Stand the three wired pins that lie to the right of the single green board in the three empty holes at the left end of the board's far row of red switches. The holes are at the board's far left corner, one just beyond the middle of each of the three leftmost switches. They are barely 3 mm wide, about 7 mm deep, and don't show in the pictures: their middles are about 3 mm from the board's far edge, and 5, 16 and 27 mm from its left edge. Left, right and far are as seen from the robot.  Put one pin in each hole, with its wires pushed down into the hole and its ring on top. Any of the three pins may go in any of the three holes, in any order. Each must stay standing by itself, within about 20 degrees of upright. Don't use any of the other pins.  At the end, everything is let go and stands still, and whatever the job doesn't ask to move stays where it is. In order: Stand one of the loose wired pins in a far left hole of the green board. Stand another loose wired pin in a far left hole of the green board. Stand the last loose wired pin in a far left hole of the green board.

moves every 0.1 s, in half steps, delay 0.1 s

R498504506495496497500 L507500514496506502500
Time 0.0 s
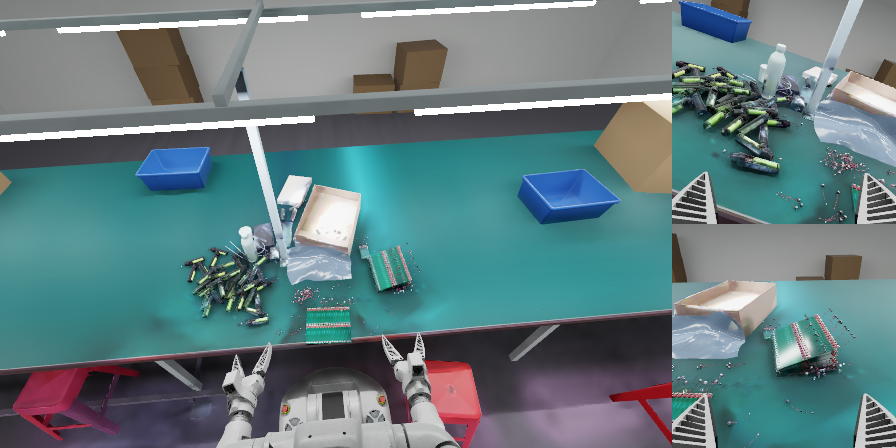C547 R553775364494536593600500506120e541735203 L418779352490538592593471522120e449737194

R495506511490492493500 L514502529493514507500
R489506524484486492500 L525498556489524512487e400604563
R486506532481480489500 L535498574486530514487e371638613
R481504543476474486500e605668670 L547498599482540519482
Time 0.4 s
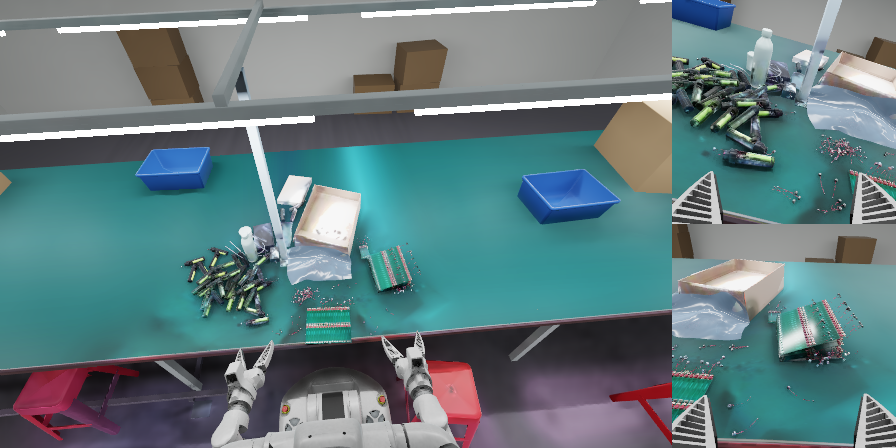C547 R553779366490546588599495513120e546745210 L421781358497545589596478514108e439747202

R477504545479474481500e605650703 L550500616480546523488
R484494535488482485500e568592647 L529492582487530515495e314536662
R498482525500494493500e526536568 L497490541494514513500e382496582
R499490509 L490496515496504509500e439490536
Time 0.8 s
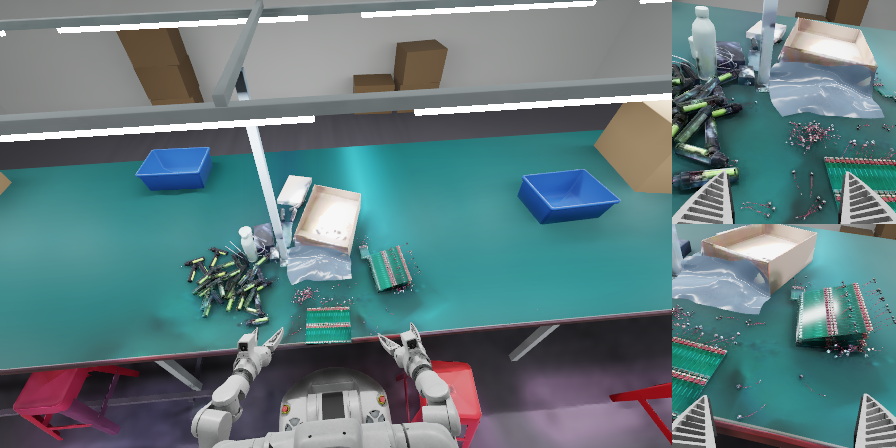C547 R550781372484558580596489527120e560767235 L430782373512554583599486494092e413765229

L491500506
hold
hold
hold
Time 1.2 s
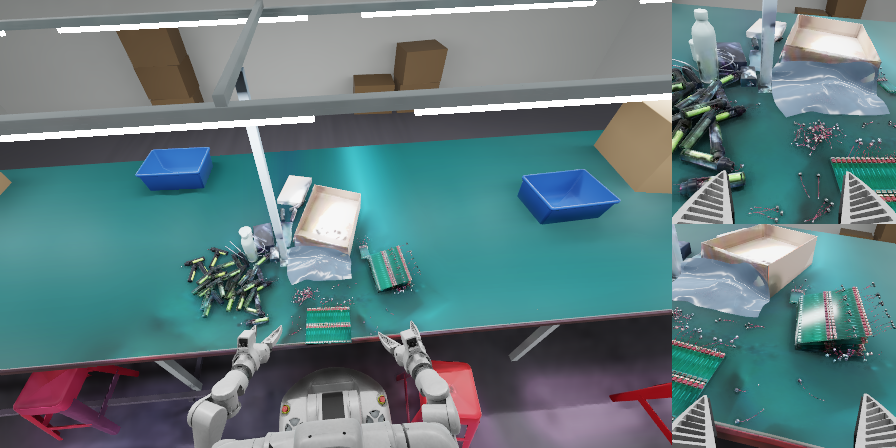C547 R550780373484557580595489527120e562768237 L428782375511555583599489494092e405764234

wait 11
R499504509499494502500 L503500507497504501460
R497508519499488502500 L507500514495508504460
R493510529499480502500 L502500530493514510460
R490510532501474503500 L507500541491518511465e399452582
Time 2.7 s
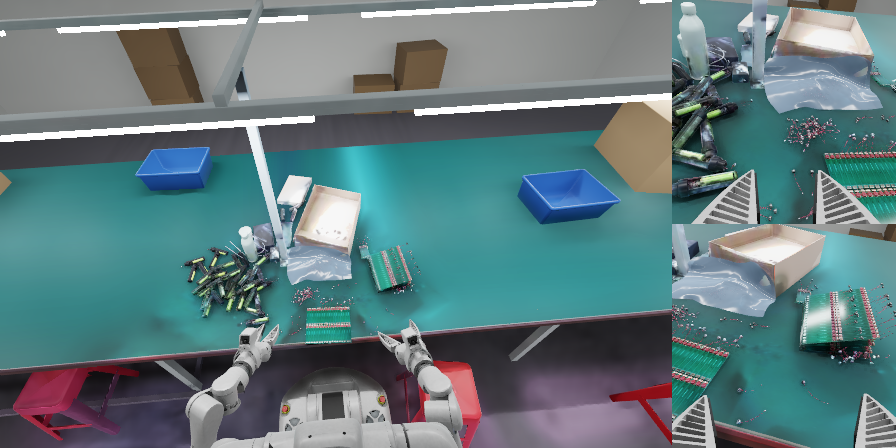C547 R549781375479558579594489533120e565768239 L431782376515558580599490489043e400762239

R491512535501468503500 L508502553488522514474
R491514535498464503500 L507498565489524517500
R494512534491466499500 L509500569489526517500e418412626
R496508531486468493500 L507500572489526517500e432402623
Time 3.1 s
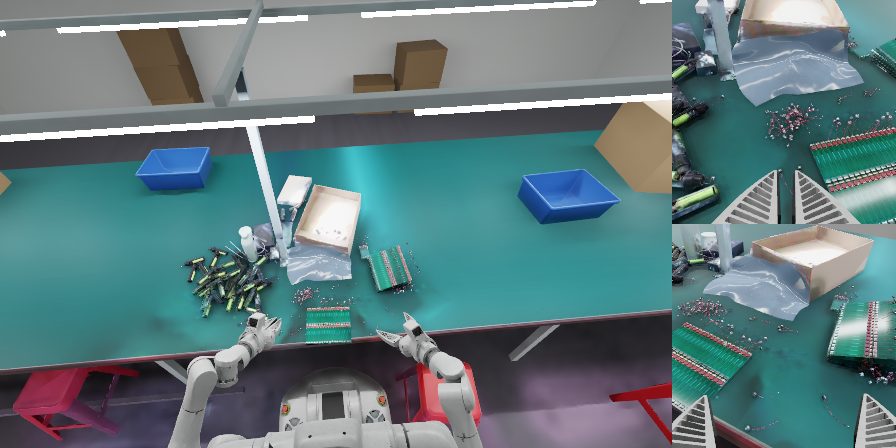C547 R546785381458560569582493556120e580767251 L437786386525569568595496470011e381749263

R497504529483470489500 L506498574489524517500
R500504529482472488500 L507494575490524515500
R498504525480472484500e589434618 L507496575492524516500e480402612
R502500526479474481500e579420618 L504496577492524516500e492402608
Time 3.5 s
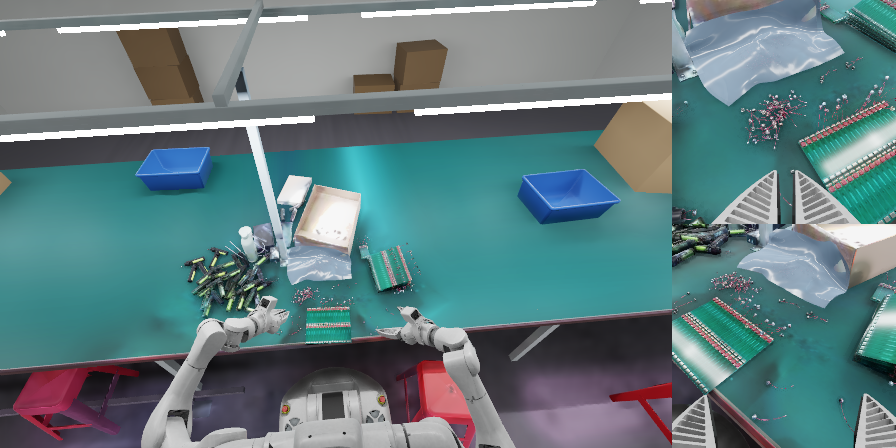C547 R544788385450572549568496574120e597759273 L443792396530579553587500451011e374732287

R505498528481478478500 L501490580493524514500
R506494531482482476500 L507488579494524513500
R507490533482484476500 L514496569492526512500
R510482538485486476500e523400617 L517496567492526512500e536410594
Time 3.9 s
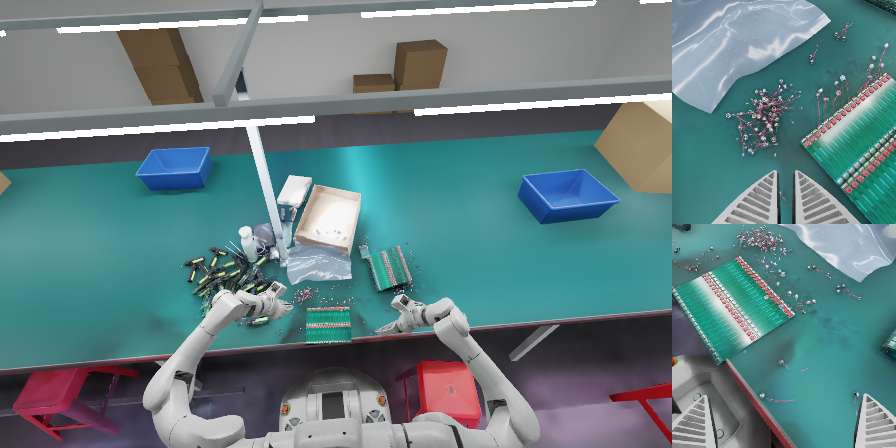C547 R543792387455584530556500583120e606746293 L444798406530586540577503437011e376718306

R509474544488494475500e506406617 L516494566492526512500e545412591
R512466554492502473500 L512490571495526511500
R505460547500504483500 L514482551501516506500
R513460552499506480500e497378583 L516492537499516504500
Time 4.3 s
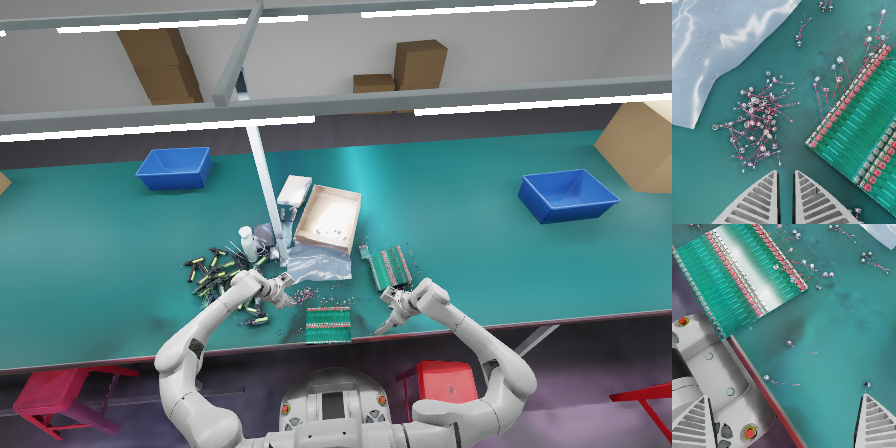C547 R541796388469594514550504586120e608727314 L447802415528592527564503423011e386704324

R511458556497506479500 L512516522493518507500
R504458555496504481500e470384584 L514512526493518507500
R501454552502504487500e477410559 L514498522499510502500
R499452552503502488500e474428550 L512500515501510503500
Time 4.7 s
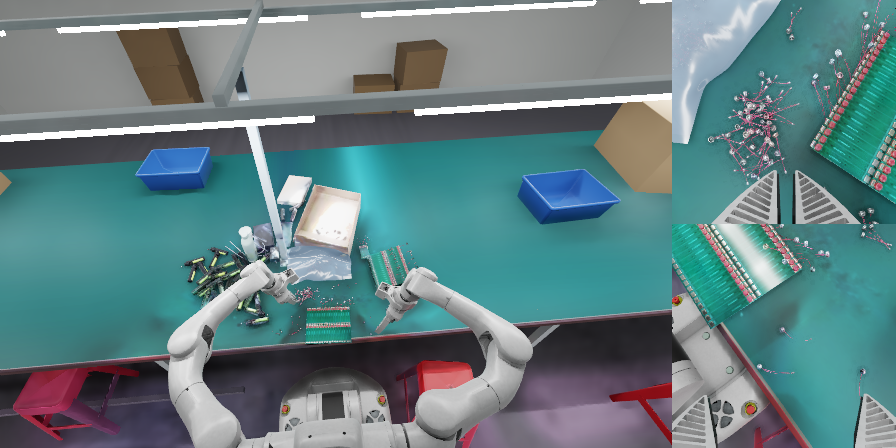C547 R543796391480598508553503585120e605712325 L448806418526595519556501417011e394699331

R493464543501502491500 L506510509497510505500e527482521
R489480524500502493500 L508508510498510503500e530484520
R493490514497500493500 L511498512499510502500
R494490513 L510502507499508502500
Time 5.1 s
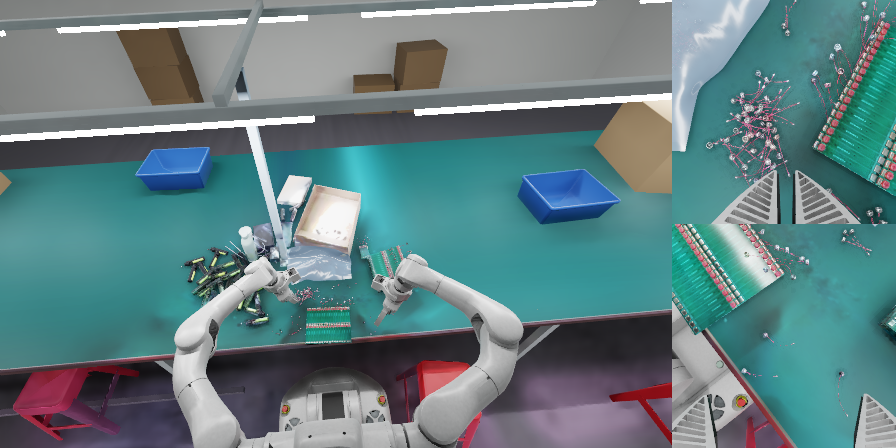C547 R542793396486599507554501584120e601703332 L448808418525596515551500414011e398697334

R496492514499500494500 L507504507499508502500
R499498509497502493500e477468523 L505508503498508503500
R492492512497502493500 L504508505498508503500
R491486518 L507504504499506502500
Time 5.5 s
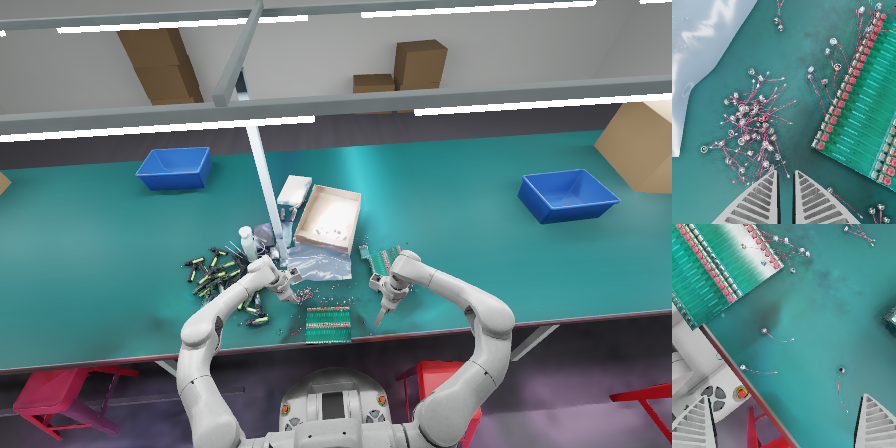C547 R542794397490599505554501584120e598700336 L448810419523596512548500412011e402697336

R494492506 L505500503
R497496501e496484502 L503498502
R500496500e498484503
R496488509
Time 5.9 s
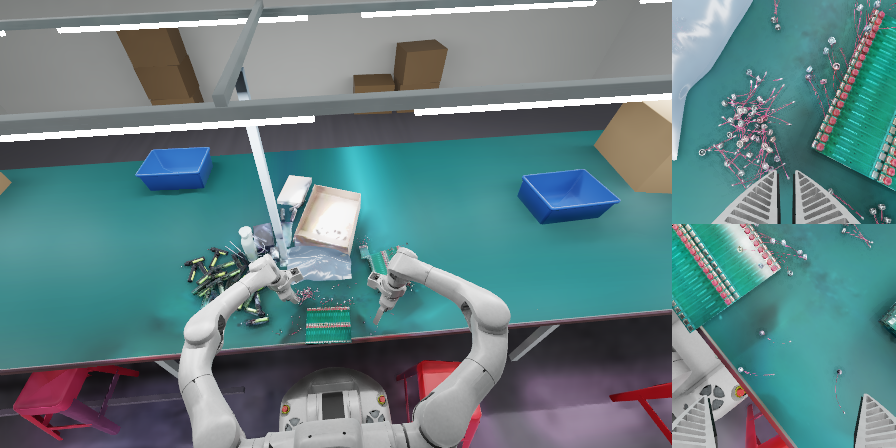C547 R542794397491600505554501584120e596698337 L448810419523597511547499412011e403696337

R497492505
hold
hold
hold
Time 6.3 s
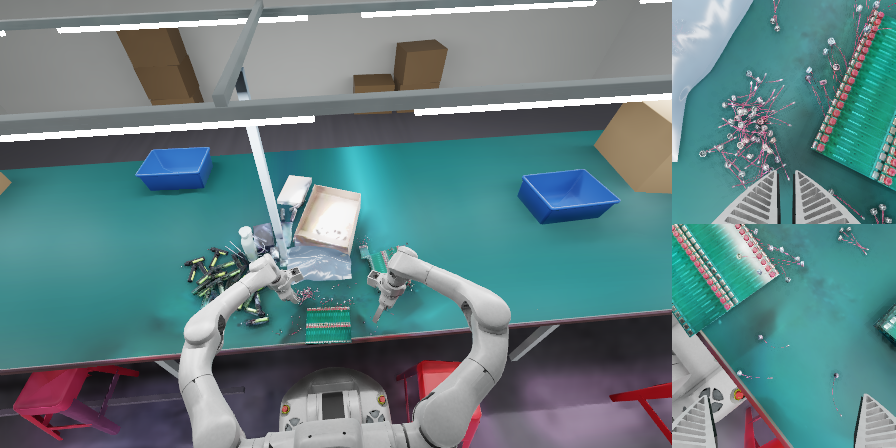C547 R541793398491599506554500584120e596697338 L449810419523597512547500412011e403696337

hold
hold
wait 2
R491500499498488499500
R487502498498478499500
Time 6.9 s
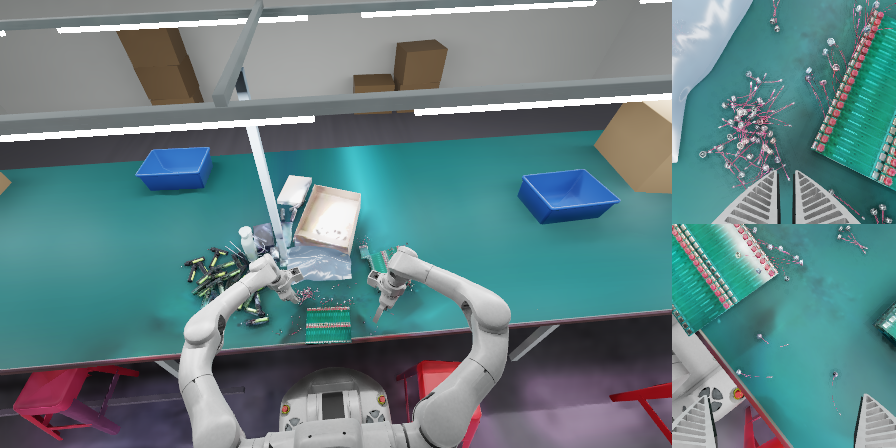C547 R541793398491600505553501585120e596696338 L449810419523597512546500411011e403696337

R475502505501462498490
R467506502501450498490e488462507
R456514501499436497464e479468513
R448518509502426497469
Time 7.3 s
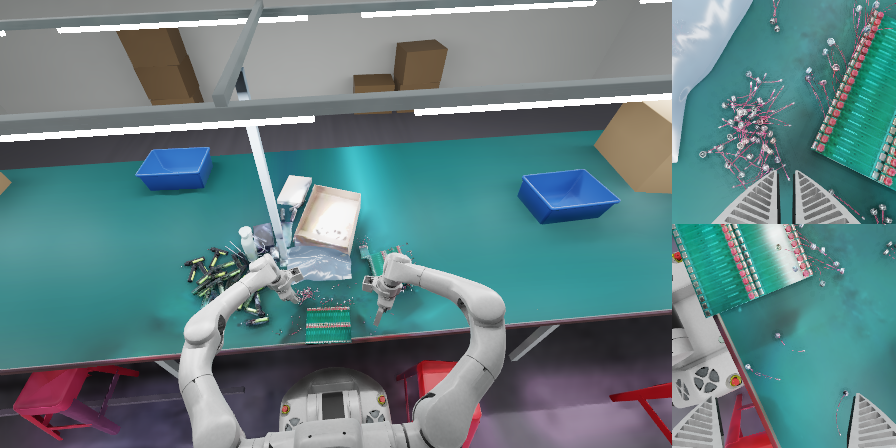C547 R537796397492600501527501596100e594692339 L449810419523597512546500411011e403696337

R448536501502424494460
R453546498502424494469
R459554497502422494460
R466562494500422493475
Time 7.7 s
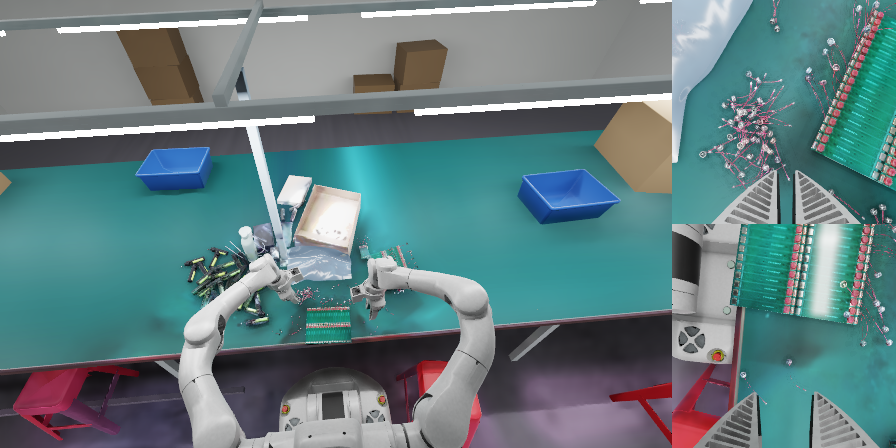C547 R528803398496600500473499596036e588691343 L449810419523597512546500411011e403696337

R476558493501432496489e479532513
R484552492499442497500e487532508
R491538492498458499500
R497530493499470497500
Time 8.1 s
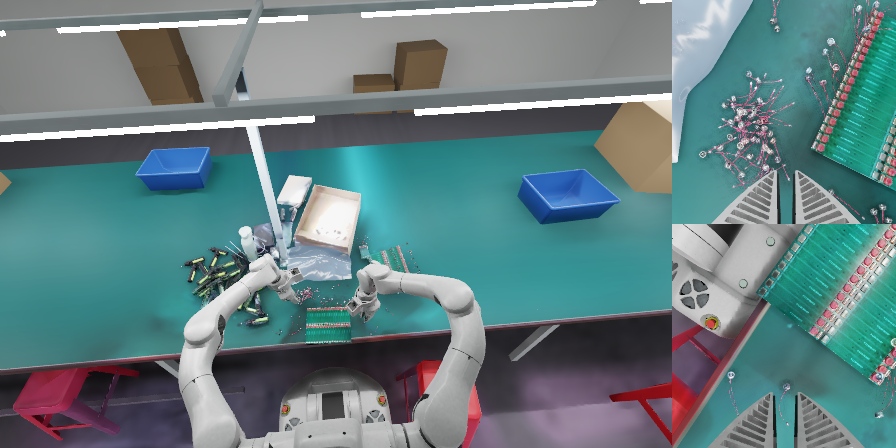C547 R523814398499600500431500573016e584695345 L449810419523597512546500411011e403696337

R501516496501484498500
R499508497
hold
hold
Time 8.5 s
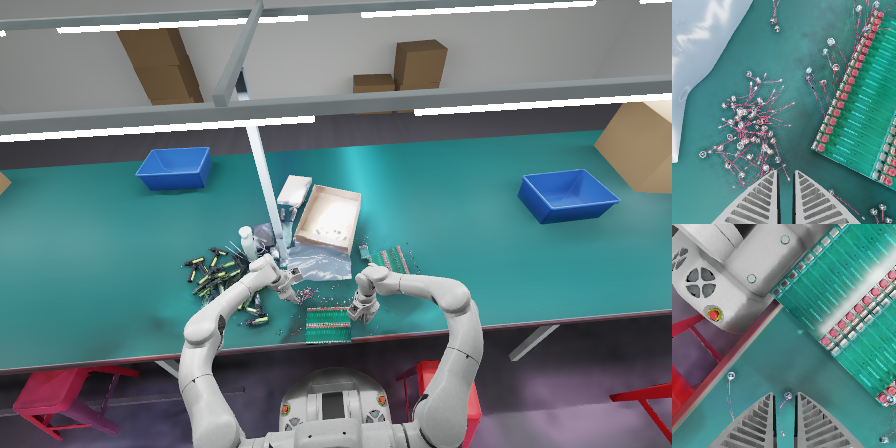C547 R523816397500600500427500568016e583696346 L449810419523597512546500411011e403696337

hold
hold
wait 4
R499510502500502500500
R498520506500504500500
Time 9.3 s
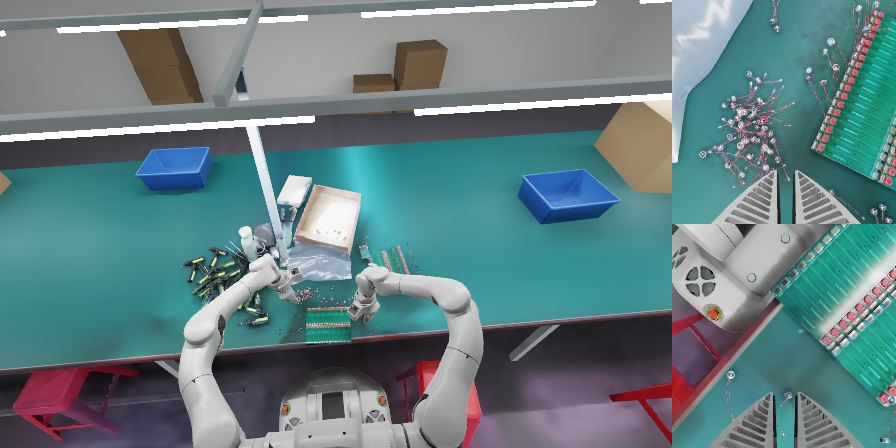C547 R523817397500600500426500568016e583697346 L449810419523597512546500411011e403696337

R498524506
R498520503
R499516502
R501512503
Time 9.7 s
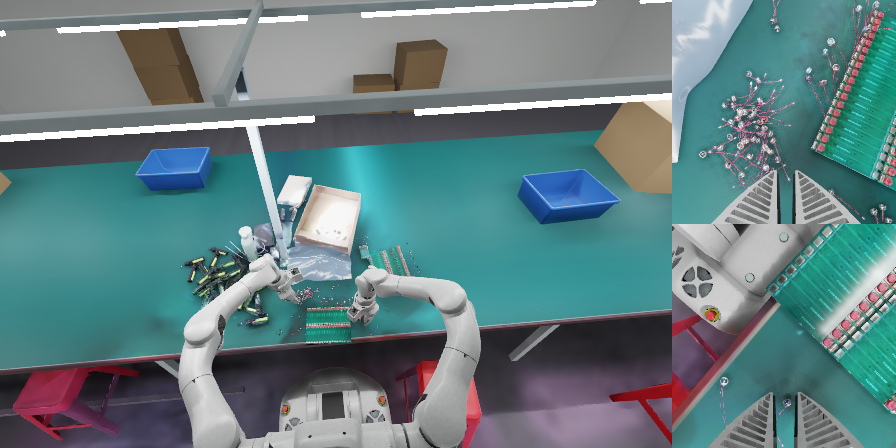C547 R523821397500600500427500569016e582699346 L449810419523597512546500411011e403696337

R501508503
R501508503
R502510504
R502510504
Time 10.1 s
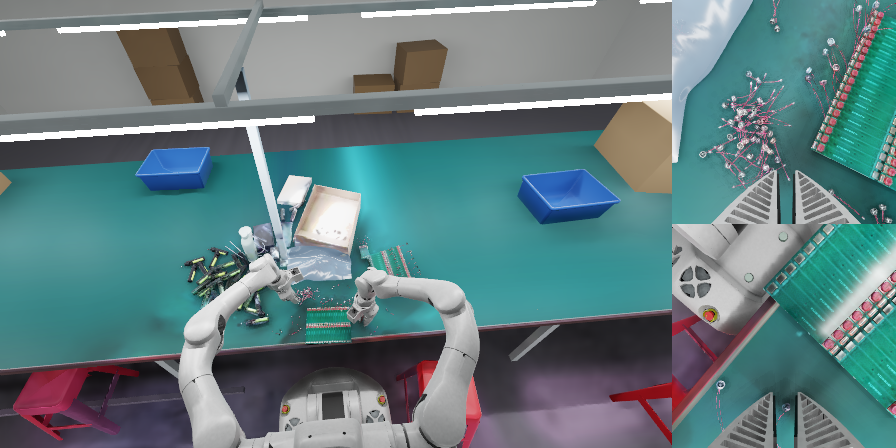C547 R523823397500600500427500569016e582700346 L449810419523597512546500411011e403696337

R501506503
R499504502
R501504503
hold
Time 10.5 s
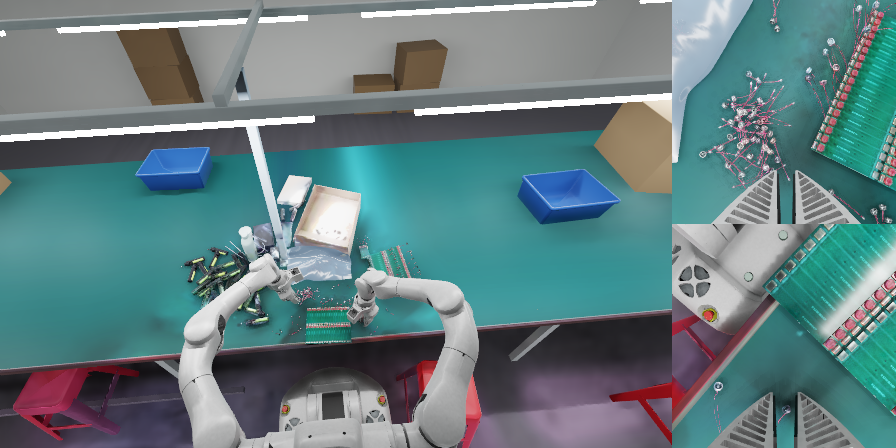C547 R523824397500600500428500569016e581701347 L449810419523597512546500411011e403696337

hold
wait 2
R500500500500502500495
R500500500500502500495
R500500500500502500495
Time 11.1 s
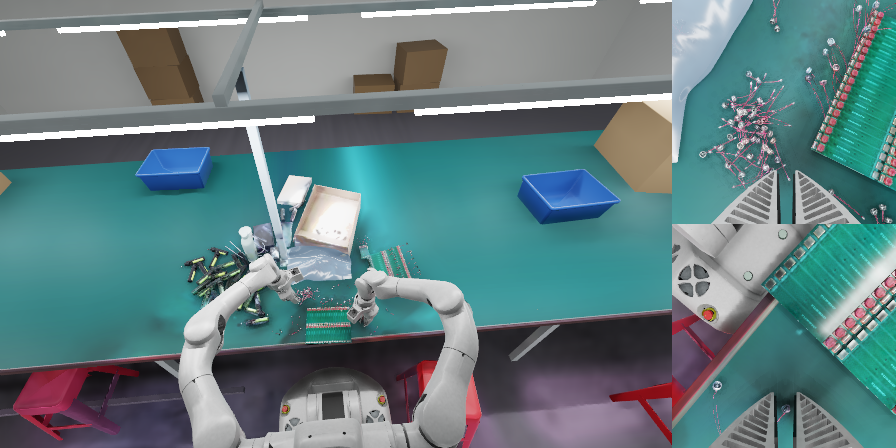C547 R523824398500600500428500569013e581701347 L449810419523597512546500411011e403696337

R498500499500500500495
R498500499500500500495
R498500499500500500495
R500500500500500500495
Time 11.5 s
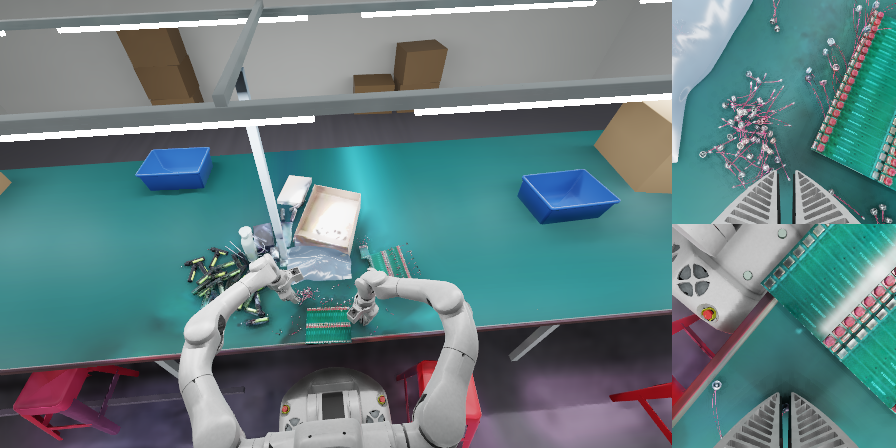C547 R523824398500600500428500569006e581701347 L449810419523597512546500411011e403696337

R500500500500500500495
R500500500500500500508
hold
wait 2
R498478499496506502500
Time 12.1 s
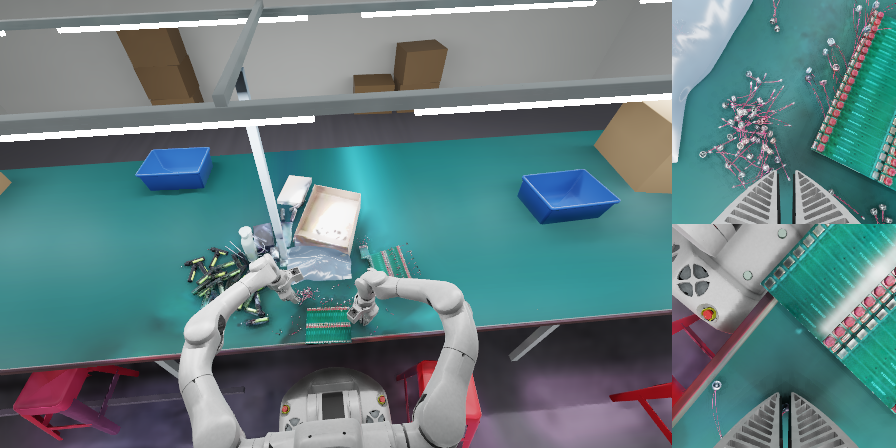C547 R523824398500600500428500569006e581701346 L449810419523597512546500411011e403696337

R497458501495512504500
R487428508491532513500
R478414507484548520500
R471422512481556528500
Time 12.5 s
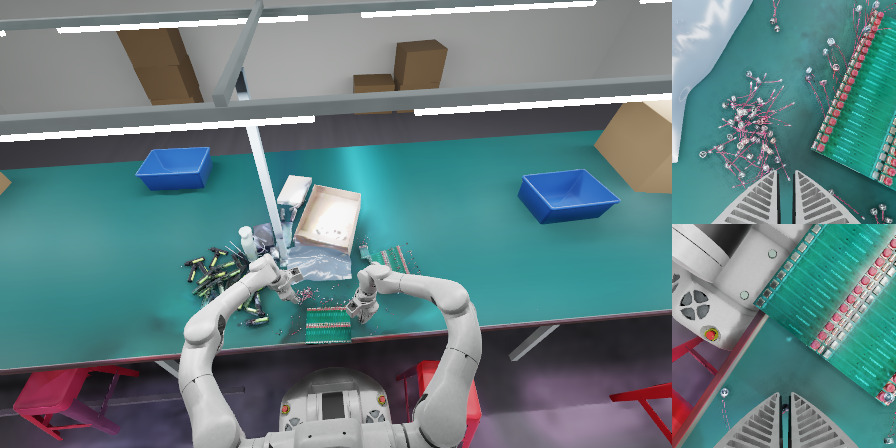C547 R520813397491599492443501582006e584699345 L449810419523597512546500411011e403696337

R462436513481556535500
R458454508483552537500
R456470509485548536500
R452480506487546537500
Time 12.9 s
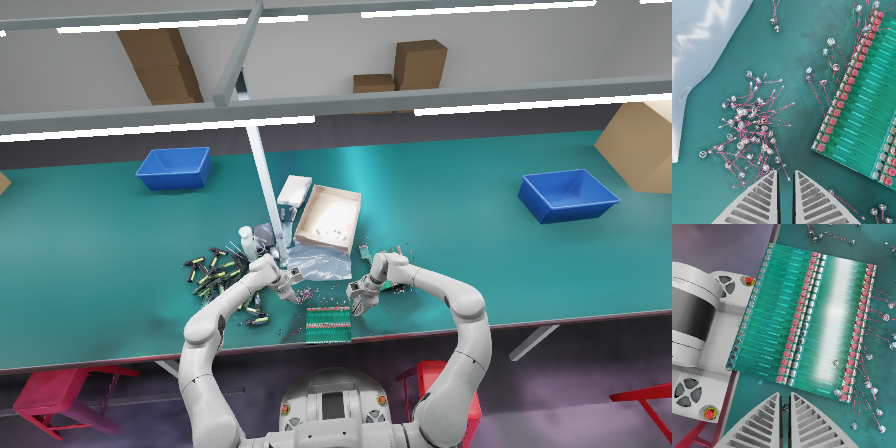C547 R509802399462592489477502597006e591702341 L449810419523597512546500411011e403696337

R453486505489544538500
R455492503492540538500
R452494504494538537500
R449496504496538538500
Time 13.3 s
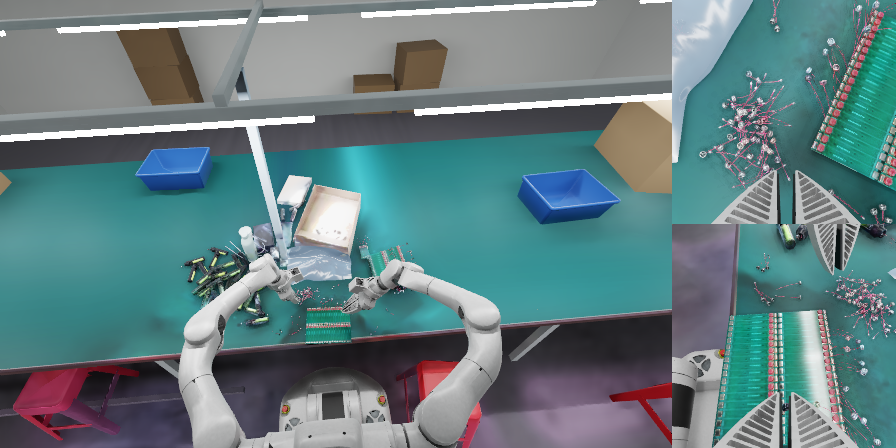C547 R498799401437577500506505600006e599709333 L449810419523597512546500411011e403696337

R449498504497536537500e536556447
R451504505500536536500e528560447
R455514499500536536500
R456512501501534534500
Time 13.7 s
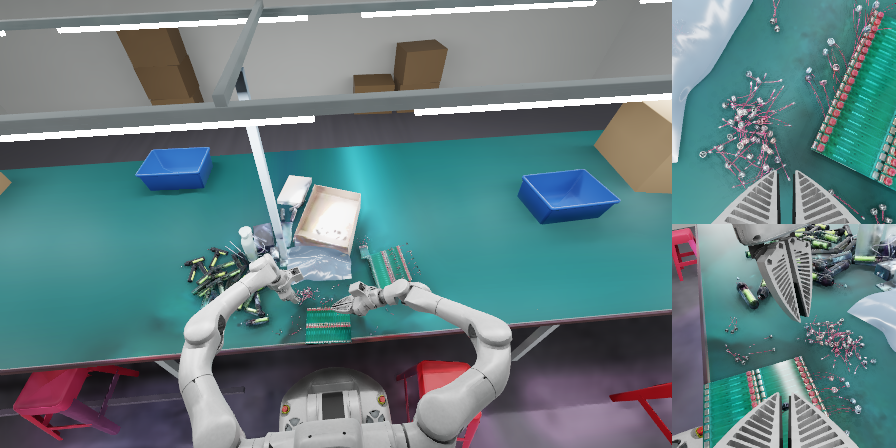C547 R489798403422561517527508596006e604718325 L449810419523597512546500411011e403696337

R453506509504534534500
R454508510507532533500
R454510510509532533500
R454512510509534530500
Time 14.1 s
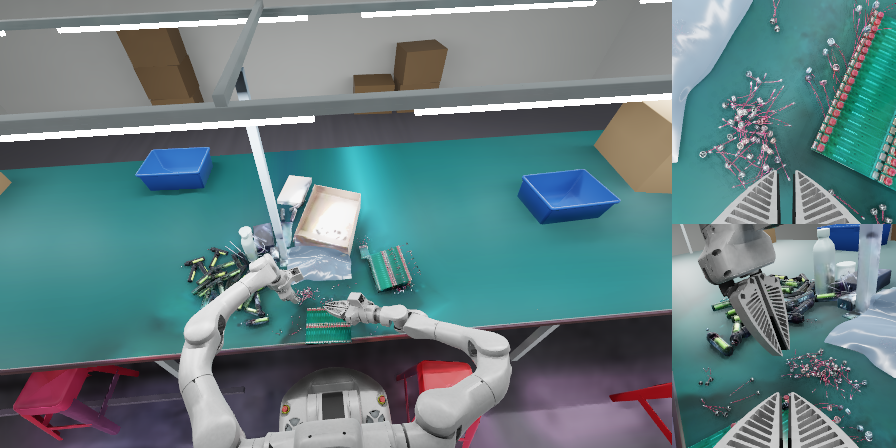C547 R479800407417538542549513586006e604730317 L449810419523597512546500411011e403696337

R456514511510534528500
R459516514511534527500
R462520513512534525500e439598476
R466520508511530519500e436590474
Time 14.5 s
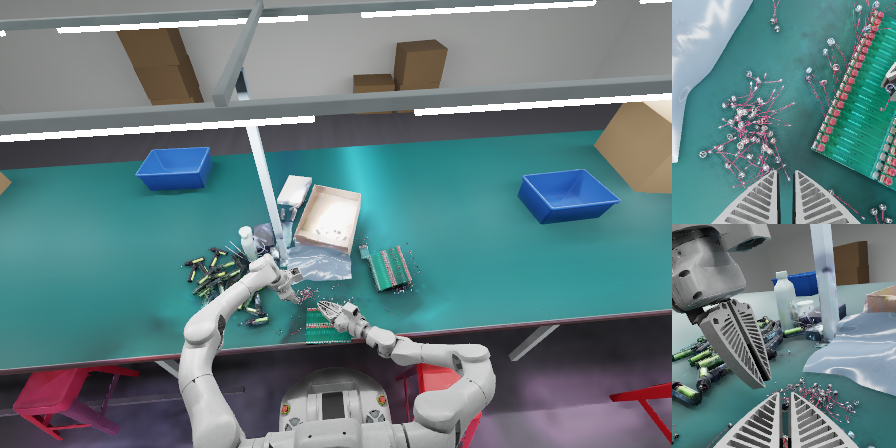C547 R473801412424520562565516574006e598742315 L449810419523597512546500411011e403696337

R474530499507526514500
R479522503506518509500
R481516507503512507500
R487510508502506504500
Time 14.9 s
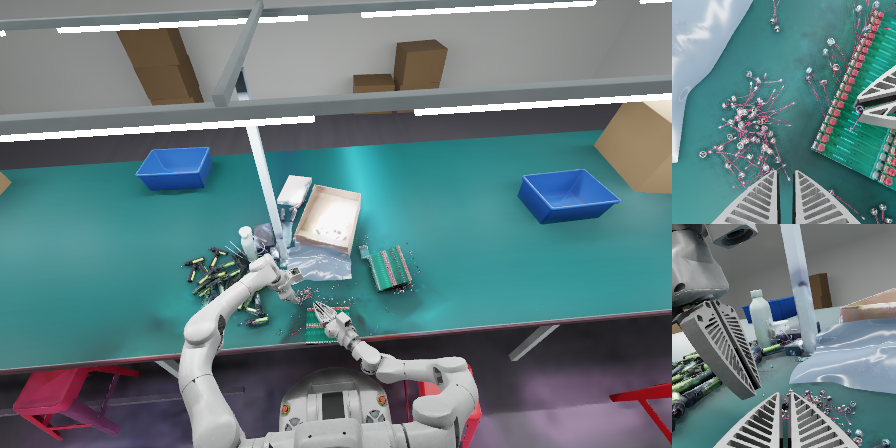C547 R469806413435511575575519563006e587756311 L449810419523597512546500411011e403696337

R491508506
R497502505
R498496503
R498494503
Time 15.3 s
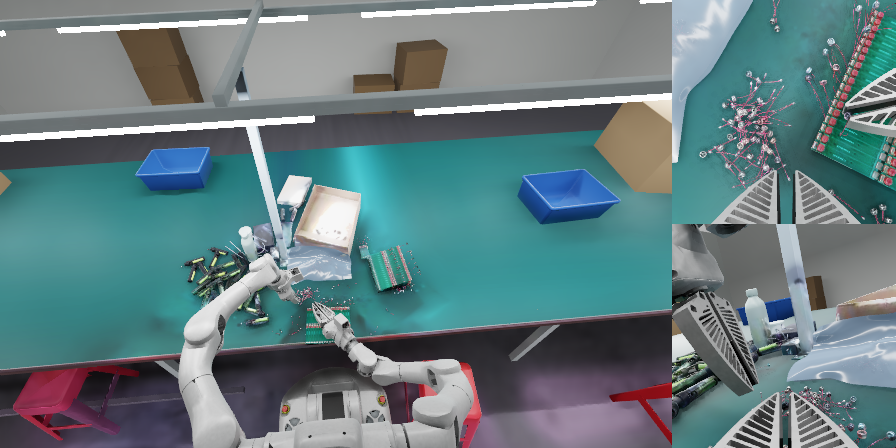C547 R467809414436510576576519562006e583758310 L449810419523597512546500411011e403696337

R498494503
hold
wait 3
R500498507
R500500514
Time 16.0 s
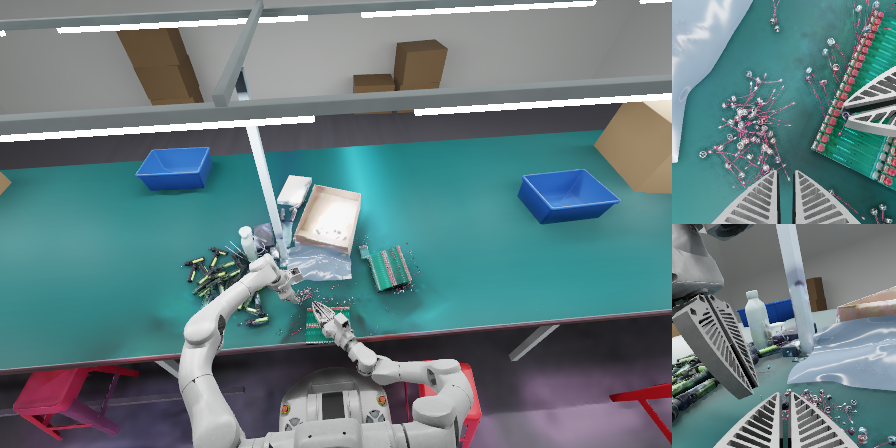C547 R467808414436509576576519562006e583759311 L449810419523597512546500411011e403696337

R500500514
R500500514
R502502516
R502502516
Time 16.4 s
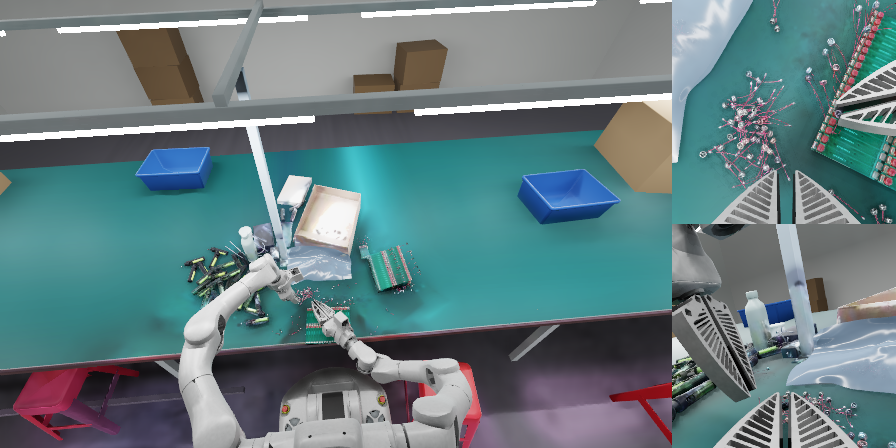C547 R467808416435509576576519562006e582759311 L449810419523597512546500411011e403696337

R502502511
R502504508
R501506506
R502506504
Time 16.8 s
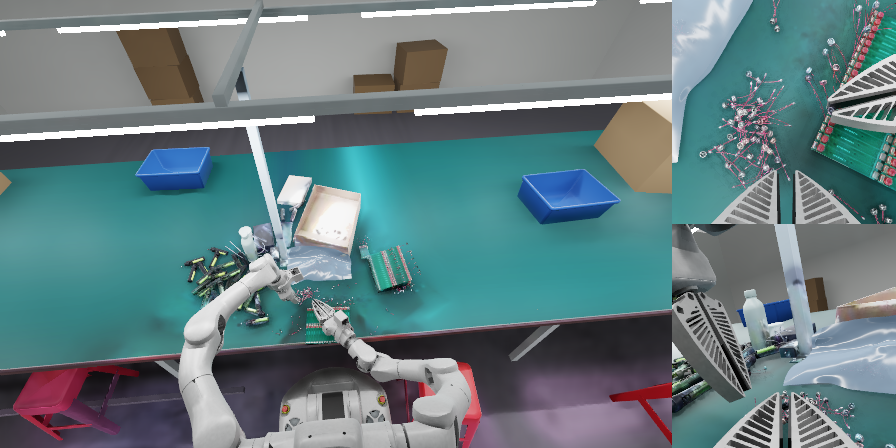C547 R467809418435509576576518562006e581759311 L449810419523597512546500411011e403696337

R502508501
R502506504
R501504503
hold
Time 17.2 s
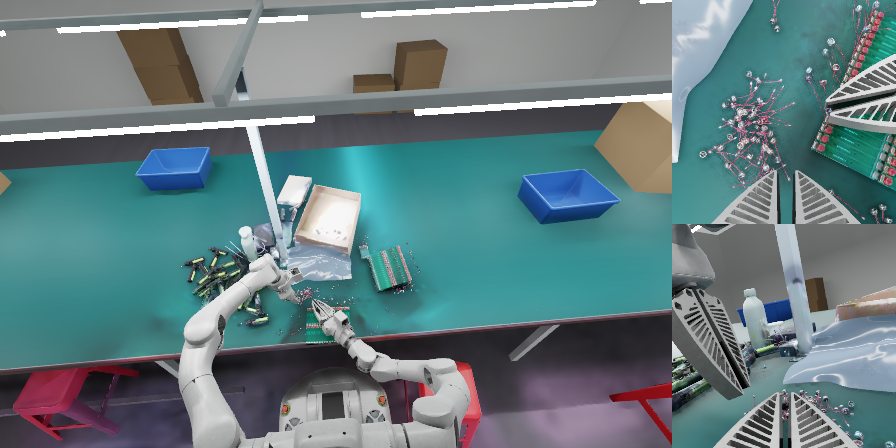C547 R467810418435509576576518562006e580760311 L449810419523597512546500411011e403696337

hold
R503502502
R503502502
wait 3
R502502501
R503504502
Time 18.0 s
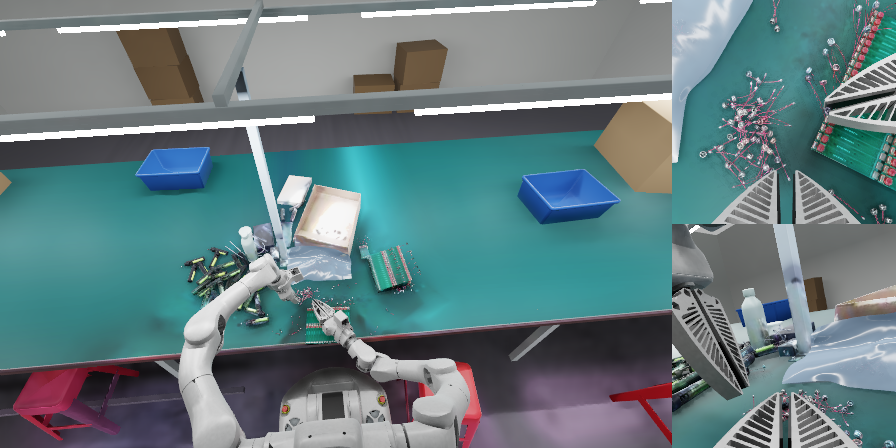C547 R467810418436509576576519562006e580760311 L449810419523597512546500411011e403696337

R502506501
R498506499
R498506499
R498504499
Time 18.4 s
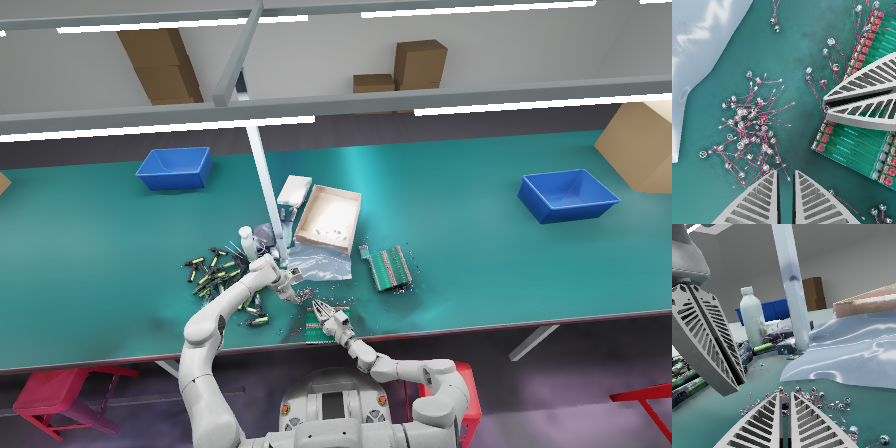C547 R467811418436509576576519562006e580760311 L449810419523597512546500411011e403696337

hold
hold
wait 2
R500504500
R500506500
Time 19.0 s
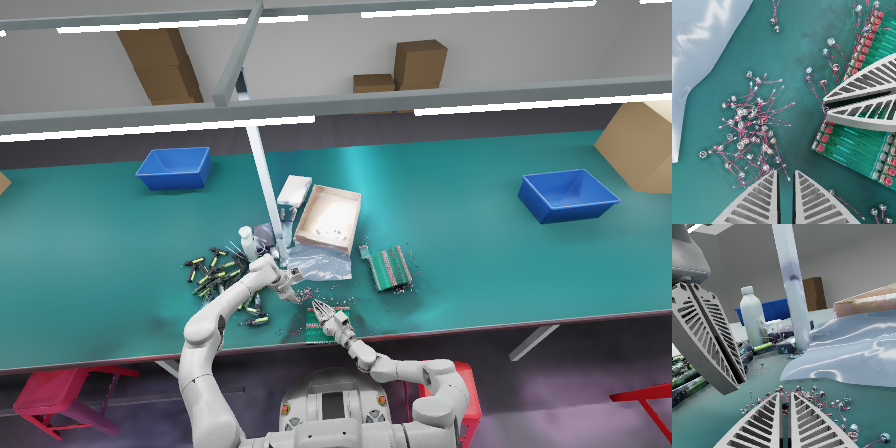C547 R467812418436509576576519562006e579760311 L449810419523597512546500411011e403696337

hold
hold
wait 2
R500502500
R500504500
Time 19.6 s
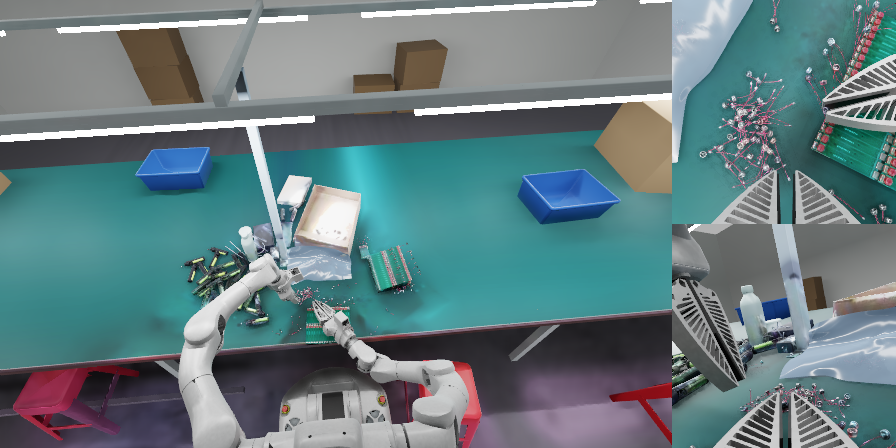C547 R467812418436509576576519562006e579761311 L449810419523597512546500411011e403696337

hold
hold
hold
hold
R500500500500500500514
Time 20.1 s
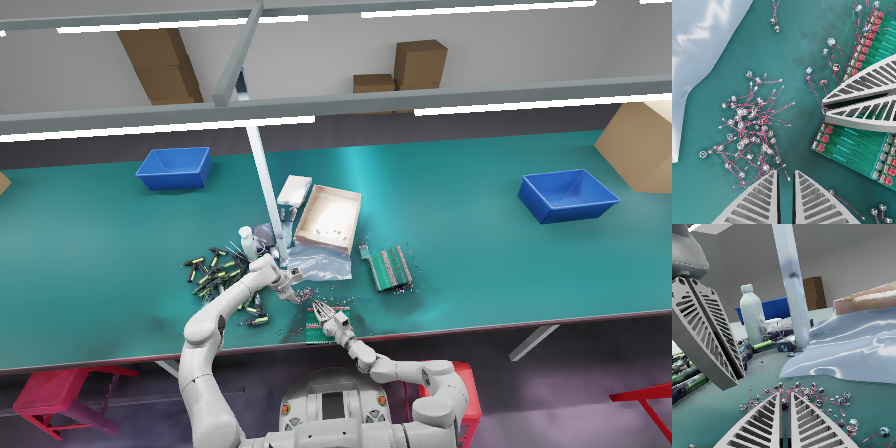C547 R467813418436509576576519562006e579761311 L449810419523597512546500411011e403696337

R500500500500500500507
hold
hold
hold
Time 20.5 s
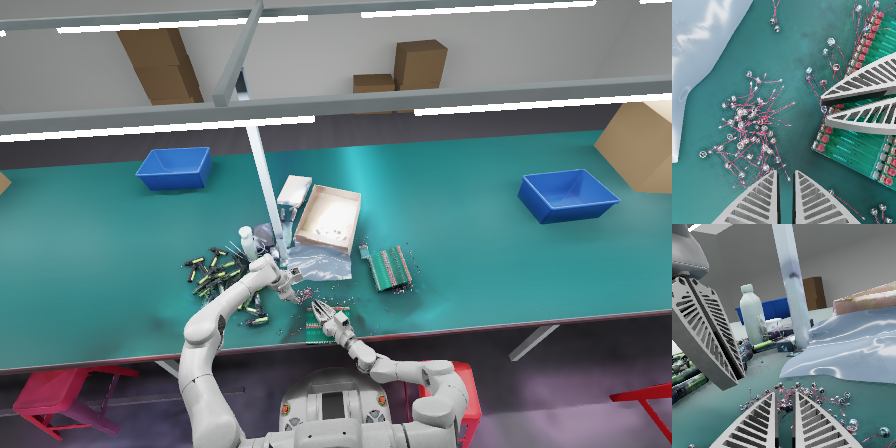C547 R467813418436509576576519562013e579761310 L449810419523597512546500411011e403696337

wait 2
R503496495
R508492488
R515486481499496497500
R518484476498492496500
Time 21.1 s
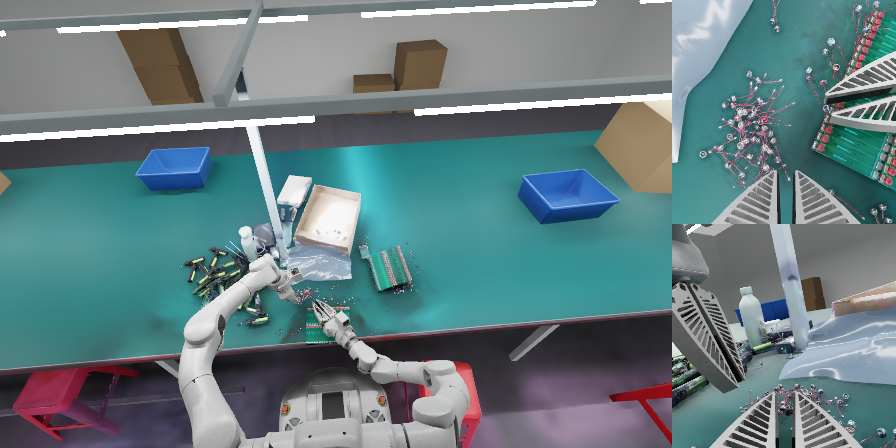C547 R469811416435510576576520562013e583759311 L449810419523597512546500411011e403696337

R522480478496482492500
R523480477493474488500
R534474482491468482500
R539470478488464478500
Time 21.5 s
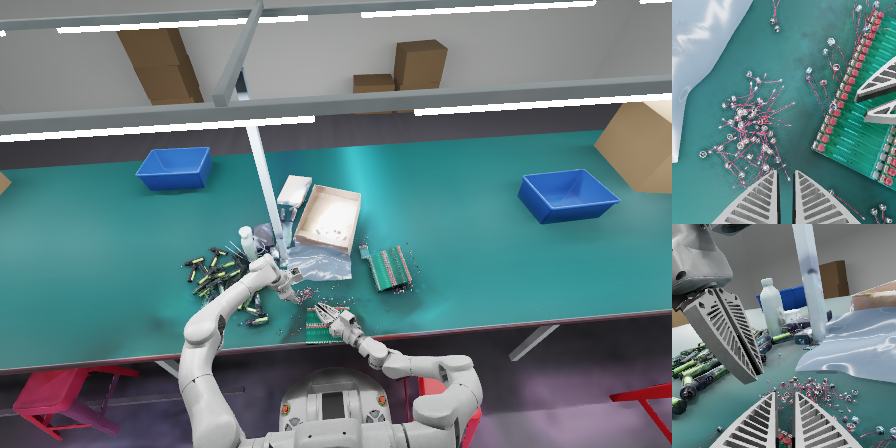C547 R471808411426517565567519572013e592750312 L449810419523597512546500411011e403696337

R546464482491464474500
R547466484490464472500
R549468485492464468500
R551468486493464467500e523440516
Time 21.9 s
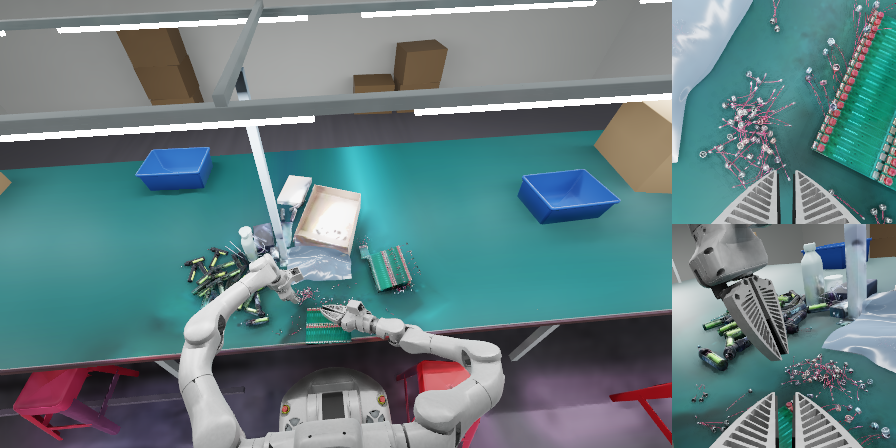C547 R480802404416538538546515588013e604732316 L449810419523597512546500411011e403696337

R553472482495464465500e511448519
R555480479495464465500
R557478483497464464500
R557474490501464462500
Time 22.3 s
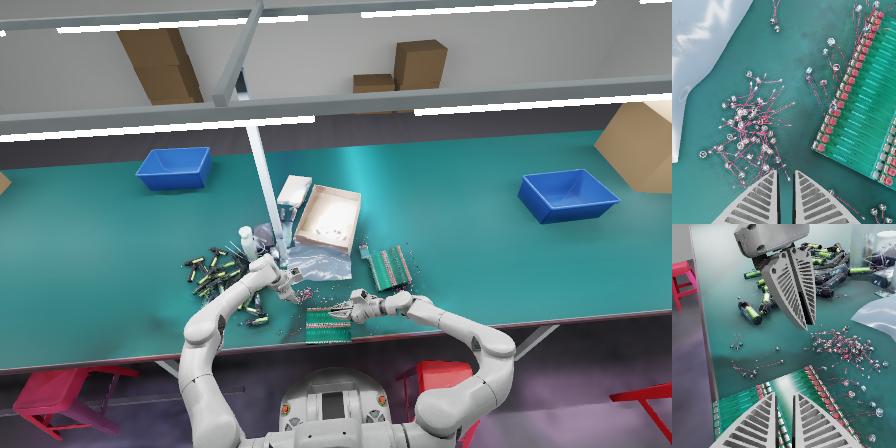C547 R490798398420559513524512596013e605722321 L449810419523597512546500411011e403696337

R557478490504462462500
R558482489504462462500
R561488485507462461500
R561490485510460461500
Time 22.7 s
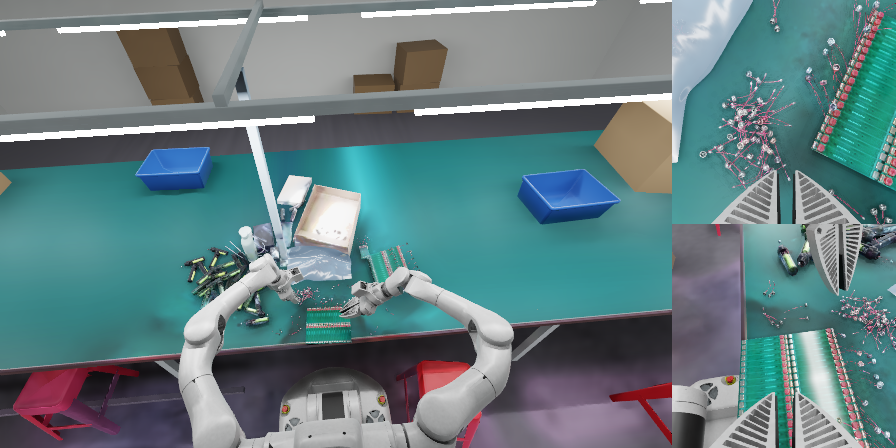C547 R502796393438579494498506600013e601713329 L449810419523597512546500411011e403696337

R563494485512458460500
R565498486515456460500
R564506483517452461504e483470522
R560512482518448462500
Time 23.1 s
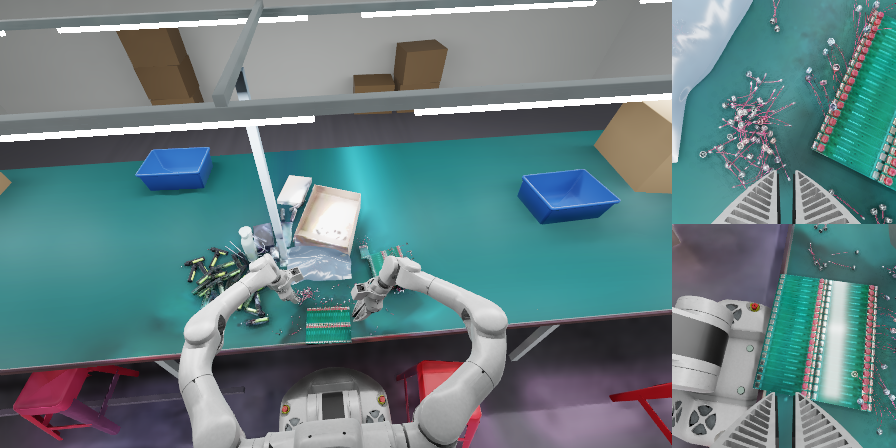C547 R514797390463592487472503596013e598707335 L449810419523597512546500411011e403696337

R561532478523444462500
R558544479526438465500
R544560481523438472500
R531570487521442480500e498488503
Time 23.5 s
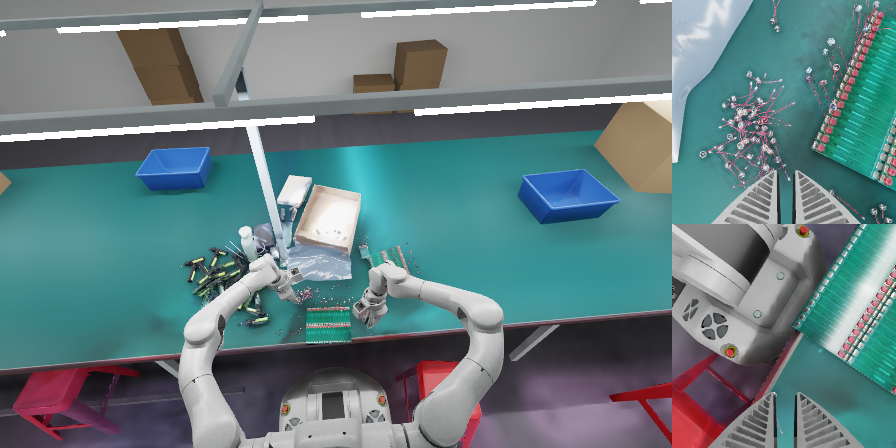C547 R526805385493600493437501577016e596703336 L449810419523597512546500411011e403696337

R514564493512464489500e495492504
R501542503507482497500
R500524507503494499500
R504512501
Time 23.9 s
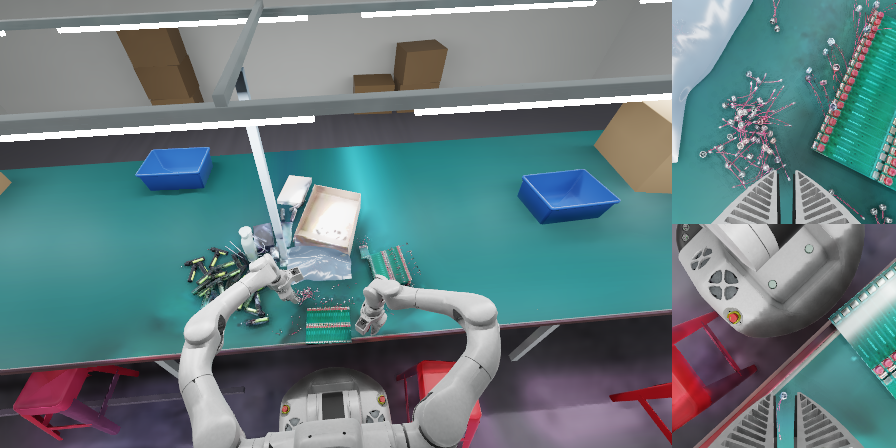C547 R529816384500600500421500561016e596703337 L449810419523597512546500411011e403696337

R502502504
R502502504
R502502504
hold
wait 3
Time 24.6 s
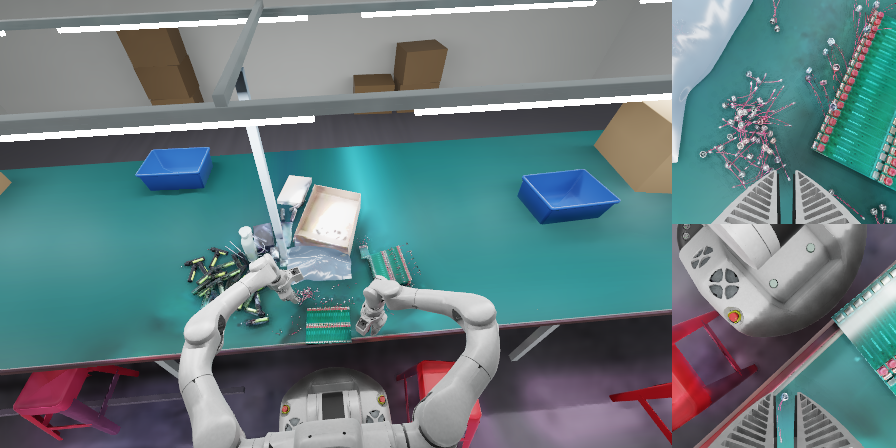C547 R529817384500600500421500561016e595704337 L449810419523597512546500411011e403696337

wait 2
R503510499
R503520499
R503524499
R501520498
R501516498e494490506
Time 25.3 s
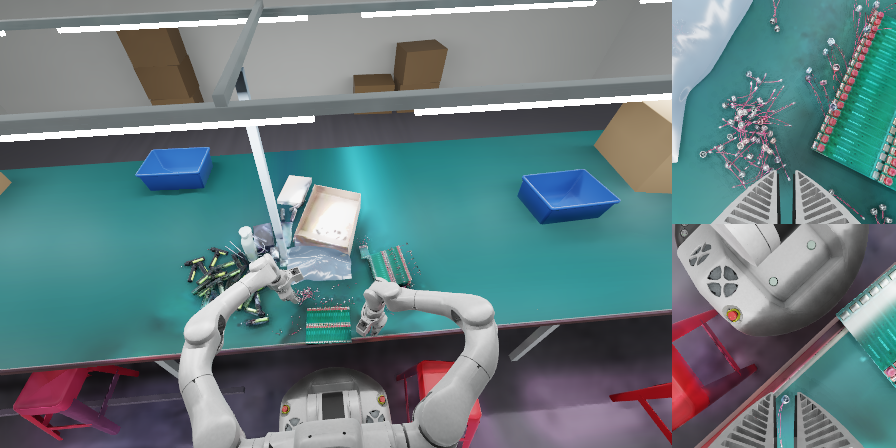C547 R530821384500600500421500561016e595704337 L449810419523597512546500411011e403696337

R500514500e494486506
R494498506
R496500499
R497506498
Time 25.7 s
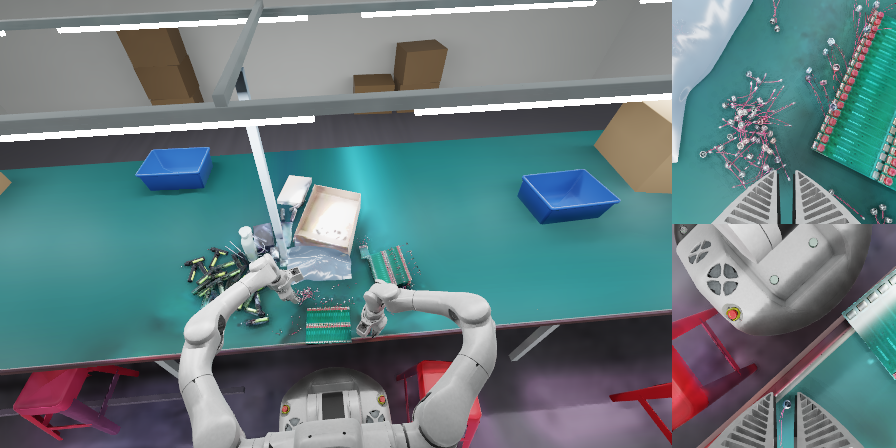C547 R530823384501600500421501561016e594704338 L449810419523597512546500411011e403696337

R498508499
R499508497
R499506497
R499504497e498490503
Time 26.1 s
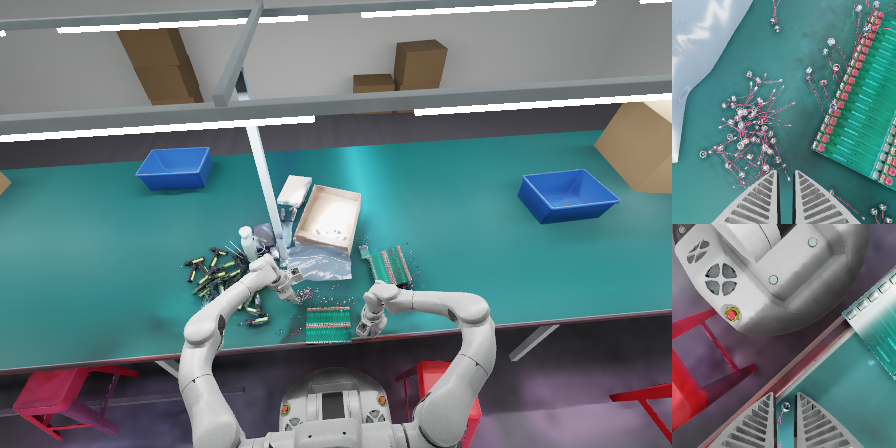C547 R530824384501600500421500561016e594704338 L449810419523597512546500411011e403696337

Re498488503
hold
hold
R499500497499500502495
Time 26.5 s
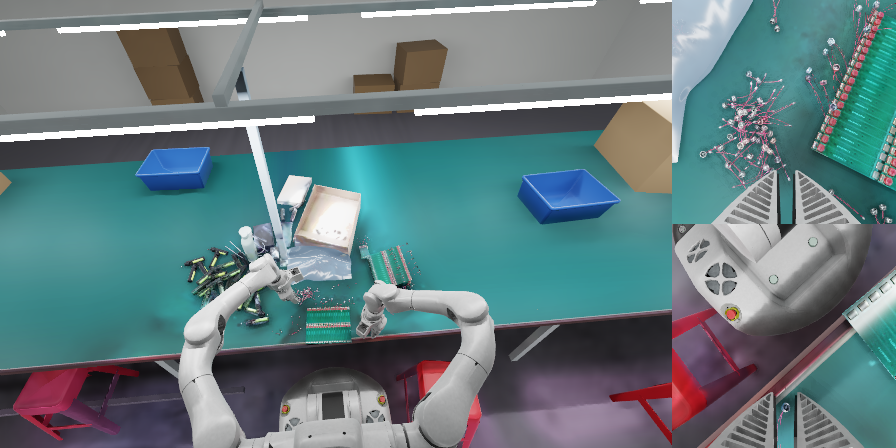C547 R530824384501600500420500561016e593703339 L449810419523597512546500411011e403696337

R499500497499500502495
R501500496500502500495
R499500497500502500495
R499500497500502500495
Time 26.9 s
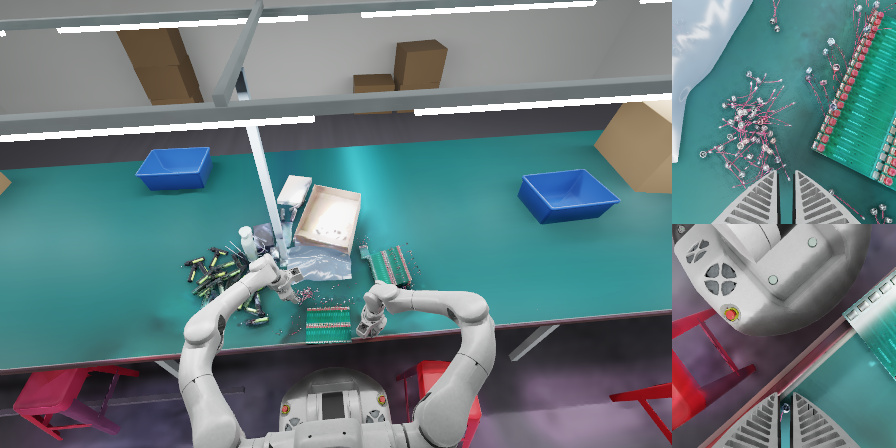C547 R530824384500600500420500561008e594703339 L449810419523597512546500411011e403696337

R501500498498500499495
R501500498498500499495
R501500498500500500495
R499500497500502500508
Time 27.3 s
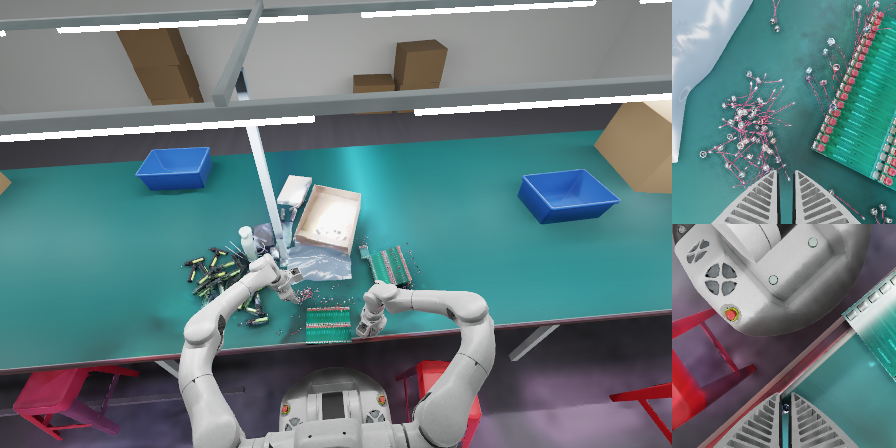C547 R530824384500600500420500561006e593703339 L449810419523597512546500411011e403696337

hold
hold
hold
R498478499499506502500
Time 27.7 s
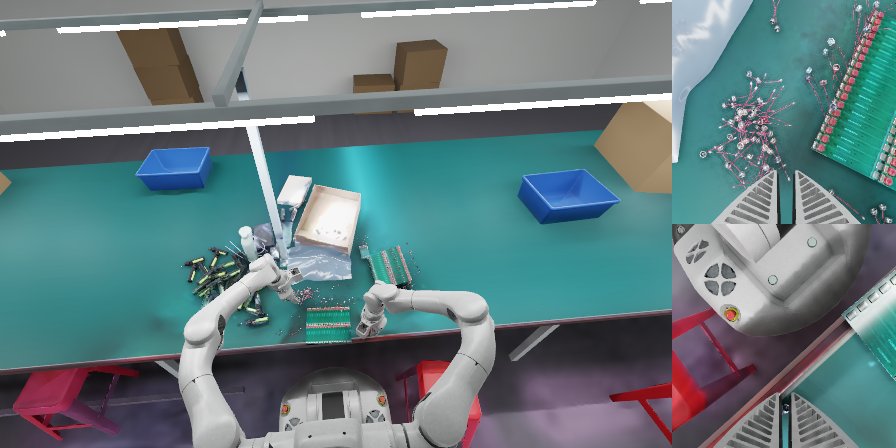C547 R530824384500600500421500561006e594703339 L449810419523597512546500411011e403696337

R498456499497512501500
R483428508491534511500
R467412514481552521500
R458422523478556529500
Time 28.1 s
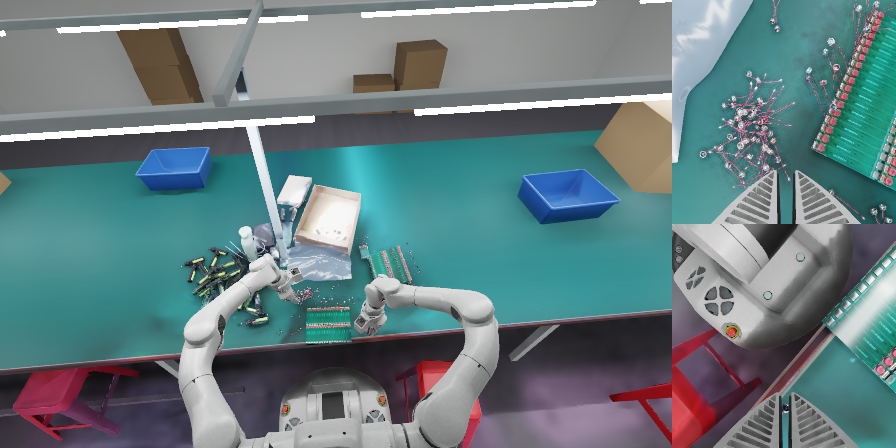C547 R526812384492599492435501576006e595701337 L449810419523597512546500411011e403696337

R449436526478556533500
R442458521480552537500
R441470520484548538500
R439480519486544539500
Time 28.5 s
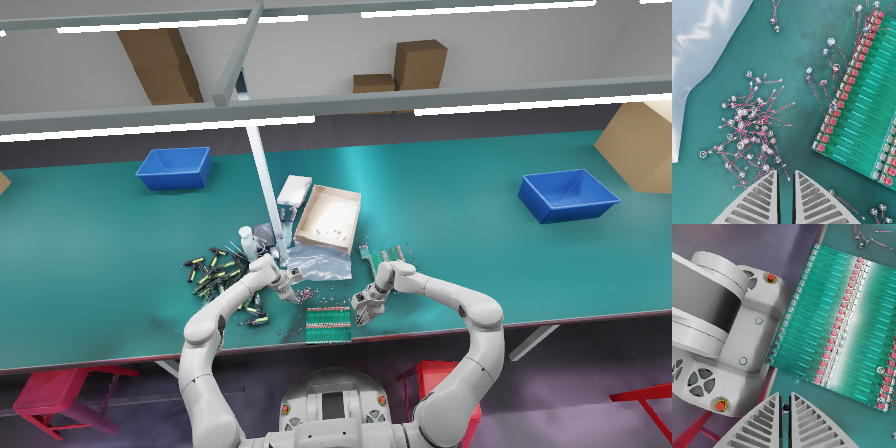C547 R515802388466593487463500593006e598703335 L449810419523597512546500411011e403696337

R438486521489542538500
R437492518492540538500
R436494517493538539500
R437498515496536538500
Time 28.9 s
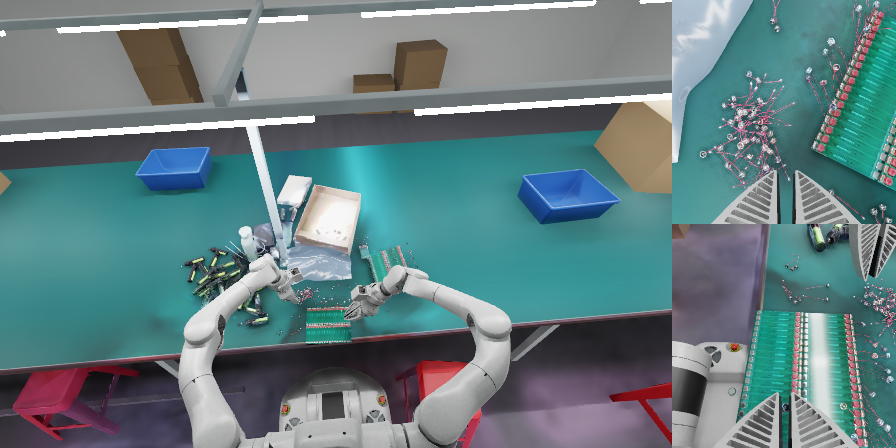C547 R501799393439579495492500600006e602709330 L449810419523597512546500411011e403696337

R437500515499534538500
R438502516502534537500
R438502516502534537500e513556458
R441504516504534537500e507560461
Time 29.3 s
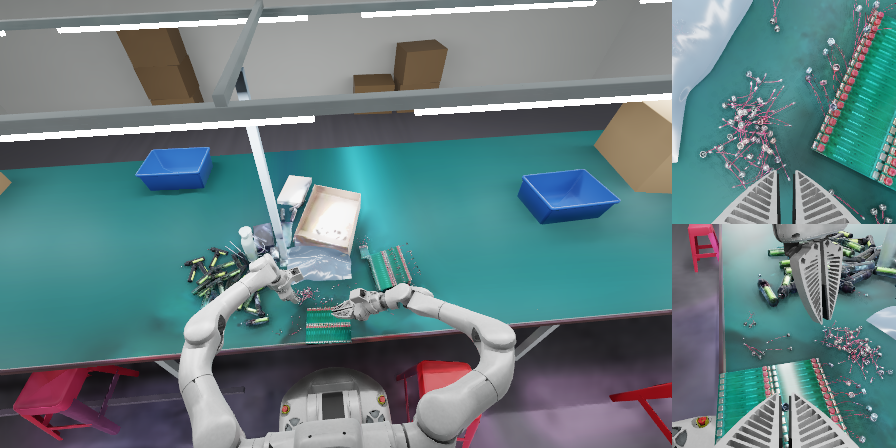C547 R486797399419556517520499598006e606719321 L449810419523597512546500411011e403696337

R444518508504534534500
R446514509508532532500
R443510513510532531500
R446514512512532529500
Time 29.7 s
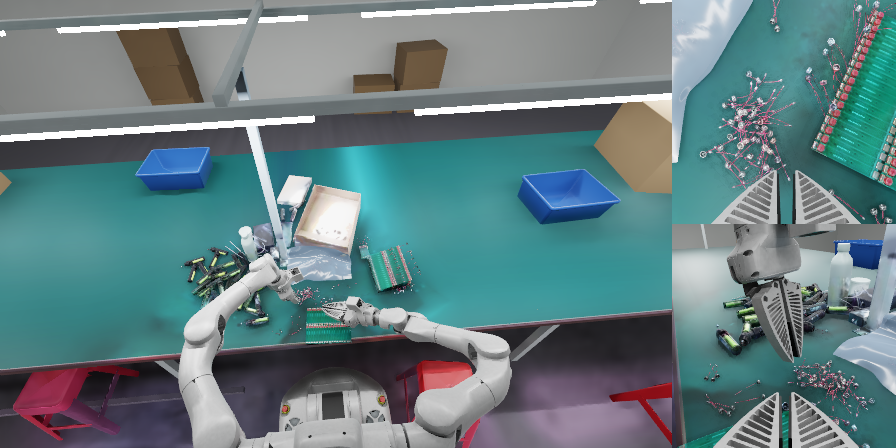C547 R478798404416537538541500591006e605730316 L449810419523597512546500411011e403696337

R449518514511532527500
R454516515512534525500
R455518513513534523500e432598476
R463520509511530519500e430590472
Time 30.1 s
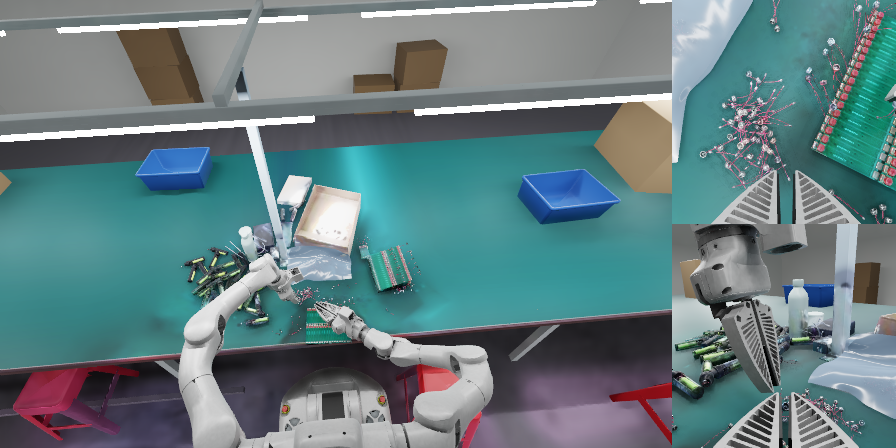C547 R469799411425514565565500576006e595746314 L449810419523597512546500411011e403696337

R471530500507528514500
R476522503506520509500
R477516506504512505500
R484514509502506504500
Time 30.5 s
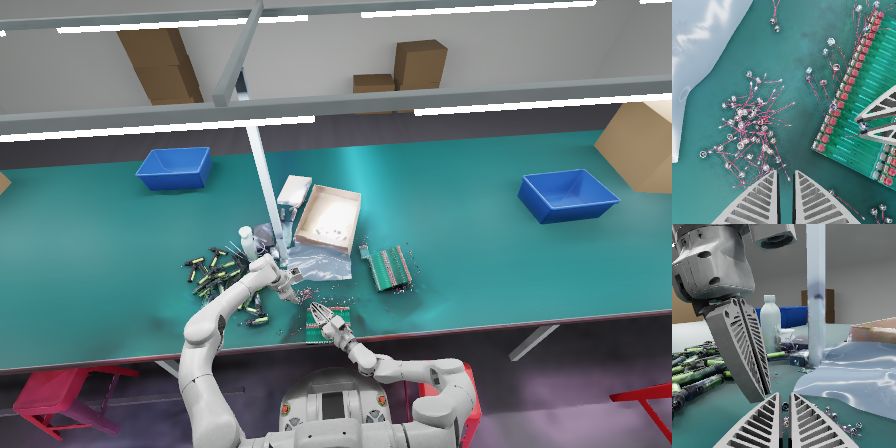C547 R465804412434507575575502566006e585758310 L449810419523597512546500411011e403696337

R488512507
R493504503
R496498502
R499496502
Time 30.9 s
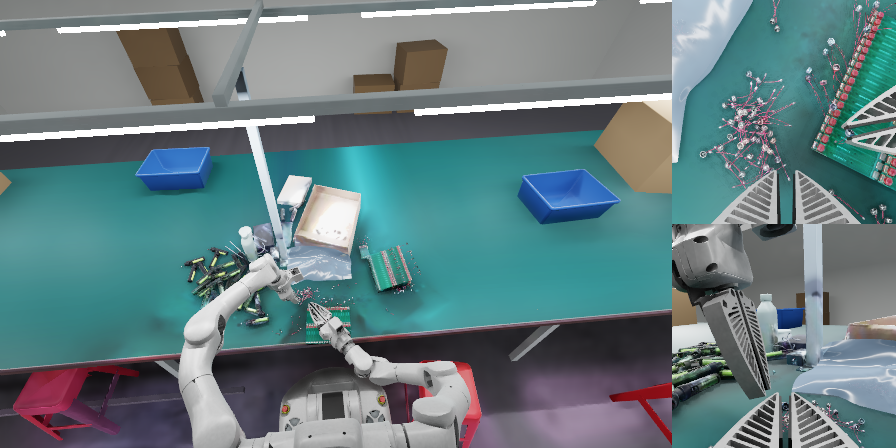C547 R464807413436506576577502564006e580761310 L449810419523597512546500411011e403696337

R497496501
R497496501
R499496502
hold
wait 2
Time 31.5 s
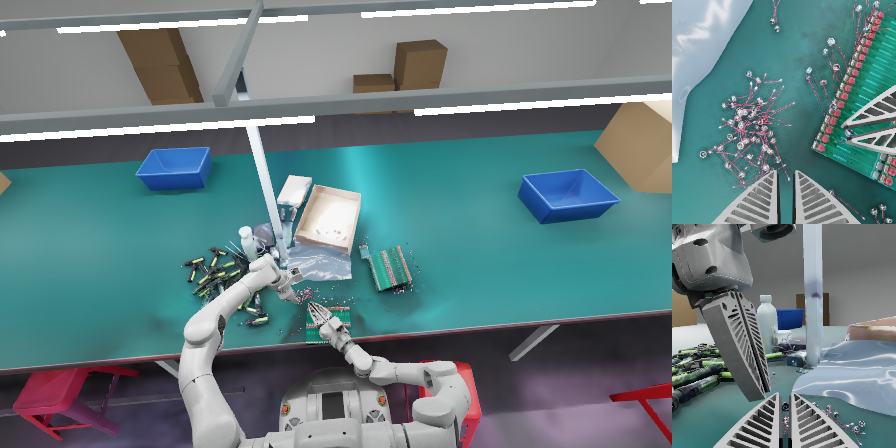C547 R463806413436505576577503564006e580761310 L449810419523597512546500411011e403696337

hold
R499502509
R499502516
R500500514
R500500514
R502500516
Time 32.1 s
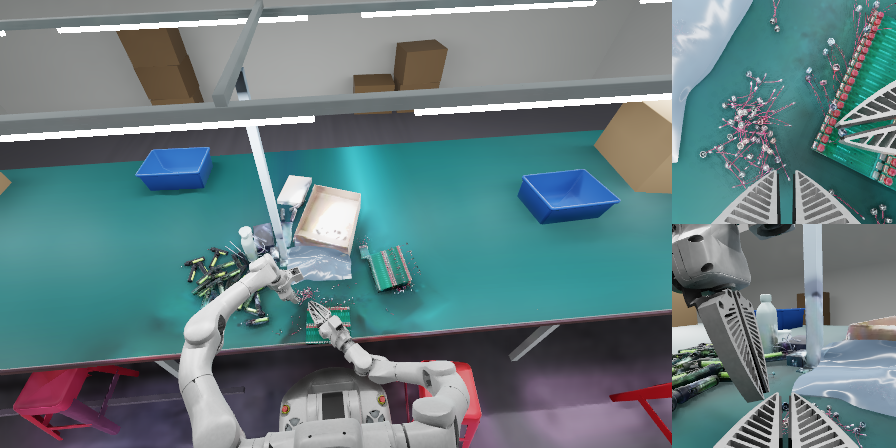C547 R463807414435505576576503565006e579761310 L449810419523597512546500411011e403696337

R502498516
R499500512
R500502507
R501504506
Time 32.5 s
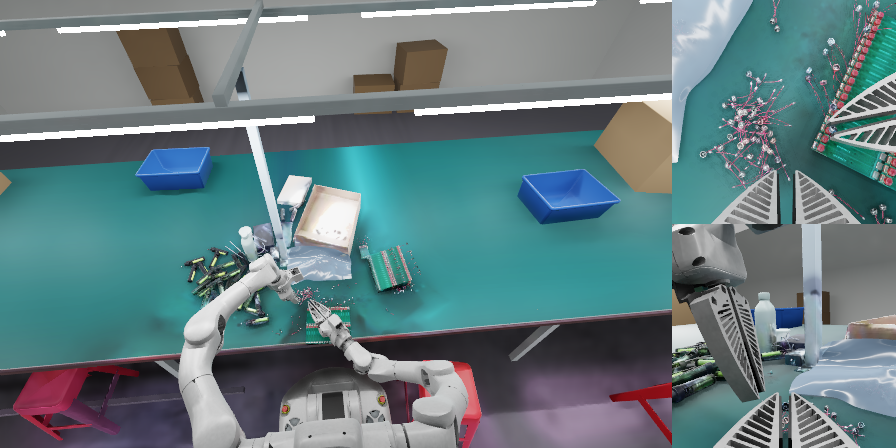C547 R463807416435506576576502565006e578761310 L449810419523597512546500411011e403696337

R502506504
R503506502
R502504501
hold
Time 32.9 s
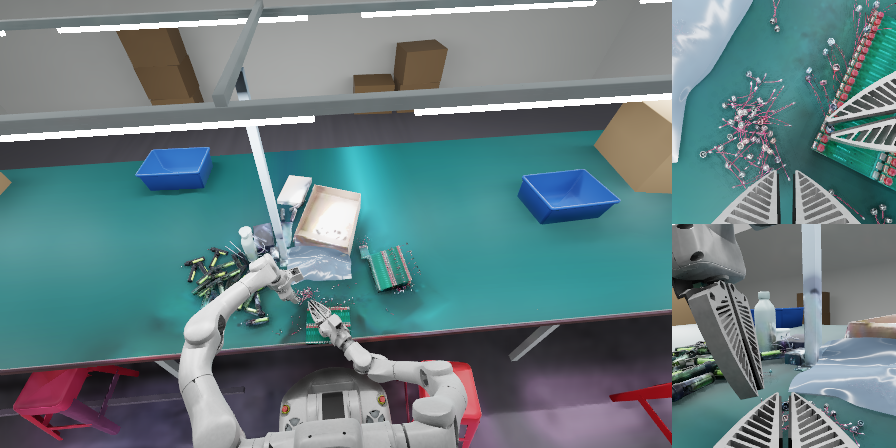C547 R463808416435505576576502565006e577762310 L449810419523597512546500411011e403696337

hold
R502498504
R502498504
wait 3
R502500501
R502502501
R500504500
R500506500
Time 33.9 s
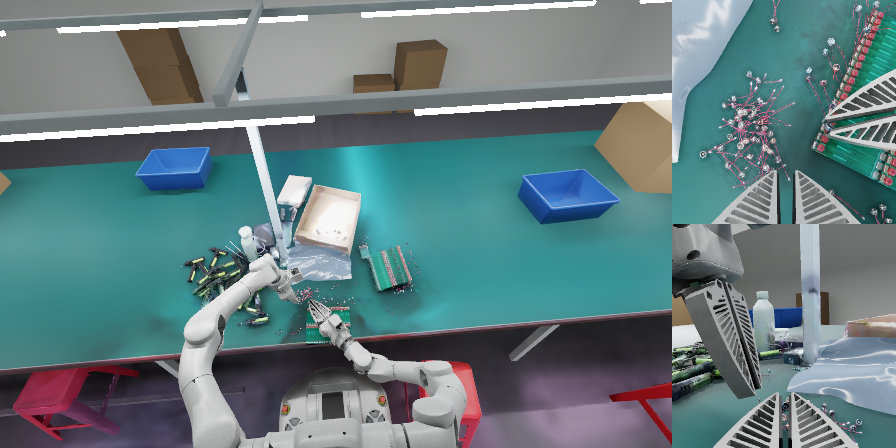C547 R463809417436505576577502564006e577762310 L449810419523597512546500411011e403696337

R498508499
R499508497
R499504497
hold
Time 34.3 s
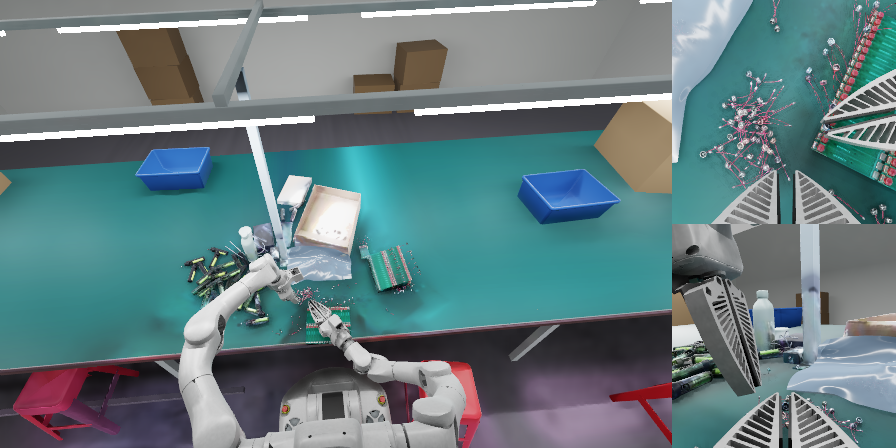C547 R463809417436505576577502564006e576762310 L449810419523597512546500411011e403696337

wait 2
R501498498
R501494498
R500494500
R502496501
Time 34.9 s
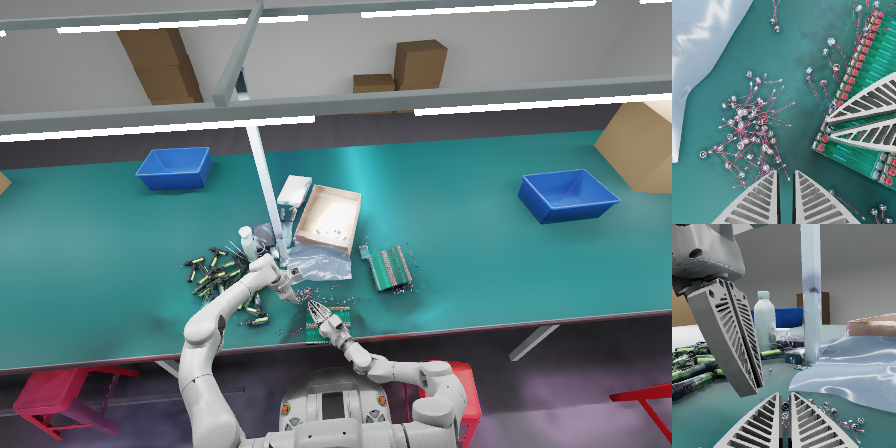C547 R463809416435505576576503565006e577762310 L449810419523597512546500411011e403696337

hold
R502502501
R502506501
R502506501
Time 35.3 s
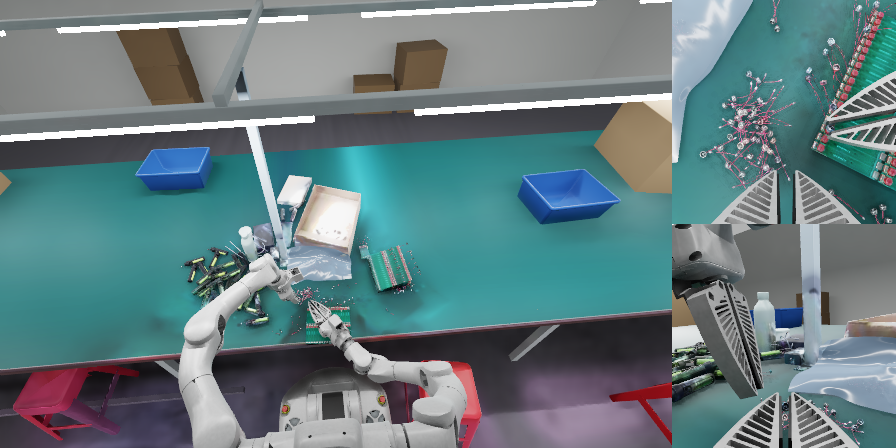C547 R463809416436505576576503564006e577762310 L449810419523597512546500411011e403696337

R500506500
R498506499
R498504496
hold
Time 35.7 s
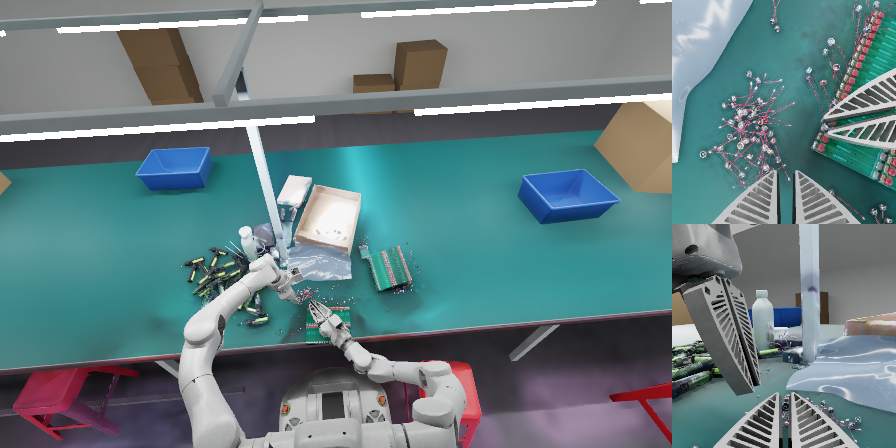C547 R463809417436505576577502564006e576762310 L449810419523597512546500411011e403696337

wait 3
R499498497
R499494497
R500494500
R502494501
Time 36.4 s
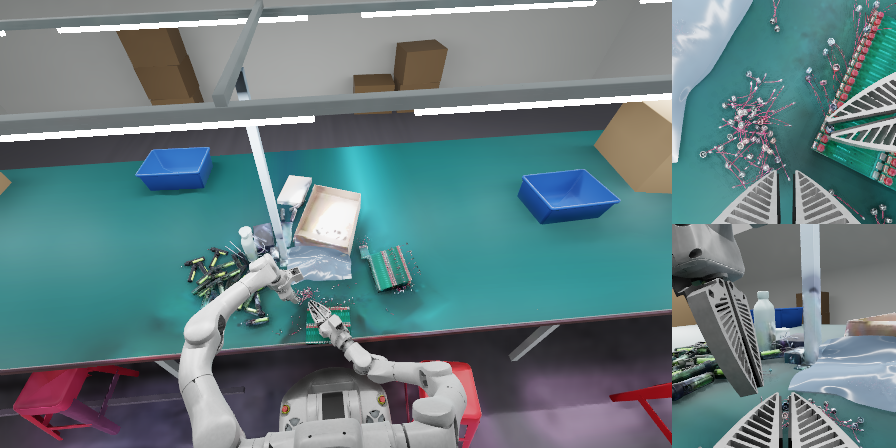C547 R463809416436505576576503564006e577762310 L449810419523597512546500411011e403696337

R501498503
R501502503
R501504503
R500504500
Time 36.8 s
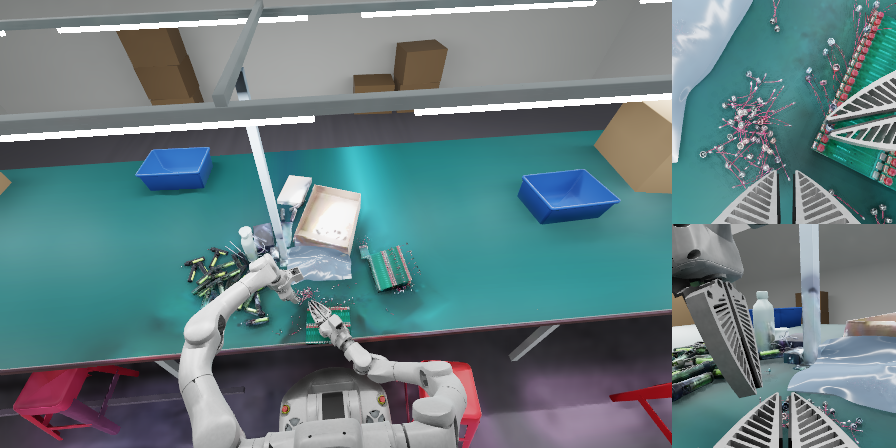C547 R463809417436505577577503564006e577762310 L449810419523597512546500411011e403696337

R498504499
R498506499
R498504499
hold
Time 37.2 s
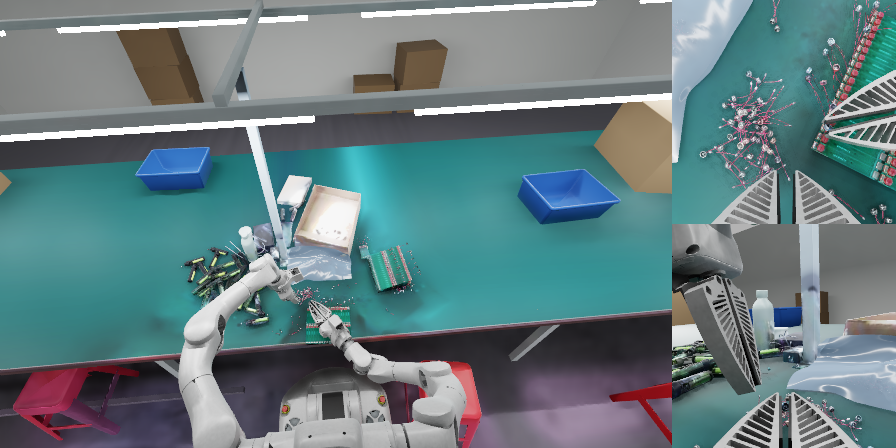C547 R463810417436505576577503564006e576763310 L449810419523597512546500411011e403696337

hold
hold
R500502500
R500504500
R498506499
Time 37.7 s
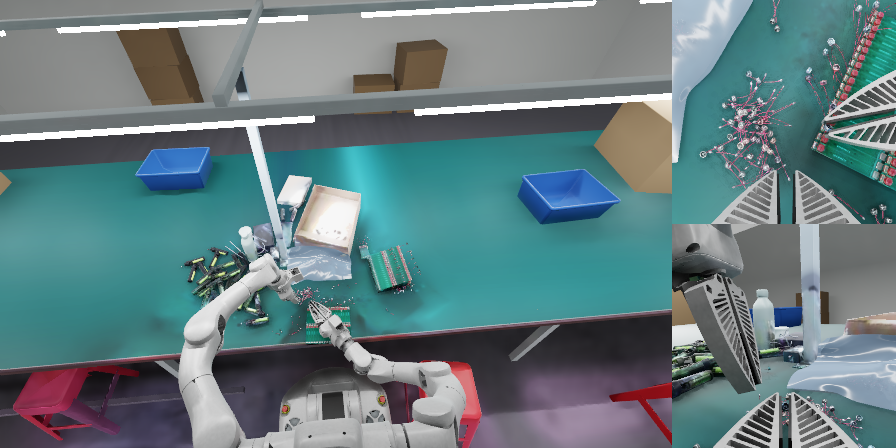C547 R463810417436505576577503564006e576763310 L449810419523597512546500411011e403696337

R498506499
R500504500
hold
hold
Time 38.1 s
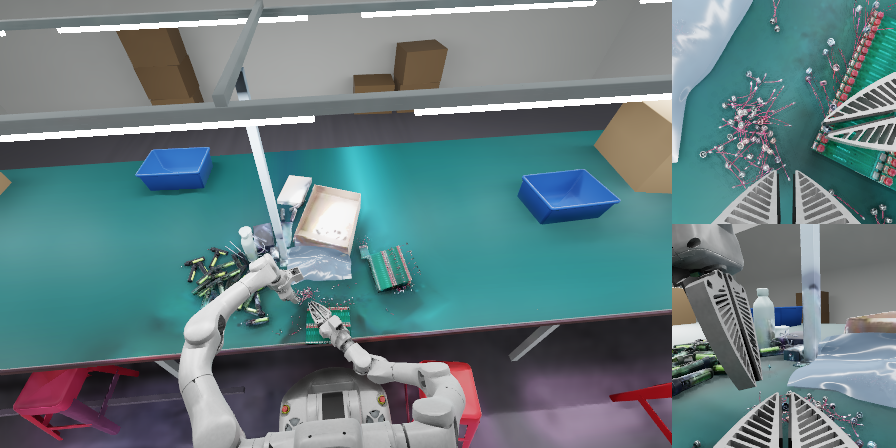C547 R463811416436505576576503564006e575763310 L449810419523597512546500411011e403696337

hold
R500500500500500500514
R500500500500500500507
hold
hold
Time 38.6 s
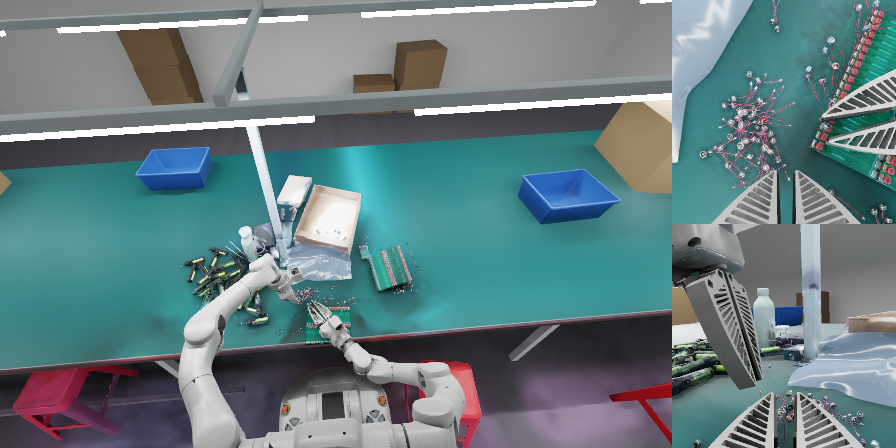C547 R463811416436505576576503564014e575763309 L449810419523597512546500411011e403696337

hold
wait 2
R505496496
R509492489
R521486480498498496500
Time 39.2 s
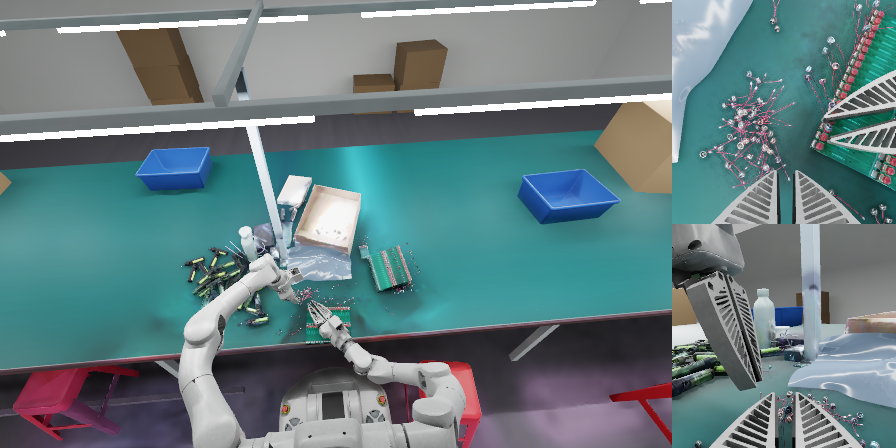C547 R464810416436505576577503564013e579761310 L449810419523597512546500411011e403696337

R526482472496496492500
R538472475487494487500
R547466476482492481500
R568458485476492474500
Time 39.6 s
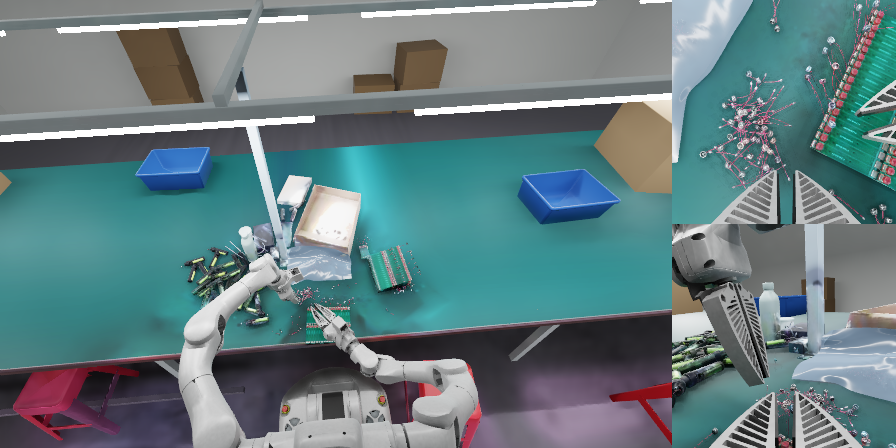C547 R470806409433517573574503567013e592751310 L449810419523597512546500411011e403696337

R577456489472490469500
R586456498473490468500e579394493
R590458505473490468500e559406491
R595472506472492467500
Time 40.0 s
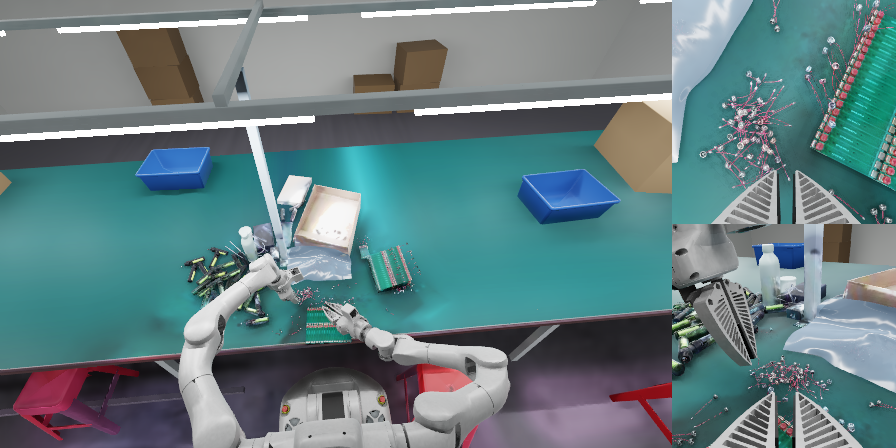C547 R483800407434542562570503571013e606734311 L449810419523597512546500411011e403696337

R596472511475492466500
R599470518476492464500
R599472521476492464500
R601480525475492466500
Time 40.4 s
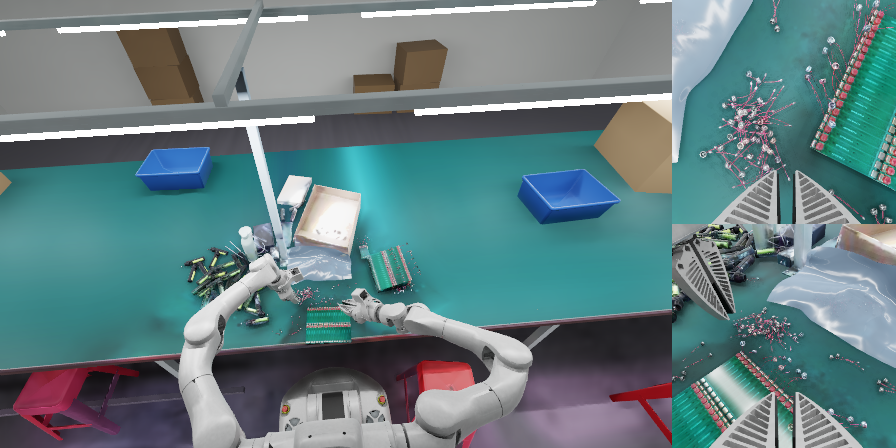C547 R502797407444569547566502575013e610720315 L449810419523597512546500411011e403696337

R600484524475492466500
R598490523476492464500e461476565
R597494524476492464500e450478570
R598520513473492465500
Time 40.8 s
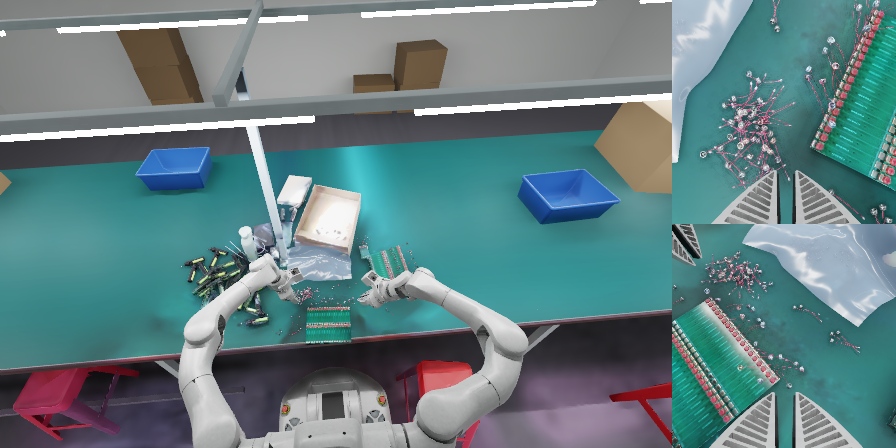C547 R522795411461588529562501579013e604712326 L449810419523597512546500411011e403696337

R594520518474490463500
R586528519477490463500
R578536521479490464500
R558552515482490469500
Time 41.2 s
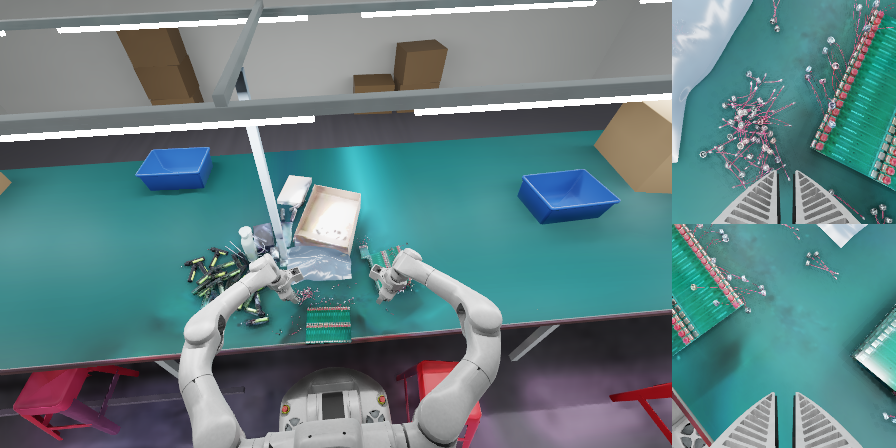C547 R542803413485598508556502583013e592708339 L449810419523597512546500411011e403696337

R535558516488488475500
R518556509493492486500
R504548505497496493500
R506530499
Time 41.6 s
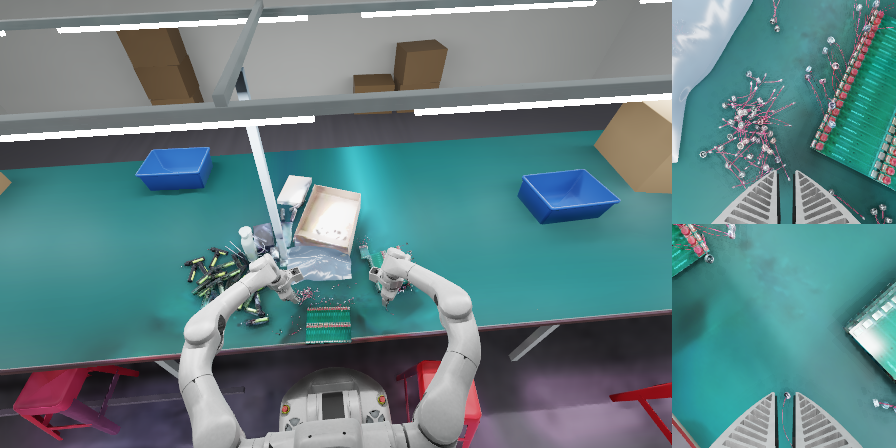C547 R549814415498600500552501585013e581708346 L449810419523597512546500411011e403696337

R507514497
R508504503
R508502503
R508502503
R508502503
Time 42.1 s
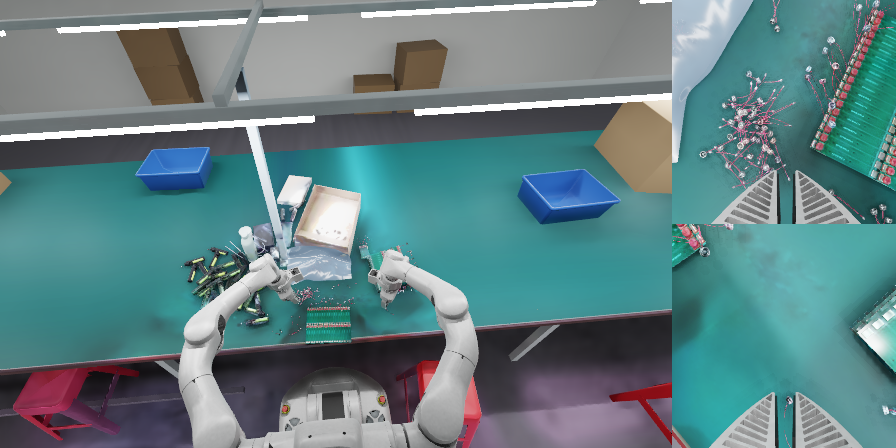C547 R549817414499600499552501586013e580710346 L449810419523597512546500411011e403696337

R506500502
hold
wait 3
R502510501500496500500
R502520501500492500500
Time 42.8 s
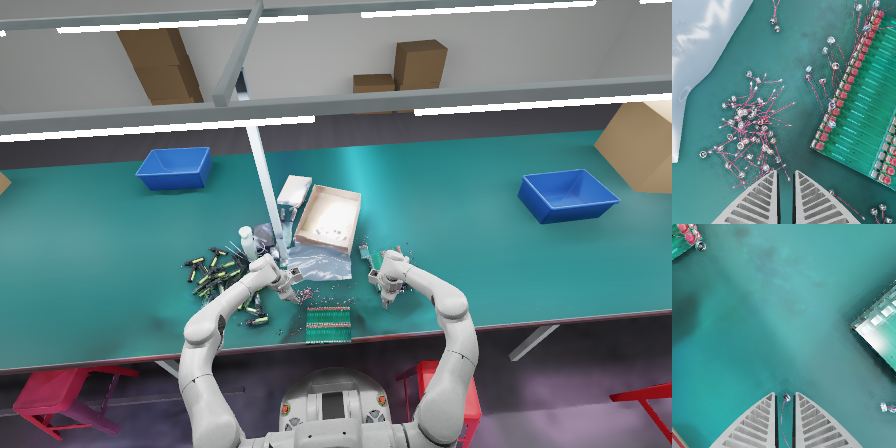C547 R550817415500600500550500586013e580710346 L449810419523597512546500411011e403696337

R499524497499494502500
R499522494
R501518496
R499516497
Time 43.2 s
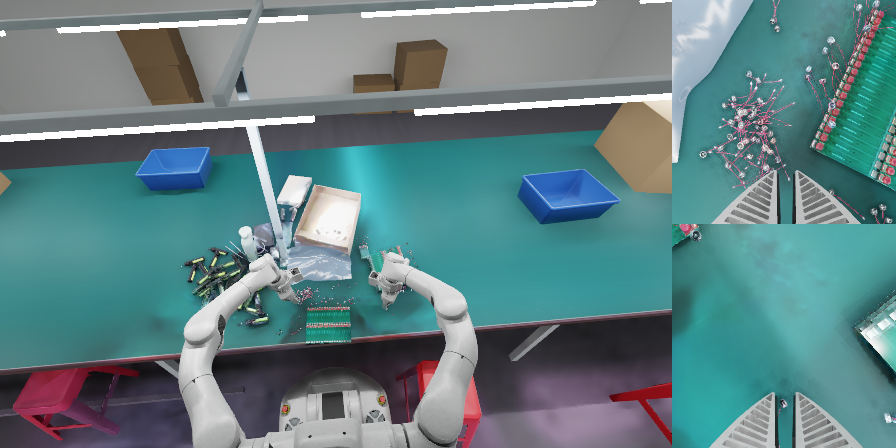C547 R550821415500600500548501588013e580711346 L449810419523597512546500411011e403696337

R499510497
R499510497
R498510499
R498512499
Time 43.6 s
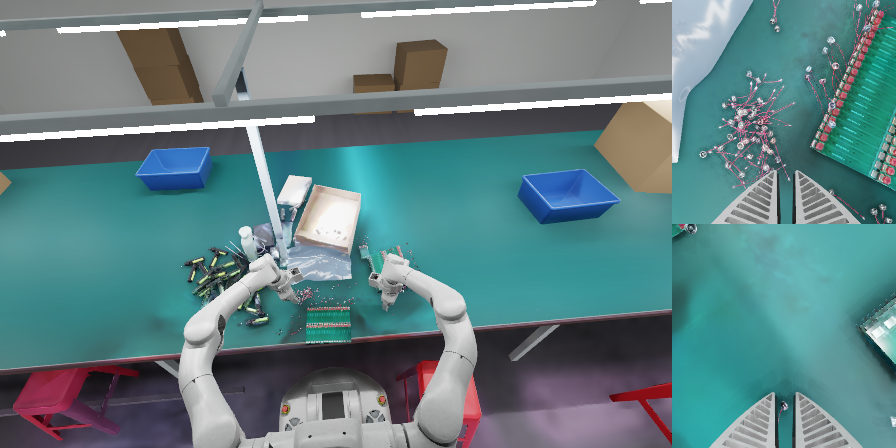C547 R550823415500600499548501588013e580712346 L449810419523597512546500411011e403696337

R497510501
R497508501
R497504501
hold
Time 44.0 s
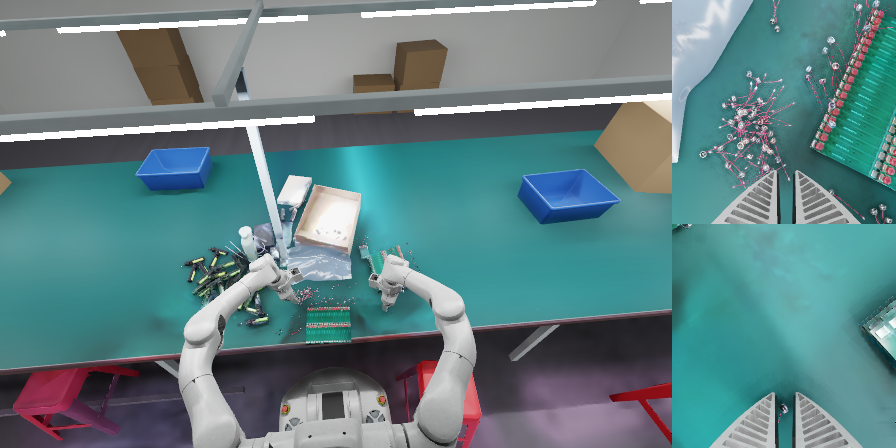C547 R551824415500600499548501588013e579713346 L449810419523597512546500411011e403696337

R498502499500498500505
R498502499500498500505
hold
hold
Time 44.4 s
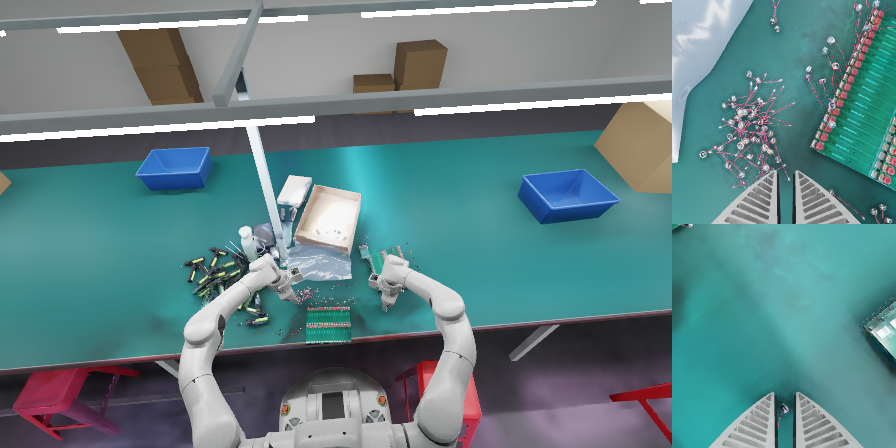C547 R550824415500600499548501588014e579713346 L449810419523597512546500411011e403696337

hold
R497502501500500500495
R497502501500500500495
R498502499500500500495
R498502499500500500495
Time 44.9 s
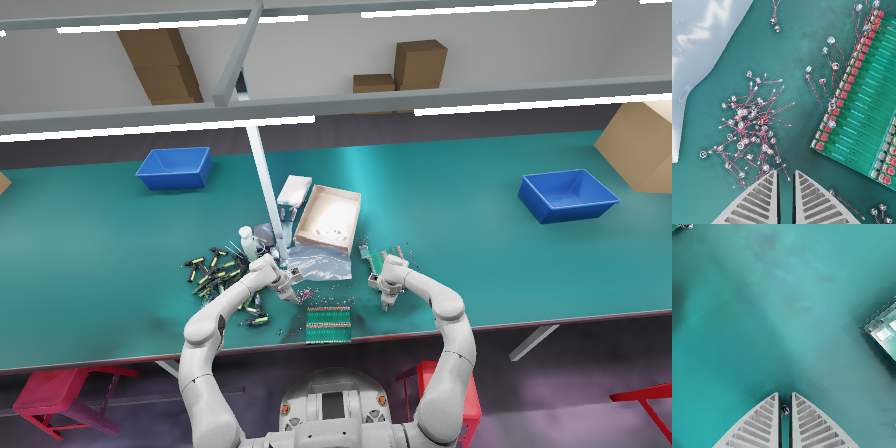C547 R550824415500600499548501588007e579713346 L449810419523597512546500411011e403696337

R498502499500500500495
R498500499500500500495
R498500499500500500495
R498500499500500500495
R498500499500500500508
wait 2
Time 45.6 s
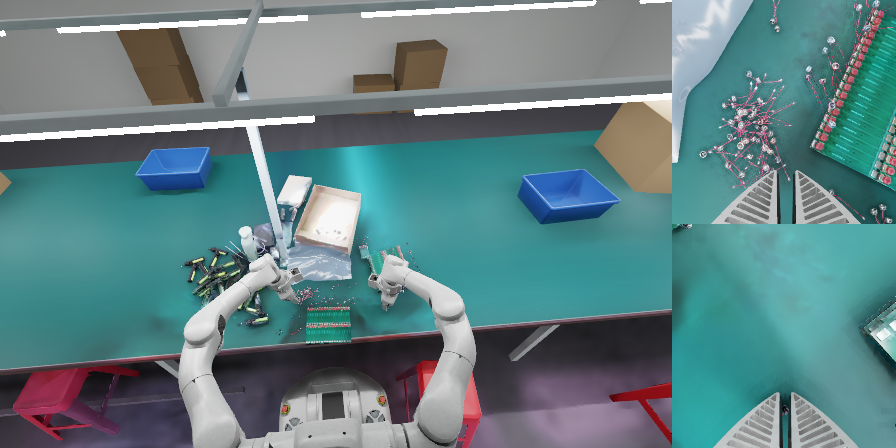C547 R550824415500600500547500588006e579713346 L449810419523597512546500411011e403696337

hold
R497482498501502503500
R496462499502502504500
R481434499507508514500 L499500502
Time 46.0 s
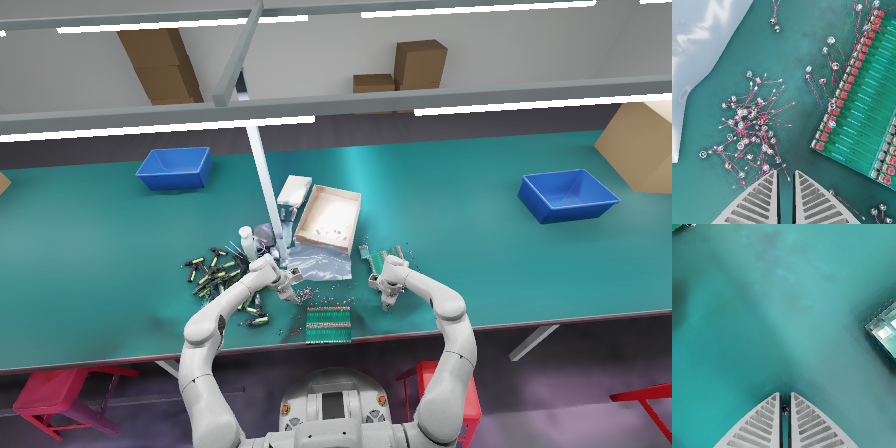C547 R550822414499600500548500588006e583712344 L449810419523597512546500411011e403696337

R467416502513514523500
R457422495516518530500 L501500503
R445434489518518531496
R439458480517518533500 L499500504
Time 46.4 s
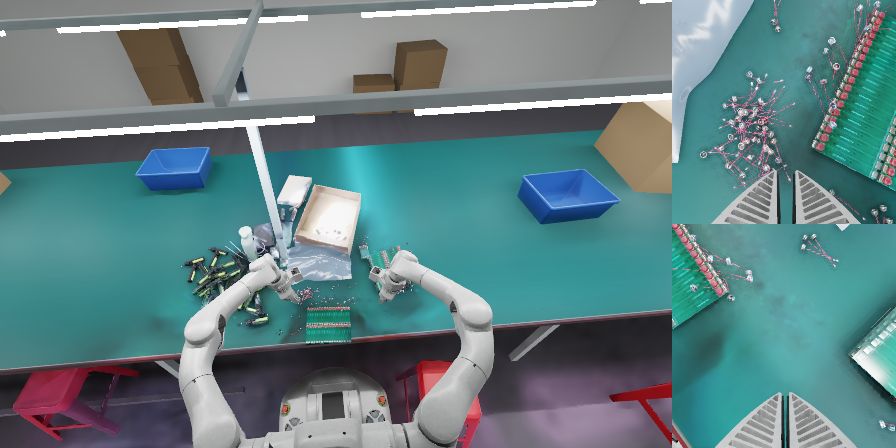C547 R541807415482598511555500583002e592709339 L449810419523597512547500412011e403696337

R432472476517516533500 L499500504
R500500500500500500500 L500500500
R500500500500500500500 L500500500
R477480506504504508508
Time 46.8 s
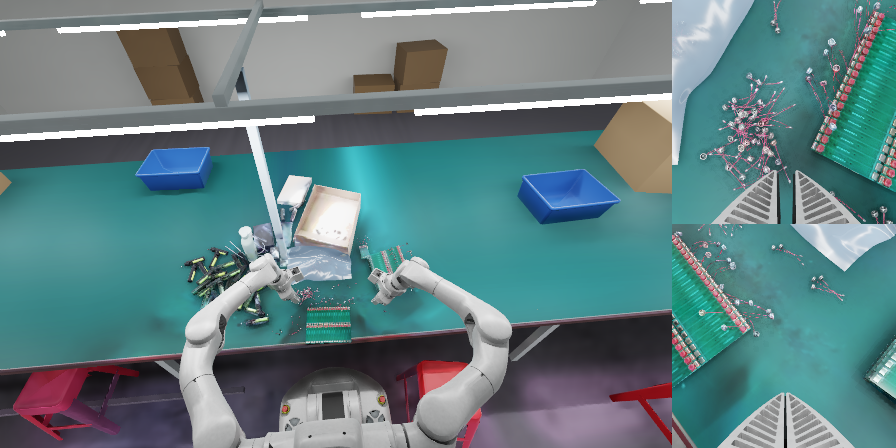C547 R533802415471594520560501580000e599713332 L449810419523597511546499411011e404696337

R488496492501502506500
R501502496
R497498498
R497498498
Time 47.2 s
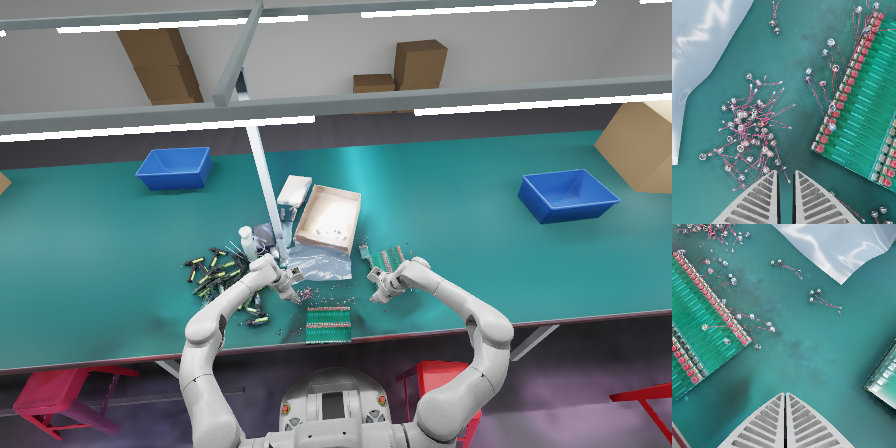C547 R531802414469593521561502579000e600713332 L449810420523597512546499411011e404696337

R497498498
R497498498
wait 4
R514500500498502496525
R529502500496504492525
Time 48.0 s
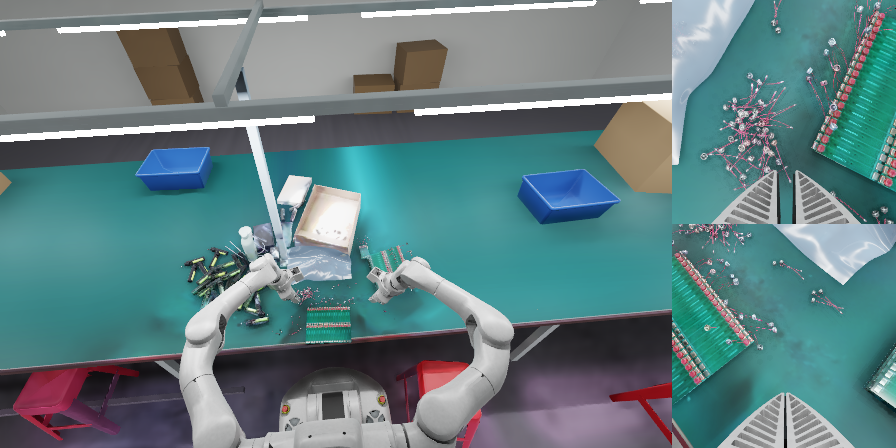C547 R532802414470593521561502579010e599713332 L449810420523597512546500411011e404696337

R541508503492506487519
R547514502488506482507
R548520504483506474510
R548524504480506472508
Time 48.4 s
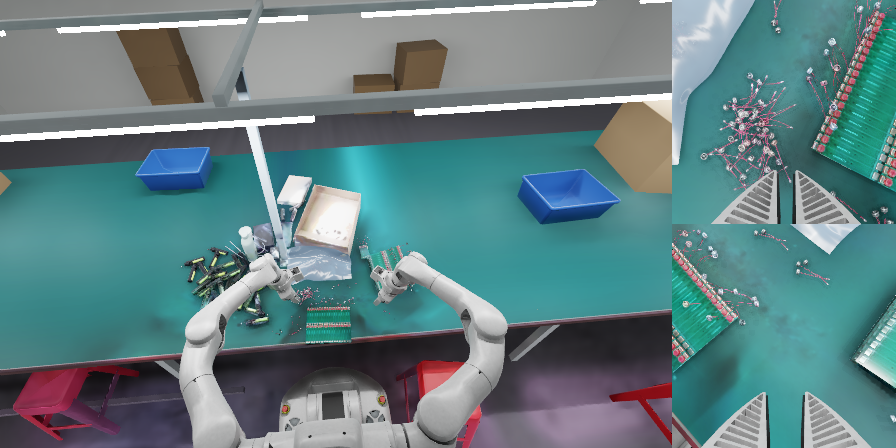C547 R540804413480597515565502576030e595711336 L449810420523597512546500411011e404696337

R534524506482506476508e431470552
R523522508485506480500e431470545
R506510516490504486500
R502512516495502489500
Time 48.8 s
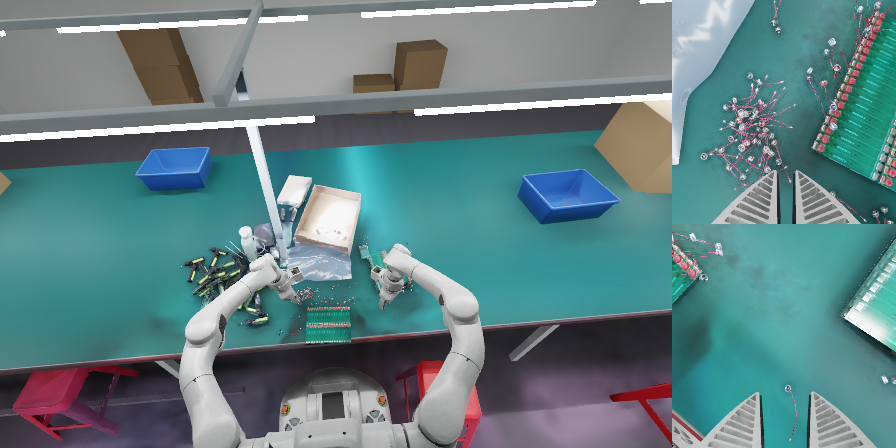C547 R547810413496600502568501573038e583707345 L449810420523597512546500411011e404696337

R503510507497502493500
R504504501
R507504497
R507504497
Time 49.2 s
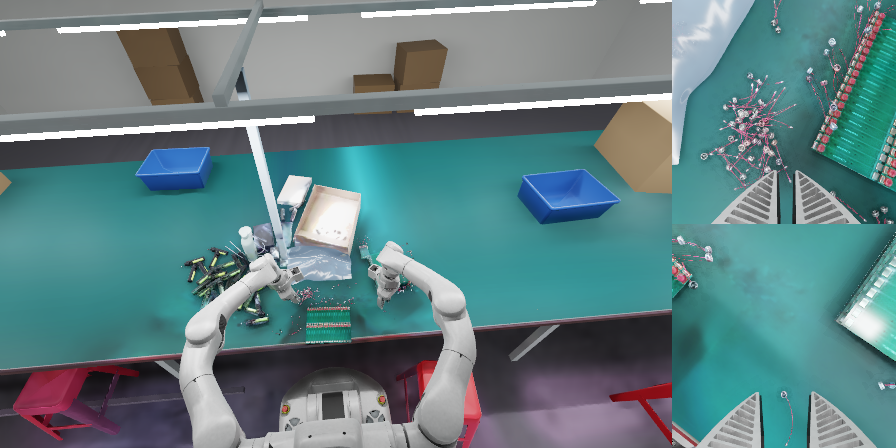C547 R547811414499600500569500572038e577707348 L449810420523597512546500411011e404696337

R506504499
R506502499
R506502502
R504502501
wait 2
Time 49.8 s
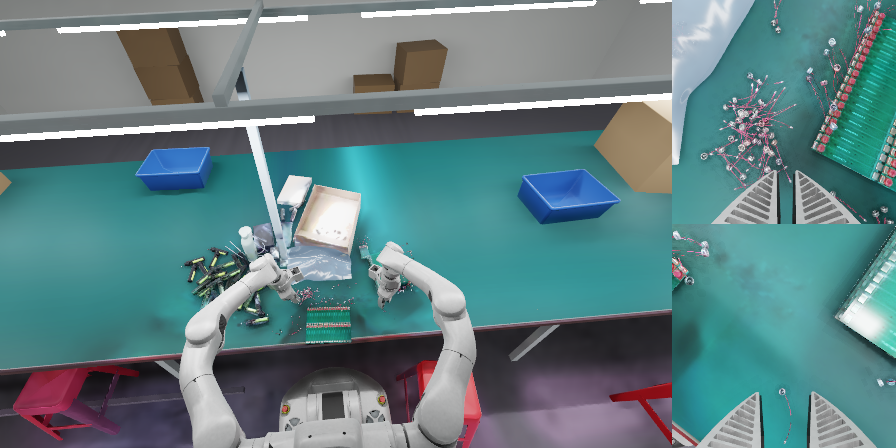C547 R548812414500600500569500572038e577707348 L449810420523597512546500411011e404696337

hold
R499508497500492500495
R499514494500484500495
R497524498501484503495
R496528502502490501495
R498522499500494500495e499494502
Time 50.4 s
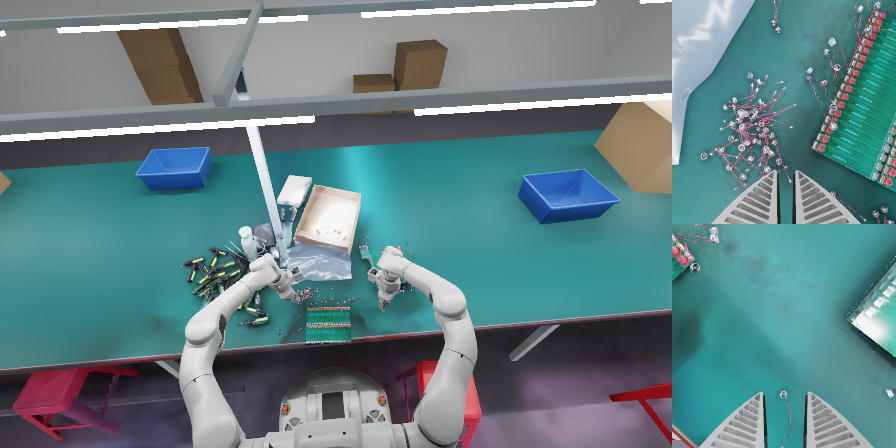C547 R547816413500600500563500578030e578708347 L449810420523597512546500411011e404696337

R499522497500498500495e496494502
R493510510503500502495
R496514507502500501495
R498516499499500502495
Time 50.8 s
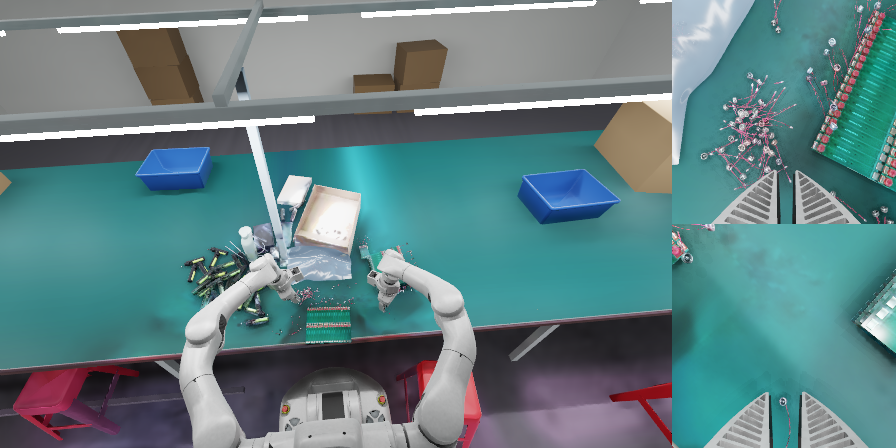C547 R548820413500600500561500579022e578708347 L449810420523597512546500411011e404696337

R497514498
R498512499
R498512499
R500508500e495492504
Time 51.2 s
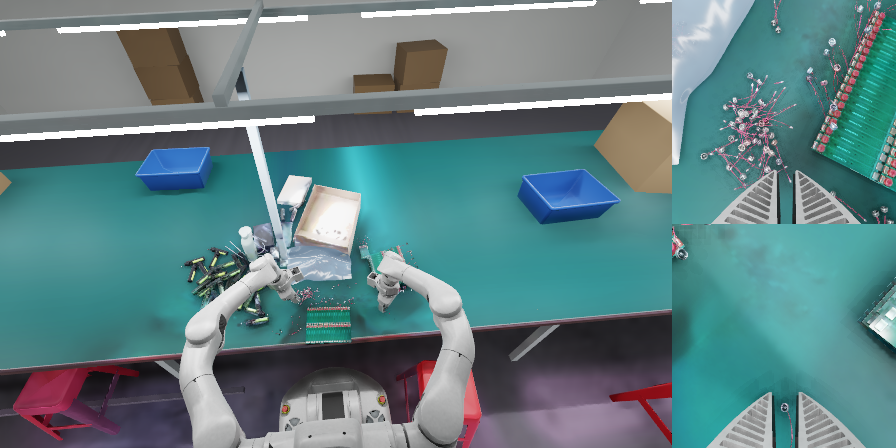C547 R547823413499600500561501579018e578709347 L449810420523597512546500411011e404696337

R501506503e494488506
R500500500
R500500500
hold
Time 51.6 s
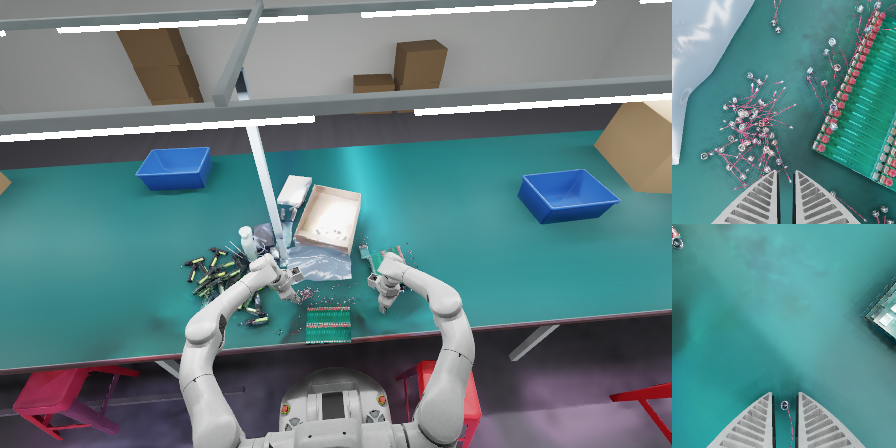C547 R548824412500600500561500579018e578710347 L449810420523597512546500411011e404696337

R496496502
R496496502
R496496502
R496496502
R496498502
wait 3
R496500502498500499500
R492500504
R498504503
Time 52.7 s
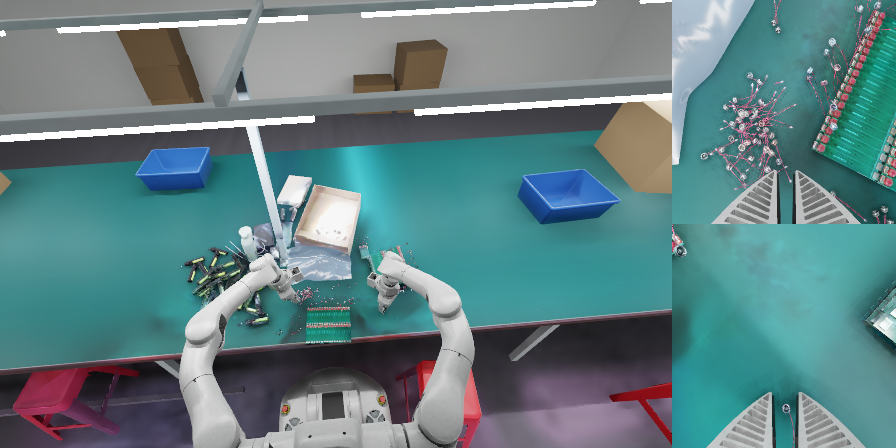C547 R546823413499600499562501579018e577710347 L449810420523597512546500411011e404696337

R506506499
R508508498
R508508498
R508508498e499492502
R508506498e499490502
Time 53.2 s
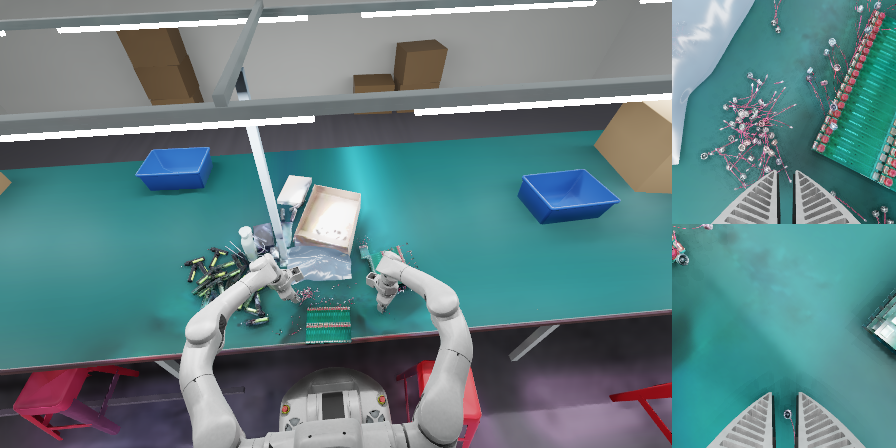C547 R547824412499600499562501579018e576710348 L449810420523597512546500411011e404696337

R505500503
hold
hold
R503502499501500498495
R501502498501500498495
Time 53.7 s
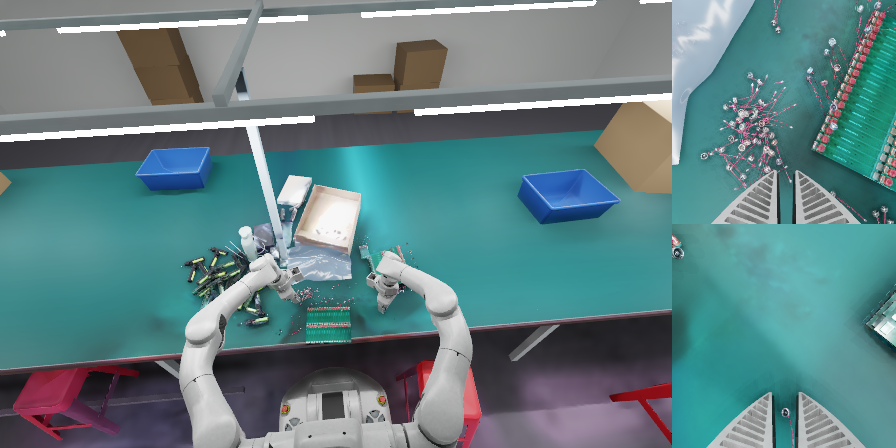C547 R547824413500600499561500579017e576709348 L449810420523597512546500411011e404696337

R498500496500500500495
hold
hold
hold
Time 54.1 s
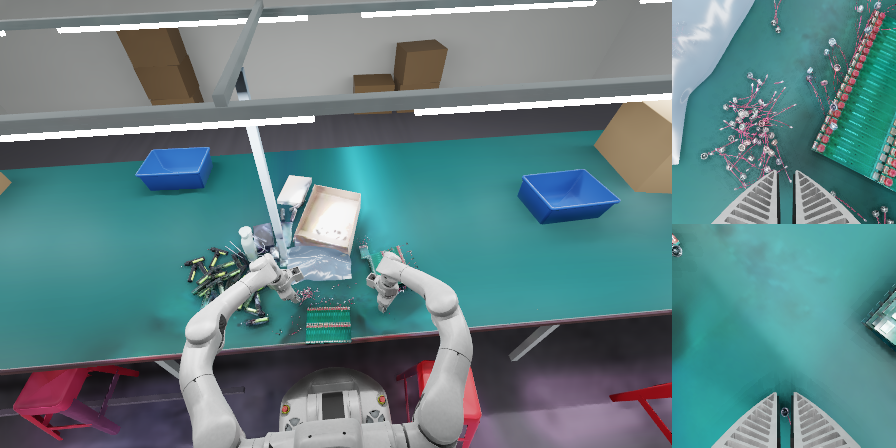C547 R547824413500600500561500579010e576709348 L449810420523597512546500411011e404696337

hold
hold
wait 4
R500500500500500500495
R500500500500500500495
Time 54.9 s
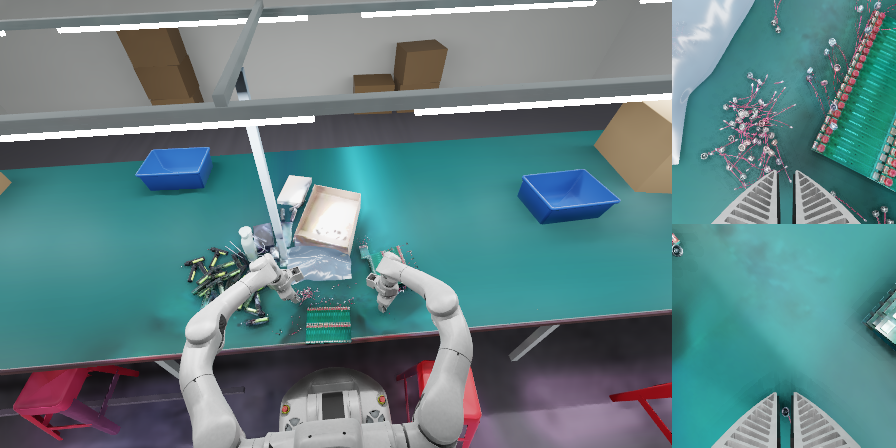C547 R547824413500600500561500579008e576709348 L449810420523597512546500411011e404696337

R500500500500500500495
R500500500500500500495
R500500500500500500495
R500500500500500500508
R500496500
R500492500
R500484500
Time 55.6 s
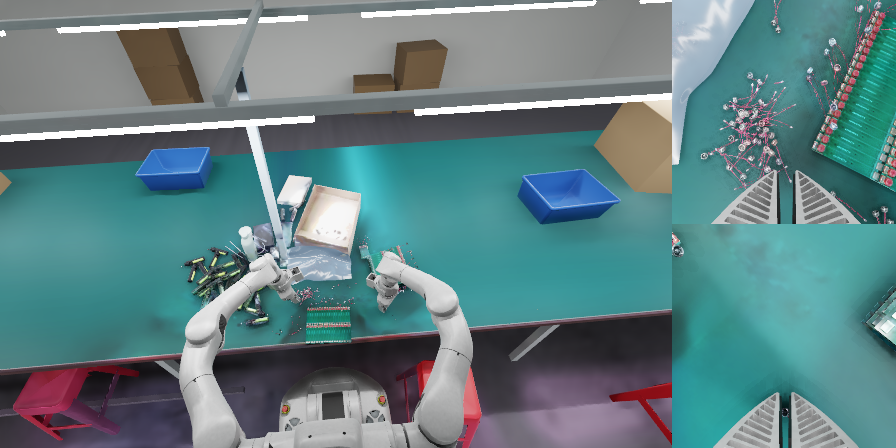C547 R547823413501600500561500579006e577708348 L449810420523597512546500411011e404696337

R500478500
R499478502
R498478499
R498488499
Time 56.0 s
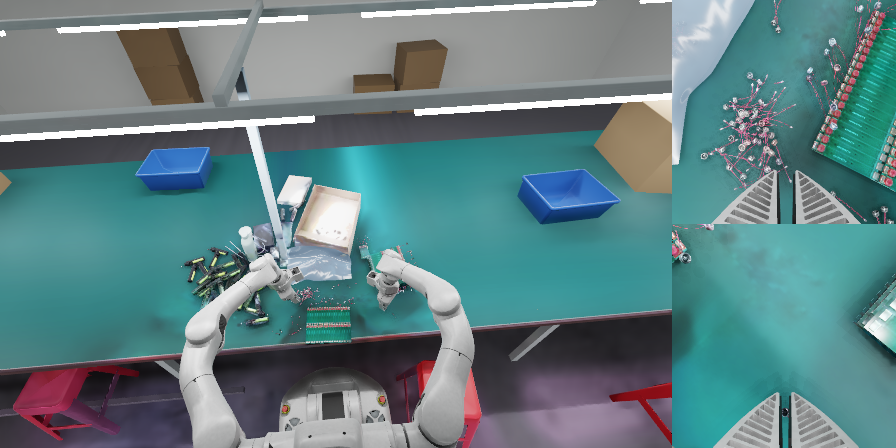C547 R547819413501600500561500579006e577706348 L449810420523597512546500411011e404696337

R498496499e496488502
Re496490502
R494494508
R497496505
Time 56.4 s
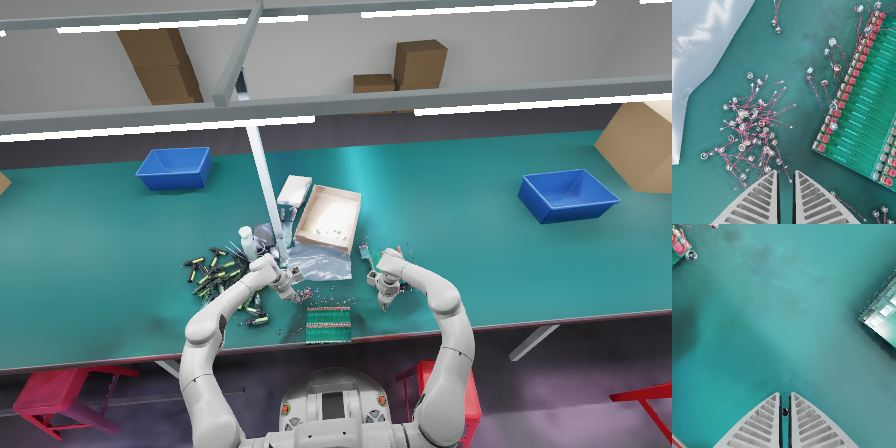C547 R547819413501600499561500579006e577704348 L449810420523597512546500411011e404696337

hold
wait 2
R496482502
R496466502501500503500
R485442497507502512500
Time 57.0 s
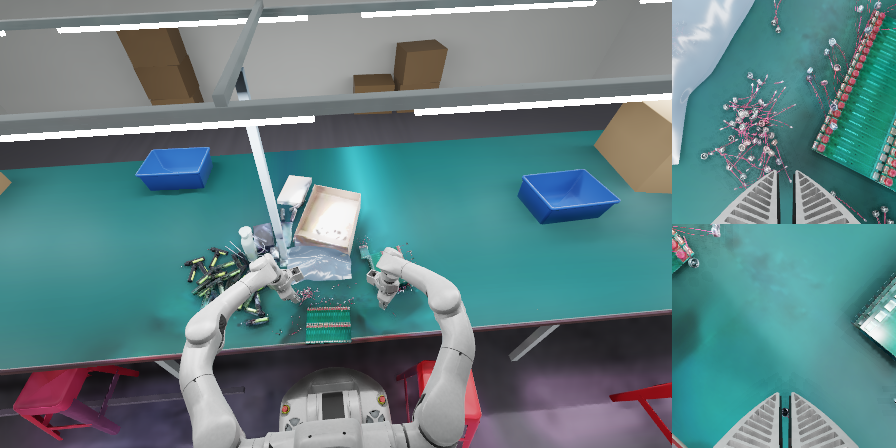C547 R547816413500600500561500579006e580702347 L449810420523597512546500411011e404696337

R476428496514502519500
R466430494519502522500
R452440489522502524500
R440454486524500526500
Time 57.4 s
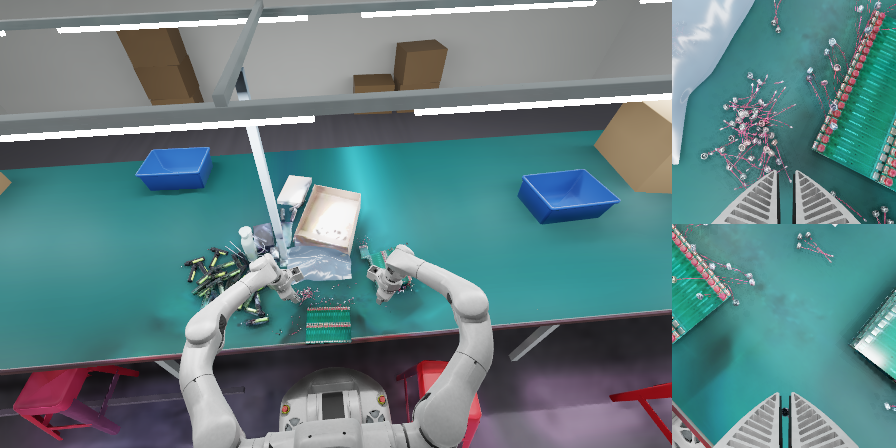C547 R539804413487599511561500579006e590698341 L449810420523597512546500411011e404696337

R435466485524500526500
R427476483524500528500
R424484478523500527500
R420490475524500526500
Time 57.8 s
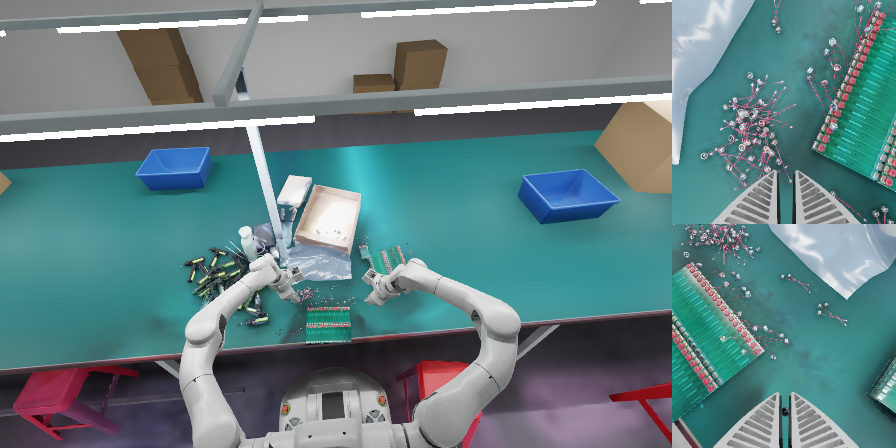C547 R525796411469591528561496579006e603701330 L449810420523597512546500411011e404696337

R419494477524500526500
R416498475524500526500
R418502479525500524500
R417508476525500524500
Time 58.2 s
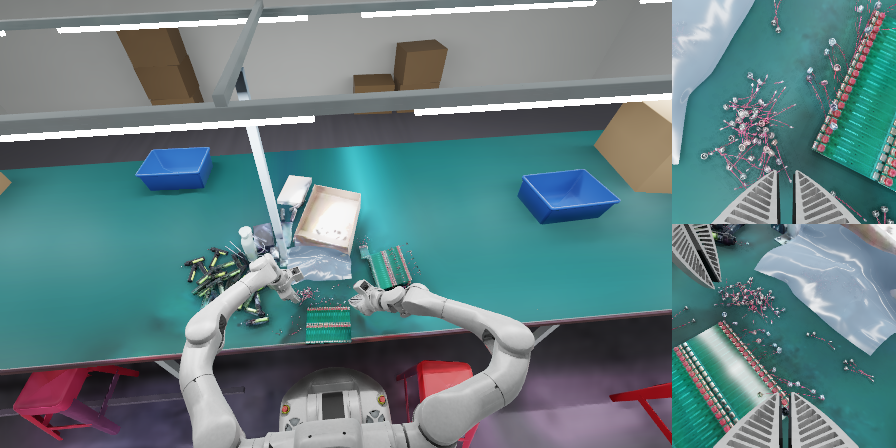C547 R507793408454577545562492578006e609708321 L449810420523597512546500411011e404696337

R416510477526500522500
R415514476524500521500
R413516475523500523500e487568491
R414518478523500523500e479578495
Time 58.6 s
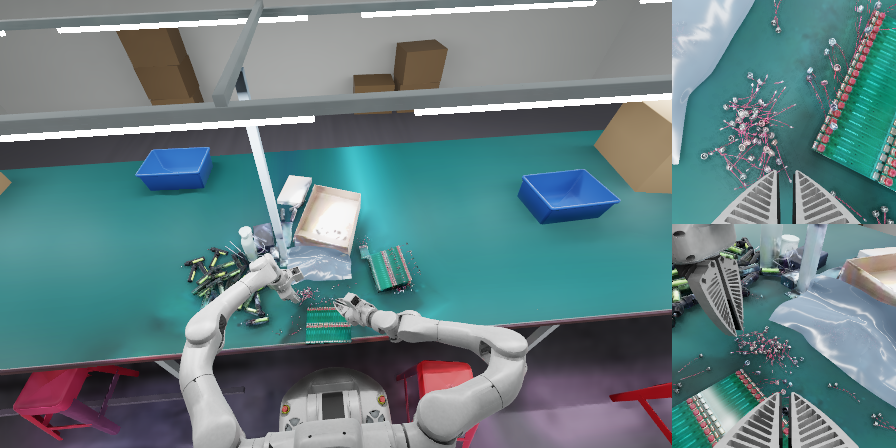C547 R488791407442554561565485575006e609719317 L449810420523597512546500411011e404696337

R417530473522500522500
R419530484524500521500
R421528488527500521500
R425534490525502520500
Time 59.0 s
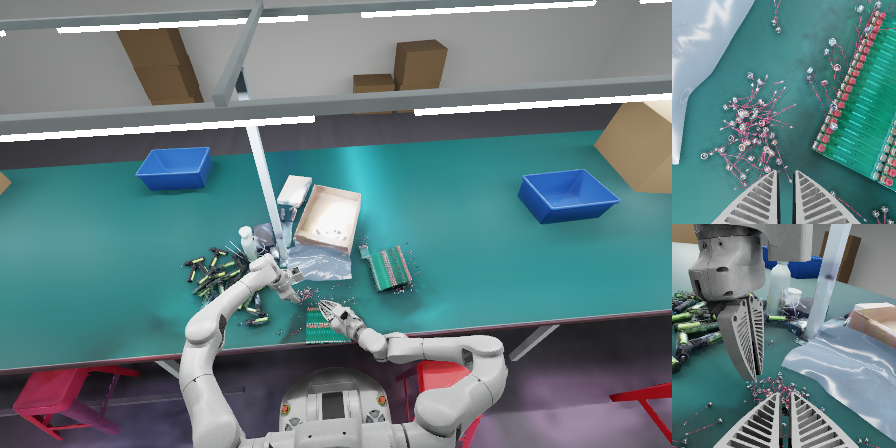C547 R474793407436534569567481571006e603732317 L449810420523597512546500411011e404696337

R427536494525502520500
R440534500522502517500e426592484
R451532505519504515500e429584476
R467540502511504509500
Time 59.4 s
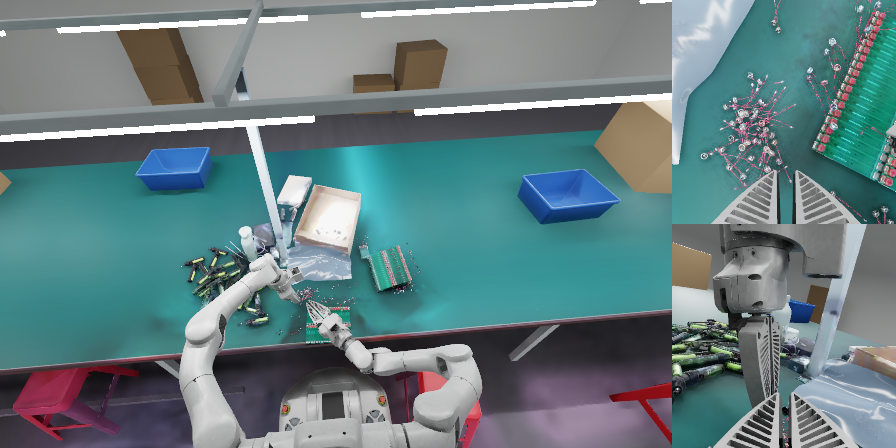C547 R461797409435510576572476565006e589749317 L449810420523597512546500411011e404696337

R476536500504500505500
R486522503
R490516501
R492510497
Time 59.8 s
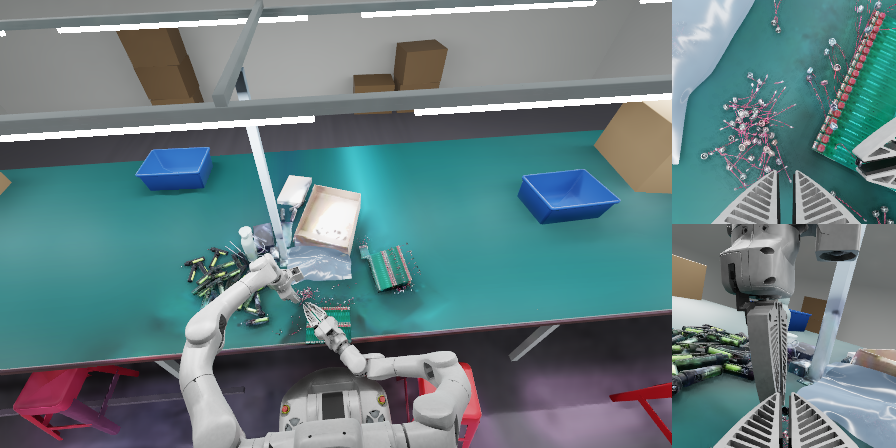C547 R459802410436507576573476564006e582756316 L449810420523597512546500411011e404696337

R495504497
R496502495
R498502496
R498502496
R498502496
hold
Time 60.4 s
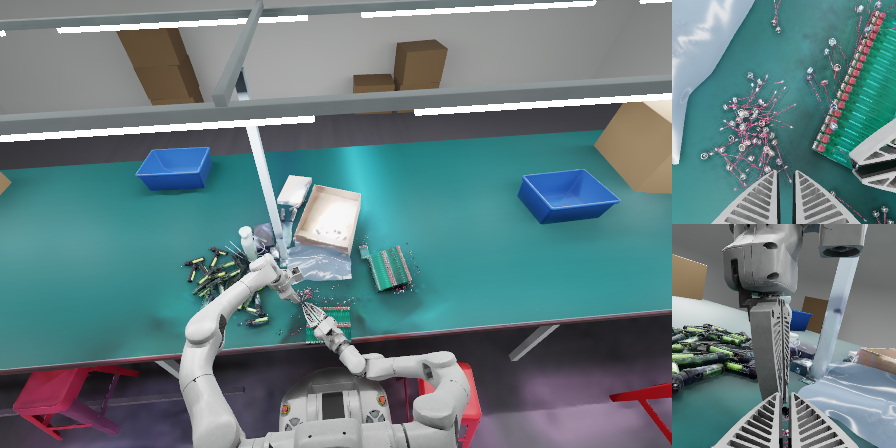C547 R458803410435507576573476564006e581756316 L449810420523597512546500411011e404696337

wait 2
R497500508
R496500517
R499500516
R500502514
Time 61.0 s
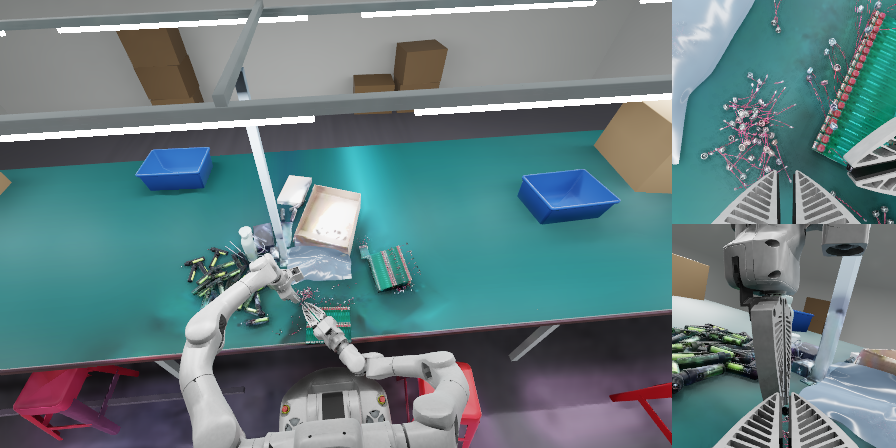C547 R457803411435507576572476565006e580757316 L449810420523597512546500411011e404696337

R500502514
R502500516
R501500513
R502502508
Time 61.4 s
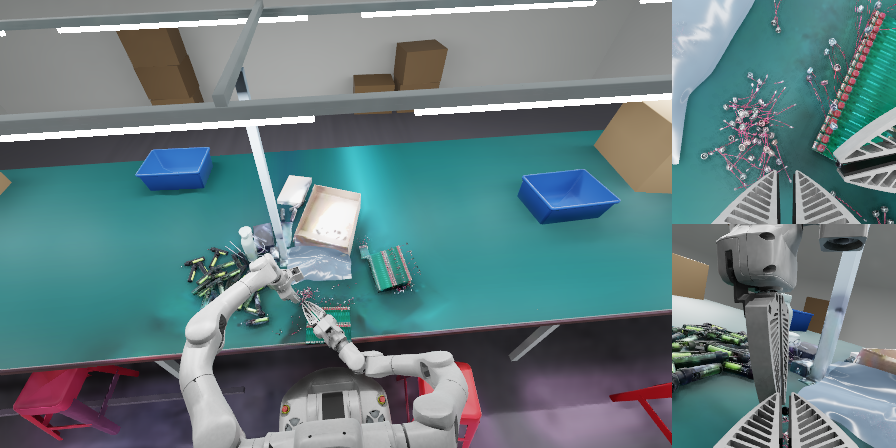C547 R457803413435507576572476565006e579757316 L449810420523597512546500411011e404696337

R501504506
R501506506
R502508504
R503508502
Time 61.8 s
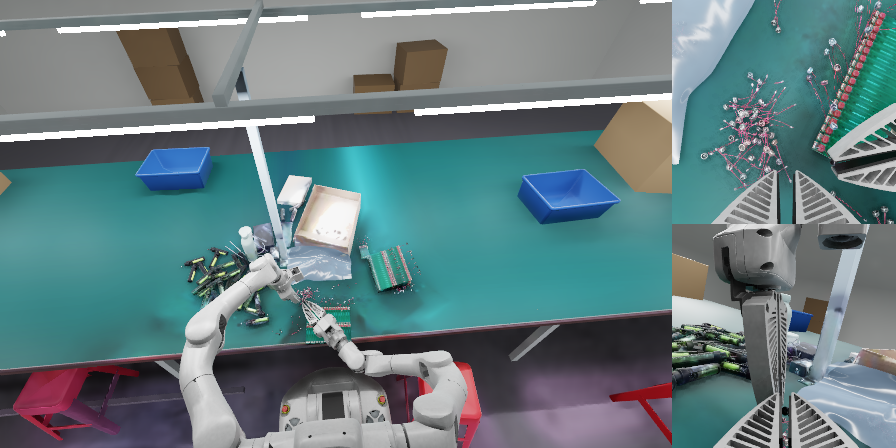C547 R457804414435506576573476564006e578757316 L449810420523597512546500411011e404696337

R502506501
R502504501
R502504501
R503502502
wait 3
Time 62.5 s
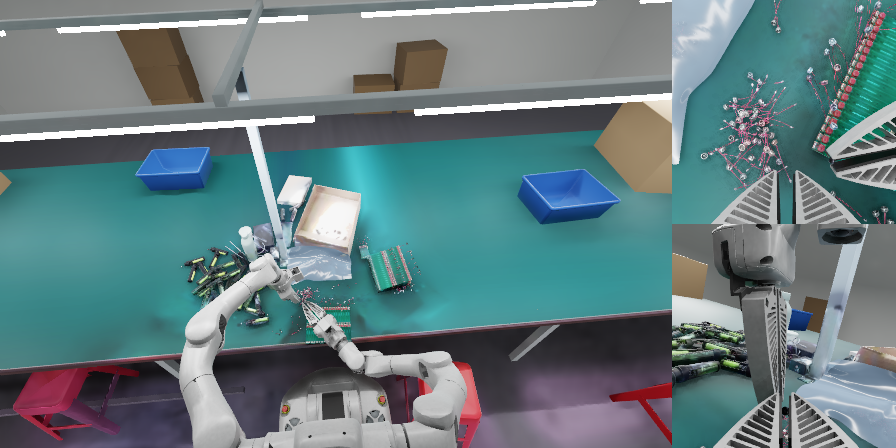C547 R457805414435507576573476564006e578758316 L449810420523597512546500411011e404696337

R502502501
R503504502
R503506502
R502508501
R498508499
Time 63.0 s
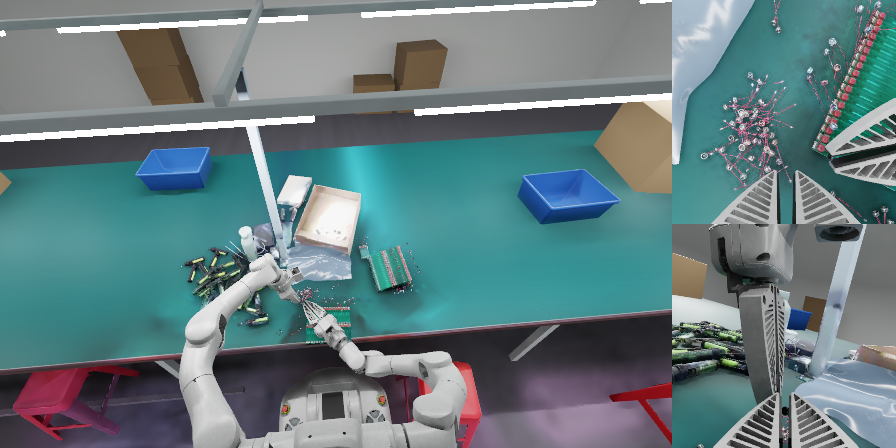C547 R458805414435507576573476564006e578758316 L449810420523597512546500411011e404696337

R498506499
R498504499
R498504499
R501504498
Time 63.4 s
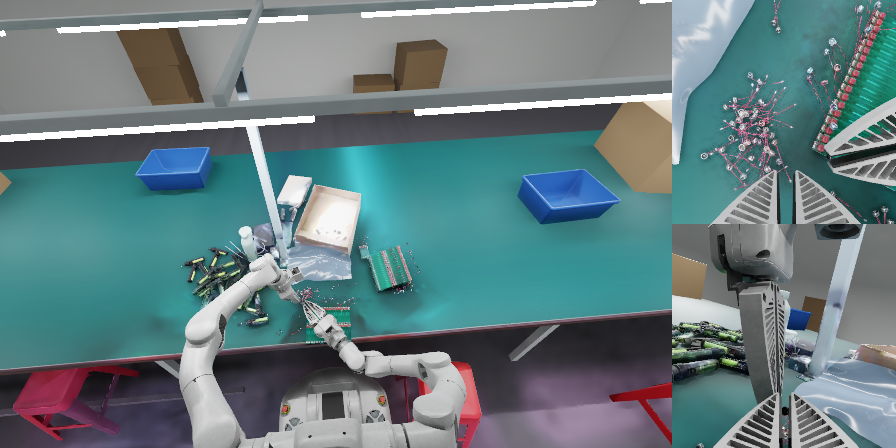C547 R457806414435507576573476564006e577758316 L449810420523597512546500411011e404696337

R501504498
R501504498
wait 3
R500506500
R500508500
R500506500
hold
R498496499
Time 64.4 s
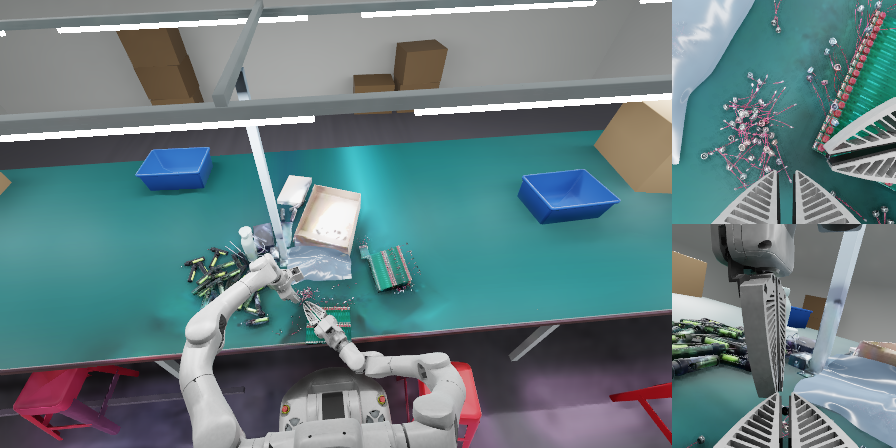C547 R458807414435507576573476564006e577759315 L449810420523597512546500411011e404696337

R498496499
R497496501
R497496501
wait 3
R500498500502500501514
R500498500502500501507
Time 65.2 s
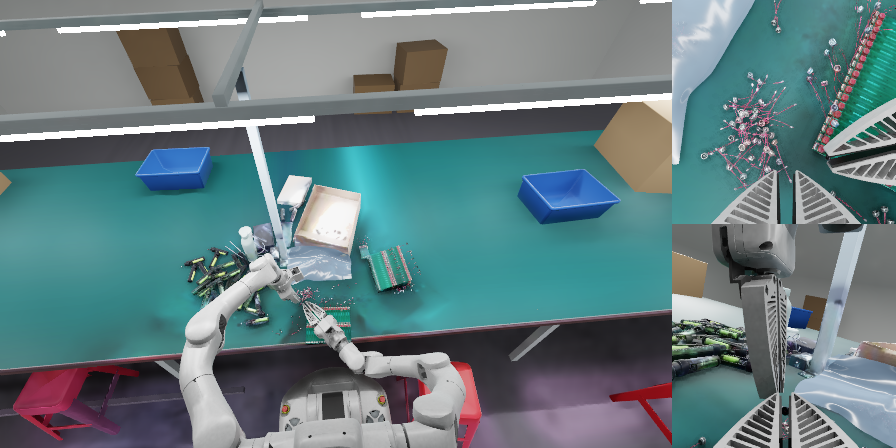C547 R457807414435507576573476564009e577759315 L449810420523597512546500411011e404696337

hold
hold
hold
hold
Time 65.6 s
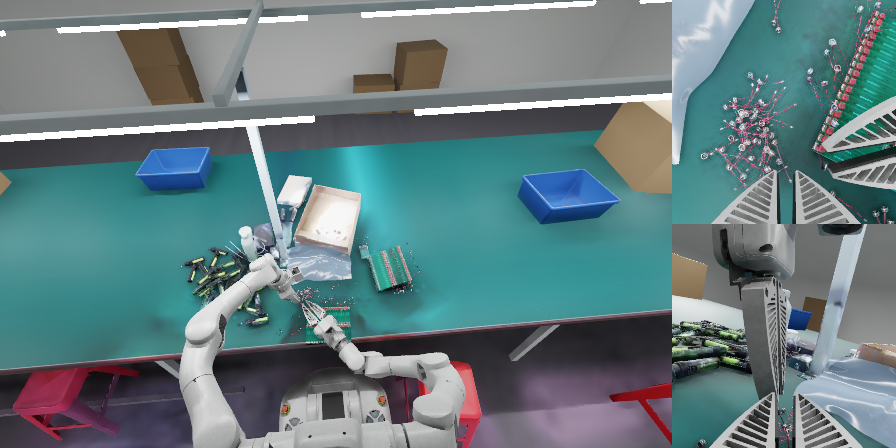C547 R457807414435506576573476564013e577759315 L449810420523597512546500411011e404696337

hold
R501498498
R504496498
R509492489
R514490483
R523484472
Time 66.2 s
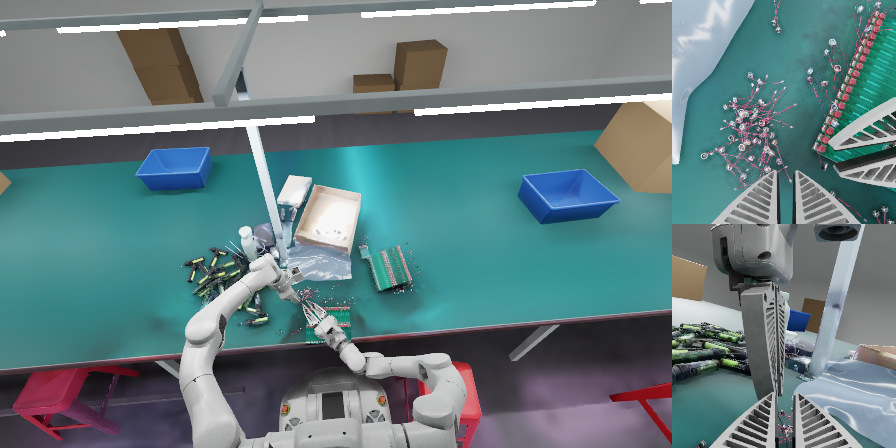C547 R458806413435506576573477564013e579758315 L449810420523597512546500411011e404696337

R530476467
R533470465
R535466466
R528472476
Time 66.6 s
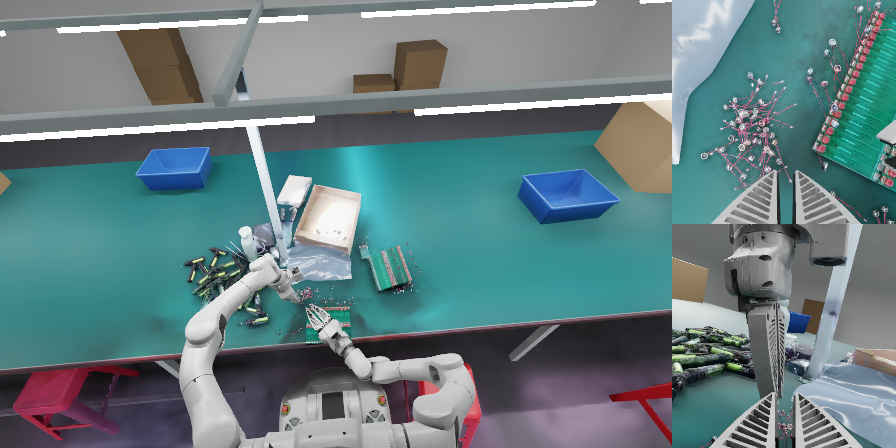C547 R464800406435506576573477564013e587755313 L449810420523597512546500411011e404696337

R521480483e529490478
R510490492e516500484
R506506492
R501506496
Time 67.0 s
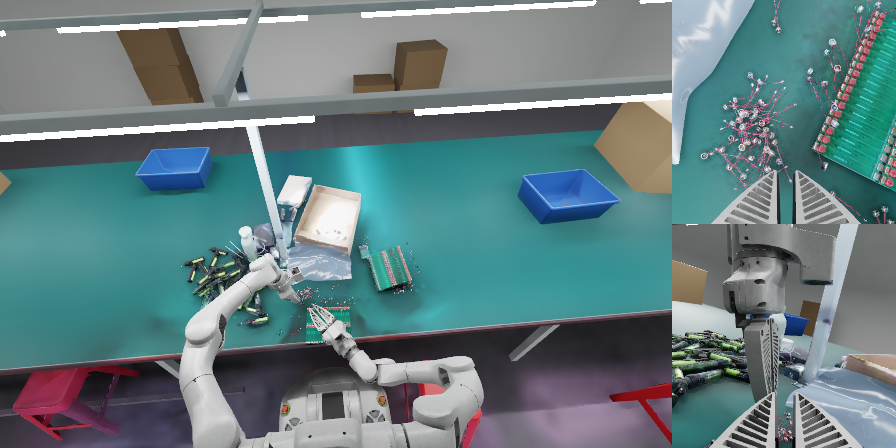C547 R467796403436506576573476564013e592752310 L449810420523597512546500411011e404696337

R498502496
R497502498
R497502498
hold
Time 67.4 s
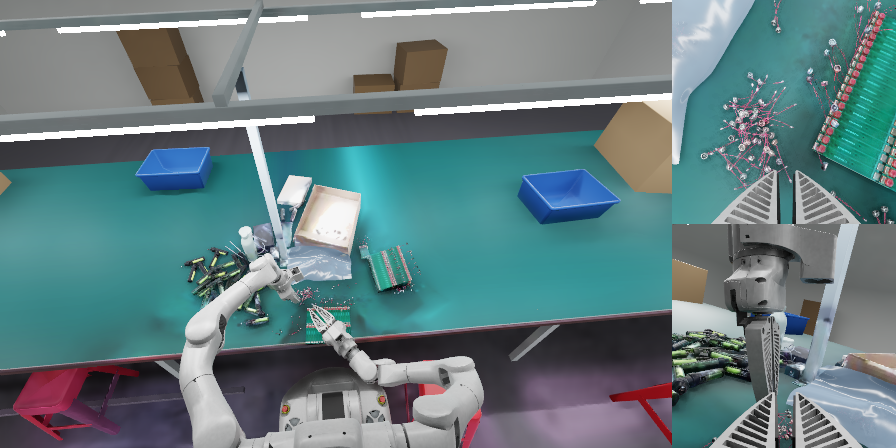C547 R467797403435506576573476564013e592752310 L449810420523597512546500411011e404696337

hold
hold
hold
hold
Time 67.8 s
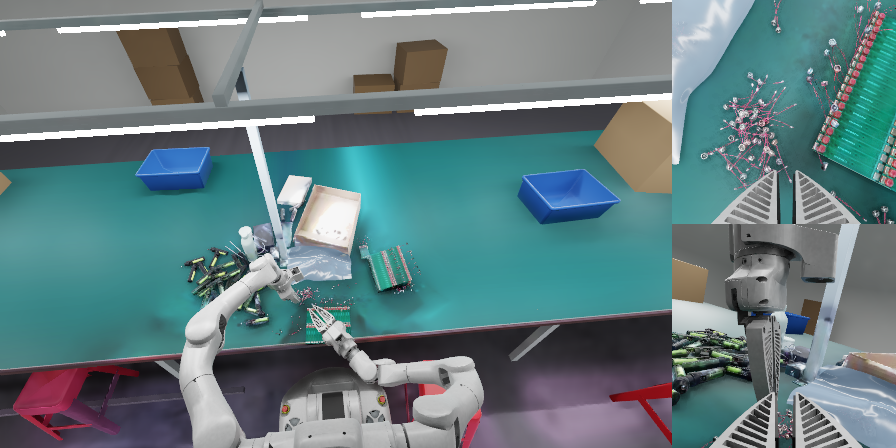C547 R467797403435506576573476564013e592752310 L449810420523597512546500411011e404696337

hold
hold
hold
hold
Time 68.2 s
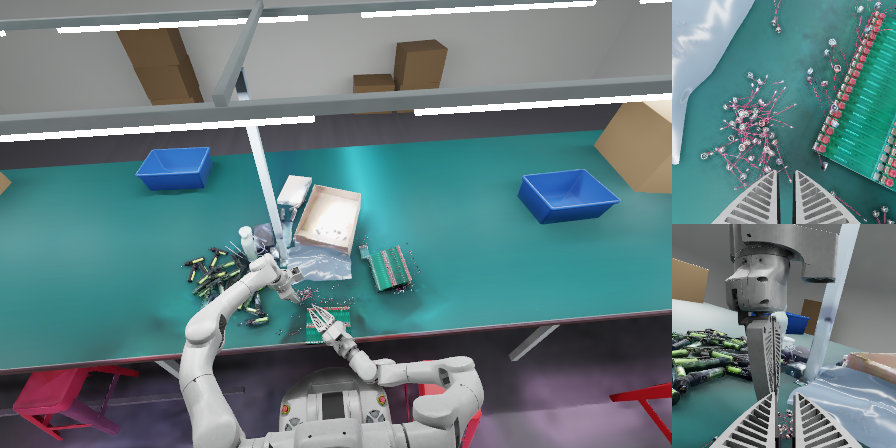C547 R467797403435506576573476564013e592752310 L449810420523597512546500411011e404696337

done
